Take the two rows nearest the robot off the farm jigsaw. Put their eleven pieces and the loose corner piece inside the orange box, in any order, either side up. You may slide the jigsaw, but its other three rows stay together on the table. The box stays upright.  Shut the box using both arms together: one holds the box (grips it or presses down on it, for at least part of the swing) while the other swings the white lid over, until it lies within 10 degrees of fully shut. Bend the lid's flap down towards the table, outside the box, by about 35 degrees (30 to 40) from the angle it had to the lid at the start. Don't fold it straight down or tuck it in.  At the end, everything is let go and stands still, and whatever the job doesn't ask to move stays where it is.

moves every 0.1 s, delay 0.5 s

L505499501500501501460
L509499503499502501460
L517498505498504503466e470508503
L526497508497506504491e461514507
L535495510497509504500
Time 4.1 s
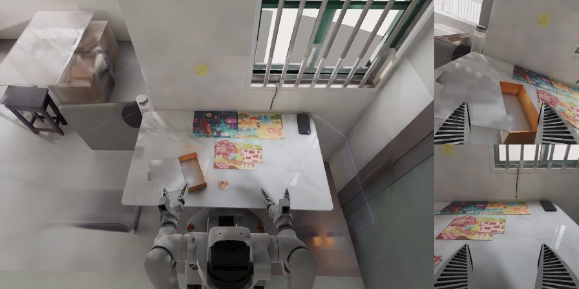C557 R573809379498540592600504501119e552761220 L445807385500537593595470512119e457763222

L536494511497509504500
L533494511497508505500
L533493511497508506500
L532494511497508506500
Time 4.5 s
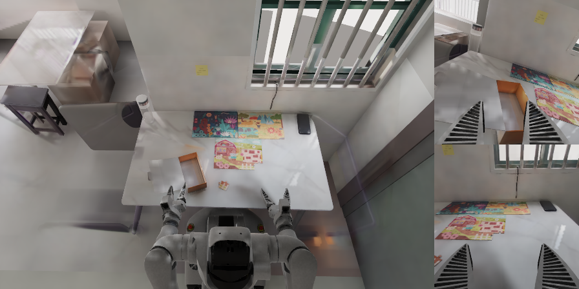C557 R573809379498540592600504501119e552761220 L452807387503539592596474508066e451767224

L531494512497508505500
L528500512498508505500
L529505511498509505500e488529546
L526514509497508505500
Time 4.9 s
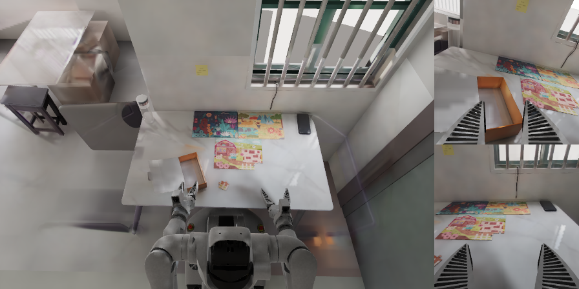C557 R573809379498540592600504501119e552761220 L465806390510544589598478499066e443776232

L525519509497508505500
L525522509497508505500
L524523509496508505500
L523523509496507505500
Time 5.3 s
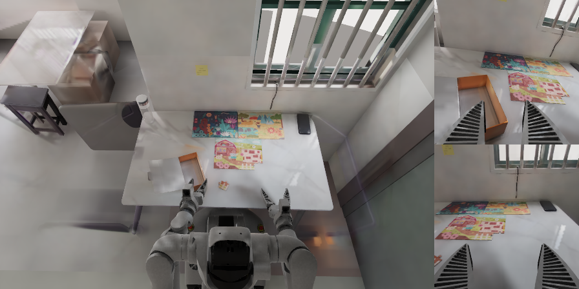C557 R573809379498540592600504501119e552761220 L478806393517549586598485489066e439790248

L523522509497507505500e489508534
L523523509497508505500e482505534
L522524509497508506500
L521524509497508506500
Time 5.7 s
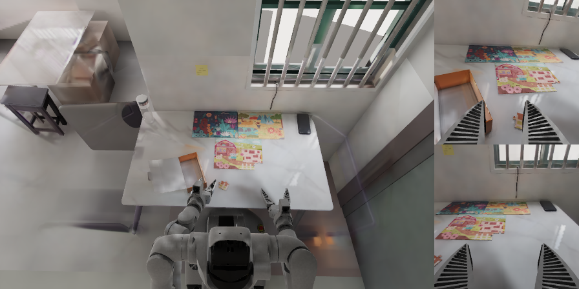C557 R573809379498540592600504501119e552761220 L489814395524554581597490478066e436797262

L520523509497507506500
L514525507498506505500
L508525506498504503500
L504518504499503502500
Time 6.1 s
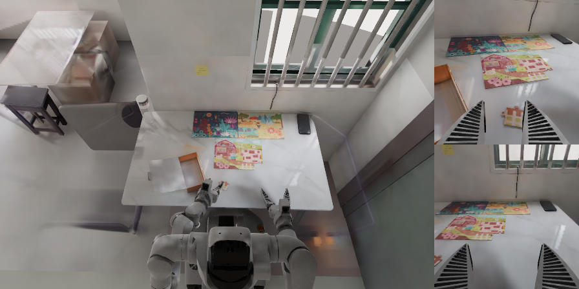C557 R573809379498540592600504501119e552761220 L500823398529559575595494468066e432800275

L501514503e481492510
L499514502e479491509
L497514502500500501500
L499511501
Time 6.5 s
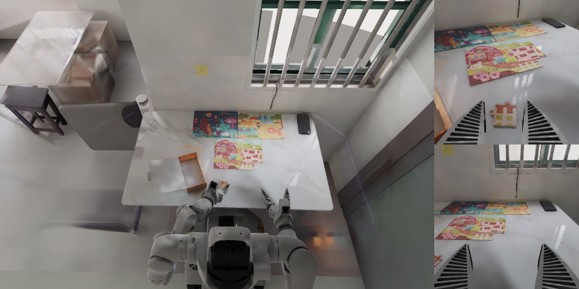C557 R573809379498540592600504501119e552761220 L507834400532564570591499459066e426800288

L500509500499501500500
L499507500e488494508
L499505501e487493509
L498505502
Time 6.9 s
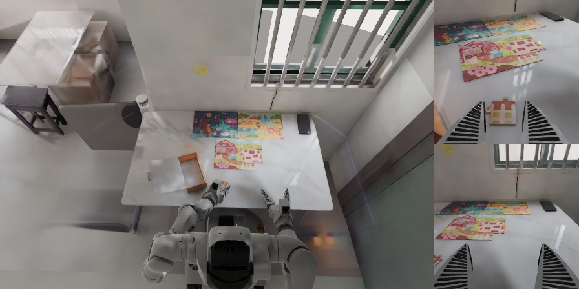C557 R573809379498540592600504501119e552761220 L508840400532565569590500457066e420798291

L499505502
L499505501500501501500
L499504501
L499502502
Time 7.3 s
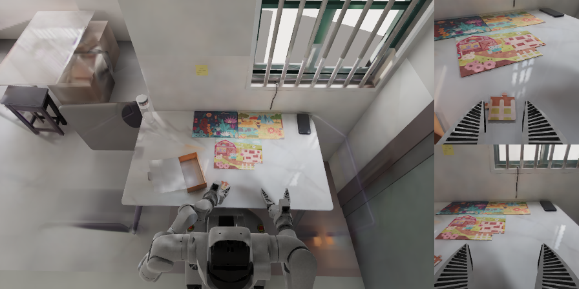C557 R573809379498540592600504501119e552761220 L508843400533566568590500456066e417796292

Le496497504
Le496497504
hold
hold
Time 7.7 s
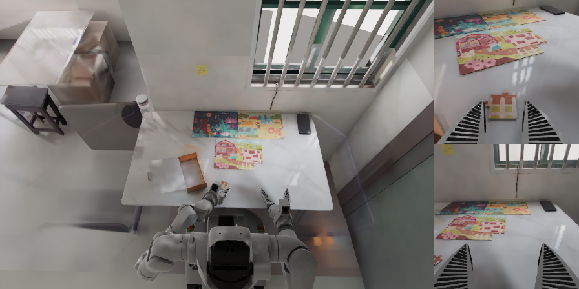C557 R573809379498540592600504501119e552761220 L508845400533566567590500456066e415795294

hold
L499502500
L499504501
L499505500
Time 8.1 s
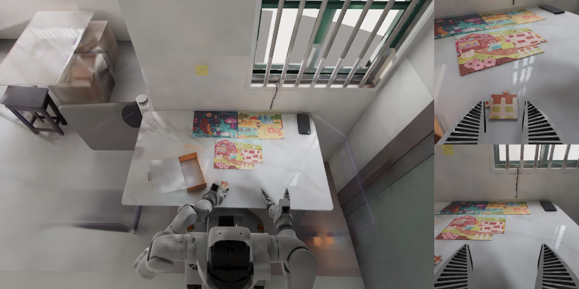C557 R573809379498540592600504501119e552761220 L508846400533566567590501455066e414794295

L499504500
L499504500
L500504499
L500504499e494496504
L500504499e493495504
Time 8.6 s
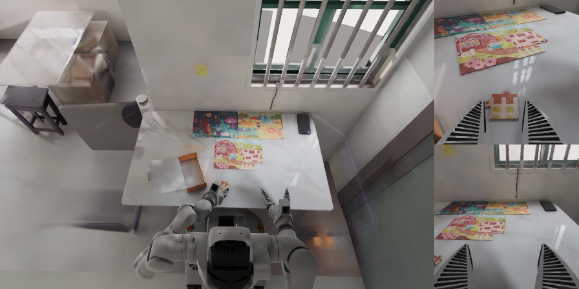C557 R573809379498540592600504501119e552761220 L508846401533566567590500456066e413794295

L498504500
L500500500
hold
hold
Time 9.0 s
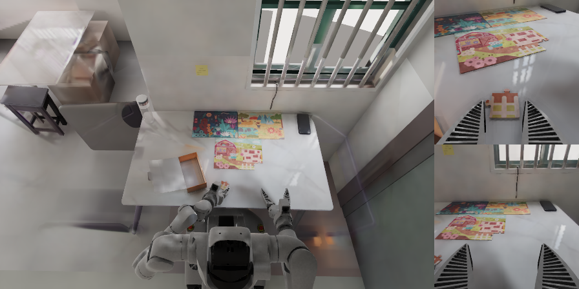C557 R573809379498540592600504501119e552761220 L508848401533566568590500456066e413794295

hold
hold
hold
hold
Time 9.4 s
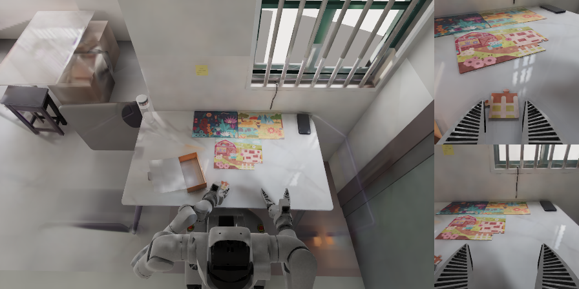C557 R573809379498540592600504501119e552761220 L508848401533566568590500456066e412793296

L500500500501500500495
L500500500501500500495
L500500500500500499495
L500500500500500499495
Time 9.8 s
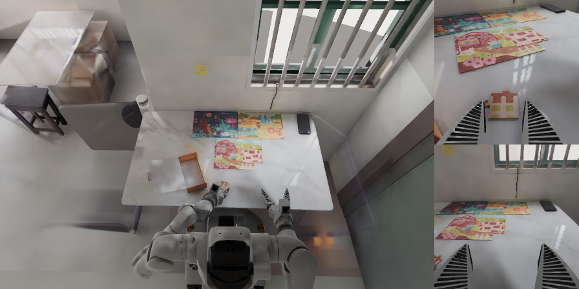C557 R573809379498540592600504501119e552761220 L508848401533566568590500456066e412793296

L501500499500500500495
L502500499500500500495
L501500500500500500495
L500501500500500500495
L500501500500500500495
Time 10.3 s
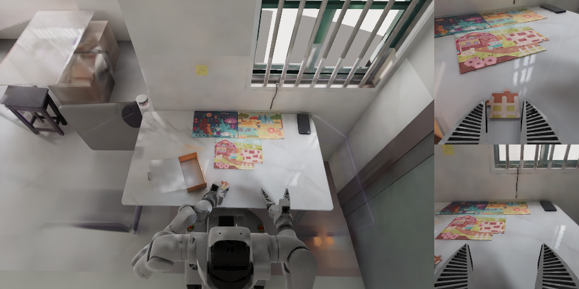C557 R573809379498540592600504501119e552761220 L507848401533566568590501456059e411793296

L500500500500500500495
L500500500500500500495
L500500500500500500495
L500500500500501500495
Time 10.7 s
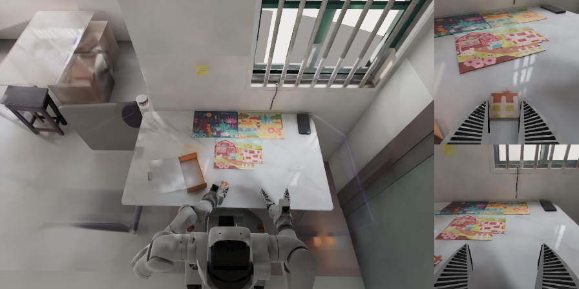C557 R573809379498540592600504501119e552761220 L508848401533566568590501456052e412793296

L500500500500501500495
L500501500500500500495
L500500500500500500495
L500497500500500500508
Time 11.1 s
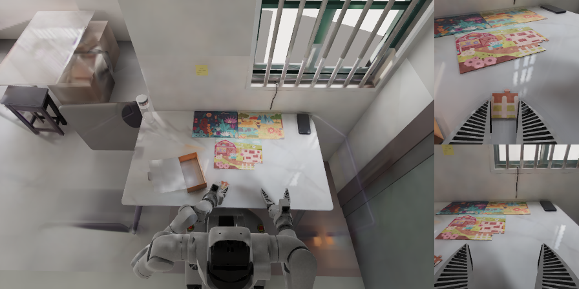C557 R573809379498540592600504501119e552761220 L508848401533565568590501456045e412793296

L500494500
L500487501
L499481501
L499480502
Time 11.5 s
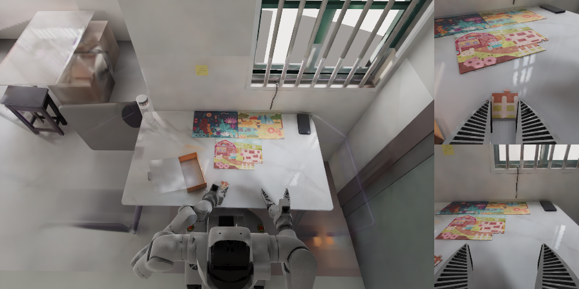C557 R573809379498540592600504501119e552761220 L508848401533565568590501455043e411793296

L500481501
L500488501e499499506
L500494501e496497506
L498497503
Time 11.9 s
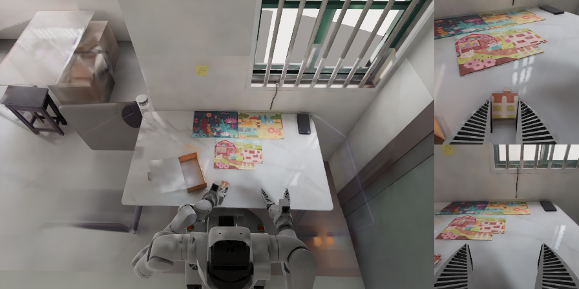C557 R573809379498540592600504501119e552761220 L508845400533566568589501455043e412793296

L498498503
L499499502
L499499502
hold
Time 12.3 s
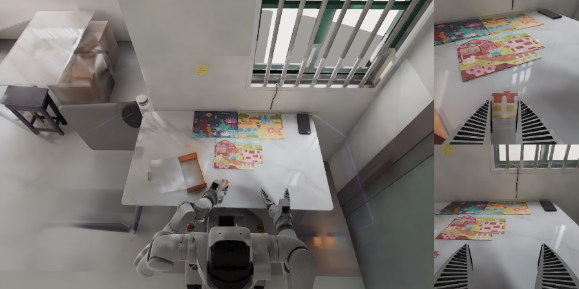C557 R573809379498540592600504501119e552761220 L508839400533566567589501455043e414794297

hold
hold
L496497502
L493493503500500501500
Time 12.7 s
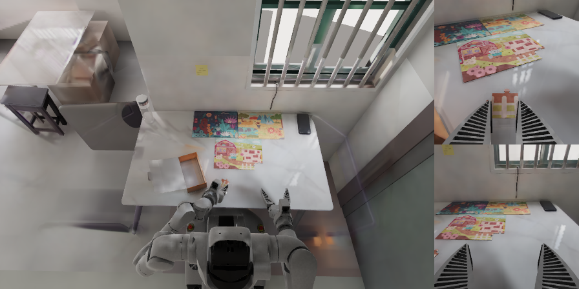C557 R573809379498540592600504501119e552761220 L508839400533566568589501455043e413793298

L486487505500501504500
L481482508500501505500
L478479511500501505500e496495518
L478478510500501505500e490490523
L471481514501501507500
L470485513501501507500
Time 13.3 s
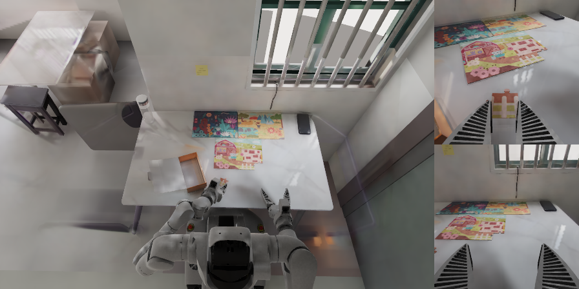C557 R573809379498540592600504501119e552761220 L505837402532566568590502456043e412793299

L468491512500501506500e472474515
L465495512500501506500e469469510
L464496512500501506500
L466497510500501506500
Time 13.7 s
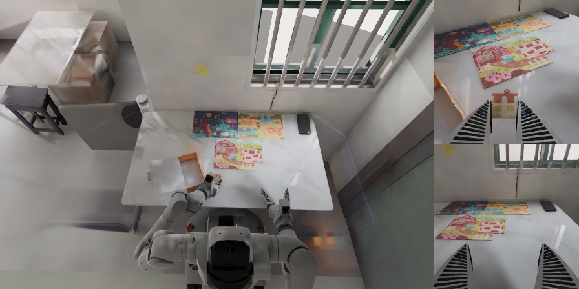C557 R573809379498540592600504501119e552761220 L495828406528569567589508455043e409790306

L467498508500501506500e474466503
L466498509500502507500e472460502
L465498511500501507500
L466499512500500506500
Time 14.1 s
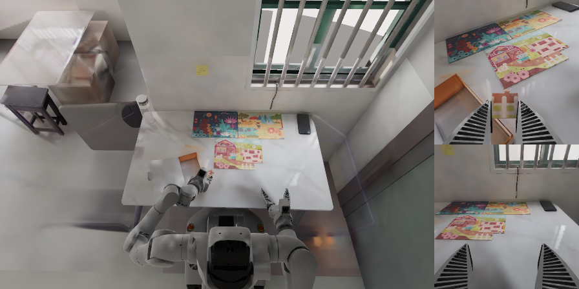C557 R573809379498540592600504501119e552761220 L484826411524570567588514454043e401781310

L476509509500501505500e486471500
L483519507500501505500e487471502
L490526506500500504500
L496526506
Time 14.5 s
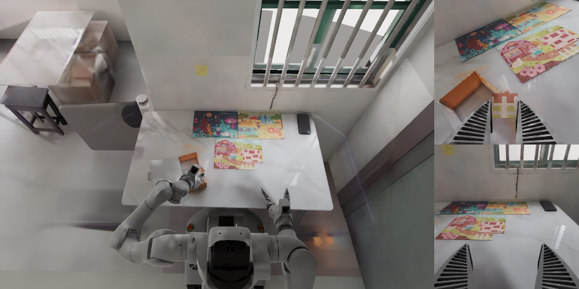C557 R573809379498540592600504501119e552761220 L471824414520572566585521452043e392769311

L501520504e499493507
L501516504500501501500e498491508
L497512506
L499510505
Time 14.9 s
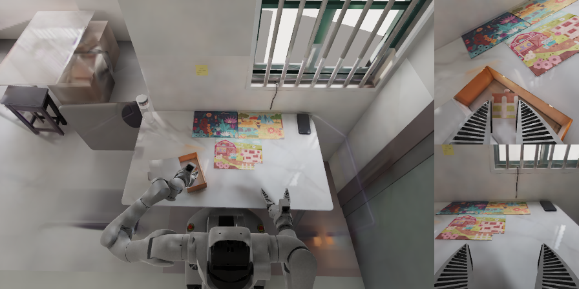C557 R573809379498540592600504501119e552761220 L462831419515573567583527452043e387760312

L500509503
L501508503500500501500
L501506502e501498506
L499504502e499495506
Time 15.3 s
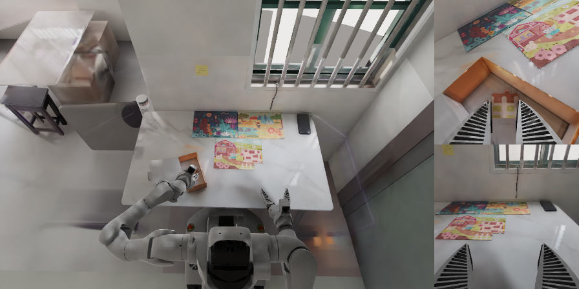C557 R573809379498540592600504501119e552761220 L463838419515574566583527451043e387759314

L498502504
L499504502
L500505502
L501505501
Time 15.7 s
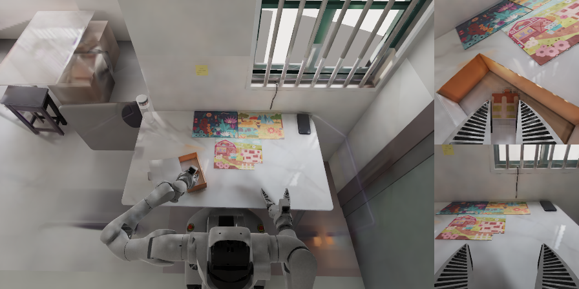C557 R573809379498540592600504501119e552761220 L463842420514574566583528451043e388760315

L501502501500500500514
L501500501500500500510
L500501500500500501505
L499502499
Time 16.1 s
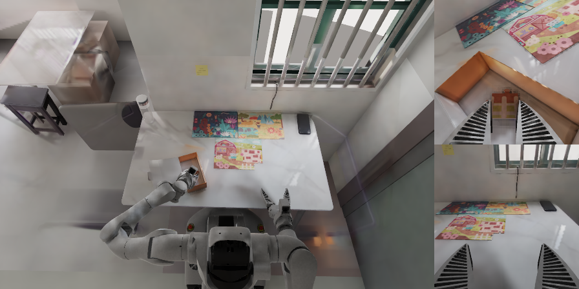C557 R573809379498540592600504501119e552761220 L462843421513574566583529452043e388759316

hold
hold
hold
hold
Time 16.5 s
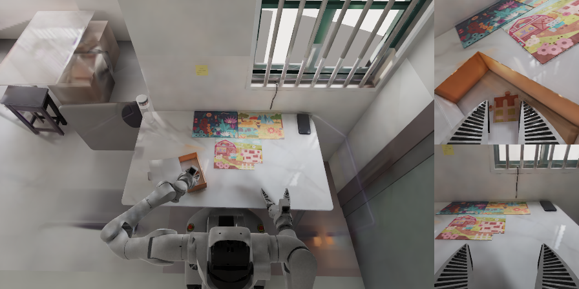C557 R573809379498540592600504501119e552761220 L463844422513573567583529452053e388759316

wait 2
R499502505500500500460 L500492499
R498503509499499500460 L500484499500501499500
R496506516498499499460 L502473497
R495505522498498499460 L502468495499501498500
R495503521499498500460 L502471497
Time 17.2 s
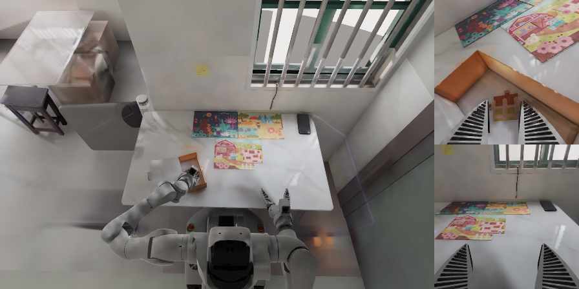C557 R573809379498540592600504501119e552762220 L463844421513574566583529452053e388759316

R494504525499498500460 L507476503500500498460
R492508530498498499473 L514477508500501497460e501490514
R492508535498498499493 L521484518500501496467e505496523
R493507536498498499500 L523489527501500496492
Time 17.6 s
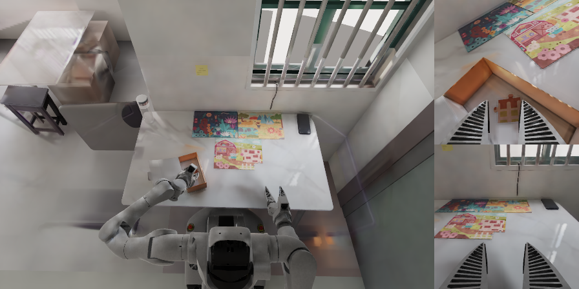C557 R572812383497542591600504502054e554769224 L462836421514574566583528451053e387757316

R493507536498498499500 L528491529501500494500
R493507536498497499500 L529494528501500494500
R493507536498497499500 L529496527501500495500e514504526
R492507536498497499500 L530497525500501495500e514500527
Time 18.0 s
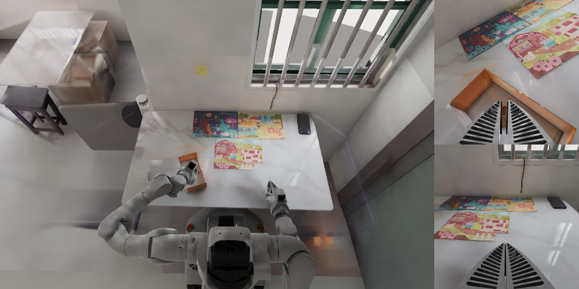C557 R569816394494546589600503505000e558785239 L467828423517574565583525450000e388755321

R492507535498498499500 L527493530501500495500
R492508535498498499500 L528496528501500494500
R493508535497498499500 L530503525501501494500
R494508535497498499500 L529507524501501494500
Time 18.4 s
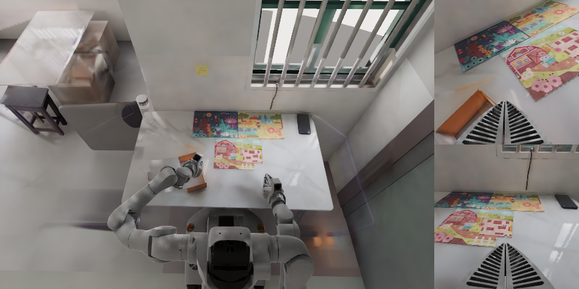C557 R567820407492549587600502508000e561797258 L478828432522573565584520450000e394759330

R493507535498498499500 L529509523500500494500
R492508534498497499500 L529510523500500494500
R493508534497497499500e508501541 L530510523500501494500e518504517
R493508535497498499500 L529510523500501494500
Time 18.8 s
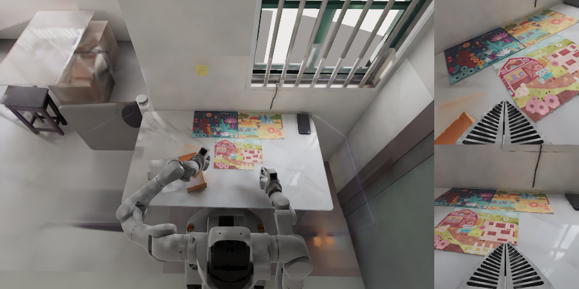C557 R564824419490553584599502511000e562803273 L487828442525571565585516450000e400761338

R493508535498498499500 L527508524501500495500
R492508534498497500500 L528509523501500495500
R492507534498497500500 L529511522500501494500
R492506535498498499500 L527512521500501494500
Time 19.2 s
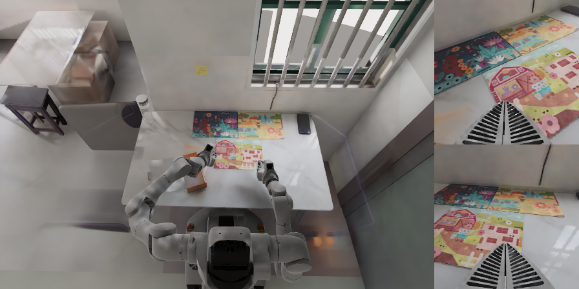C557 R561828432488556582599502514000e564805289 L497833450530570565586510449000e407764345

R491506536498498499500 L520515515500500496500
R492505536498498499500 L514519508500500497500
R493505536498497499500 L508517503
R494505536498497499500 L504513500
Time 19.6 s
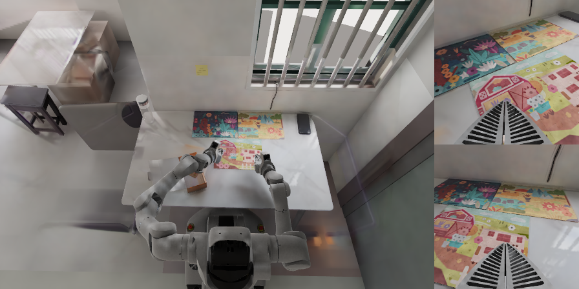C557 R558833445485560579599502517000e566804304 L508839459535568565586505449000e415766350

R497501523 L503507498
R497501520499499500500 L502504498
R495506520 L502503497
R495504519499499500500 L502503497
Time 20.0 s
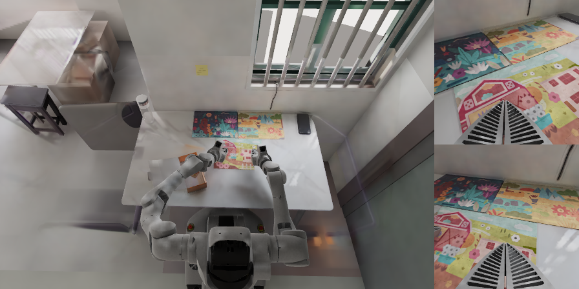C557 R555838458484564575598501520000e566801318 L514846464538567564586501448000e421767354

R495507512e503494511 L502503497
R497508508 L502503497
R501509505 L502503497
R500507504 L502503497
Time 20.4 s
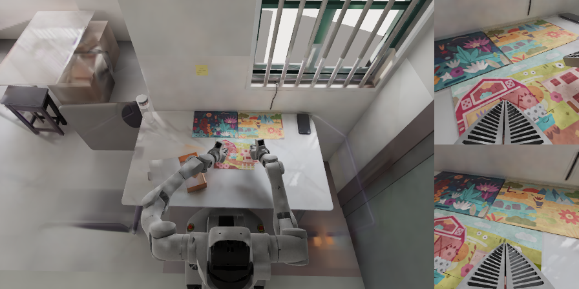C557 R554841467482566573597501522000e566797327 L514848464538566565586501449000e422768353

R499506503500499500500 L502503497
R499502503 L502503497
R499501502 L502503497
R499502501 L502503497
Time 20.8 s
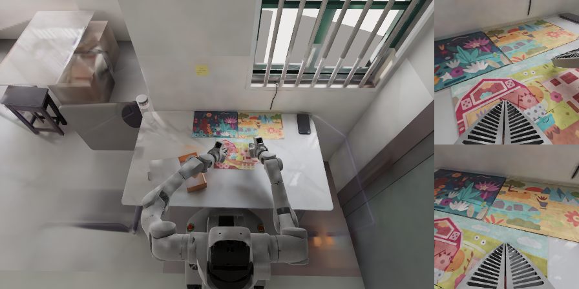C557 R553845471482567572597502523000e567794331 L514848464538566565586501449000e422768353

R499504500 L502503497
R499506499 L502503497
R499506498 L502503497
R499506498 L502503497
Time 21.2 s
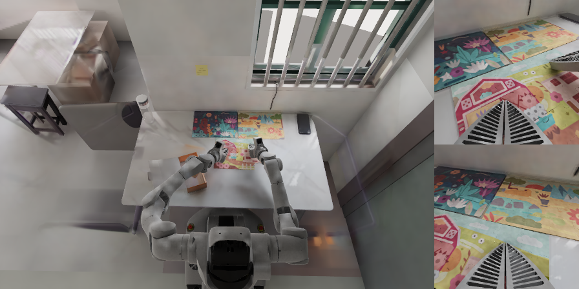C557 R553847472481567572597502524000e567794331 L514848464538566565586501449000e422768353

R499506497 L502503497
R499506497 L502503497
R499505497 L502503497
R499506497 L502503497
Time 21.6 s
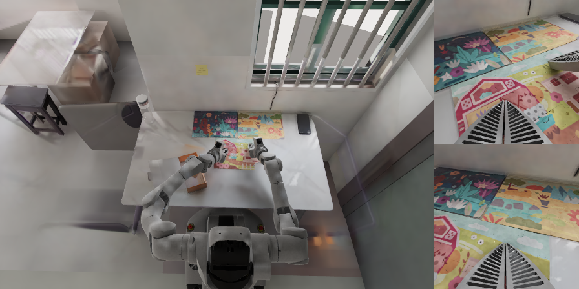C557 R553847473481566573597502524000e567794331 L514848464538566565586501449000e422768353

R499506497 L502503497
R499505497 L502503497
R500505496 L502503497
R499507494 L501506494
R499508492 L501508492
R498508485 L500508484
R498508478 L500508477
R498509474 L499508473
R499509474 L499508473
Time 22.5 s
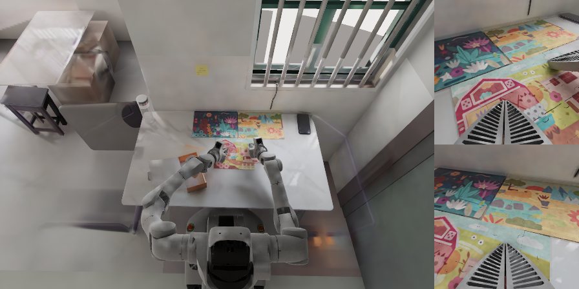C557 R552847473481566573597501524000e567795331 L514848464538566565586501449000e421768353

R499509474 L498509473
R499509474 L498508473
R498509474 L498508472
R498509474 L498509472
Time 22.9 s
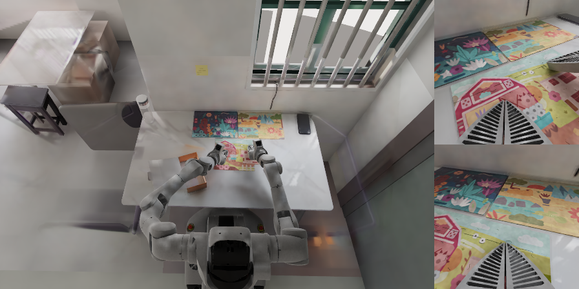C557 R551847469481565573597501524000e567797327 L514847460538565566586502449000e419770350

R501509474 L501508473
R504509474 L504508473e496511485
R506509474 L506508472e498512485
R506509474 L507509471
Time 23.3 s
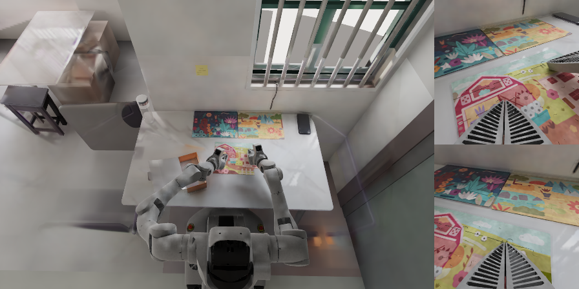C557 R551847460481565574597501524000e567800319 L513847451538565566586501449000e415772345

R506509473 L507508471
R506509473 L506508472
R505508474 L507508472
R505508474 L507507472
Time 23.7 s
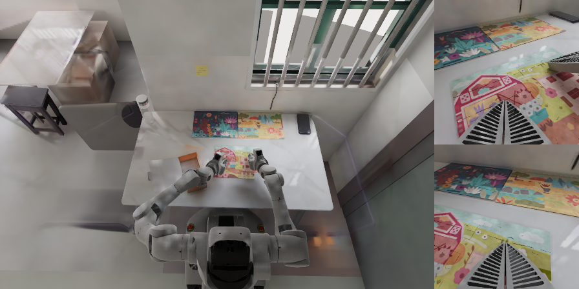C557 R551847453481565574597501524000e568802312 L513847445538565566586501449000e412774341

R505508474e510502481 L507507471
R505507474e511501481 L506507471
R507507474 L506507472
R507507475 L506507473
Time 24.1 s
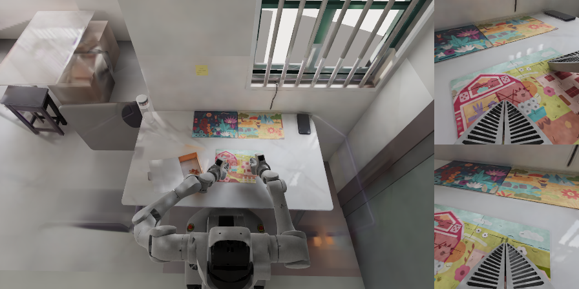C557 R553847445481565574597501524000e570804305 L515847437538565566586502449000e411777336

R504507483 L505506480
R500507485 L502506482e498505489
R498506485 L499506482e497505488
R498506485 L499506482
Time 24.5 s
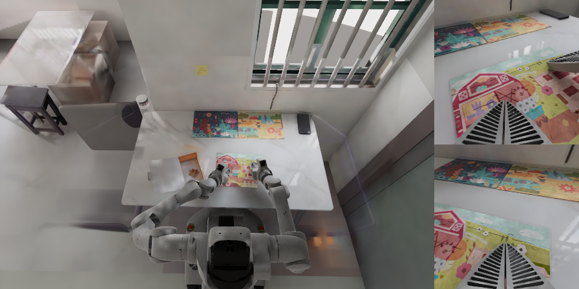C557 R555847435481565573597501524000e573805297 L517847427538565566586502449000e410779332

R498506487 L498506485
R499506490 L498506489
R499505491 L499505491
R499505491e505499497 L499505491
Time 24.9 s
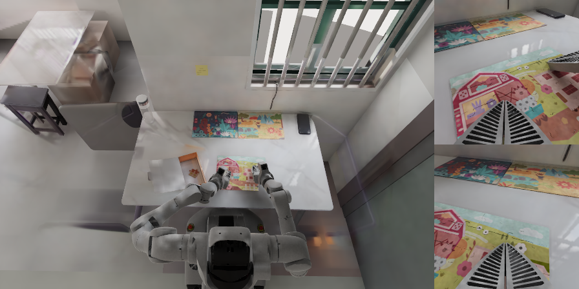C557 R555847431481565573597501524000e573805292 L518847423538565566586501449000e410781330

R499504491e506499497 L498504490
R499504492 L498504490
R499503492 L499503490
R499503493 L500503492
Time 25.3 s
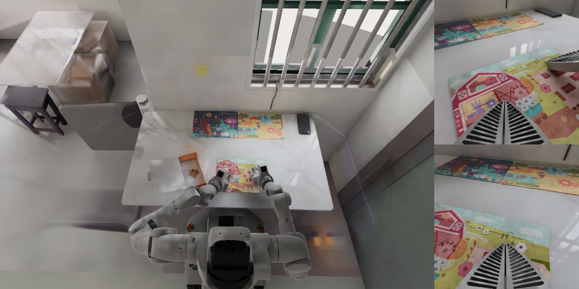C557 R554847428481565573597501524000e573805289 L517847419538565565586501449000e408781327

R499504495 L501503494
R499504497 L501503495
R500503497 L501503495
R500503497 L501503495
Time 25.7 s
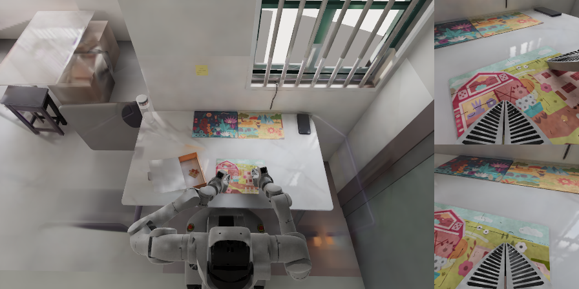C557 R554847426481566573597501524000e574805288 L516847418538565565586501449000e408781326

R500503497 L501503496
R500503498 L501503496
R500503498 L501503496
R500499498 L501499496
R500494498 L501495496
R501493506 L502493504
R502491515 L502491513
R502495517 L502496516
R501500515 L503502513
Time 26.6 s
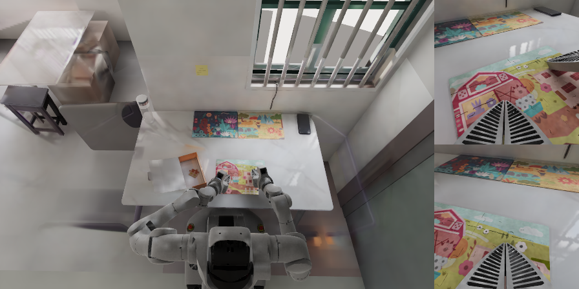C557 R554847425481566573597501524000e574805288 L516847417538566565586501449000e407781326

R500504510 L503506507
R499504506e508499502 L502506504
R499506500e509499498 L501506500e502505494
R499508496 L500508496e500505492
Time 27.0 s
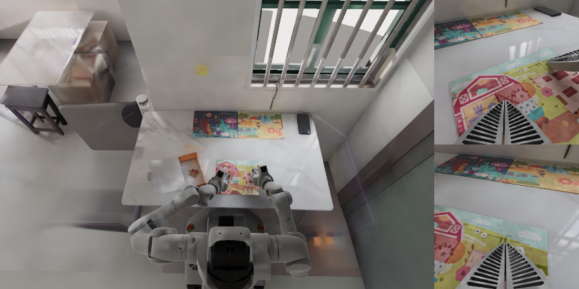C557 R554846427481567572597501524000e574805291 L516846419538566564586501448000e408781327

R497507487 L498508486
R494507480 L495507479
R494508476 L494508475
R495508475 L495508475
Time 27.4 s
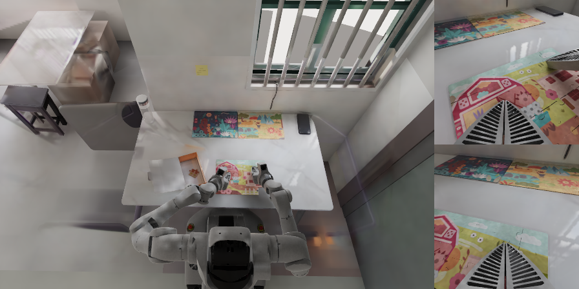C557 R555847431481566573597502524000e576805292 L517847422538566565586501449000e409781328

R497507475 L497507475
R499507475 L499507475
R499507475e507497481 L499507475
R499506476e508496481 L499507474
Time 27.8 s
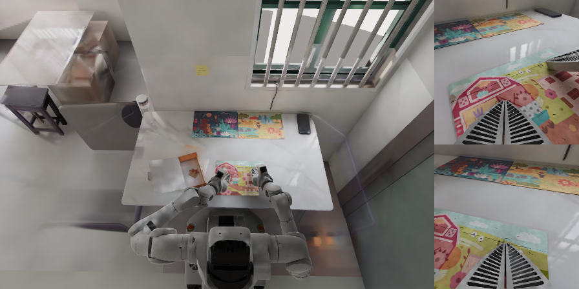C557 R553847427481565573597501524000e576804288 L516847418539565566586501449000e408782325

R496506476 L495506474e494502480
R493506477 L492506475e492500479
R493506484 L495507482
R493506486 L496506485
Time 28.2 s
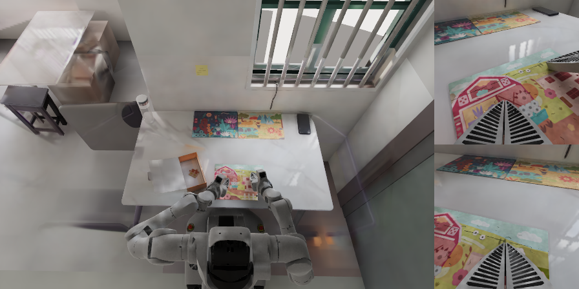C557 R552847418481565573597502524000e577804280 L515847409538565566586501449000e405782319

R492505485 L495506485
R492505485 L494506485
R493505488e505498494 L495505486
R495505491e507498498 L497505490
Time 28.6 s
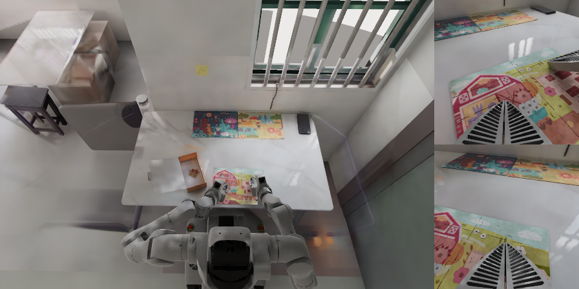C557 R551847412482566573597501524000e578802274 L512847403538565566586501449000e402781314

R495504492 L497505491
R495504492 L497504492e498501491
R494504491 L497504491e499501491
R494503491 L498504491
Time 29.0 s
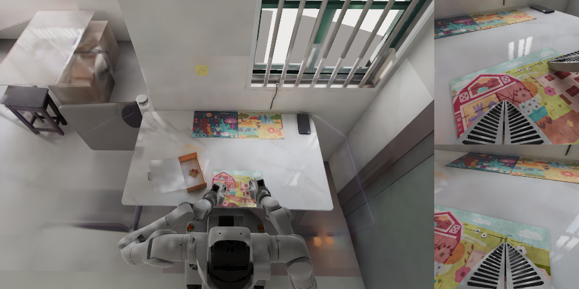C557 R548847408482566573597501523000e577802270 L510847400538565565586501449000e400780311

R494503492 L498503491
R496502494 L498503493
R498503495e505499501 L499503495
R498503497e506500502 L500503496
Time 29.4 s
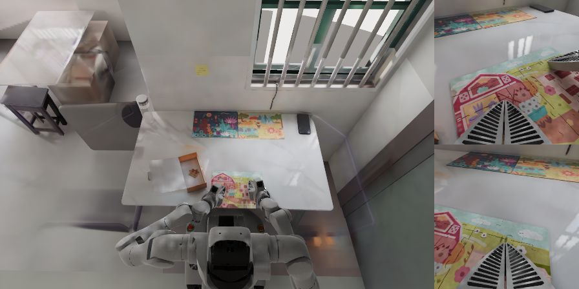C557 R547847407482566573597501523000e578801269 L509847398538565565586501449000e399779309

R499502498 L501503497
R499502498 L501503497
R499502498 L501503497
R499502499 L501503497
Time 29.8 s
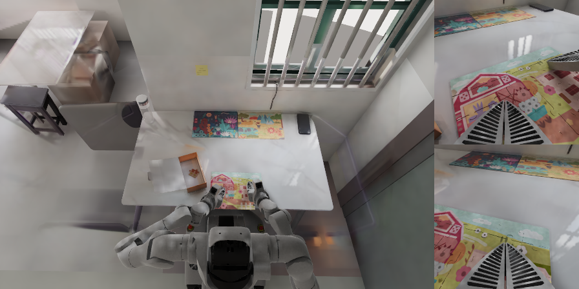C557 R546847405481566573597501524000e578801267 L508847396538566565586501449000e398779308

R499502499 L501503497
R499502498 L501503497
R501497498 L501499496501501501516
R503492498499498500500 L500494495502502502516
R511485497500495500500 L498491492506504505514
R517479497502492500500 L496488491510506508500
R523482492502491500500 L496491485512507510500
R525484490502490500500 L495493484514508511500e493493490
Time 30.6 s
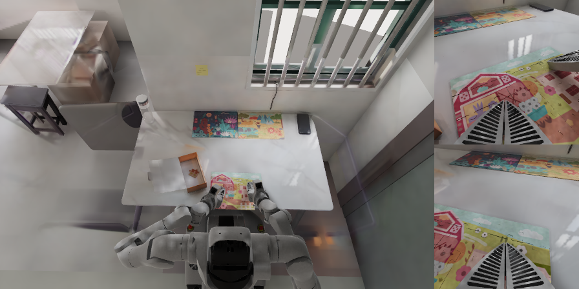C557 R546847404481566572597501524000e580800268 L508847396538565565586501449001e398778307

R527489489501489500500e551470486 L496494483514508511500
R528493488501489500500e547466485 L498496480513508510500
R530497488501489500500 L497495482514508510500
R529499487501489500500 L496494483514509510500
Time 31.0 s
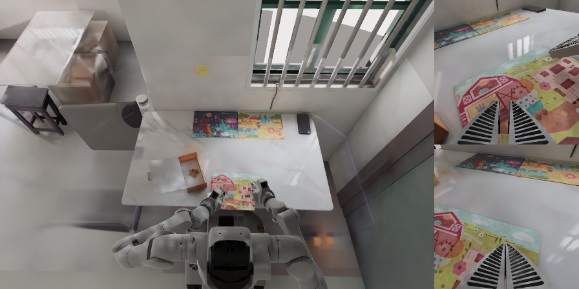C557 R553840402474566571595502533000e590797267 L507844392537561570580517443015e396776306

R531499488501489500500 L496494484514508511500
R531498488501489500500 L496494483514508511500
R530498489502490500500 L494496483514508511500
R529498490502490500500 L494496484514508511500
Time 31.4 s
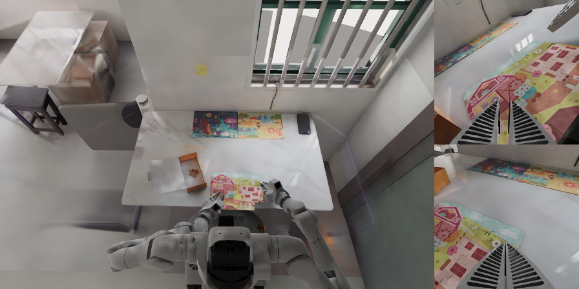C557 R563836399465564568589502545000e605787262 L504843386536552577570539441015e394774304

R522498492501493500500 L495497484513508511500
R516498496501495500500 L495498483514508511500e498497487
R507499499 L495500482514508511500e498498486
R503499501 L497506477512508511500
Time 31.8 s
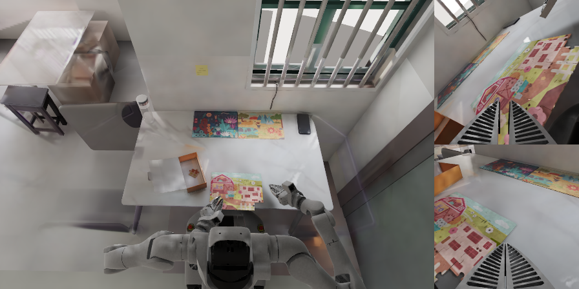C557 R576835394454563563581502558000e614777258 L503840379538541583555561444015e392772301

R500498501 L497505479513509511500
R500498501 L495503482514509511500
R500498501 L495503482513508511500
R500498501 L496504481513508511500
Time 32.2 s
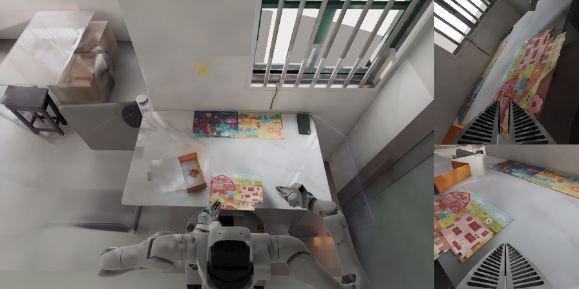C557 R584834391448562559576502565000e617774257 L499838373543528586536582456015e391771298

L495507484513508511500
L496510486512507510500e502504490
L498513492508504507500e504506489
L501517492502502503500
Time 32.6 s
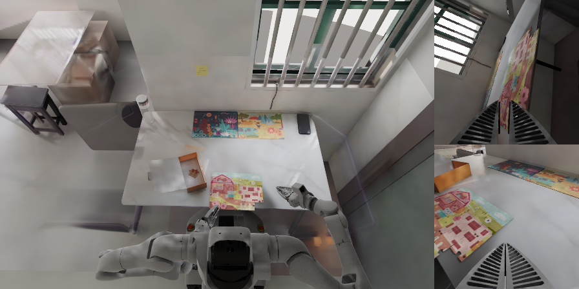C557 R584834391448562559576502565000e617774257 L498839366548519585520593468015e391771296

L502512497501502501500
L502508499
L503506500502501500500
L503503500
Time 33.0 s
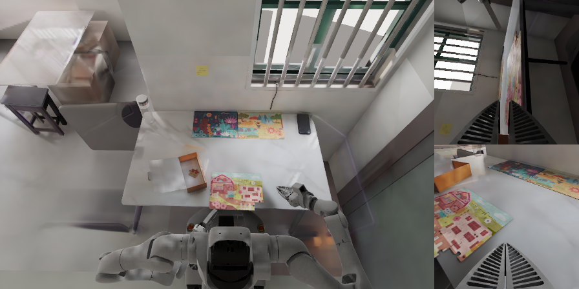C557 R584834391448562559576502566000e617774257 L495843361555511583502599486015e391772293

L503502500
L503502500e501501494
L503503500501501500500e501501493
L503508495
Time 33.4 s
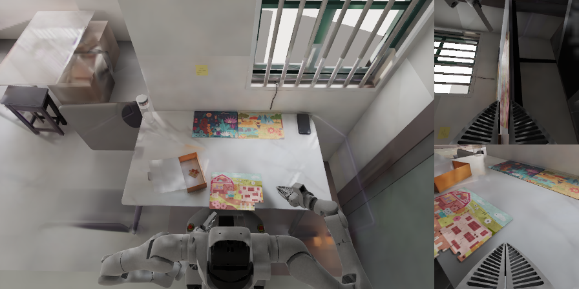C557 R584834391448561559575501566000e617774257 L495847360555511582500599486015e393774292

L503507497
L502503499
L502501500
hold
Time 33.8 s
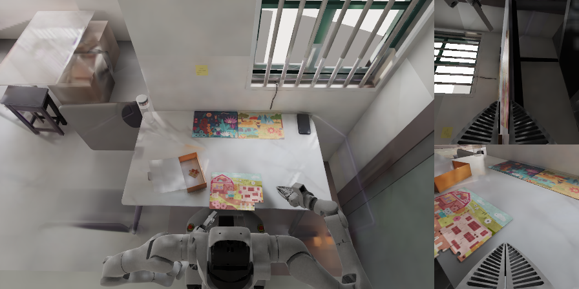C557 R584834391448561559575501566000e617774257 L495848361555509583500599489015e394776291

L502499500
L502499500
L502499500
hold
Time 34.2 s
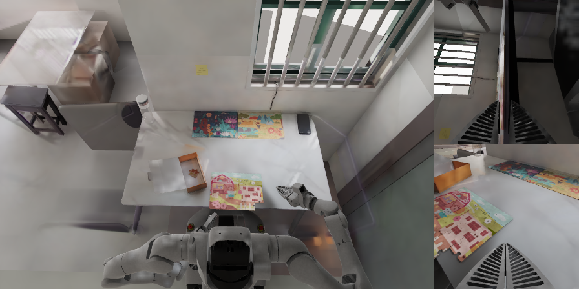C557 R584834391448561559575501566000e617774257 L495850360556510582500599488015e394776290

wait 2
L503500505
L505500511
L507500516
L509500519
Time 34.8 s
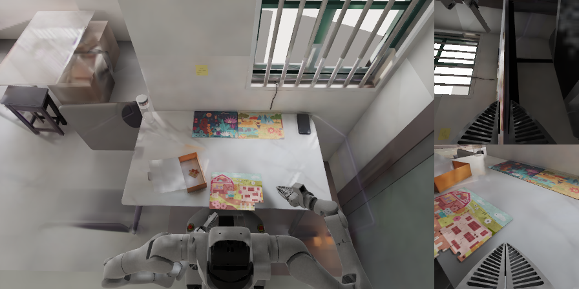C557 R584834391448561559575501566000e617774257 L495850360556510582500599488015e394777290

L508499517
L506499514
L504500507500501500485
L502500502500501500485
Le500499495
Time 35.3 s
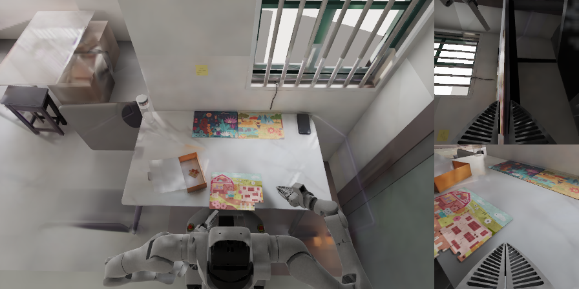C557 R584834391448561559575501566000e617774257 L498850365556510582500599488015e395777291

Le500500494
L500504496
L499503498
L499500499
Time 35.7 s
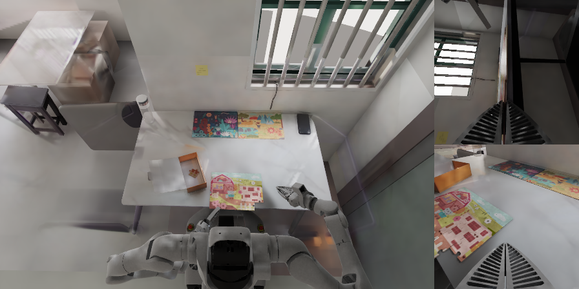C557 R584834391448561559575501566000e617774257 L500849369557509582500599489002e396778293

L499498500
L500494500
L499490501
L498484502
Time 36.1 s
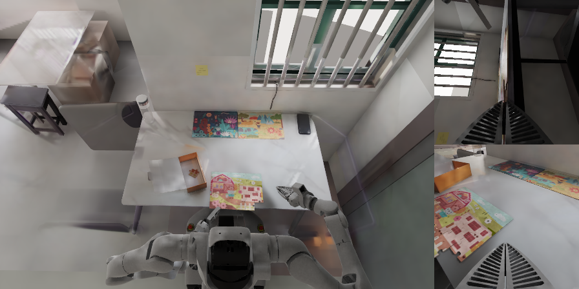C557 R584834391448561559575501566000e617774257 L500849369557509582500599489002e396778292

L498480502
L499487501
L499495501
L498498501
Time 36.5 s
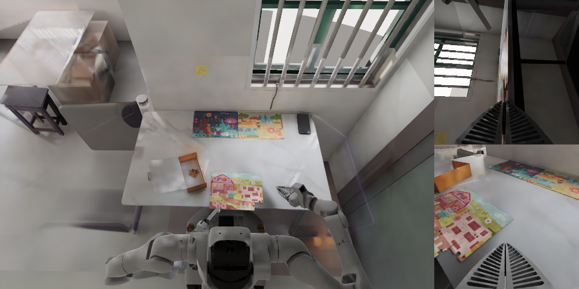C557 R584834391448561559575501566000e617774257 L500848369557510581500599488002e395777292

L499498502
L499497502
L499498501
hold
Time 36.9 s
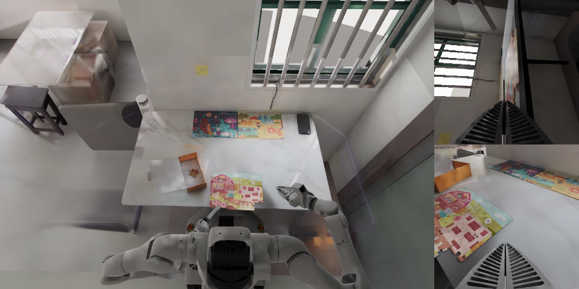C557 R584834391448561559575501566000e617774257 L500843369557510581500599488002e393775292

hold
hold
L498496503499499501499
L496492506498499502499
L492485512497499504499
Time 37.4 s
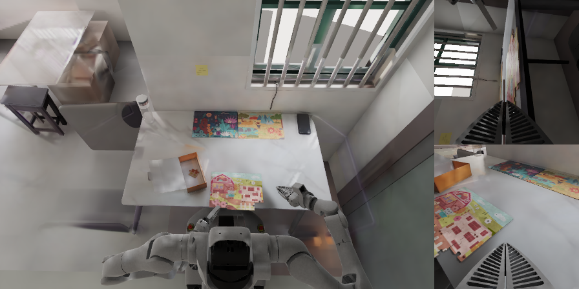C557 R584834391448561559575501566000e617774257 L500843369557510582500599488002e393774292

L489479516495499505499
L487475518494498506499
L485475519494498507499
L484477521494498506499
L483480522494498506499
L481486524494498507499
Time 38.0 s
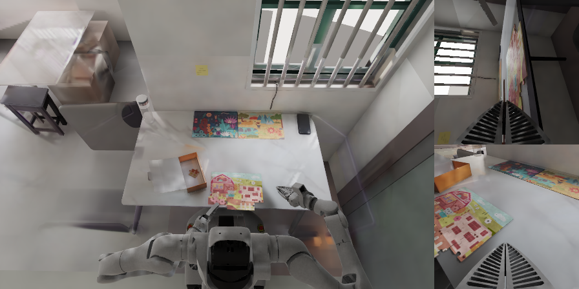C557 R584834391448561559575501566000e617774257 L498838373555515582496599485002e390769294

L479490527494498507499
L478493529494498507499
L479501521491498506499
L478511515488498506499e498474481
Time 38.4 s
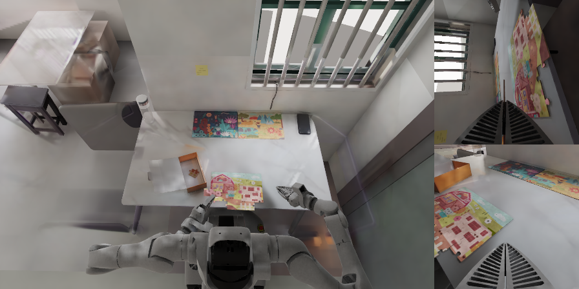C557 R584834391448561559575501566000e617774257 L492829381551526582488596477002e384756301

L474513518486498507499e497476482
L470511522486497508499e497482482
L469510524486497509499e497488486
L472509521488497507499
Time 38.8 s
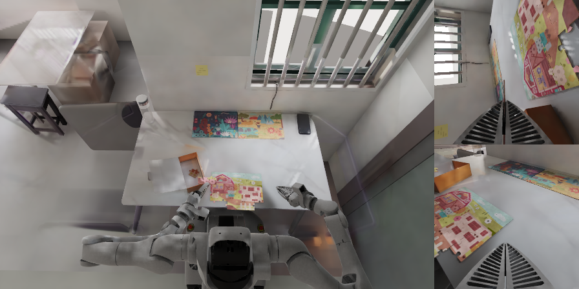C557 R584834391448561559575501566000e617774257 L484820395545533583480594474002e382744305

L478501525492498506499
L479496528494498506499
L480493530495499506499e501491514
L480493530494499506499e500499513
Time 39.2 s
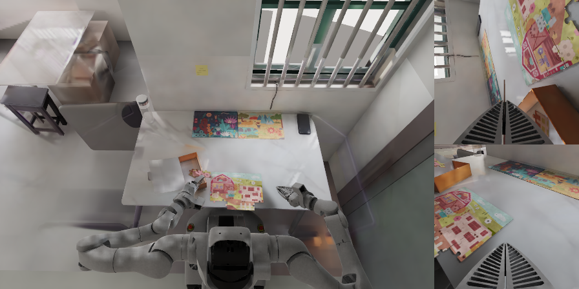C557 R584834391448561559575501566000e617774257 L474821406537549579471587460001e382736301

L480486535495498506499
L484485537498498505499
L486488537500499505499e501527513
L493496533501499504499e503546507
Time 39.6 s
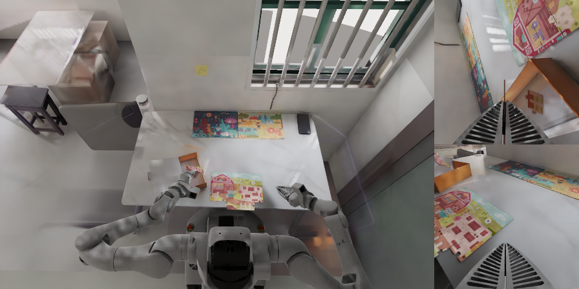C557 R584834391448561559575501566000e617774257 L465822414531559574466580450001e382732304

L502513520499499501499
L506512511
L503509508500500500499
L502513505e506525500
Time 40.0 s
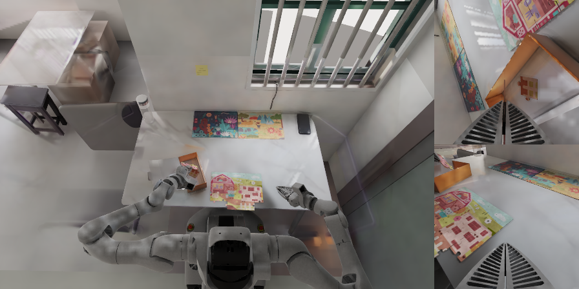C557 R584834391448561559575501566000e617774257 L457825423523569568460571442001e382734310

L503513504499500501499e506525499
L504515499
L504510501
L502507502
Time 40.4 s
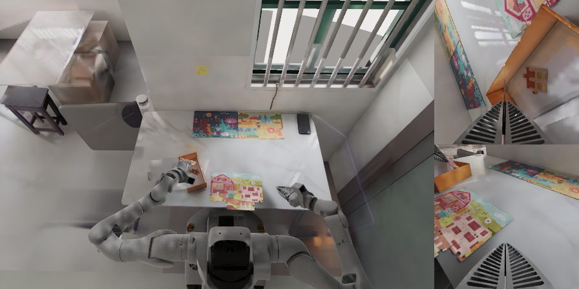C557 R584834391448561559575501566000e617774257 L456829430520570568459569441001e384748312

L503505502500501501517
L502504502500501501517
L502504502499500500513
L502506501e503509500
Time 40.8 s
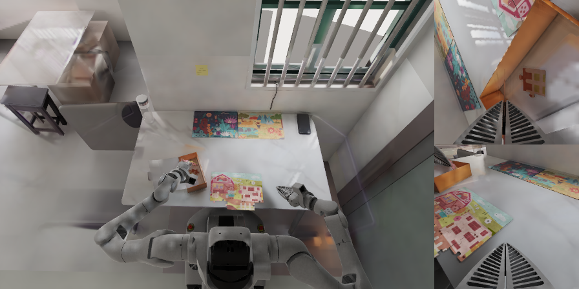C557 R584834391448561559575501566000e617774257 L457834431519571568458568440001e386755312

L502505501e503509499
L502504499
L501503499
L501502499
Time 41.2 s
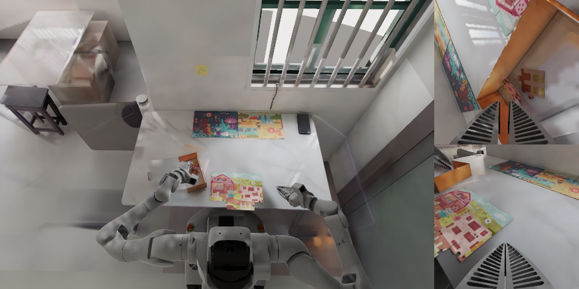C557 R584834391448561559575501566000e617774257 L457836432518572567457568440016e386757313

L501502499
L501501499
L501501499
hold
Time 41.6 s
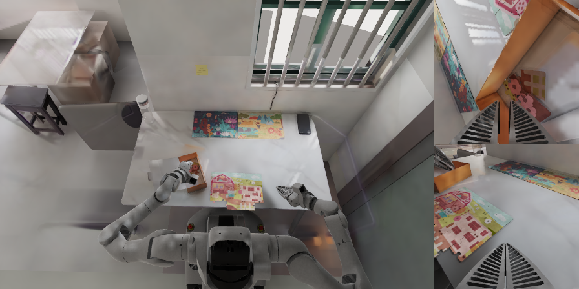C557 R584834391448561559575501566000e617774257 L457837432518572567458567439017e387759313

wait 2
L500494496
L499487492501501499500
L501479484502502497500
L503475477502502496500
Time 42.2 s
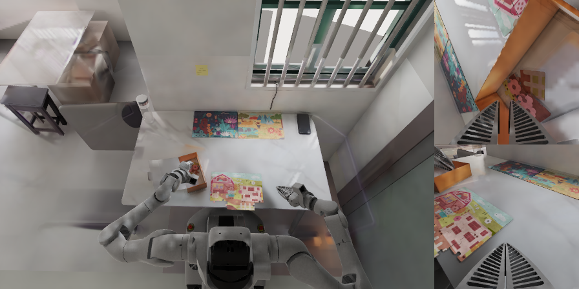C557 R584834391448561559575501566000e617774257 L457837432518572567458567439017e387758312

L512486471502503496500e494489472
L521498468502504495500e498506469
L529507466502505493500
L530507468503505493500
L530505469503504493500
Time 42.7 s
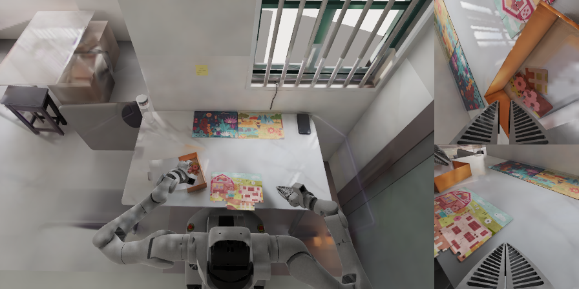C557 R584834391448561559575501566000e617774257 L457828430521569569459570442017e385753308

L530504470503504493500e503512474
L529502472504504493500e504512474
L529501473504504493500
L529501473504504493500
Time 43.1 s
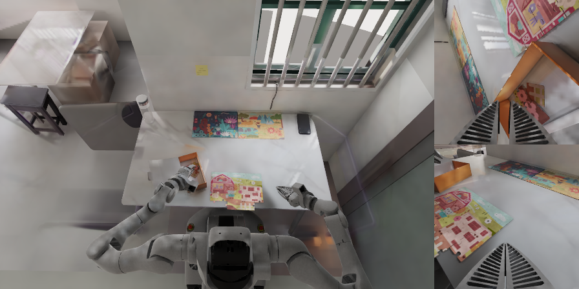C557 R584834391448561559575501566000e617774257 L464825419530564571461576448017e383752298

L529501472504504493500
L529501472504504493500
L528501473504504493500
L526504473505504493500
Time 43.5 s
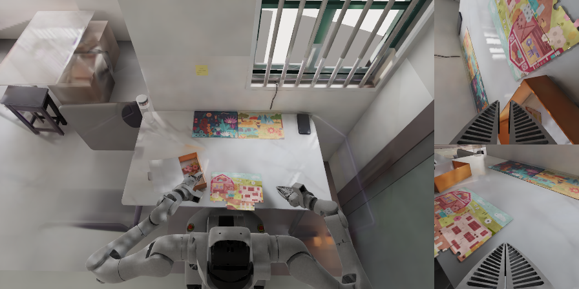C557 R584834391448561559575501566000e617774257 L475826409539556573466582455017e384755288

L525507473505504493500
L523510473504504494500
L522510474504504494500
L522510474505504493500
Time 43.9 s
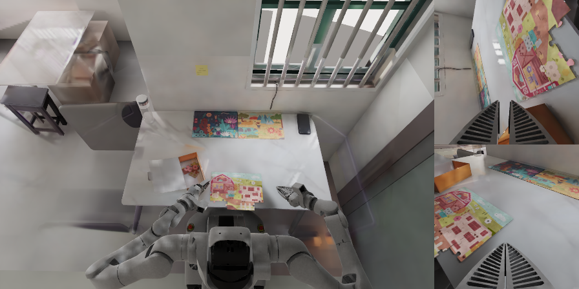C557 R584834391448561559575501566000e617774257 L488826397550547573472588463017e385758281

L522510475505504493500
L522510475504504494500
L522509477505503494500
L522508477505503493500
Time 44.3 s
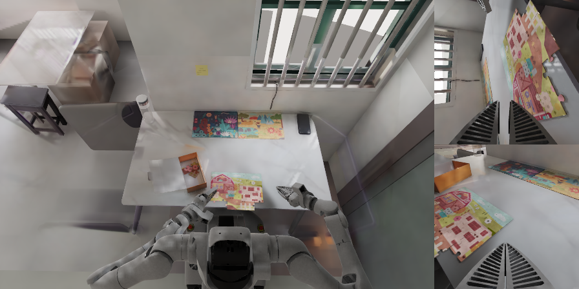C557 R584834391448561559575501566000e617774257 L497829387557538573478592469017e387760276

L522508477505503493500
L522508477505504493500
L521508478505504493500
L512504488504502496500
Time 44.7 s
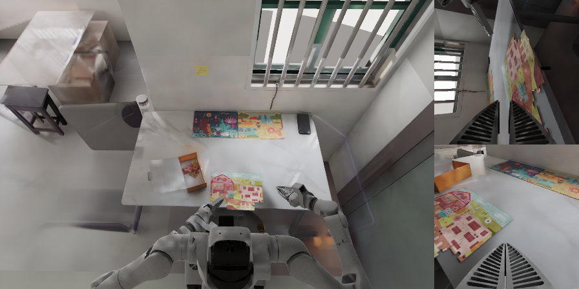C557 R584834391448561559575501566000e617774257 L507834374565527571486596477017e391766272

L510506491503501497500
L513508489504502496500
L511508491503502497500
L505509498
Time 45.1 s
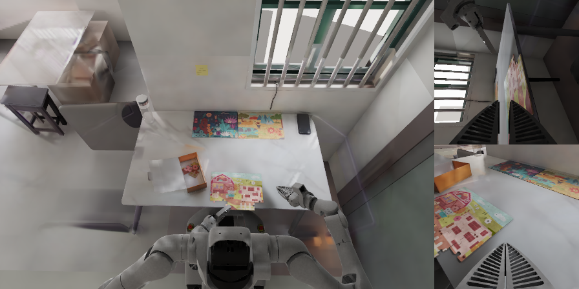C557 R584834391448561559575501566000e617774257 L516838365570517569493598482017e395772269

L503510500
L503509500501501498500
L503506501
L501505501
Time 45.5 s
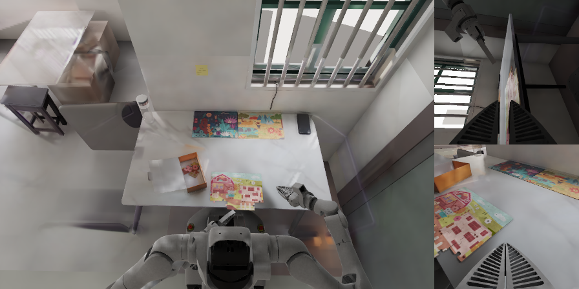C557 R584834391448561559575501566000e617774257 L520841359573511568498599486017e399777269

L501502501
L501502501
L501502501
L501502501
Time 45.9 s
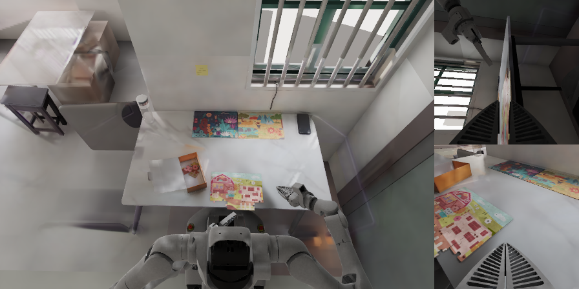C557 R584834391448561559575501566000e617774257 L522847359574509567499599487017e402780269

L501502501
L501502501
hold
L502498501
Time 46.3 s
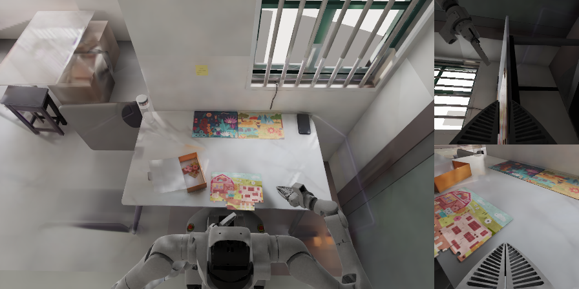C557 R584834391448561559575501566000e617774257 L522848359574509567499599487017e403781270

L502497500
L501497500
L501498500
L501498500
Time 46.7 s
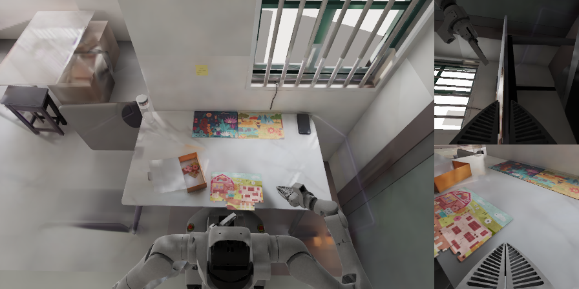C557 R584834391448561559575501566000e617774257 L522850359574509567499599487017e403782270

L501498500
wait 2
L503499505
L505499511
L507501517
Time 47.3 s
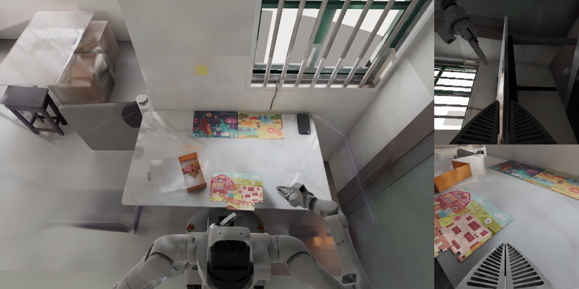C557 R584834391448561559575501566000e617774257 L522850359574509567500599487017e404783271

L507502520
L506501518
L505501515
L502502508500499500484
L500502503500499500483
L499501501
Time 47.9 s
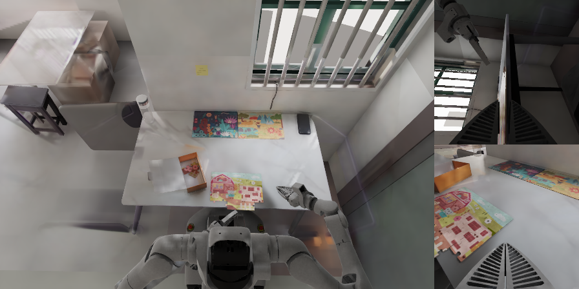C557 R584834391448561559575501566000e617774257 L524849363574508566500599488017e405784272

L498501501
L498501502
L498501502
L499499501
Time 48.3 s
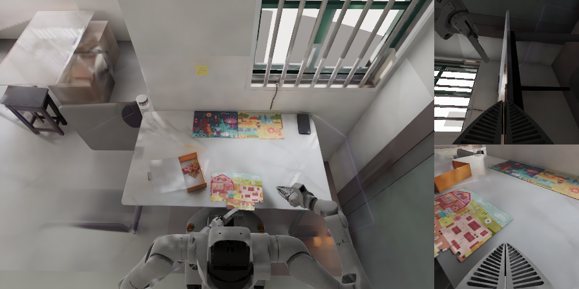C557 R584834391448561559575501566000e617774257 L526849368574508567500599488003e406786274

L499497501
L500493500
L499491500
L499486500
L499483500
L500490499
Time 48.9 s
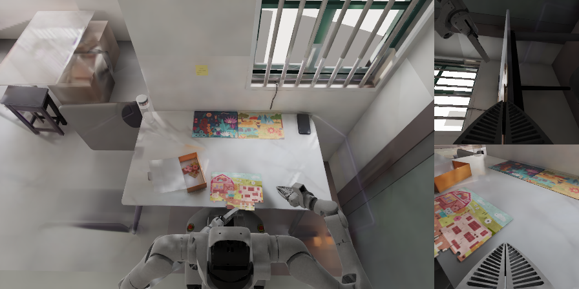C557 R584834391448561559575501566000e617774257 L526849368574508567500599489002e406786274

L500498499
hold
hold
L496498503498499498499
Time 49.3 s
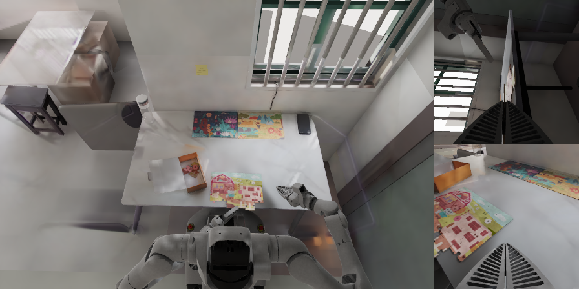C557 R584834391448561559575501566000e617774257 L526843368574508567499599489002e405785273

L493495506497497497499
L488489510495495496499
L482485515492493494499
L479483517491492493499
L479482517491491493499
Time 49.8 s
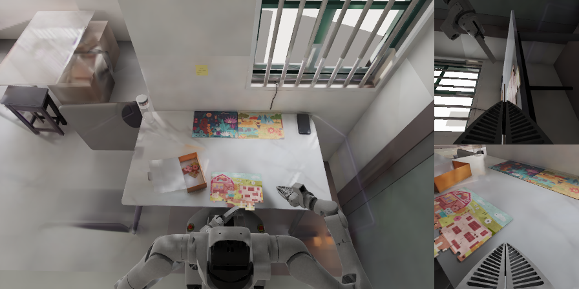C557 R584834391448561559575501566000e617774257 L526842368574508567500599488002e404783273

L479482517490491493499
L478482517490491493499
L479482517491491493499
L479482518491491493499
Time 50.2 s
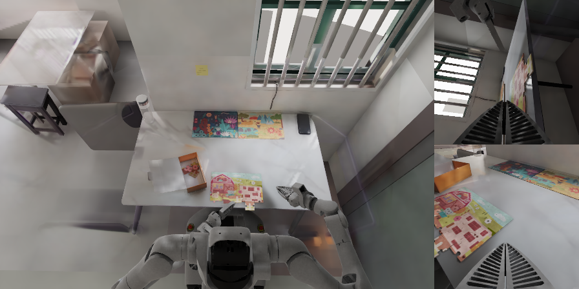C557 R584834391448561559575501566000e617774257 L520838374568509573508598480002e402781271

L478481519491491493499
L478481518491491493499
L478482518490491493499
L478483519490491492499
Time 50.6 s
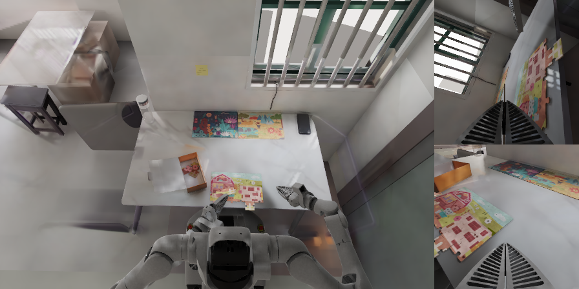C557 R584834391448561559575501566000e617774257 L509830383558514580522592468002e400777266

L476487521491491492499
L475492522491491493499
L474495524491490493499
L474495525492490493499
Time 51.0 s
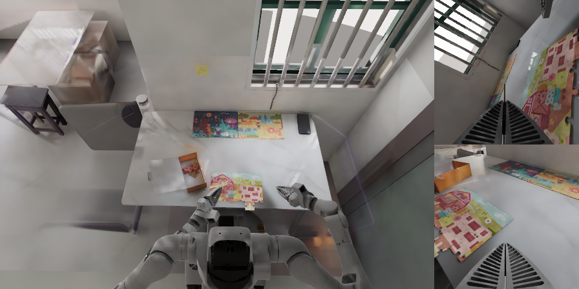C557 R584834391448561559575501566000e617774257 L500822391549521585535584459002e400775263

L473495526492490492499
L473495526492490492499
L473495526492490493499
L473495526491491493499
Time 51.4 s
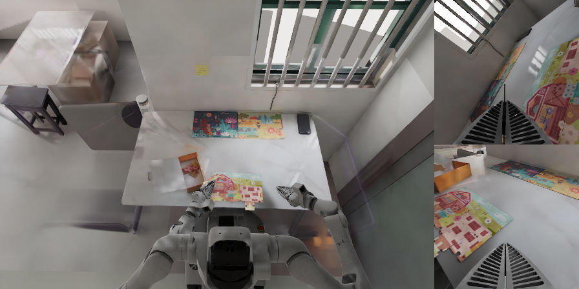C557 R584834391448561559575501566000e617774257 L490820400540529587549573453002e402777261

L473494527492491492499
L473494527492490492499
L473495526492490493499
L473493527492490493499
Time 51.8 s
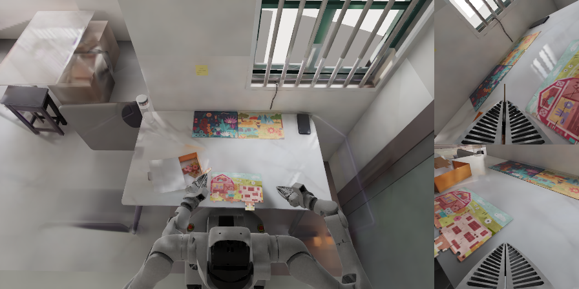C557 R584834391448561559575501566000e617774257 L481820408532536588561563452002e407782263

L477498525493491493499
L480504522493492494499
L488516513494494495499
L495520507497495496499
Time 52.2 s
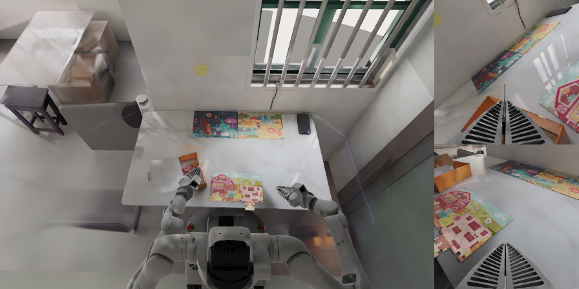C557 R584834391448561559575501566000e617774257 L470820417525545586573550453002e411789272

L499518503498497497499
L501515502498498498499
L500514502
L500512502499499499499
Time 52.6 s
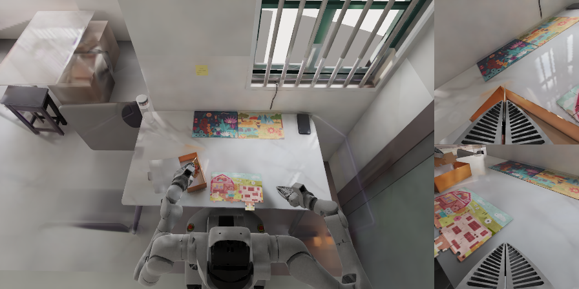C557 R584834391448561559575501566000e617774257 L461823426518554582583537457002e414794284

L500510501e510505496
L501508501500499499499e510505496
L501507501
L500505501500499500517
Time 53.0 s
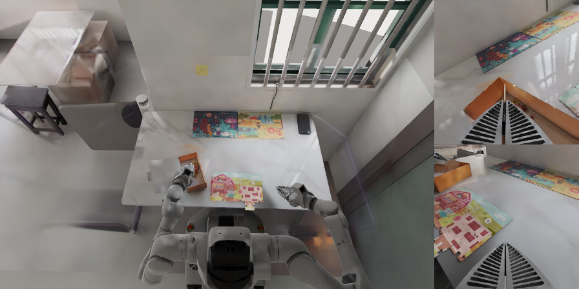C557 R584834391448561559575501566000e617774257 L461830427517556581585533459002e418796285

L501504501500499500517
L500505501500499499513
L498505501
L499504501
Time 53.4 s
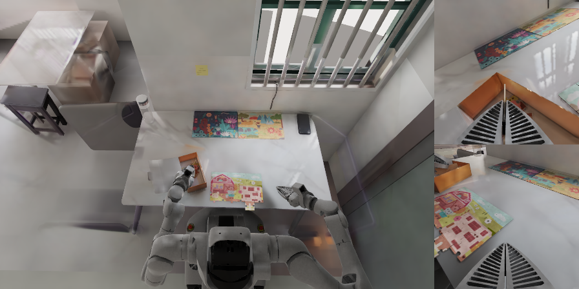C557 R584834391448561559575501566000e617774257 L461833427517557581586532460002e420797284

L500502501
hold
hold
hold
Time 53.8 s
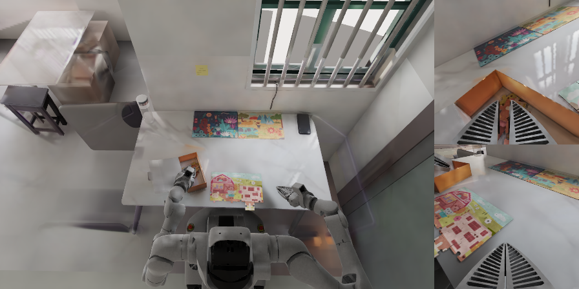C557 R584834391448561559575501566000e617774257 L461835427516557581586531460017e421798283

hold
hold
L500492499
L500484497501502501500
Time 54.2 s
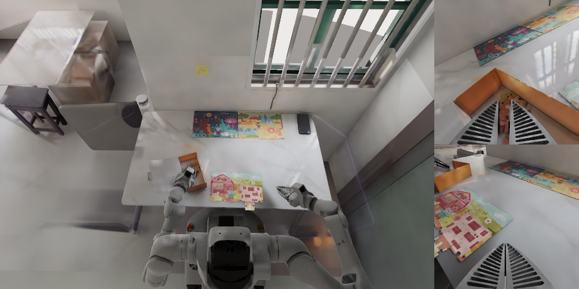C557 R584834391448561559575501566000e617774257 L461836427516557581587531461017e421798283

L504476492504505503500
L508473487506506504500
L518481481507508505500
L524491478508510506500
L528499476509510507500
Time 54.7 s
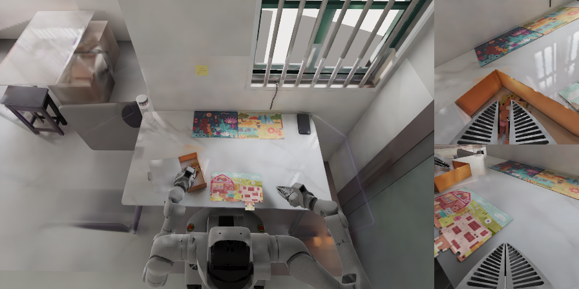C557 R584834391448561559575501566000e617774257 L461834427517556581586531461017e421797282

L528501475509510507500
L517502483505506504500
L517504484505506504500
L524501481508509506500
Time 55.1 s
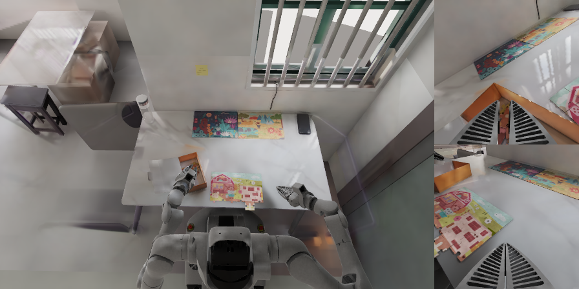C557 R584834391448561559575501566000e617774257 L466825422522550584581539456017e417794276

L517503484505507504500
L517503484505506504500
L523501481508508505500
L518503484505507504500
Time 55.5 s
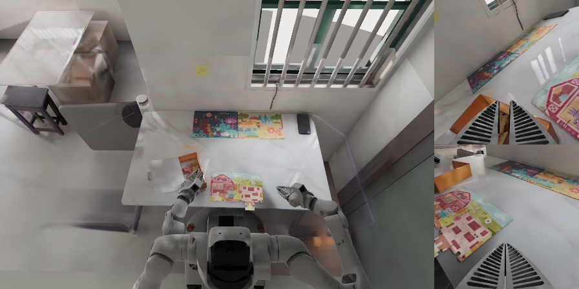C557 R584834391448561559575501566000e617774257 L476824413529541587572551452017e414788264

L518503484505507505500
L524500481508508506500
L518502485505506504500
L518502484505507504500
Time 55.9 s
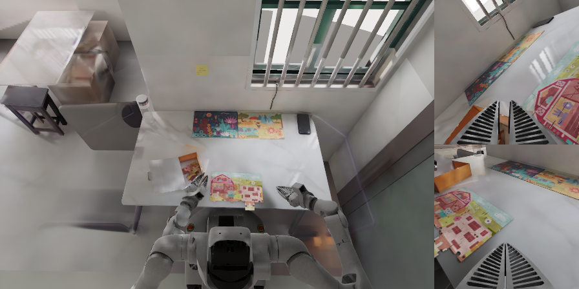C557 R584834391448561559575501566000e617774257 L483824408535535587565558451017e411784260

L525500481509509506500
L518502485506506504500
L517504485505506504500
L524503480508509506500
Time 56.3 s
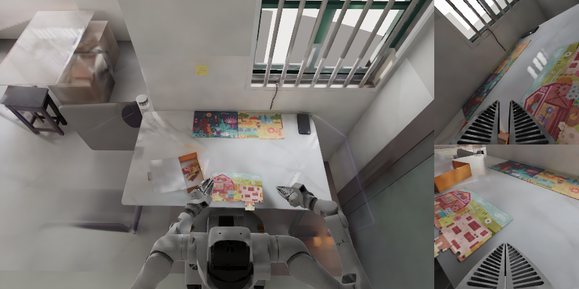C557 R584834391448561559575501566000e617774257 L491825401541529586556566451017e408780258

L529508476509511506500
L528510476509511506500
L528510477510511507500
L528510477510510507500
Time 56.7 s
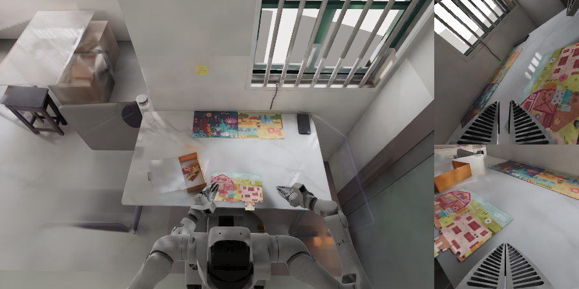C557 R584834391448561559575501566000e617774257 L498825395547524585549573452017e406778258

L516506487506506504500
L516506488506506504500
L524508482509509505500
L517506487506507504500
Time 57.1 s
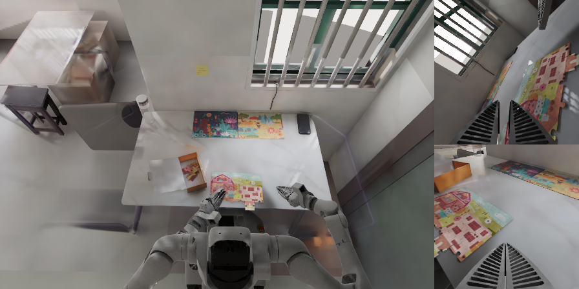C557 R584834391448561559575501566000e617774257 L509828386557517580536582456017e404778260

L516506488506507504500
L523507481509509505500
L516506487506506504500
L516506488506506504500
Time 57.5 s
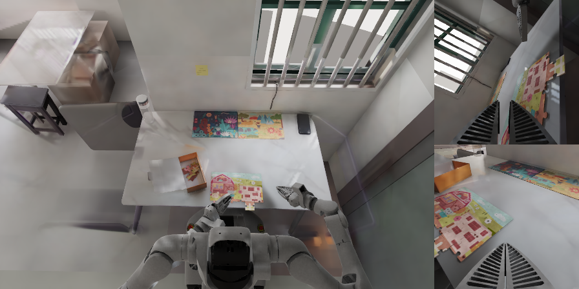C557 R584834391448561559575501566000e617774257 L517831378565513575526589462017e403779263

L523508482509509506500
L516506488506506504500
L516505488506506504500e505506503
L524508481509509505500
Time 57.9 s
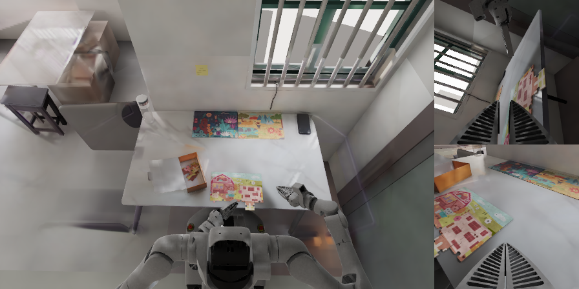C557 R584834391448561559575501566000e617774257 L525834372572510569518593468017e404781267

L517505487506506503500
L513507492505505503500
L515510489506506504500
L513509491505505503500
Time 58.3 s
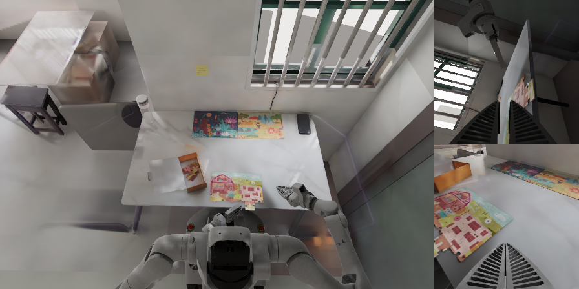C557 R584834391448561559575501566000e617774257 L532837365578508563509597476017e405783270

L508510496504503502500
L505513498503502501500
L503512500
L503510500502501501500
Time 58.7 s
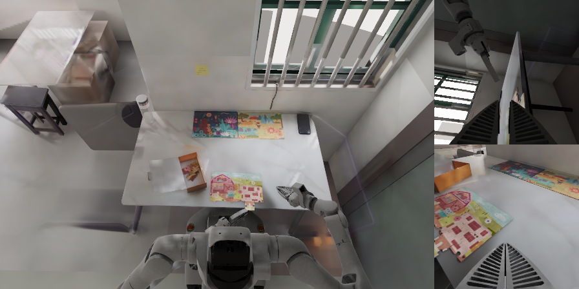C557 R584834391448561559575501566000e617774257 L539840359583507556503599483017e407786272

L503508499
L502505500
L502503500
L502504500
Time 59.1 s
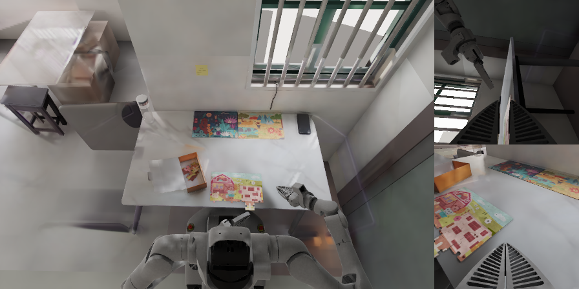C557 R584834391448561559575501566000e617774257 L541844358584506554501599486017e409788274

L501505500501501501500
L501505500
L502505499
L502503499
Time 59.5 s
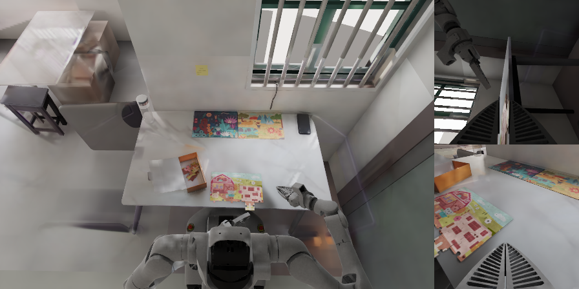C557 R584834391448561559575501566000e617774257 L541847358584506554501599487017e410789275

hold
hold
hold
hold
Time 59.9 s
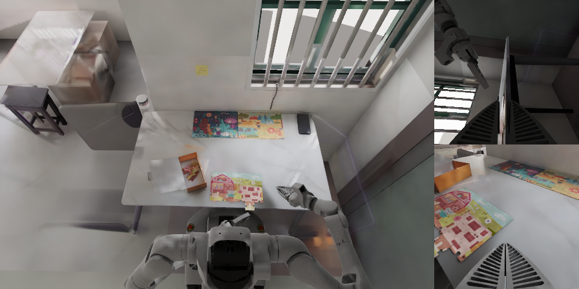C557 R584834391448561559575501566000e617774257 L541849358584506554500599488017e411790275

hold
hold
L503500505
L505500510
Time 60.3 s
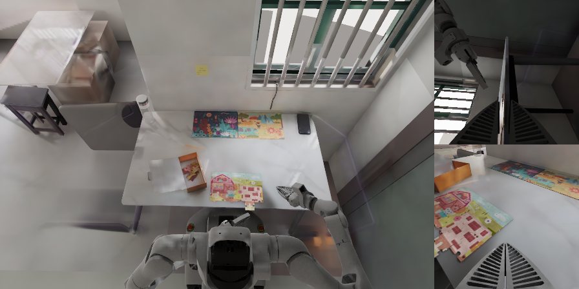C557 R584834391448561559575501566000e617774257 L542850358584506553500599488017e411790276

L507500517
L508501520
L506500518
L505500515
L503501508499500500484
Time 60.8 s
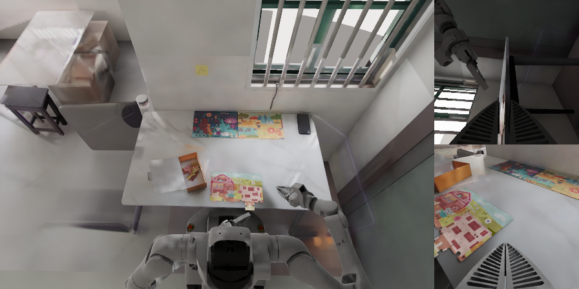C557 R584834391448561559575501566000e617774257 L543849359585506553500599489017e412791277

L500501504499500500484
L499501501
L499502501
L499502501
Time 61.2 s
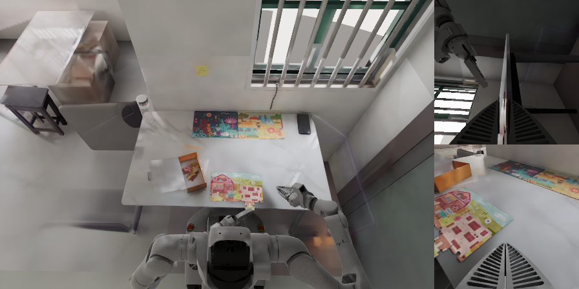C557 R584834391448561559575501566000e617774257 L546849366585506553500599489017e414793280

L499502501
L499499501
L499497501
L499493500
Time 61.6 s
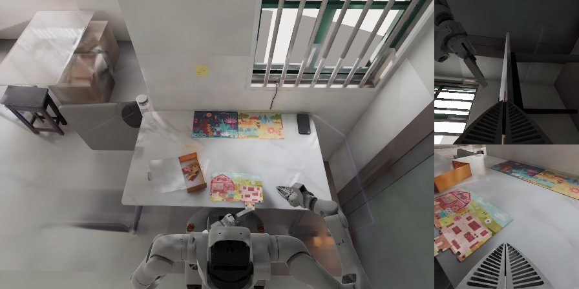C557 R584834391448561559575501566000e617774257 L546849367585506553500599489002e414794281

L500490500
L500485500
L499482500
L499488500
L499496501
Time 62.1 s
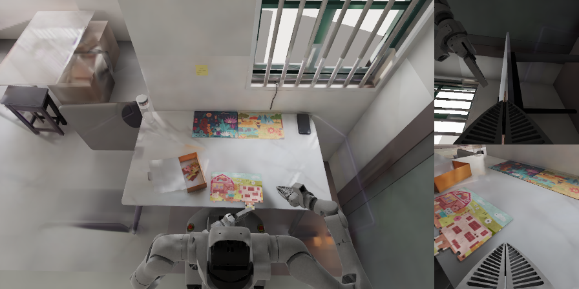C557 R584834391448561559575501566000e617774257 L546849367585507553500599488002e414793281

L498499502
L498499502
L498499502
L498499502
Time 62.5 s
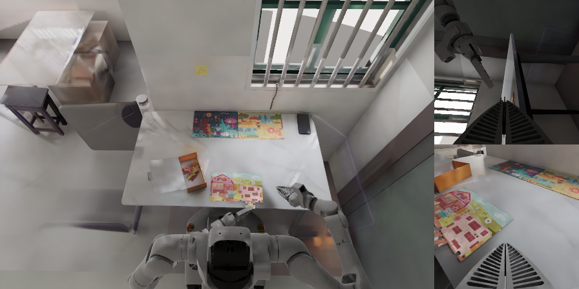C557 R584834391448561559575501566000e617774257 L546843367585507552500599488002e412792279

hold
hold
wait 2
L497498503
L493495506499499502499
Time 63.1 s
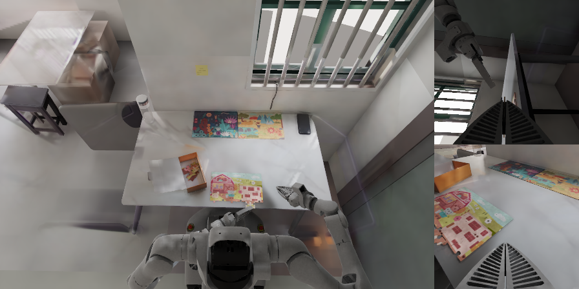C557 R584834391448561559575501566000e617774257 L546843367585506553500599488002e412791279

L487490510498497504499
L481486513498496504499
L478485515497496505499
L478484516497495506499
L478484516497495505499
L477485516496495505499
L475489517497496506499
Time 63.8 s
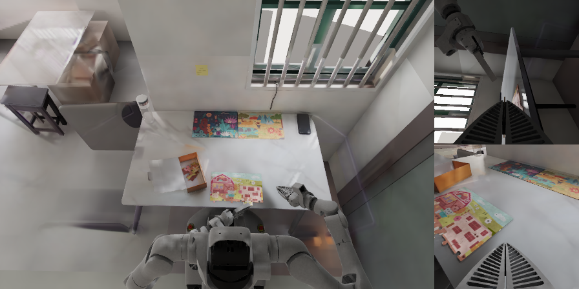C557 R584834391448561559575501566000e617774257 L542840371583510555497599487002e409789278

L474491517497496506499
L473495517497495505499
L474496518497495505499
L473497518496495506499
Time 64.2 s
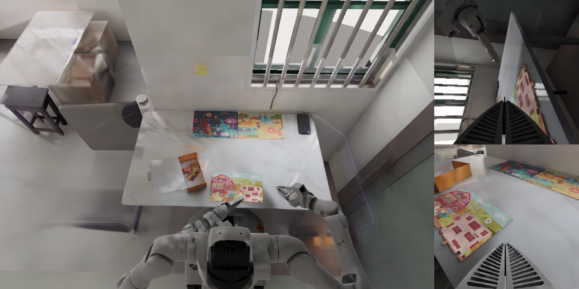C557 R584834391448561559575501566000e617774257 L532834379577519561490598482002e404784275

L473496519497495506499
L473496519497495505499
L472497519497495505499
L472496520497496506499
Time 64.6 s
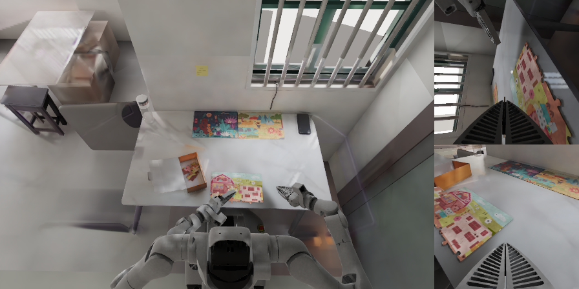C557 R584834391448561559575501566000e617774257 L520830387571528565484596476002e399780275

L473496520497496506499
L473495521498495506499
L472495521498495505499
L472494522497495505499
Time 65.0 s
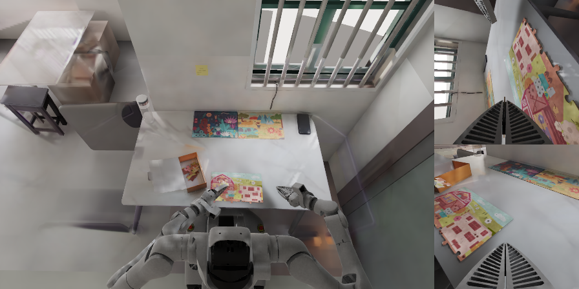C557 R584834391448561559575501566000e617774257 L508829395563537568478593470002e397777276

L472494522497495506499
L472493522498495506499
L472494522498495506499
L472494522498495506499
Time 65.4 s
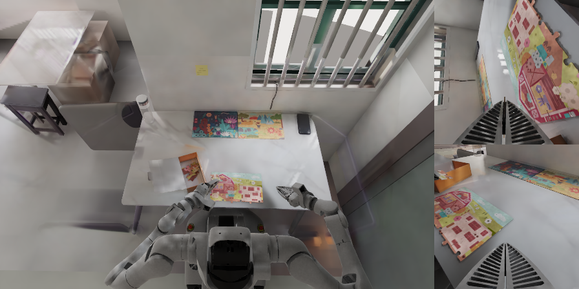C557 R584834391448561559575501566000e617774257 L495828404554546571472589464002e394775279

L471493523498495505499
L470494524497495505499
L470495524497495506499
L470494524498495506499
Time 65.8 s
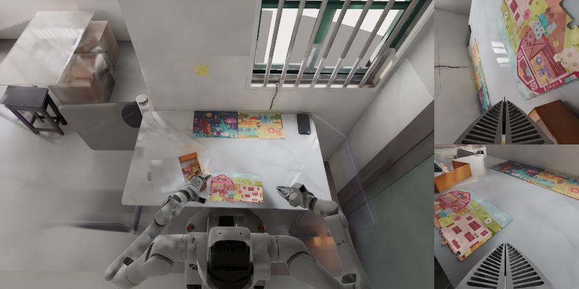C557 R584834391448561559575501566000e617774257 L484827412544554572467584457002e393774284

L470494523498495506499
L476501521498495505499
L481507519498495505499
L488517516499496504499
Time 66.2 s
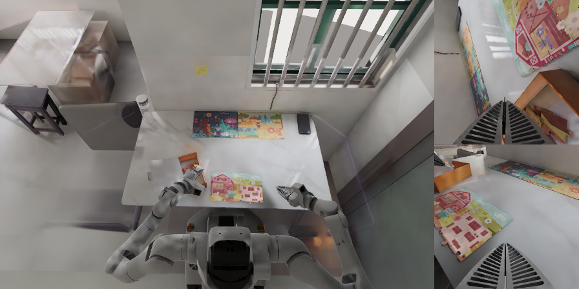C557 R584834391448561559575501566000e617774257 L473826420536559572465580452002e392773290

L494520514500498503499
L498516510
L498512509501499501499
L500512507501499501499
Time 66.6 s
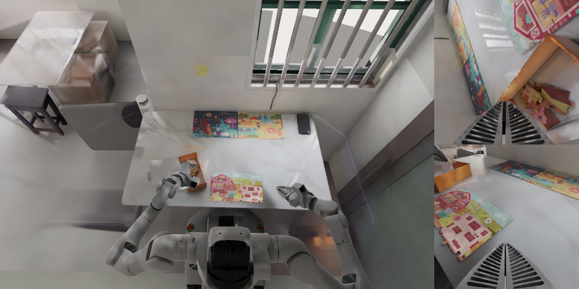C557 R584834391448561559575501566000e617774257 L463827428525565571462574445002e392773297

L500511506500499502499
L499508506
L498506505
L498505504
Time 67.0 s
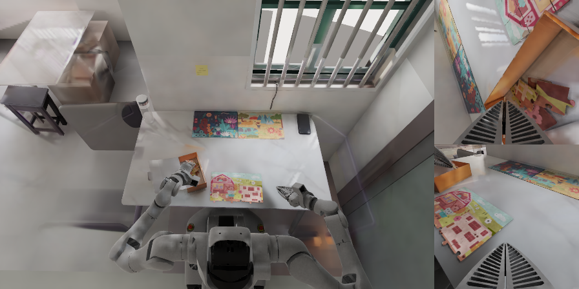C557 R584834391448561559575501566000e617774257 L461834431522567571461573444002e394775301

L499504504501499501517
L500504504501499501517
L500503504501499501513
L499503504
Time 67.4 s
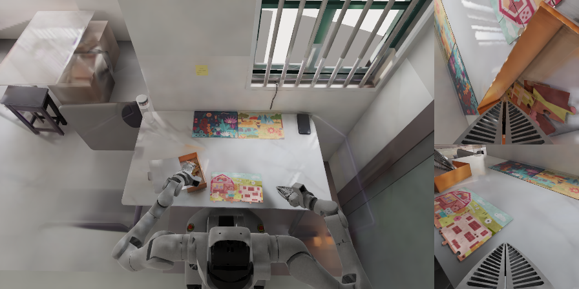C557 R584834391448561559575501566000e617774257 L462839432521568571461572443002e395777303

L499503504
L499501504
L499499503
L499498503
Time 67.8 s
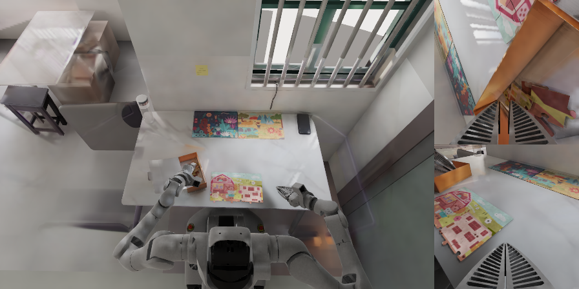C557 R584834391448561559575501566000e617774257 L462841433520568571461572442016e396778303

L499498502
L499498502
L499498502
L500499502
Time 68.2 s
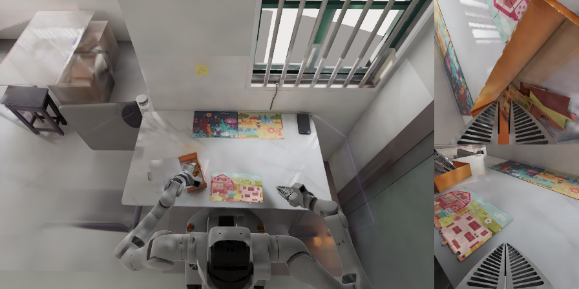C557 R584834391448561559575501566000e617774257 L462842433519568571461572442017e397778303

hold
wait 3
R497500501500501500500 L499493497499499499500
R495501502500502500500 L498486494498498497500
R490503503499503500500 L500478487497497494500
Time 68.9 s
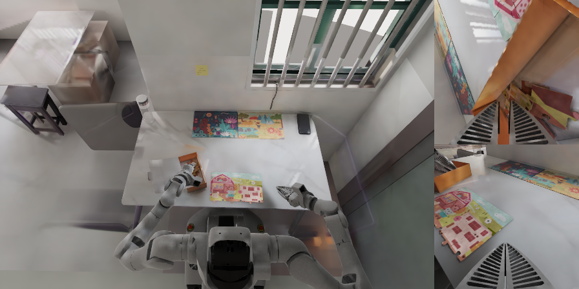C557 R584834391448561559575501566000e617774257 L462842434519567572461572443017e397778303

R487502505499505500500 L501473481496495493500
R489500504499503500500 L502481484497496495500
R487501504499504500500 L511487486496495492483
R484502506499505500500 L517488484493492488483
R481502506499506500500 L524488486493490485500e509509509
R482501507500506500500 L529491488493489484500e509509513
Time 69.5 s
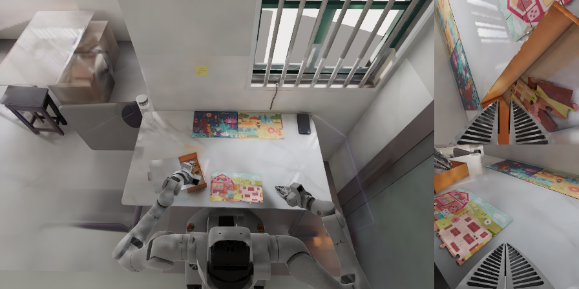C557 R581835392450562561578501563000e616774257 L461834431520568571466573440017e396778302

R482501507500506500500 L527493489493489485500
R482501508499506500500 L528491490493489484500
R482500508499506500500 L527494490493489484500
R482500509500506500500 L527497489494489484500e509505513
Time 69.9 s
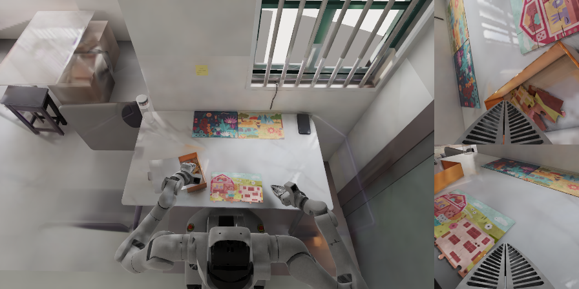C557 R575836395455563563582502557000e614778258 L467828425522570568485571432000e399781301

R482500508500506500500 L525503486494489484500e505502509
R482500508500506500500 L519507486493489485500
R482500508500506500500 L521511483492489485500
R482500509499506500500 L524513481492489484500
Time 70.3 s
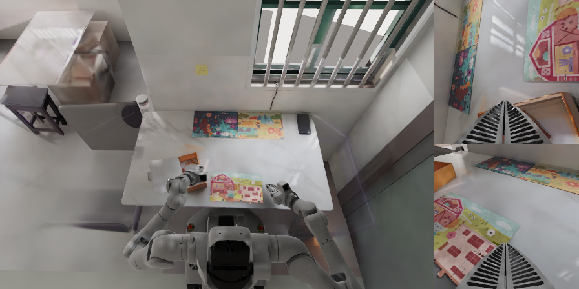C557 R569837397461564566587502550000e610782260 L476827420526572564507565424000e404785305

R482499509499506500500 L523512482493489484500e521516485
R482498510500506500500 L523514481493489484500e523516481
R481499509500506500500 L524515480492489484500
R482500509500506500500 L525515479492490484500
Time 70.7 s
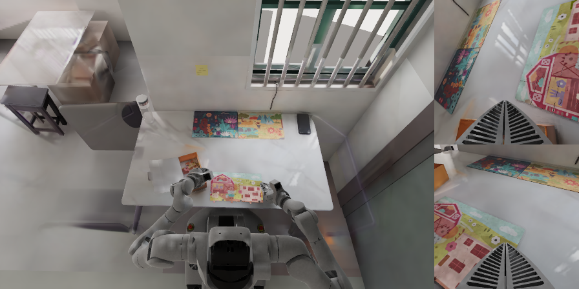C557 R562839399467565568591501542000e604788263 L486828415531572562532554422000e409789307

R483500509500506500500 L524514480492490484500
R484500509500506500500e481510512 L524514479491489484500
R488504506500504500500e492505508 L523515480492490484500e548511459
R493508504500503500500 L520516482493491486500e547507458
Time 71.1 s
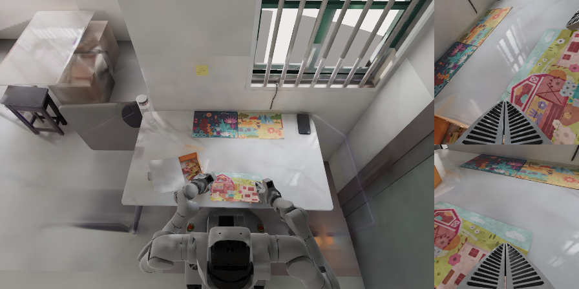C557 R554840402474567570594501533000e594796269 L495834408537570561556535425000e420797299

R497506503 L515512486495494491500
R499506502 L509511491497496495500
R500507501 L505512495498498496500
R500508499e512496498 L506512494498499496500
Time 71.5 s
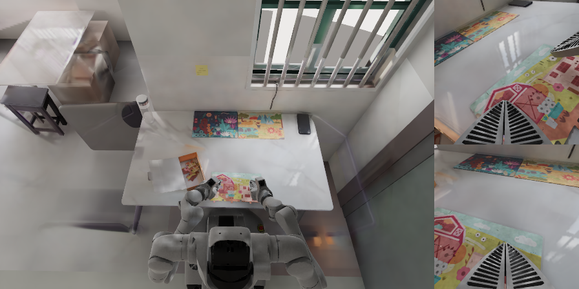C557 R548841404479567571596501527000e586800272 L503837402542568560571517431000e431802289

R500507499e512496499 L505510495499499497500e516498485
R501506499 L505508495e515498487
R500504499 L504505496
R499503499 L502504497
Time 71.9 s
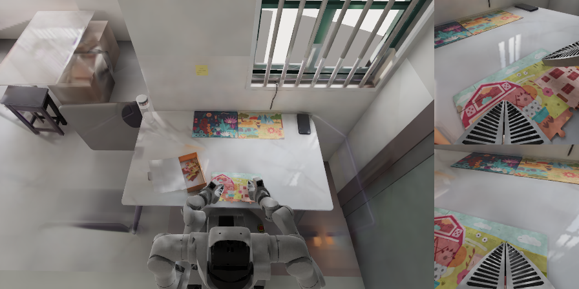C557 R546844405481567572597502524000e586800272 L507843398545567560578504437000e444803276

R499503499 L501505498499500499500
R500503499 L501505498
R500503499 L502505498
R500504499e507498501 L502505498
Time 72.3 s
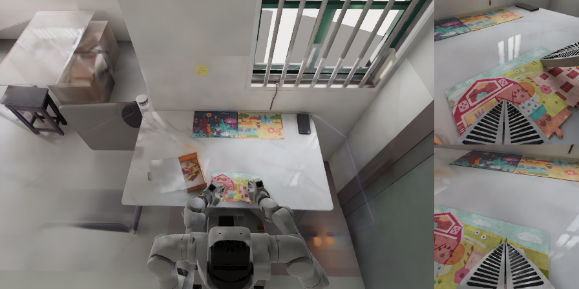C557 R547846405481567572597501524000e588799271 L509846397546566560578502438000e447802272

R500503499e507498502 L502504498
R500503499 L502503497
R500503499 L502503497
R500503499 L501503497
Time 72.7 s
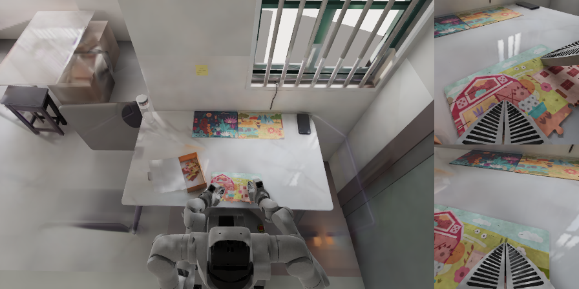C557 R546847405481567572597502524000e589799271 L508847396546566559579501438000e448802271

R500503498 L501503497
R500503498 L502503497
R500503498 L502503497
R500503498 L501503497
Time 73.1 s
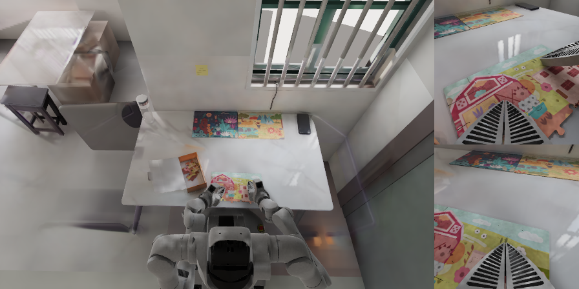C557 R546847405481566572597501524000e590798271 L509847397546566560578501438000e448802270

R500505497 L501505495
R500507495 L502507494
R500507490 L501506489
R500507484 L501506483
R499506481 L501506480
R500506481 L501506480
R500506481 L501506479
R501506482 L501506480
R501506487 L502506485
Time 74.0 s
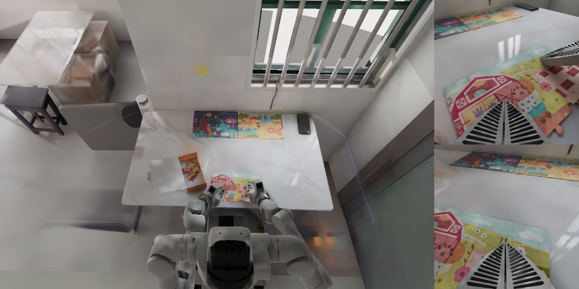C557 R546847404481566573597502524000e591798269 L509847396546565560579502438000e448801268

R501506488 L502505487
R501505488 L502505486
R501505489 L501505487
R501505490 L501505488
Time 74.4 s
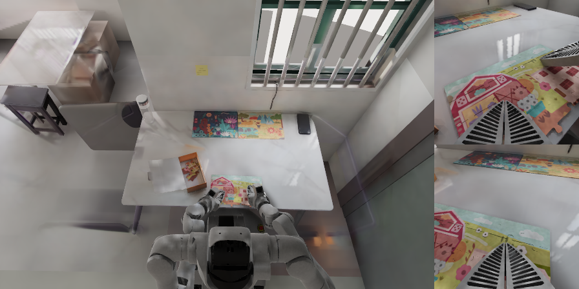C557 R546847398481566573597502524000e592796264 L508847390546565561579502438000e448799262

R501505493 L501505491
R501505493 L501504491
R501504492 L501503491
R501503491 L502503490
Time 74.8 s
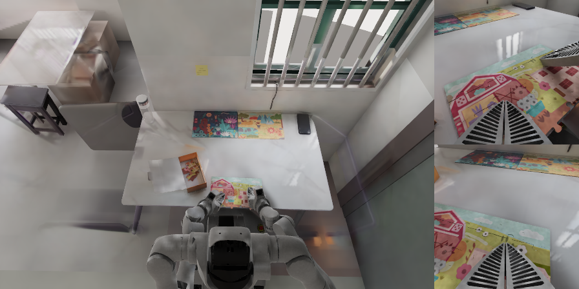C557 R546847395481566573597502524000e593794260 L508847387546565560579502438000e448798259

R501503493 L502503491
R501503495 L501503494
R501503497 L501503496
R501503498 L501503496
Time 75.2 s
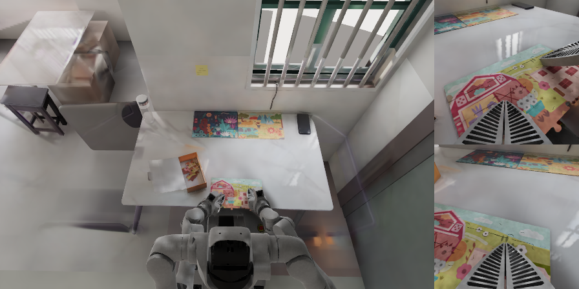C557 R545847393481566573597502524000e593793259 L508847385546565560579502438000e448797257

R501503498 L501503496
R501503498 L501503496
R501503498 L501503496
R501503498 L501503496
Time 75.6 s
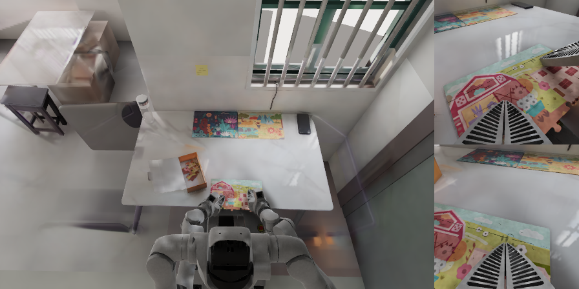C557 R545847392481566572597502524000e593792258 L508847384546566560579501438000e447796255

R501503498 L501503496
R502498498 L501498496500501501516
R504493499 L500494496502501502516
R510486500500496500500 L498491494506503504514
R516480501501493501500 L497489493511505507500
R520483498501490500500 L498492488513507509500
R522486497501489500500 L499495484513508510500
R524489497501489501500 L498497483514508510500
R525494496501489501500 L498498483514508510500
R527497497501489501500 L500499482513508510500
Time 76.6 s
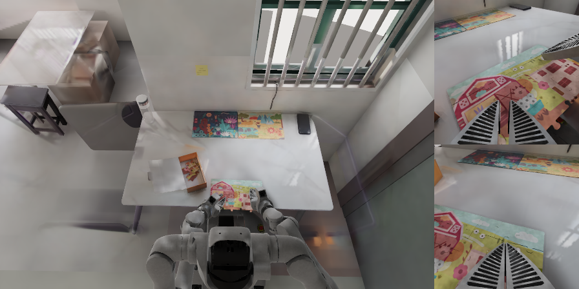C557 R549843392478567571596502527000e597791258 L507845383544564563577509437015e445793252

R529498497501489501500 L499498483513508510500
R530498498501490500500 L497498484514508510500
R530498499501490500500 L498499483514508510500
R528496500502490501500 L499499483514509511500
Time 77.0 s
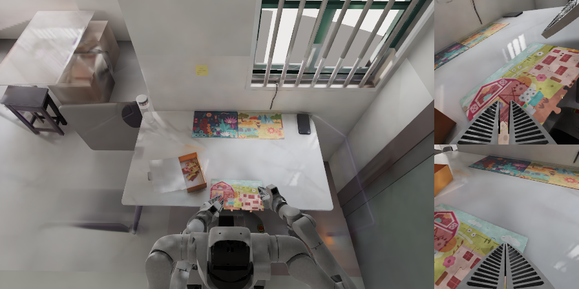C557 R560837392467565569591502542000e609781257 L504842379542555572568534435015e436784241

R528496501502490501500 L498498484513508511500
R521497501502493500500 L498499484513508510500
R515497502502496499500 L498500484514508510500
R506497501 L498502484514508510500
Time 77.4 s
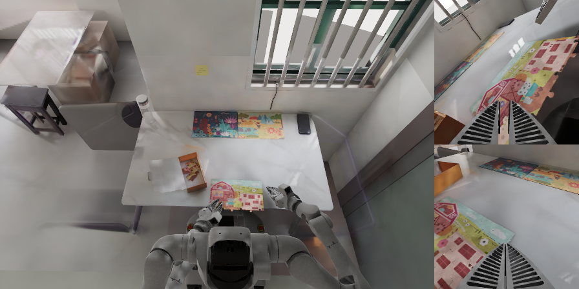C557 R573835391455563563582502557000e618771255 L502840374542544579553559439015e425775237

R502498501 L497503484514508510500
R499498501 L497504485514508511500
R499498501 L497505485513508511500
R499498501 L496504486513507510500
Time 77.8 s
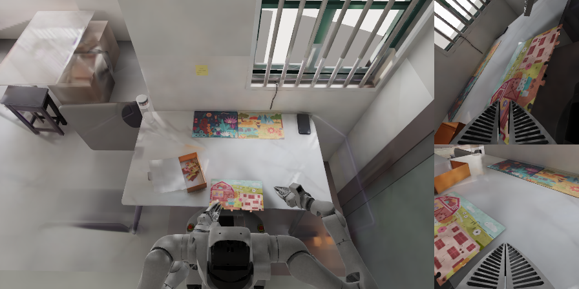C557 R581835391449562559577502564000e621768257 L500839370544535583539576448015e417770236

R499498501 L496503487514507510500
R499498501 L496507489513507509500
L496511491512506509500
L498514495508504506500
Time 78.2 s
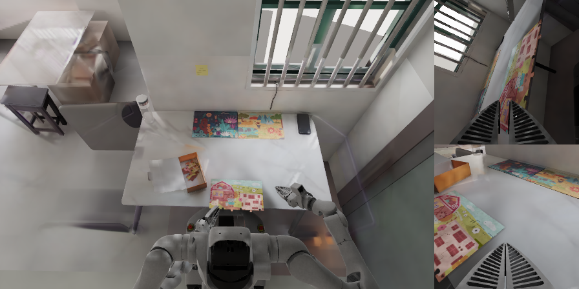C557 R582834391448562559576501565000e621768257 L498839364549522584520591464015e411768239

L498515500504502503500
L498512502502501502500
L499509502502501502500
L499507501
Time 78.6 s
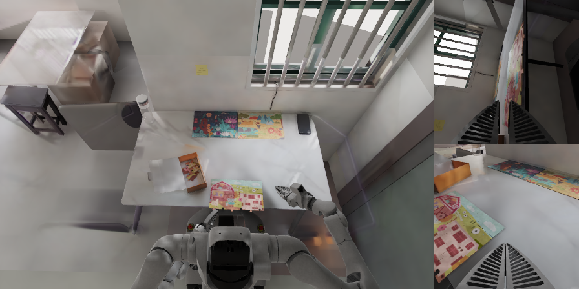C557 R582834391448562559576501565000e621768257 L497841360555512583505598482015e409769243

L498505502
L499504502
L500504501
L500505501501500501500
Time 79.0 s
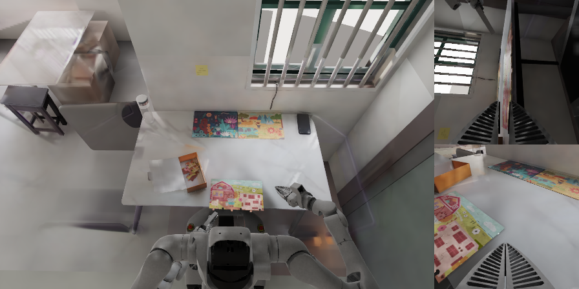C557 R582834391448562559576501565000e621768257 L496846360556511582501599486015e409771245

L499505501
L498505502
L499503501
hold
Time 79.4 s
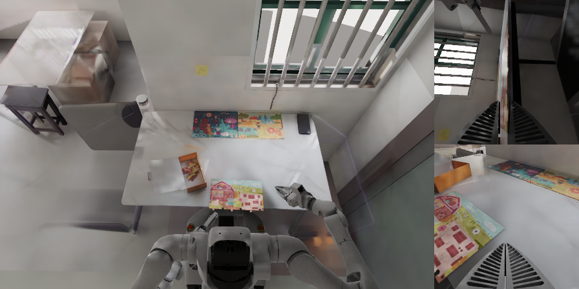C557 R582834391448562559576501565000e621768257 L496848360556511582500599487015e409773247

hold
hold
L502500506
L505500511
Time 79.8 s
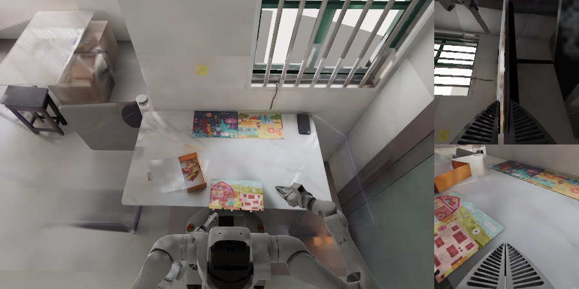C557 R582834391448562559576501565000e621768257 L496850360557510582500599488015e410774247

L507501517
L508500520
L507499518
L506498514
L503499508500501499485
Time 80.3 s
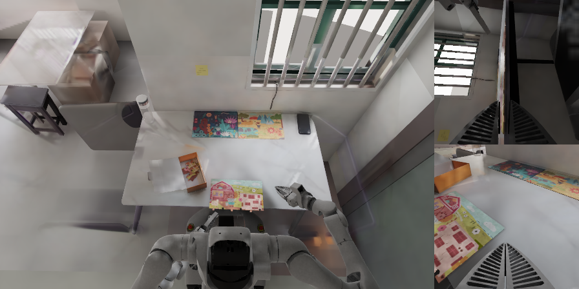C557 R582834391448562559576501565000e621768257 L497850362556510582500599488015e410776248

L502499503500501499485
hold
hold
hold
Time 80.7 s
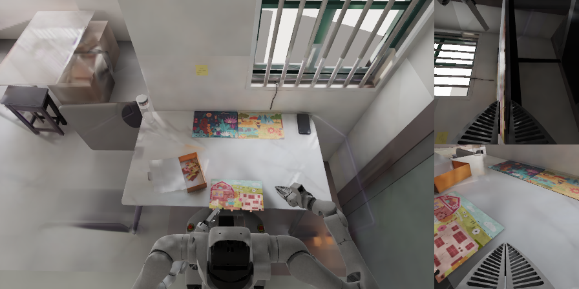C557 R582834391448562559576501565000e621768257 L499850368556510582499599488015e411778251

hold
L500499500
L500497500
L500493500
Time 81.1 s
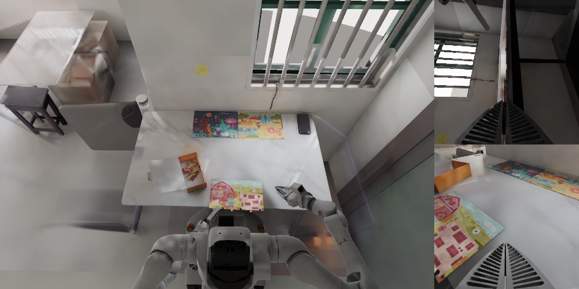C557 R582834391448562559576501565000e621768257 L500850369557510582499599489002e411779252

L500490499
L499486499
L499483499
L499490500
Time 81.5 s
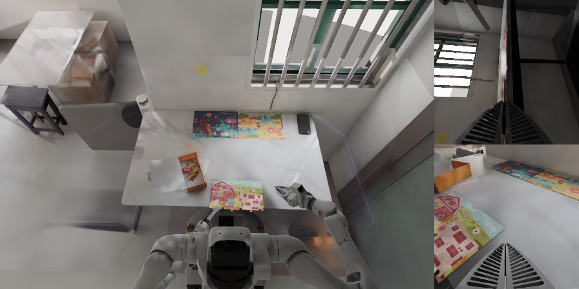C557 R582834391448562559576501565000e621768257 L500849369557510582500599489002e411779252

L499498500
L498501501
L498500501
L498500501
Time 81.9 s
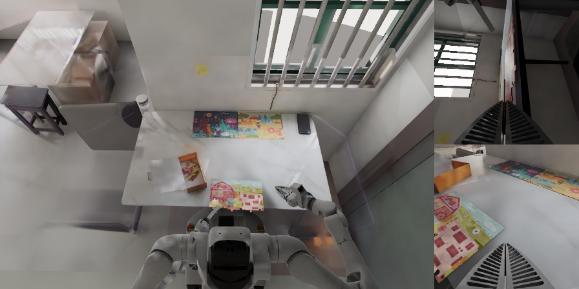C557 R582834391448562559576501565000e621768257 L500844369558510581500599488002e410777250

L498500501
hold
hold
hold
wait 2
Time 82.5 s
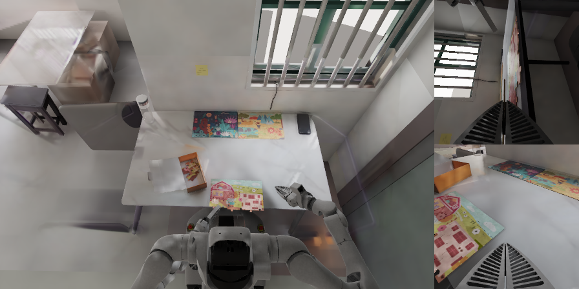C557 R582834391448562559576501565000e621768257 L500843369557510581500599488002e409775249

L498497502499499501499
L496493505498500502499
L492484510496500504499
L491477513495500506499
L490472514494501506499
L489472515493501506499
L490475516494501507499
L488478518494501507499
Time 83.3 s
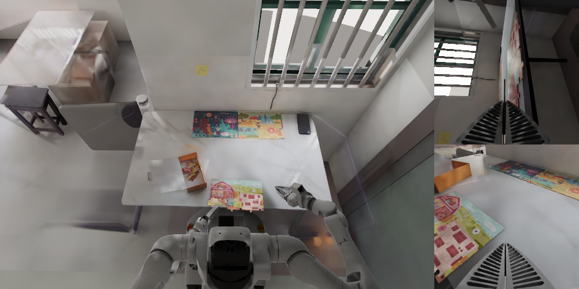C557 R582834391448562559576501565000e621768257 L497840372556515582496599485002e407772249

L484484522494500507499
L482488524494500507499
L480490527494501507499
L479491528494501507499
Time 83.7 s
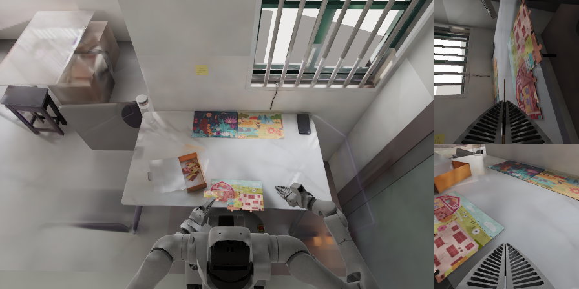C557 R582834391448562559576501565000e621768257 L492831378554526580488596477002e401766249

L481491528495501507499
L480490529495501507499
L478490530495501507499
L477491531495500508499
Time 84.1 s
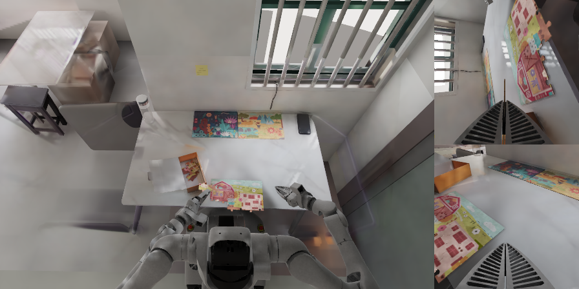C557 R582834391448562559576501565000e621768257 L484826387550540577478592467002e396763254

L476492531494500508499
L476490532495500508499
L475490533495500508499
L475490532495500508499
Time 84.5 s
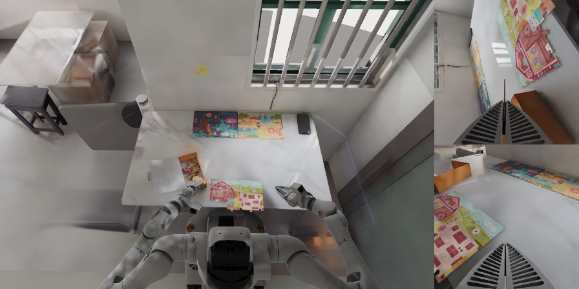C557 R582834391448562559576501565000e621768257 L476824398547552572469585458001e391763265

L476492531496500508499
L479496530496500507499
L486508525496500506499
L492514520498500505499
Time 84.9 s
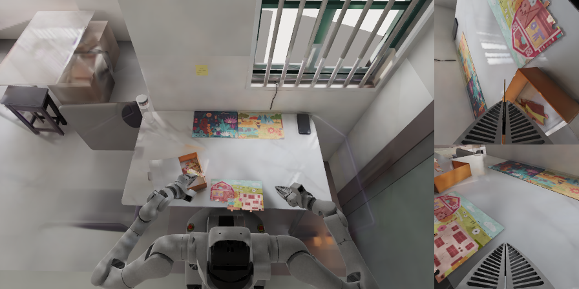C557 R582834391448562559576501565000e621768257 L467822408541563566460577450001e386761280

L495508513
L496507511501499502499
L498512508
L499509509500500501499
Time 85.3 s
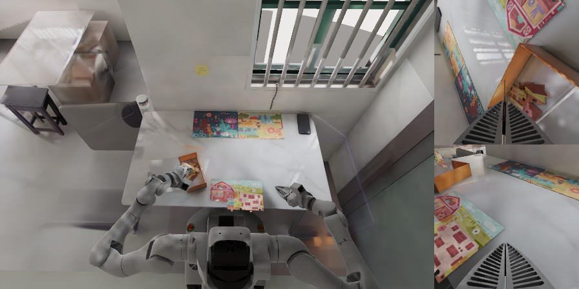C557 R582834391448562559576501565000e621768257 L459823418534573560453568444001e384756294

L499507507
L499505506
L500505504501500502499
L501504504501500502517
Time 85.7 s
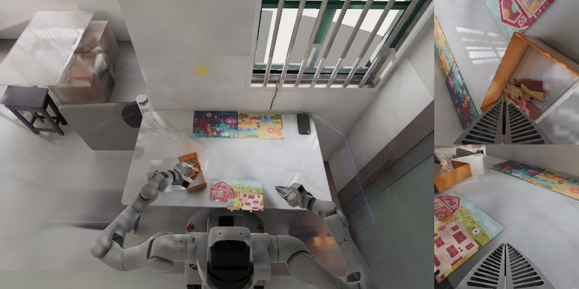C557 R582834391448562559576501565000e621768257 L458829421532575558450565442001e384755301

L500502504500500501517
L499503504500500501513
L499504504
L499504503
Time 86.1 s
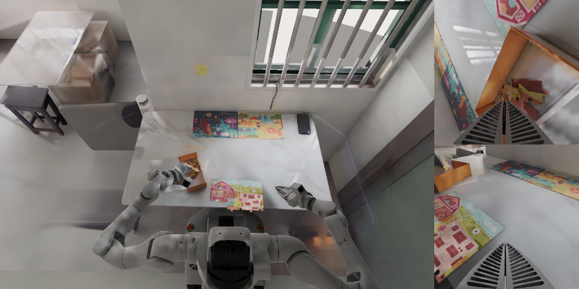C557 R582834391448562559576501565000e621768257 L458833423531576557450564442001e385757304

L498502503
L499500503
L500499503
L500499502
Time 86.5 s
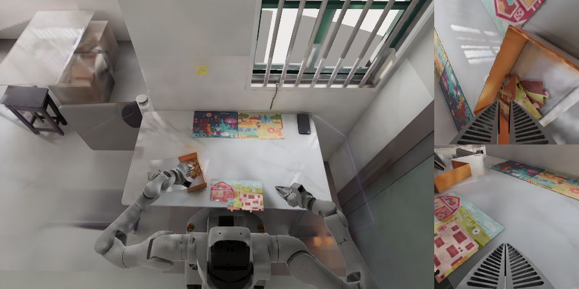C557 R582834391448562559576501565000e621768257 L459834423530577557449563442017e385758305

hold
hold
hold
hold
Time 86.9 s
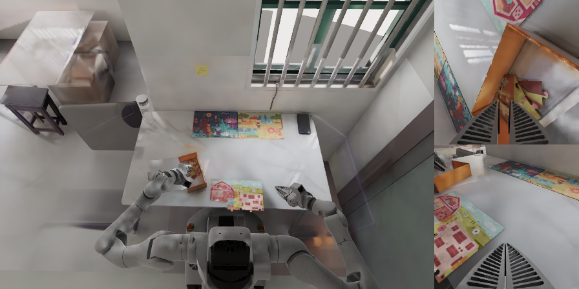C557 R582834391448562559576501565000e621768257 L459835423530577557449563441017e385758305

hold
L500493499
L499486497501501499500
L505481489502501496500
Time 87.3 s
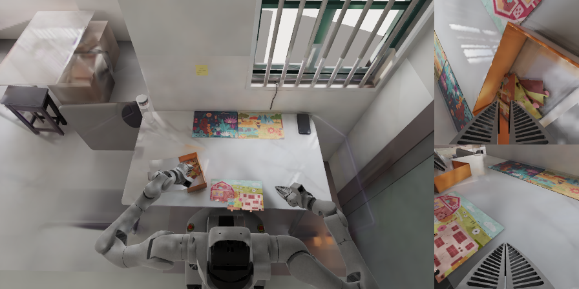C557 R582834391448562559576501565000e621768257 L458835424530577557449563442017e385758305

L512481482502502495500
L521492473502503494500
L527500470503503493500
L529505467503503492500
L529505468503502492500
L529505468503502492500
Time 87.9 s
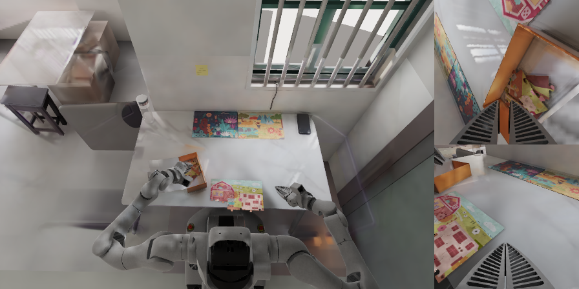C557 R582834391448562559576501565000e621768257 L459826423533573560451568445017e384757300

L528503470504502492500
L528503470504503493500
L528502470504503493500
L528501471504502492500
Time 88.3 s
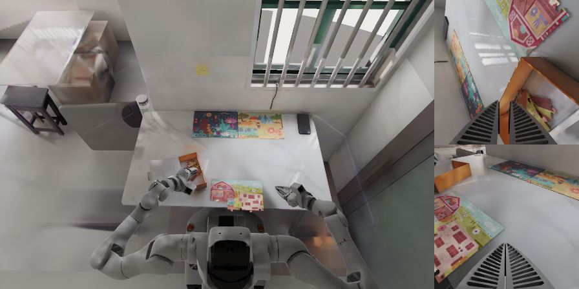C557 R582834391448562559576501565000e621768257 L468825414541566563455575451017e385758290

L528502470504502492500
L527504471504502493500
L526506471504502493500
L525509472504502492500
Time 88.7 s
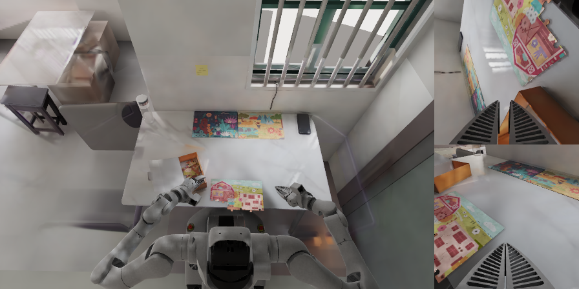C557 R582834391448562559576501565000e621768257 L479825403550557566462582458017e387762278

L523513473504502492500
L522514474504502493500
L522513474504502493500
L523513474504502493500
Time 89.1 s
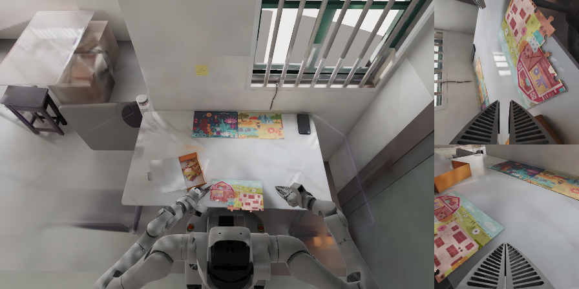C557 R582834391448562559576501565000e621768257 L490826392557546568469589465017e390763268

L522513475504502493500
L522512476505502493500
L522512477505502494500
L521512478505501494500
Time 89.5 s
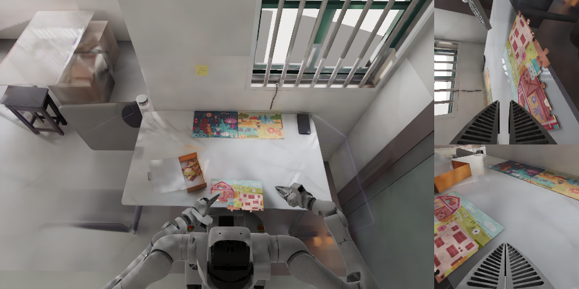C557 R582834391448562559576501565000e621768257 L502830380565533568480594473017e394766262

L521512478505501493500
L511508489502500496500
L508509493502500497500
L511510490503501496500
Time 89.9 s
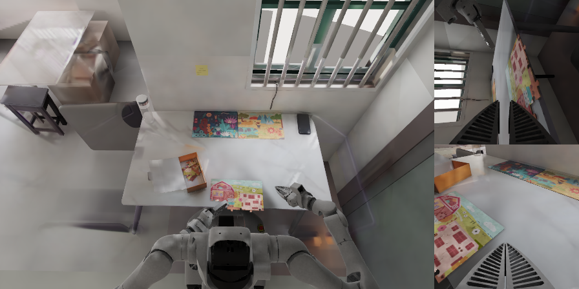C557 R582834391448562559576501565000e621768257 L512835369570522568488597480017e399771258

L509511492503501497500
L505511498
L502513500
L501512501501500499500
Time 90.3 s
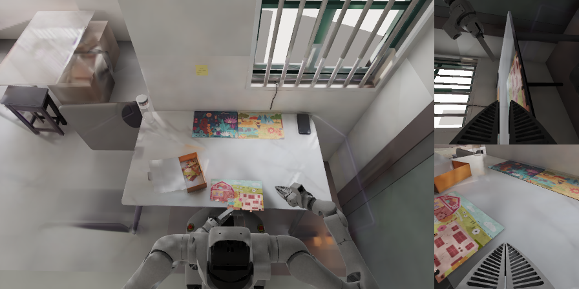C557 R582834391448562559576501565000e621768257 L518839362572514567495599485017e403775257

L501510501
L501508502
L501504502
L500503501
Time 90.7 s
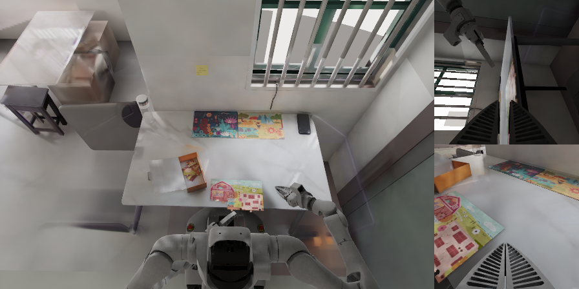C557 R582834391448562559576501565000e621768257 L522843359574510567498599487017e406779258

L500504501
L500505501
L500505502
L500505502
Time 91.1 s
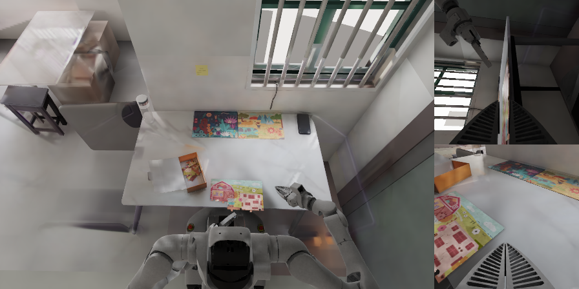C557 R582834391448562559576501565000e621768257 L522847359574509567499599488017e408782260

L500502501
hold
hold
hold
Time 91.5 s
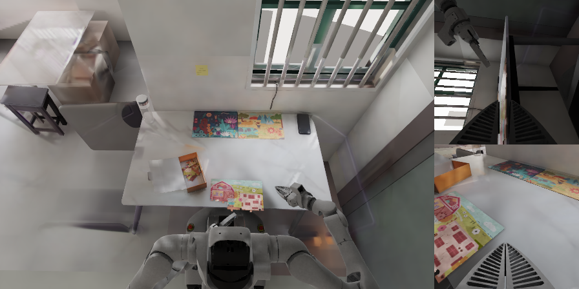C557 R582834391448562559576501565000e621768257 L522849359574509567499599488017e409782260

L502499506
L505499511
L507501517
L508501520
L506501519
L504500516
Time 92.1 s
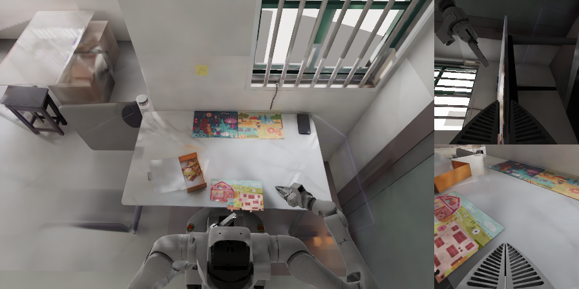C557 R582834391448562559576501565000e621768257 L522850359574509567499599488017e409783261

L502501509500500499484
L500501504500500499484
hold
hold
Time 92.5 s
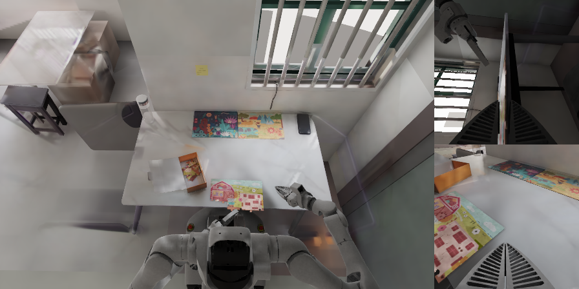C557 R582834391448562559576501565000e621768257 L525849365574508567499599489017e411786264

hold
hold
L500499501
L500497500
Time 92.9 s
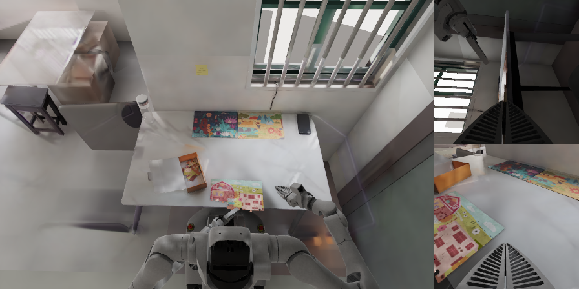C557 R582834391448562559576501565000e621768257 L527850368574508566499599489002e412788266

L500493500
L499490500
L499486500
L499483500
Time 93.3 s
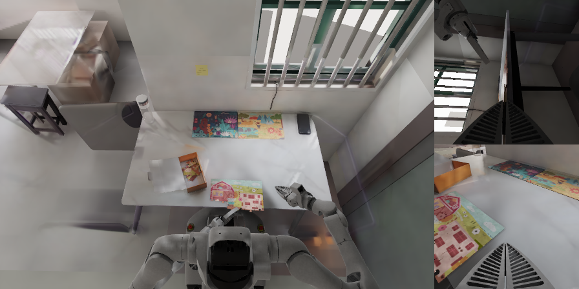C557 R582834391448562559576501565000e621768257 L526849368574508567500599489002e412787266

L498489500
L498496500
L498500501
L498500502
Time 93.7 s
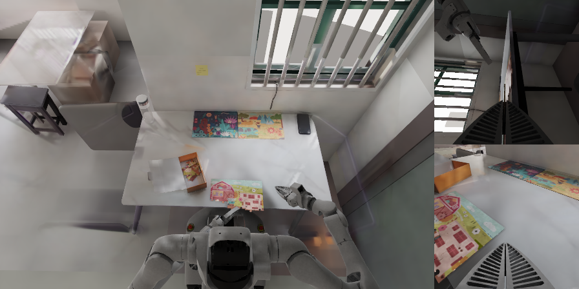C557 R582834391448562559576501565000e621768257 L527846368574507566500599489002e411787265

L498500502
L498500502
hold
hold
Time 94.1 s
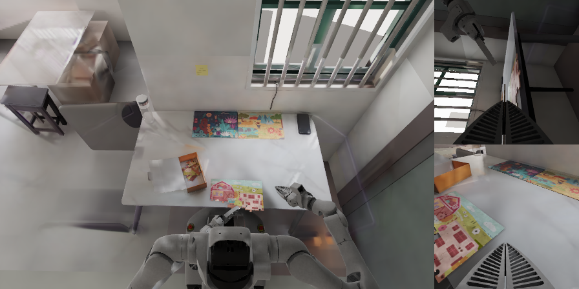C557 R582834391448562559576501565000e621768257 L527843368574508566500599489001e410785264

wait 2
L497498503498498499499
L494495506497497498499
L488489512494495497499
L482486517492493495499
L480483517491492494499
L480483518491491494499
L480482519491491494499
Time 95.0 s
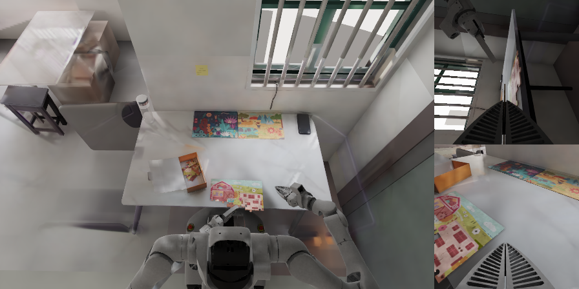C557 R582834391448562559576501565000e621768257 L525842369573508568501599487001e409784263

L479482520491491494499
L479482520491491495499
L479482520491491494499
L479481520491491494499
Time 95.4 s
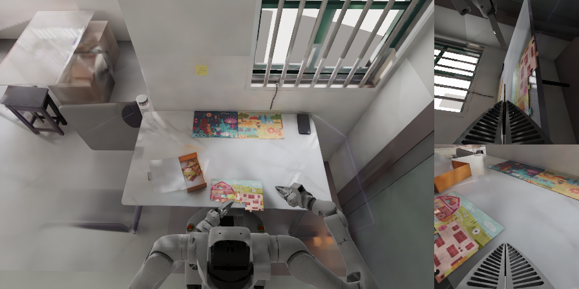C557 R582834391448562559576501565000e621768257 L518837376566512574509597476001e408782260

L479482521490491494499
L478481522490490494499
L477481522491490494499
L476484523492490494499
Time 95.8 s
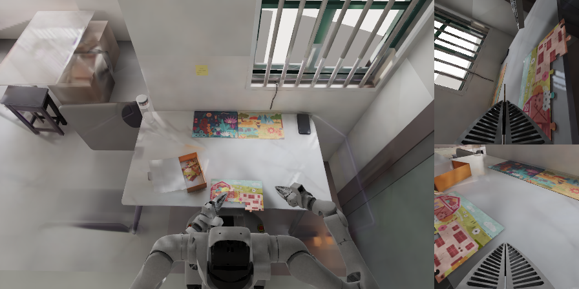C557 R582834391448562559576501565000e621768257 L508829386556518581522591464001e409780255

L476486524492490494499
L475490526491490494499
L474492528491490494499
L473494528492490494499
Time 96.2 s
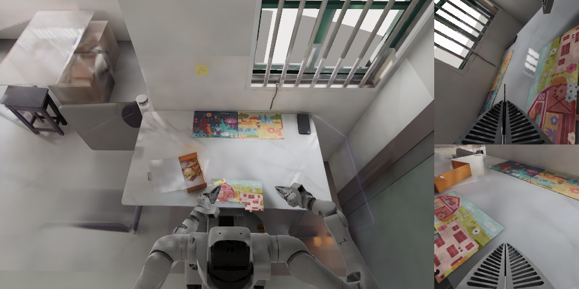C557 R582834391448562559576501565000e621768257 L499823394547527584534582454001e413781252

L473494528492490494499
L473494528492490494499
L474493529492490493499
L474493529492490494499
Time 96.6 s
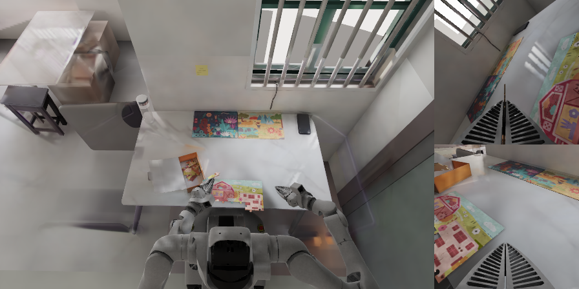C557 R582834391448562559576501565000e621768257 L491820402539535585545574449001e418785254

L473493530492490494499
L472493530492490494499
L471494530492490495499
L471493530492490495499
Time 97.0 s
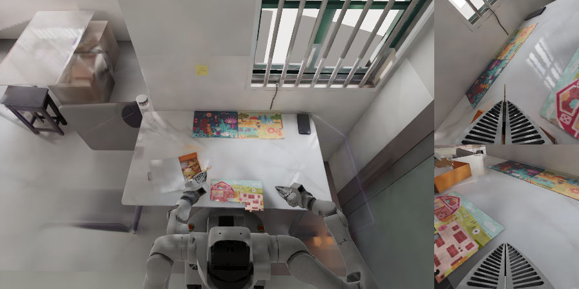C557 R582834391448562559576501565000e621768257 L480820412531544584557562447001e423793263

L472493530492490495499
L475498527493491496499
L479504523494492496499
L487515514495493497499
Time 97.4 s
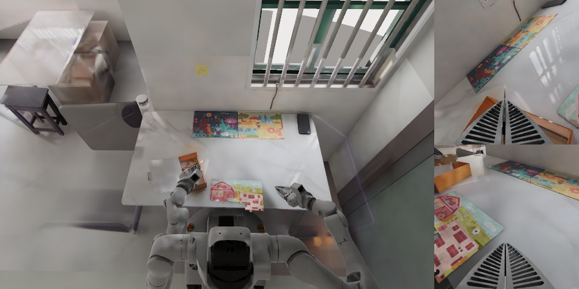C557 R582834391448562559576501565000e621768257 L470820422524554581569549447001e426799281

L492521508497495498499
L496518504498497499499
L499516501498498499499
L500515501
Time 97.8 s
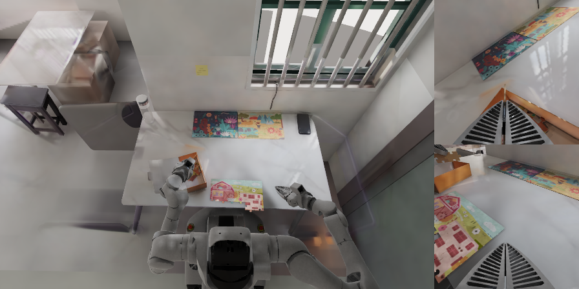C557 R582834391448562559576501565000e621768257 L461821432518563576580536451001e425800300

L500514501499499500499
L500512501499499500499
L500509502499499500499e513504498
L500507501e513504498
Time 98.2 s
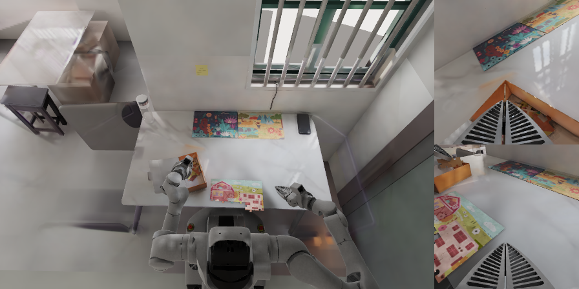C557 R582834391448562559576501565000e621768257 L458828434516566574583532454001e428800303

L501505501500499499517
L499505501500499500517
L498505501500499501513
L498506501
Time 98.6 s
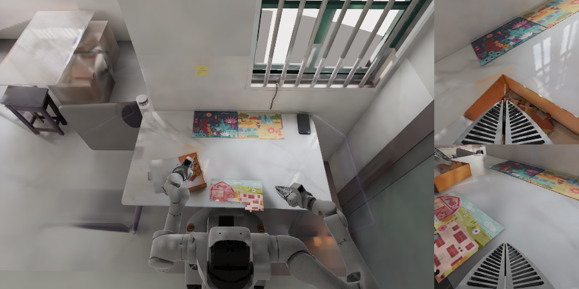C557 R582834391448562559576501565000e621768257 L458833434515567573584530455001e430801302

L499505501500500500500
L500503501
hold
hold
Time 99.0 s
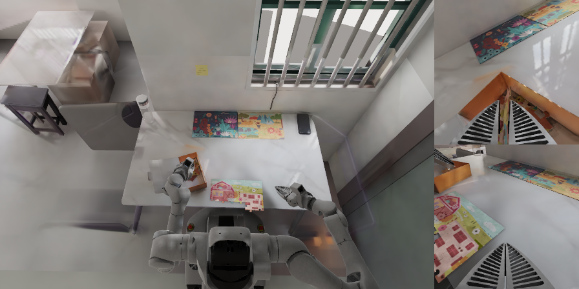C557 R582834391448562559576501565000e621768257 L459835434515567573585529456016e433802301

hold
L499493498
L498486493501501501500
L499477485504504503500
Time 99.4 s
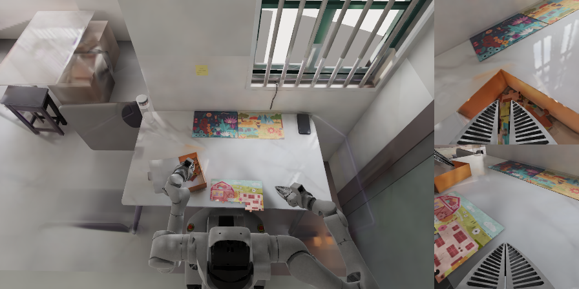C557 R582834391448562559576501565000e621768257 L459837434515567572585529456017e434803300

L502473479506506504500
L512480477507507504500
L521490477508508504500
L528497477509510504500
L530501477509510504500
L529502477509509504500
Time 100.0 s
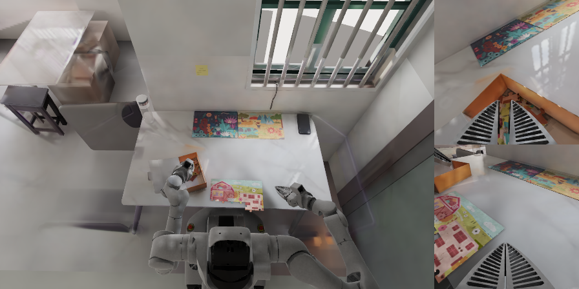C557 R582834391448562559576501565000e621768257 L459828429517564575582533453017e431802294

L530503476508510504500
L531503476508510504500
L531502477509510505500
L531502477509510505500
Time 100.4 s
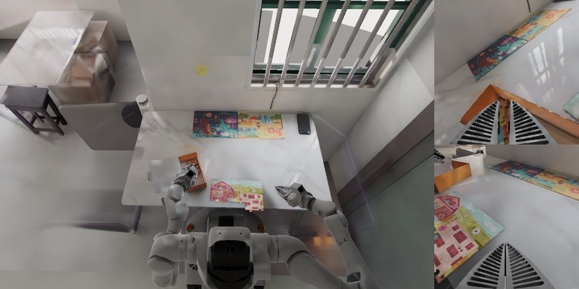C557 R582834391448562559576501565000e621768257 L467825422523556580575543449017e431801280

L531504476508510504500
L531503477508510504500
L531503477509510504500
L531503477509510505500
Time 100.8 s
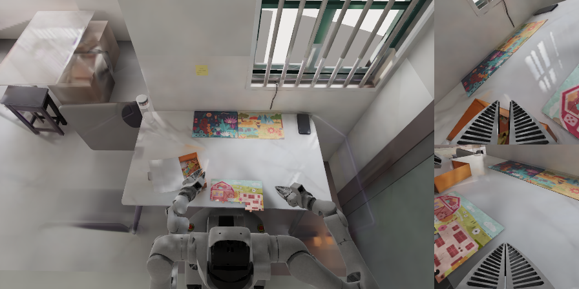C557 R582834391448562559576501565000e621768257 L479825414531546583565554446017e431796263

L531503477509510505500
L530504477509510505500
L529506477509511505500
L529508476509511505500
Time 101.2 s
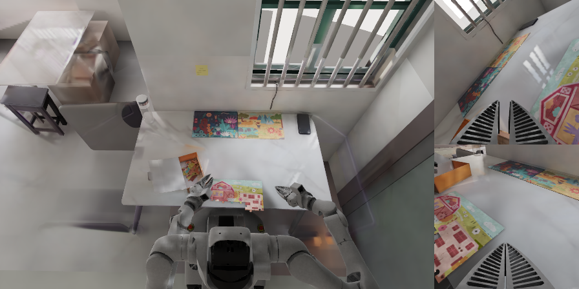C557 R582834391448562559576501565000e621768257 L491824405540537584555564446017e427790254

L528510476509510506500
L528511476509510505500
L528511476509510505500
L527511477510510505500
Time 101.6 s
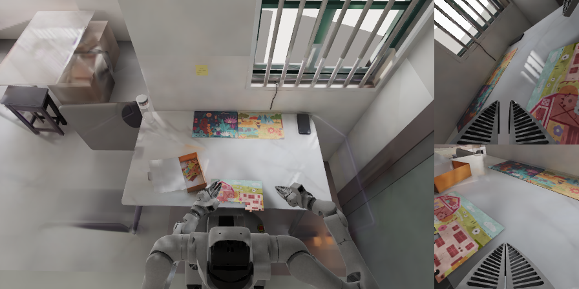C557 R582834391448562559576501565000e621768257 L503825396549528582544574449017e422785251

L527509477510510505500
L527509477510510505500
L528509478510510505500
L527510478509511505500
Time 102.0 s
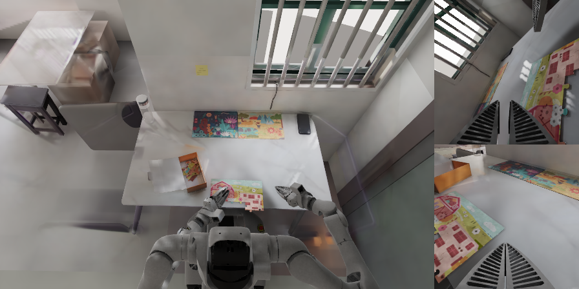C557 R582834391448562559576501565000e621768257 L515829386560521577530584454017e417784252

L527509478509511504500
L527509478510510504500
L527509478510510505500
L526509479510510505500
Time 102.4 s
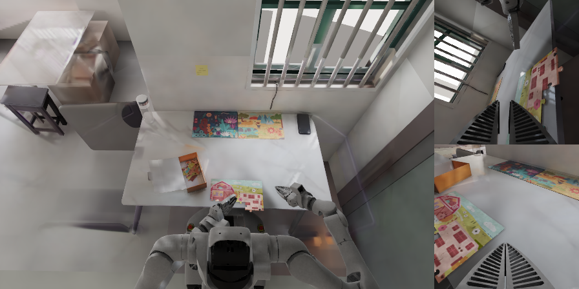C557 R582834391448562559576501565000e621768257 L526833376569514571519591463017e414785256

L526508479510510505500
L516505488506506503500
L513507491505505502500
L515511488506506502500
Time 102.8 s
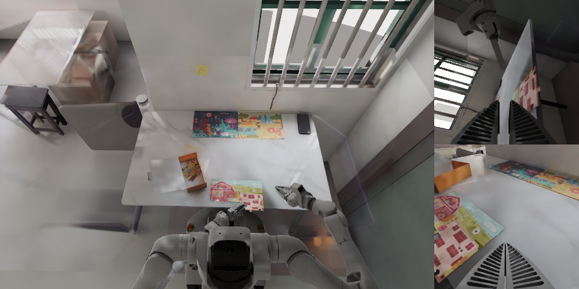C557 R582834391448562559576501565000e621768257 L536836368577510563511595472017e414787261

L512509491505505502500
L507510497504503502500
L505512499503502501500
L503512500
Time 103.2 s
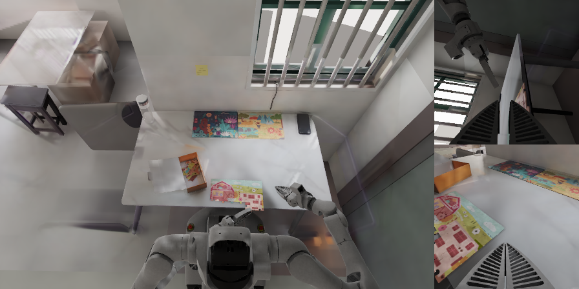C557 R582834391448562559576501565000e621768257 L544839361583507556504598481017e414789265

L502510500
L502508500501501501500
L502505500
L502503500
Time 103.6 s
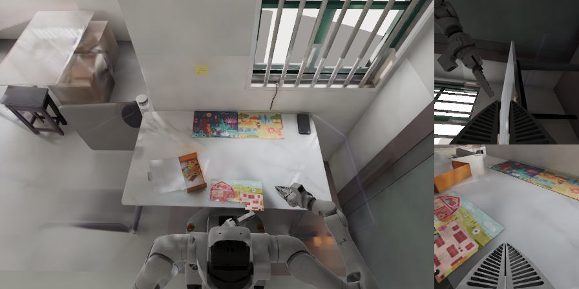C557 R582834391448562559576501565000e621768257 L548843358586506551501599486017e416791268

L501504500
L501505501
L501505500
L501504500
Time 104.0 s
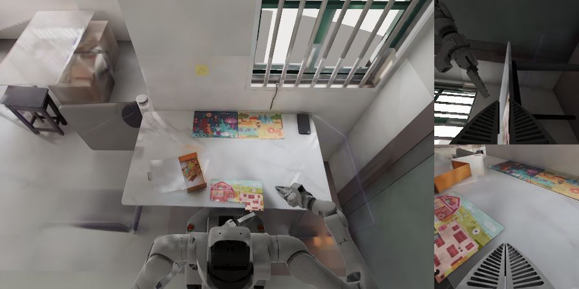C557 R582834391448562559576501565000e621768257 L548847358586506551500599487017e417793270

L501503500
hold
hold
hold
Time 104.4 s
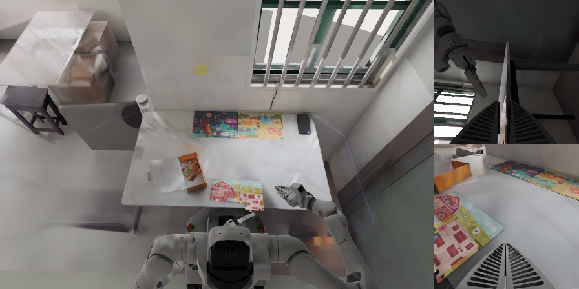C557 R582834391448562559576501565000e621768257 L548849358586506551500599487017e417793271

hold
hold
hold
hold
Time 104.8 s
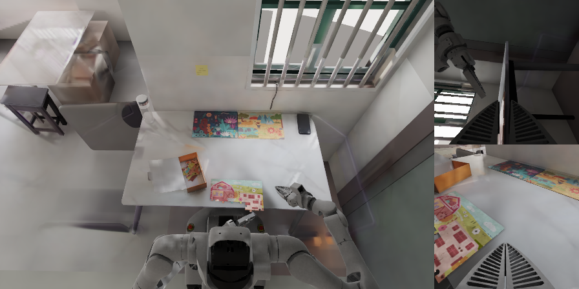C557 R582834391448562559576501565000e621768257 L548850358586506551500599487017e418793272

L502500506501501500500
L505500511
L508499516
L509499518
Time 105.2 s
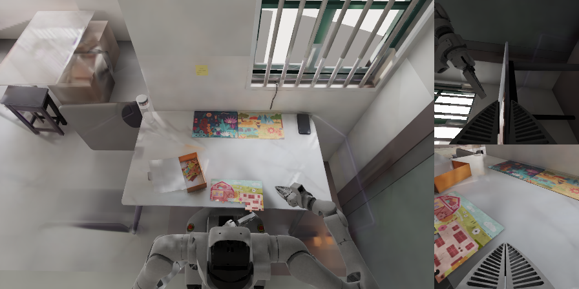C557 R582834391448562559576501565000e621768257 L549850358586506550500599488017e418794272

L507499517
L506499513
L504500506499500500483
L502501502499500500483
hold
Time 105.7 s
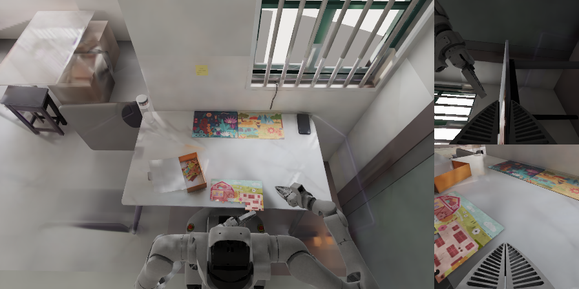C557 R582834391448562559576501565000e621768257 L551850363587506550500599489017e419795275

hold
hold
hold
L500499499
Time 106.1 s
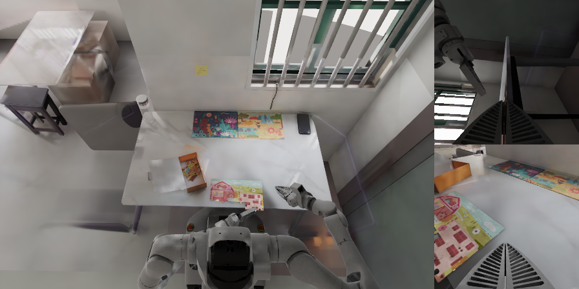C557 R582834391448562559576501565000e621768257 L552849367586506550500599489003e421797278

L500497499
L500492499
L500489500
L500485499
L499482499
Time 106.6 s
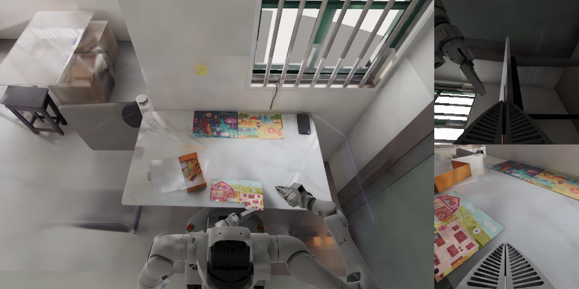C557 R582834391448562559576501565000e621768257 L553849367586506550500599489002e421797278

L499488499
L499496499
L499499499
hold
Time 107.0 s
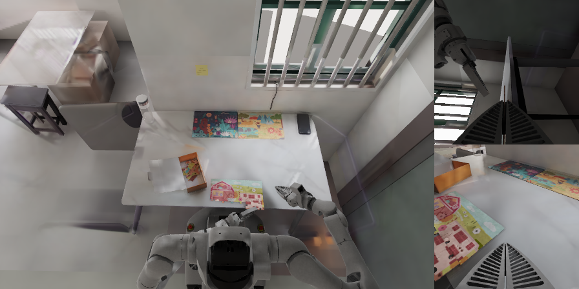C557 R582834391448562559576501565000e621768257 L553846367586506550499599489002e420796277

hold
hold
hold
L496498503499498499498
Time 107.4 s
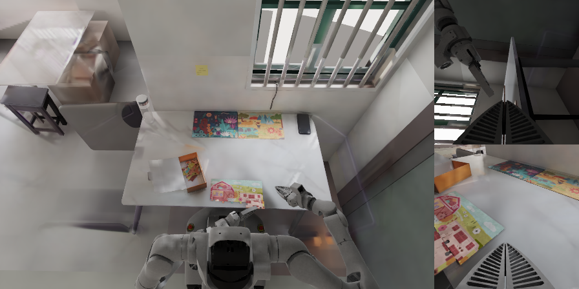C557 R582834391448562559576501565000e621768257 L553843367586506550500599489002e419795276

L493495505498497498498
L484491511495495497498
L477487516493492496498
L475486515493491496498
L473486516492491496498
L472485517492491496498
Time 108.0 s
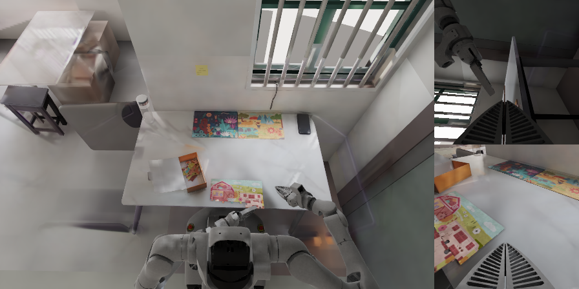C557 R582834391448562559576501565000e621768257 L552842367586506551501599487002e419795275

L472485517492491496498
L472485517492491495498
L472485517492490495498
L473485517492490496498
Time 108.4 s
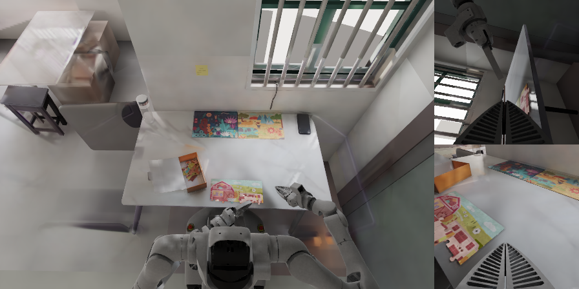C557 R582834391448562559576501565000e621768257 L541836375580507560509597477002e416792269

L472485517492490496498
L471485518492490495498
L472485518491491495498
L471486518491491495498
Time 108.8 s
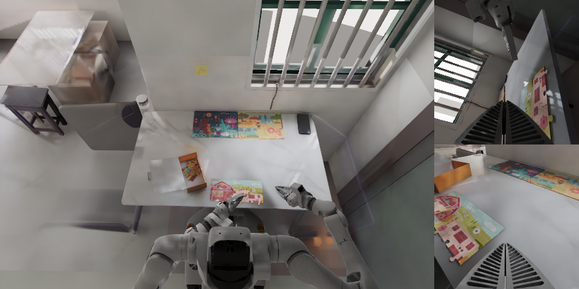C557 R582834391448562559576501565000e621768257 L531830381573509568518593469002e415789264

L471486519492490495498
L470491519492490496498
L468495520492490495498
L468498521492490495498
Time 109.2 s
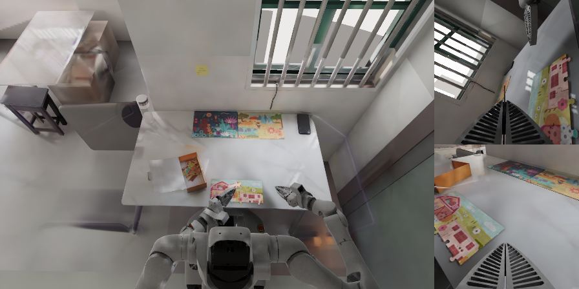C557 R582834391448562559576501565000e621768257 L520824388564513575528588461002e415786258

L468499521492490496498
L467498522492490495498
L467498522492490495498
L467499522492490495498
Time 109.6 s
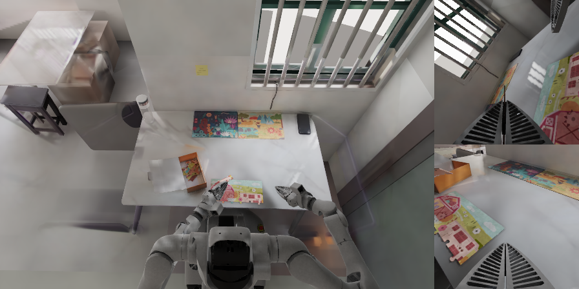C557 R582834391448562559576501565000e621768257 L509819396555518581539580455002e418785254

L467498523492490495498
L467498523492490495498
L467497523492490495499
L467497522493490495499
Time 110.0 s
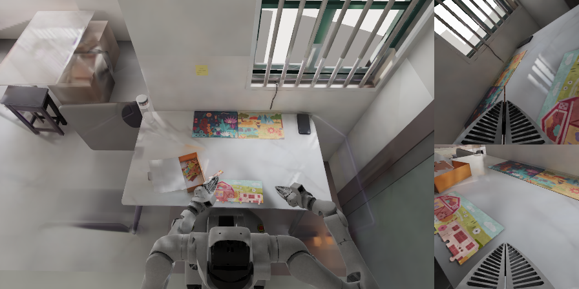C557 R582834391448562559576501565000e621768257 L495819405545526585551571451002e422788254

L467496522493489495499
L468497522492490495499
L466496523492490495499
L467498523493490496499
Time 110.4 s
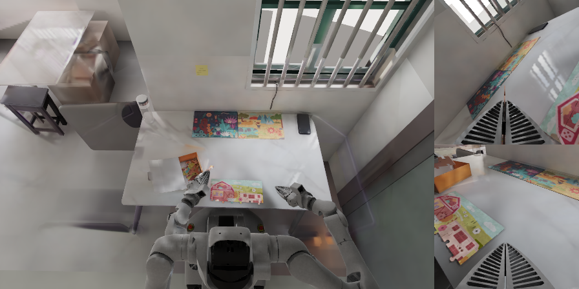C557 R582834391448562559576501565000e621768257 L484819412537533587561562450002e426791257

L470501521494490496499
L478513515495492497499
L486521509495494498499
L491517504497496499499
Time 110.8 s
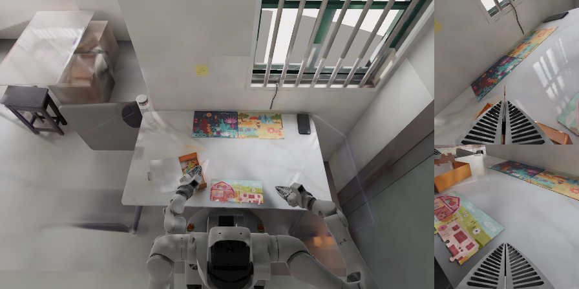C557 R582834391448562559576501565000e621768257 L472819420528542586571551452002e429797266

L494514503498496499499
L496515502499497499499
L497515501
L498513500499498500499
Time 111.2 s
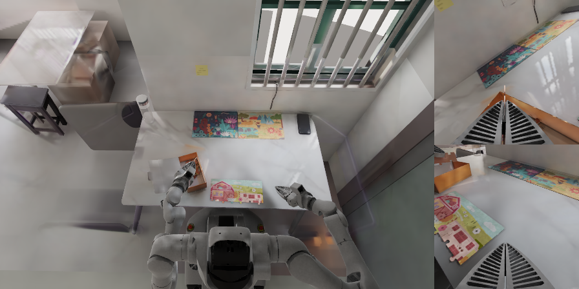C557 R582834391448562559576501565000e621768257 L463823427521549585579543456002e431800276

L499511500
L498508500
L496507500499499500517
L497506500499499500517
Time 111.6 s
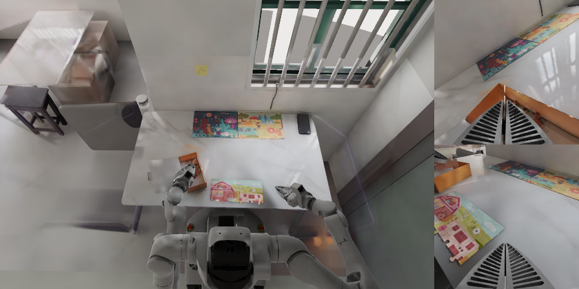C557 R582834391448562559576501565000e621768257 L462828428519550585581541458002e433801277

L499506500499499500513
L500507501
L498506501
L498503501
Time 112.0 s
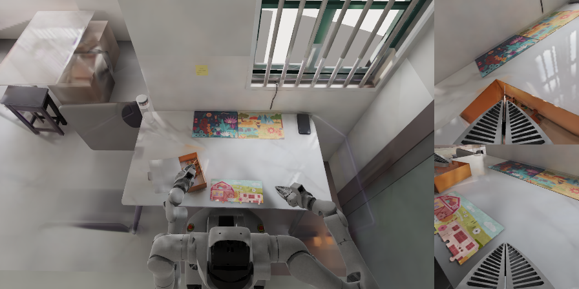C557 R582834391448562559576501565000e621768257 L462832427518551584581540458005e434801276

L498501501
L498501501
hold
hold
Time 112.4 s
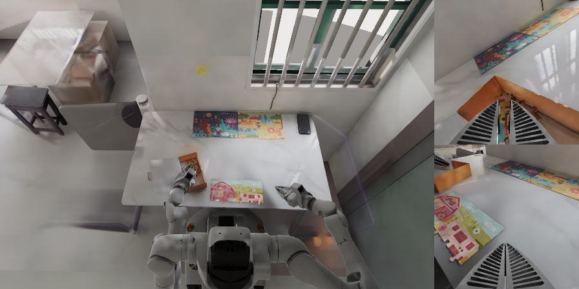C557 R582834391448562559576501565000e621768257 L462834427518552584582540458017e435801276

hold
hold
hold
R495500502499499501500 L499497496500499499500
R490500503498499503500 L499494492
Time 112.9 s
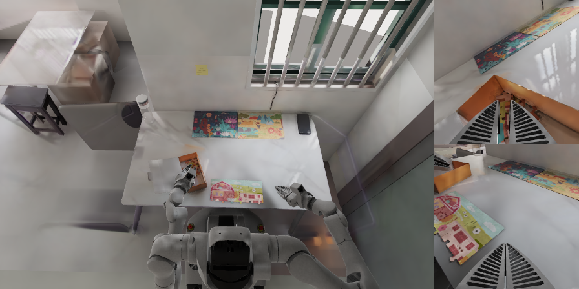C557 R582834391448562559576501565000e621768257 L462834427518552584582540458017e435801275

R480499507496500505500 L497488483500498498500
R473498510495500506500 L495484475500498497500
R468495513496499506500 L495484470500498496500
R467494514496499507500 L496484468500498496500
R467494514496499507500 L495489466500497495483
R468494515496500507500 L493494465501497493483
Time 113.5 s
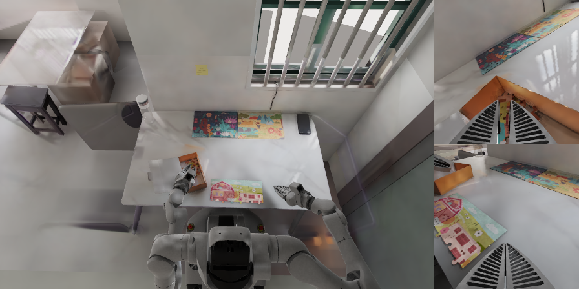C557 R578834392445561557575506565000e622769261 L461831425517550585583539460017e436800272

R468494516496500507500 L491499464502496493500
R468494516496499507500 L489502463502495492500
R468493517496499507500 L489504463501495492500
R468492517496500507500 L488504463501495492500e511463456
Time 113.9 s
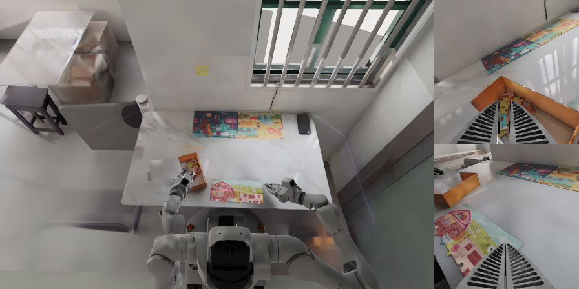C557 R565834396439559553574517565000e623772268 L458824415517549586586536463010e438797262

R469491517496500507500 L488504463502495492500e505459459
R468492517496500507500 L488505462501495493500
R467492518496500507500 L487508464501495492500
R466491517496500508500 L486509467501495492500e497464475
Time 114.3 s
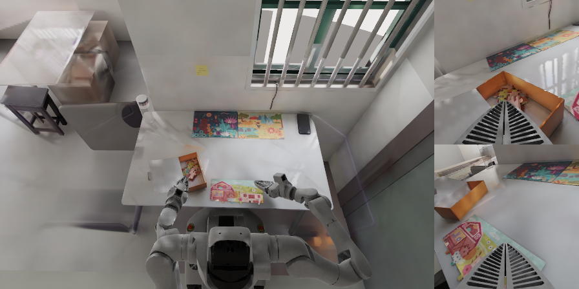C557 R551833400432556548570530564000e622776279 L454823402517544588591527469000e444788243

R466491517496500508500 L481515475501496494500e484474484
R466492516496500508500 L479521481500498495500
R466492515495500508500 L477523489501498495500
R465493515495500508500 L477523493501498495500e484503503
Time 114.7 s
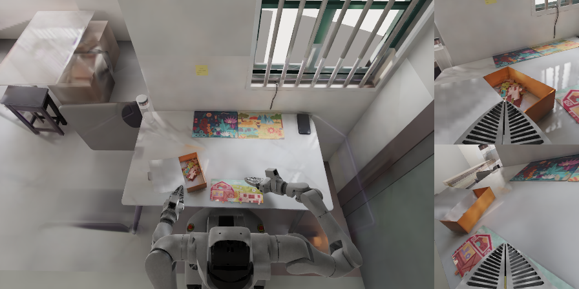C557 R537833405426552543566542562000e619782289 L449822389515539591596517477000e448774229

R464493515496499508500 L477521495502498495500e481504505
R464493514495499508500 L477521496501498496500
R464492514495500508500e470512522 L484516497501499497500
R464493514495500508500e469511520 L491509499
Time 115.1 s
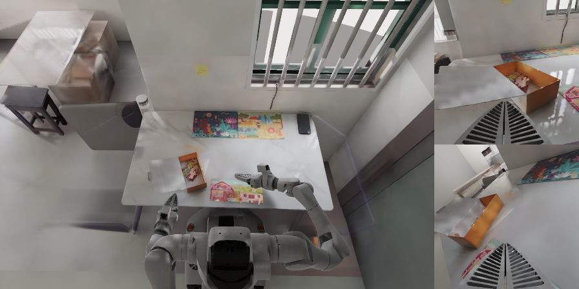C557 R522831411420546539560555558000e610789300 L439829380513536592598507483000e445766223

R463495512495499508500 L497504500
R464495512495499508500
R464494513495499508500 L503499500e492496499
R464494512495499508500 L503499500e492496499
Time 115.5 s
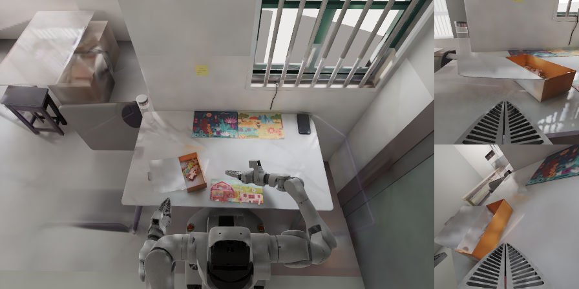C557 R509830415416540536554563555000e602793308 L430837378512534593599501487000e441767225

R465493512495499508500 L502501499
R468493511496500507500
R476493510498500505500
R481495507498500505500
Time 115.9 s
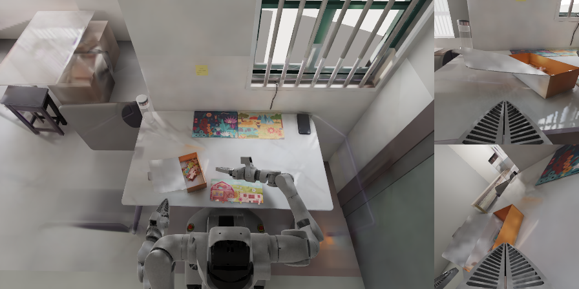C557 R493829421411533532545574550000e589797317 L428838378512533594599501487000e440769226

R484496507498500504500
R485497506498500503500
R488496505
R490497504499500502500
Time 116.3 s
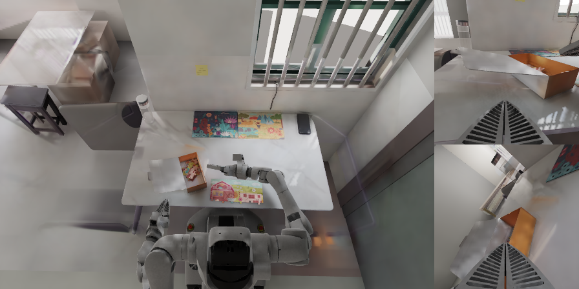C557 R482827424408526530538581546000e581797323 L429838378512533594599501486000e438768226

R493498503
R494498503500500502500
R494498503
R494499503500500501500
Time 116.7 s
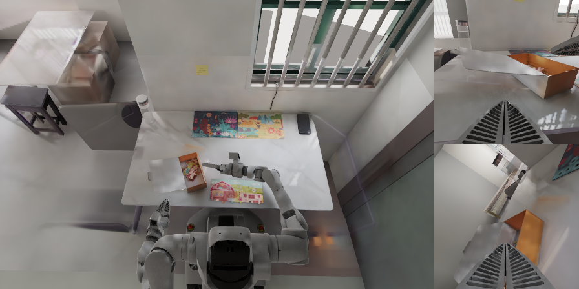C557 R477827426407523529535583543000e577796326 L429838378513533594599501486000e438768226

R494499503
R495499502499500501500
R497499502
R498499501
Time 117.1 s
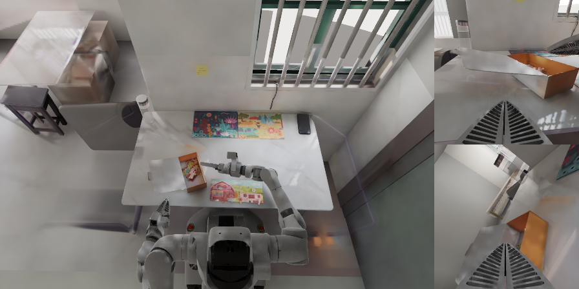C557 R474826427407521529532584543000e575796327 L429838378513533594599501486000e438768226

R498498500
R499499499
hold
hold
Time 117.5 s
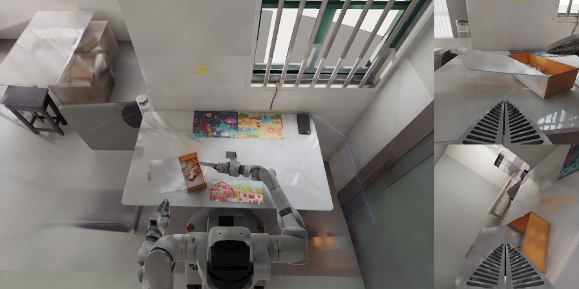C557 R472826428406521529532585542000e573796328 L429838378513533594599501486000e438768226

R497504499 L499500504
R496509498 L498500507500499500500
R498513500 L495501514
R499514500 L495500517
R500510500 L495499514
R501507501 L495500512
R501507501 L495501511
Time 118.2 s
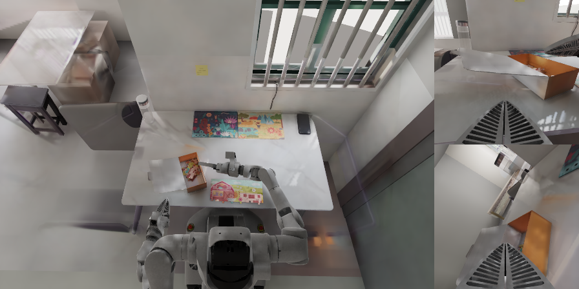C557 R471827427406520528531586542000e573796328 L428838379512533594599501487000e437769226

R501508501 L496501510
R502508500 L497500509
R503509500 L497500507
R503509500 L497500505
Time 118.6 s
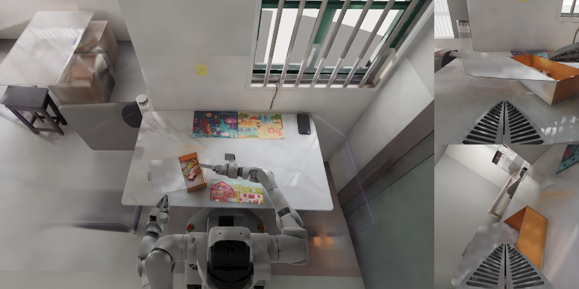C557 R471831427406520528530586542000e572796328 L427838385512533594599501487000e436772229

R503510500 L497501505
R503512500 L497501505
R503513500 L497501505
R503513500 L497501504
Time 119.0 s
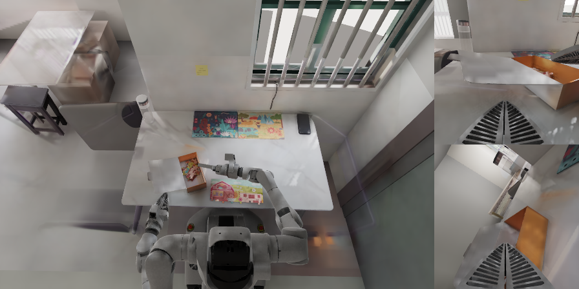C557 R470831427406519528530586542000e572796328 L426838388512533594599501487000e434774231

R503513500 L498501502
R503513500 L498501501
R503513500 L498501500
R504513499
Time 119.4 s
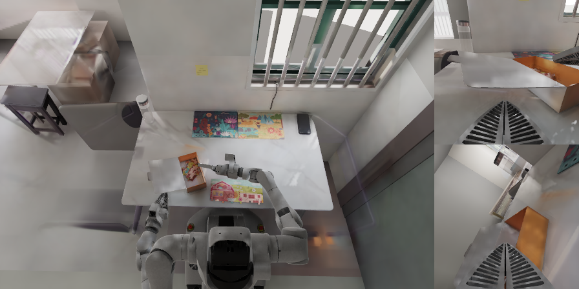C557 R470831427406518528529586542000e572796328 L426838390512533594599501487000e434775232

R504513499
R504513499
R504513499
R504513499
R504513499
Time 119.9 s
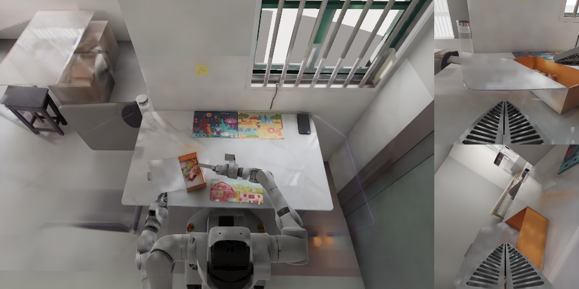C557 R470831427406517528528586542000e572796328 L425838390512533594599501487000e433776233

R504513499 L500491500
R504513499 L499481501
R504513499 L504473502
R504513499 L509471502
R504513499 L513472503
R504513499 L516473504
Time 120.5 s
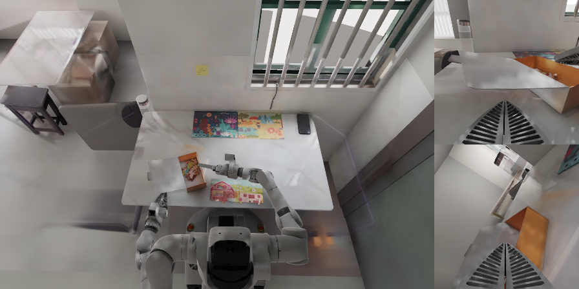C557 R470831427406517528529586542000e572796328 L425838390512533594599501487000e433775233

R504513499 L520475506
R504513499 L523476507
R504513499 L525480508
R504513499 L526483508
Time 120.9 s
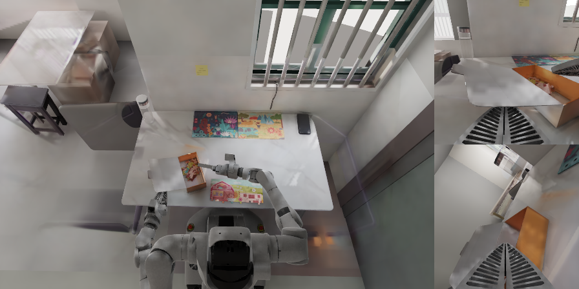C557 R470831427406517528529586542000e572796328 L427826392512533594599501487000e433773231

R504513499 L527486509
R504513499 L527488510
R504513499 L528491511
R504513499 L528494511
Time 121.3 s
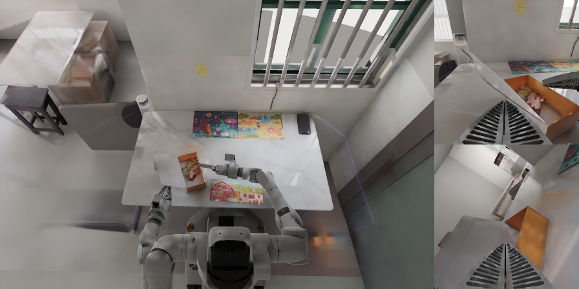C557 R470831427406517528529586542000e572796328 L435818394512533594599500487000e434772230

R504513499 L528494511
R504513499 L528493511
R503512499 L527498511
R503511499 L526505511
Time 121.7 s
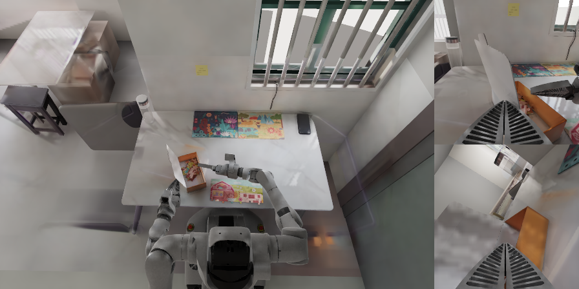C557 R470831427406517528529586542000e572796328 L447813397512533594599500487000e435775232

R503510499 L519513508
R503509499 L512515506
R502503499 L506512505
R501498499 L504510503
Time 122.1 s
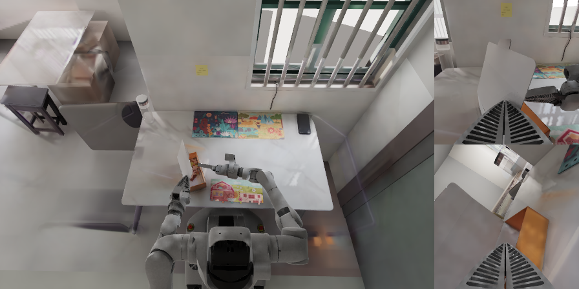C557 R470831427406518528529586542000e572796328 L461812402512533594599500487000e435781237

R503496500 L502508502
R505494500 L502506502
R512497501 L501505502
R517500501 L500504502
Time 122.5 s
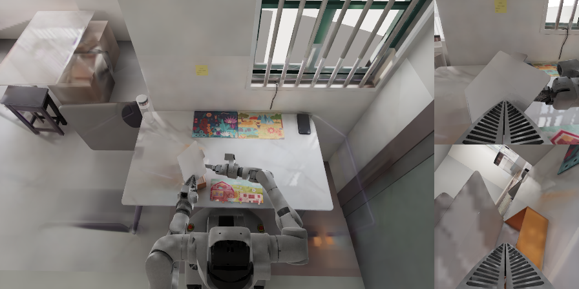C557 R470831428406519528530585543000e572796328 L467817404512534593599500487000e436784240

R527501502 L499505501
R534500502 L500505501
R538501503 L500506501
R538502502 L500506501
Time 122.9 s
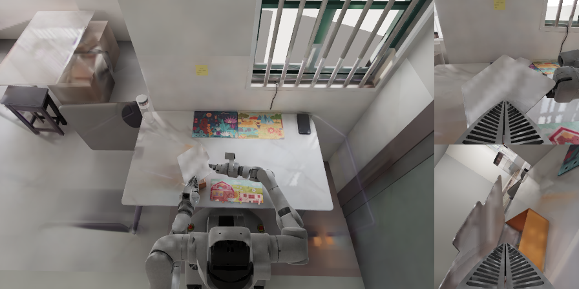C557 R471828428406520528531585542000e573796328 L468821404512533593599500487000e437785241

R538502503 L501506502
R538502503 L502506502
R531501503 L501506502
R525502503 L501506502
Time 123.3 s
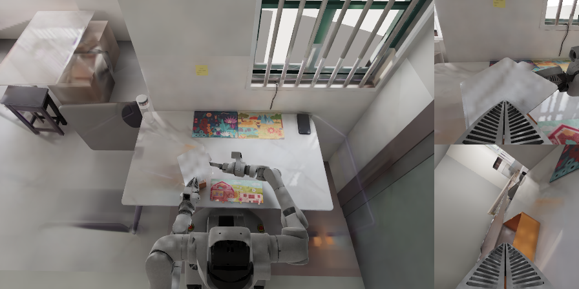C557 R482828428406520528531585542000e578795328 L468824404512533593599500487000e437785242

R514502502 L501505502
R507502502 L502505502
R502501501 L505501503500501503500
R502501500 L507496505500502505500
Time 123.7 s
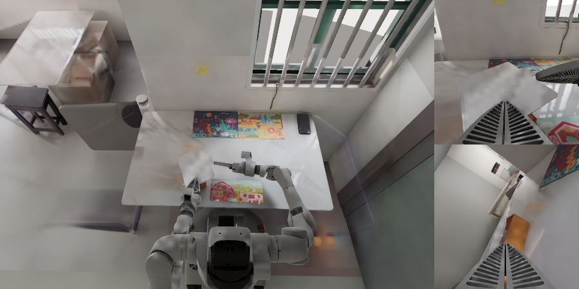C557 R497828429406520528531586542000e586793328 L469828405512534593599500487000e437786242

R502501500 L513494508499504509500
R502502500 L519494510498505513500
R501503500 L521494512498506516500
R501502500 L519495513498507516500
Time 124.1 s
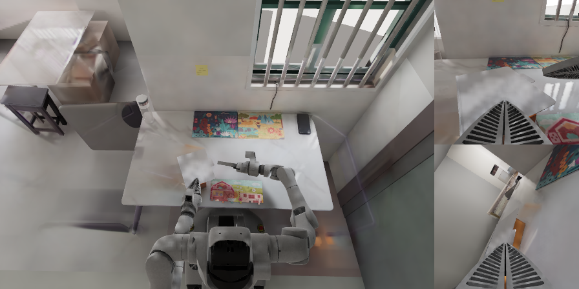C557 R500828429406520528531586542000e588792328 L470830405512534593599501487000e437787243

L517495513498507516500
L516495512498507515500
L512495509499505511500
L508495508499504508500
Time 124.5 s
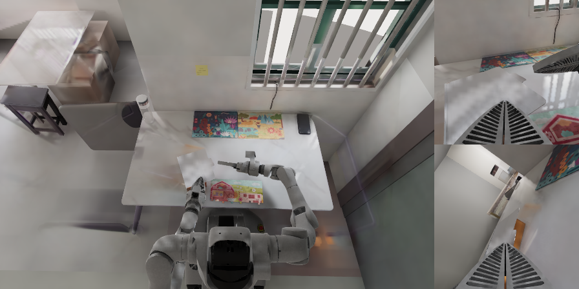C557 R500827429406520528531585542000e588792328 L477830407513538592597514480000e435790250

L508496507499503507500
L507496507500503507500
L506497506500502506500
L504498504499502505500
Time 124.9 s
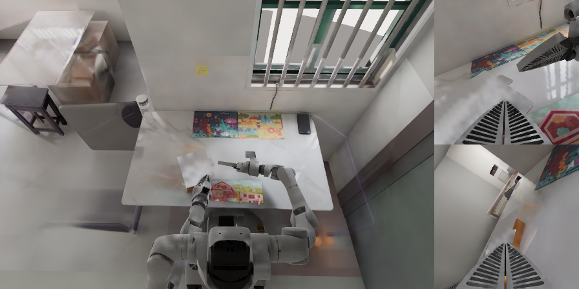C557 R500828429406520528531585542000e588792328 L485830411513544589590532471000e431797264

L503498503500501503500
L502497504500501503500
L503498503500501504500
L503498504500502504500
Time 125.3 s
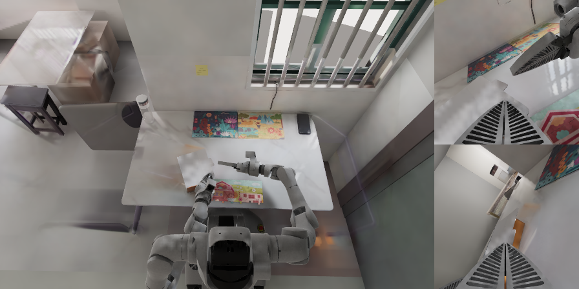C557 R500828429406520528531585542000e588792328 L488830413513547588585540466000e430799273

L502499503500501503500
L500499502e504501501
Le504501497
hold
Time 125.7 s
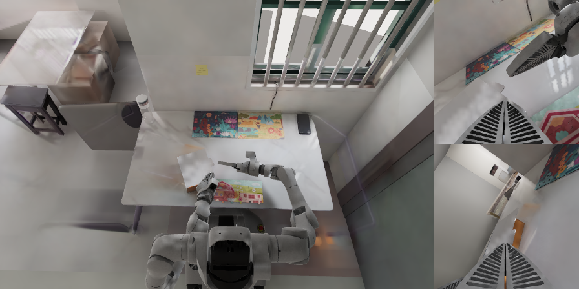C557 R500828429406520528531585542000e588792328 L490829413512548587582544464000e430801279

hold
hold
hold
hold
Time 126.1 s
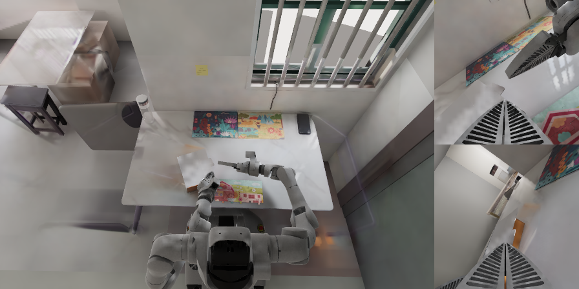C557 R500828429406520528531585542000e588792328 L490829414511549586581546463000e430801282

hold
L499506501
L498511503
L499510502
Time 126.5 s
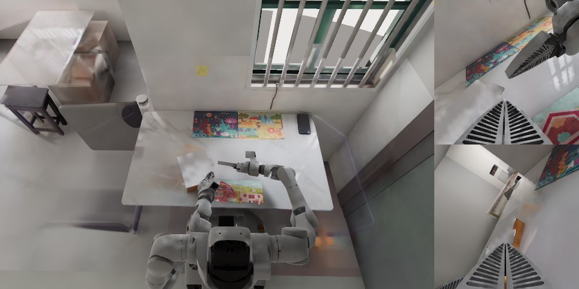C557 R500828429406520528531585542000e588792328 L490829414511549587581546463000e431801282

L500509501
L500509501
L500509501
L500507500
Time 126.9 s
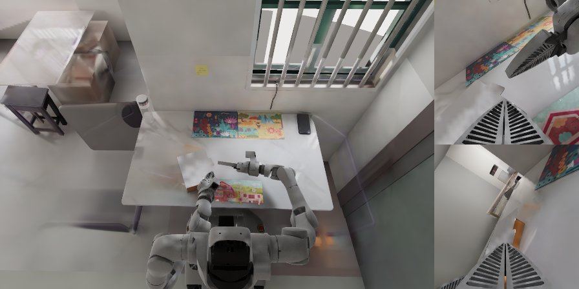C557 R500828429406520528531585542000e588792328 L490831415511549587580547463000e431801281

L500506500e504500493
L500505500
L500505500
L500505500
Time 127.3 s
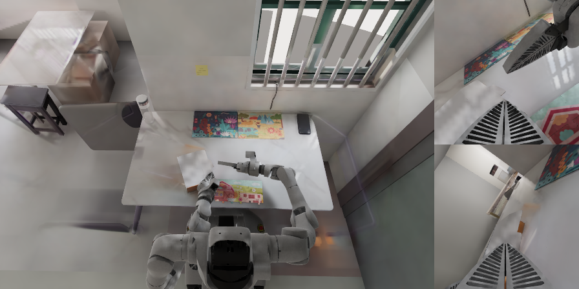C557 R500828429406520528531585542000e588792328 L490835416511549587580547463000e431801279

L500504500
L500502500
hold
hold
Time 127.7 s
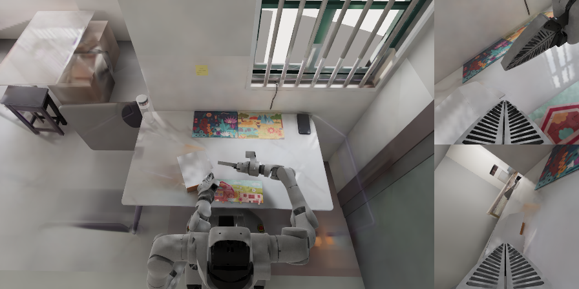C557 R500828429406520528531585542000e588792328 L490837416511549587581547463000e432801278

hold
R501500500500499500530 L501494499
R501500500500499500530 L503488497
R501498500500500500521 L502480490500500500530
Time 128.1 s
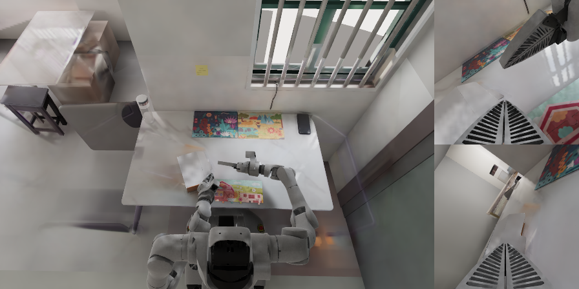C557 R500828429406520528531585542000e588792328 L490838416511549587580547463000e432801277

R502498499 L500476483500500500530
R503499498 L496481477500500500521
R503499499 L494488476
R502498499 L494494480
R502497499 L494495483e502495481
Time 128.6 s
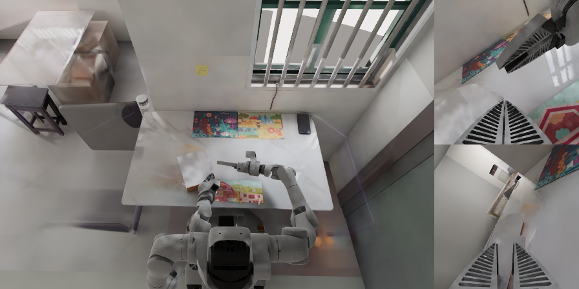C557 R501828429406521528531585542028e588792329 L491833414512549587581546463009e432801277

R501497499 L494495485e504495480
R501498499 L499496486
R501498499 L499496490
R501498499 L499496492
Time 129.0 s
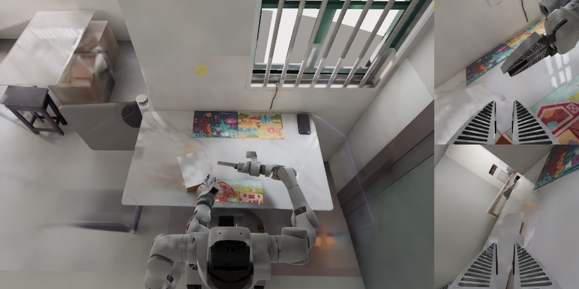C557 R502828429406521528532585542029e589792328 L490827407512548587581546463029e430799273

R500497499 L498497494
R500497499 L498497495e506497489
L497496496e507498488
L499498495
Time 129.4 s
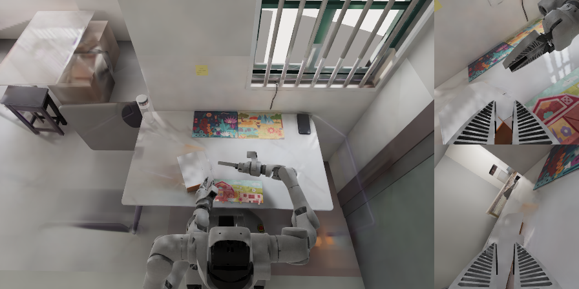C557 R502828429406521528532585542029e589792328 L488826401512549587581546463029e430797267

L498497495
L498497497
L499497499
L499498500e504500496
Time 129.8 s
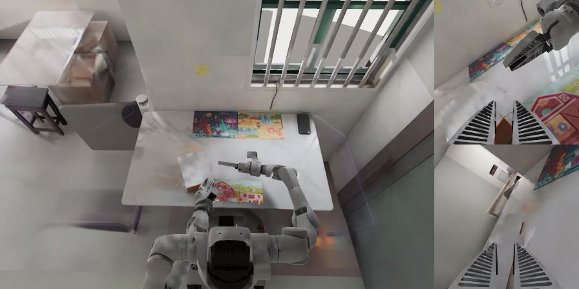C557 R502828429406521528532585542029e589792328 L488825399512549587581546463029e430796264

Le504500496
hold
hold
hold
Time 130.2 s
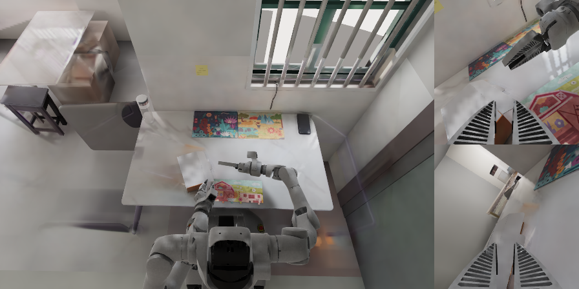C557 R502827428406521528531585542029e589792328 L487824397512549586581546463029e431795261

hold
hold
hold
hold
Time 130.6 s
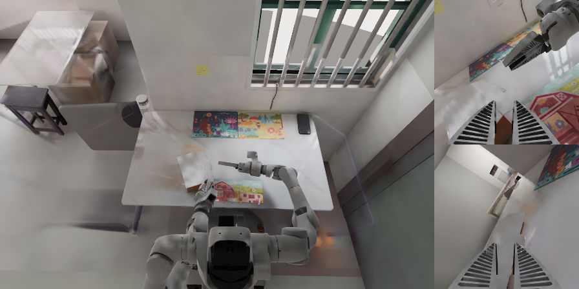C557 R502827428406521528531585542029e589792328 L487824397512549587581546463029e432795260

hold
hold
hold
hold
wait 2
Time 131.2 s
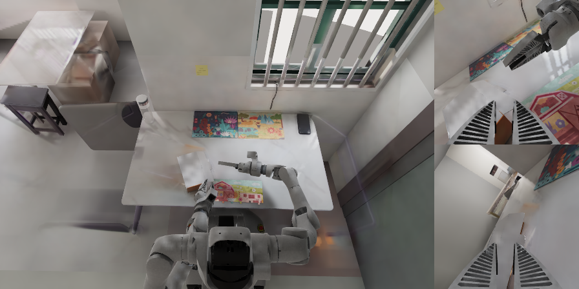C557 R502827428406521528531585542029e589792328 L487824397512549587581546463029e432795260

done
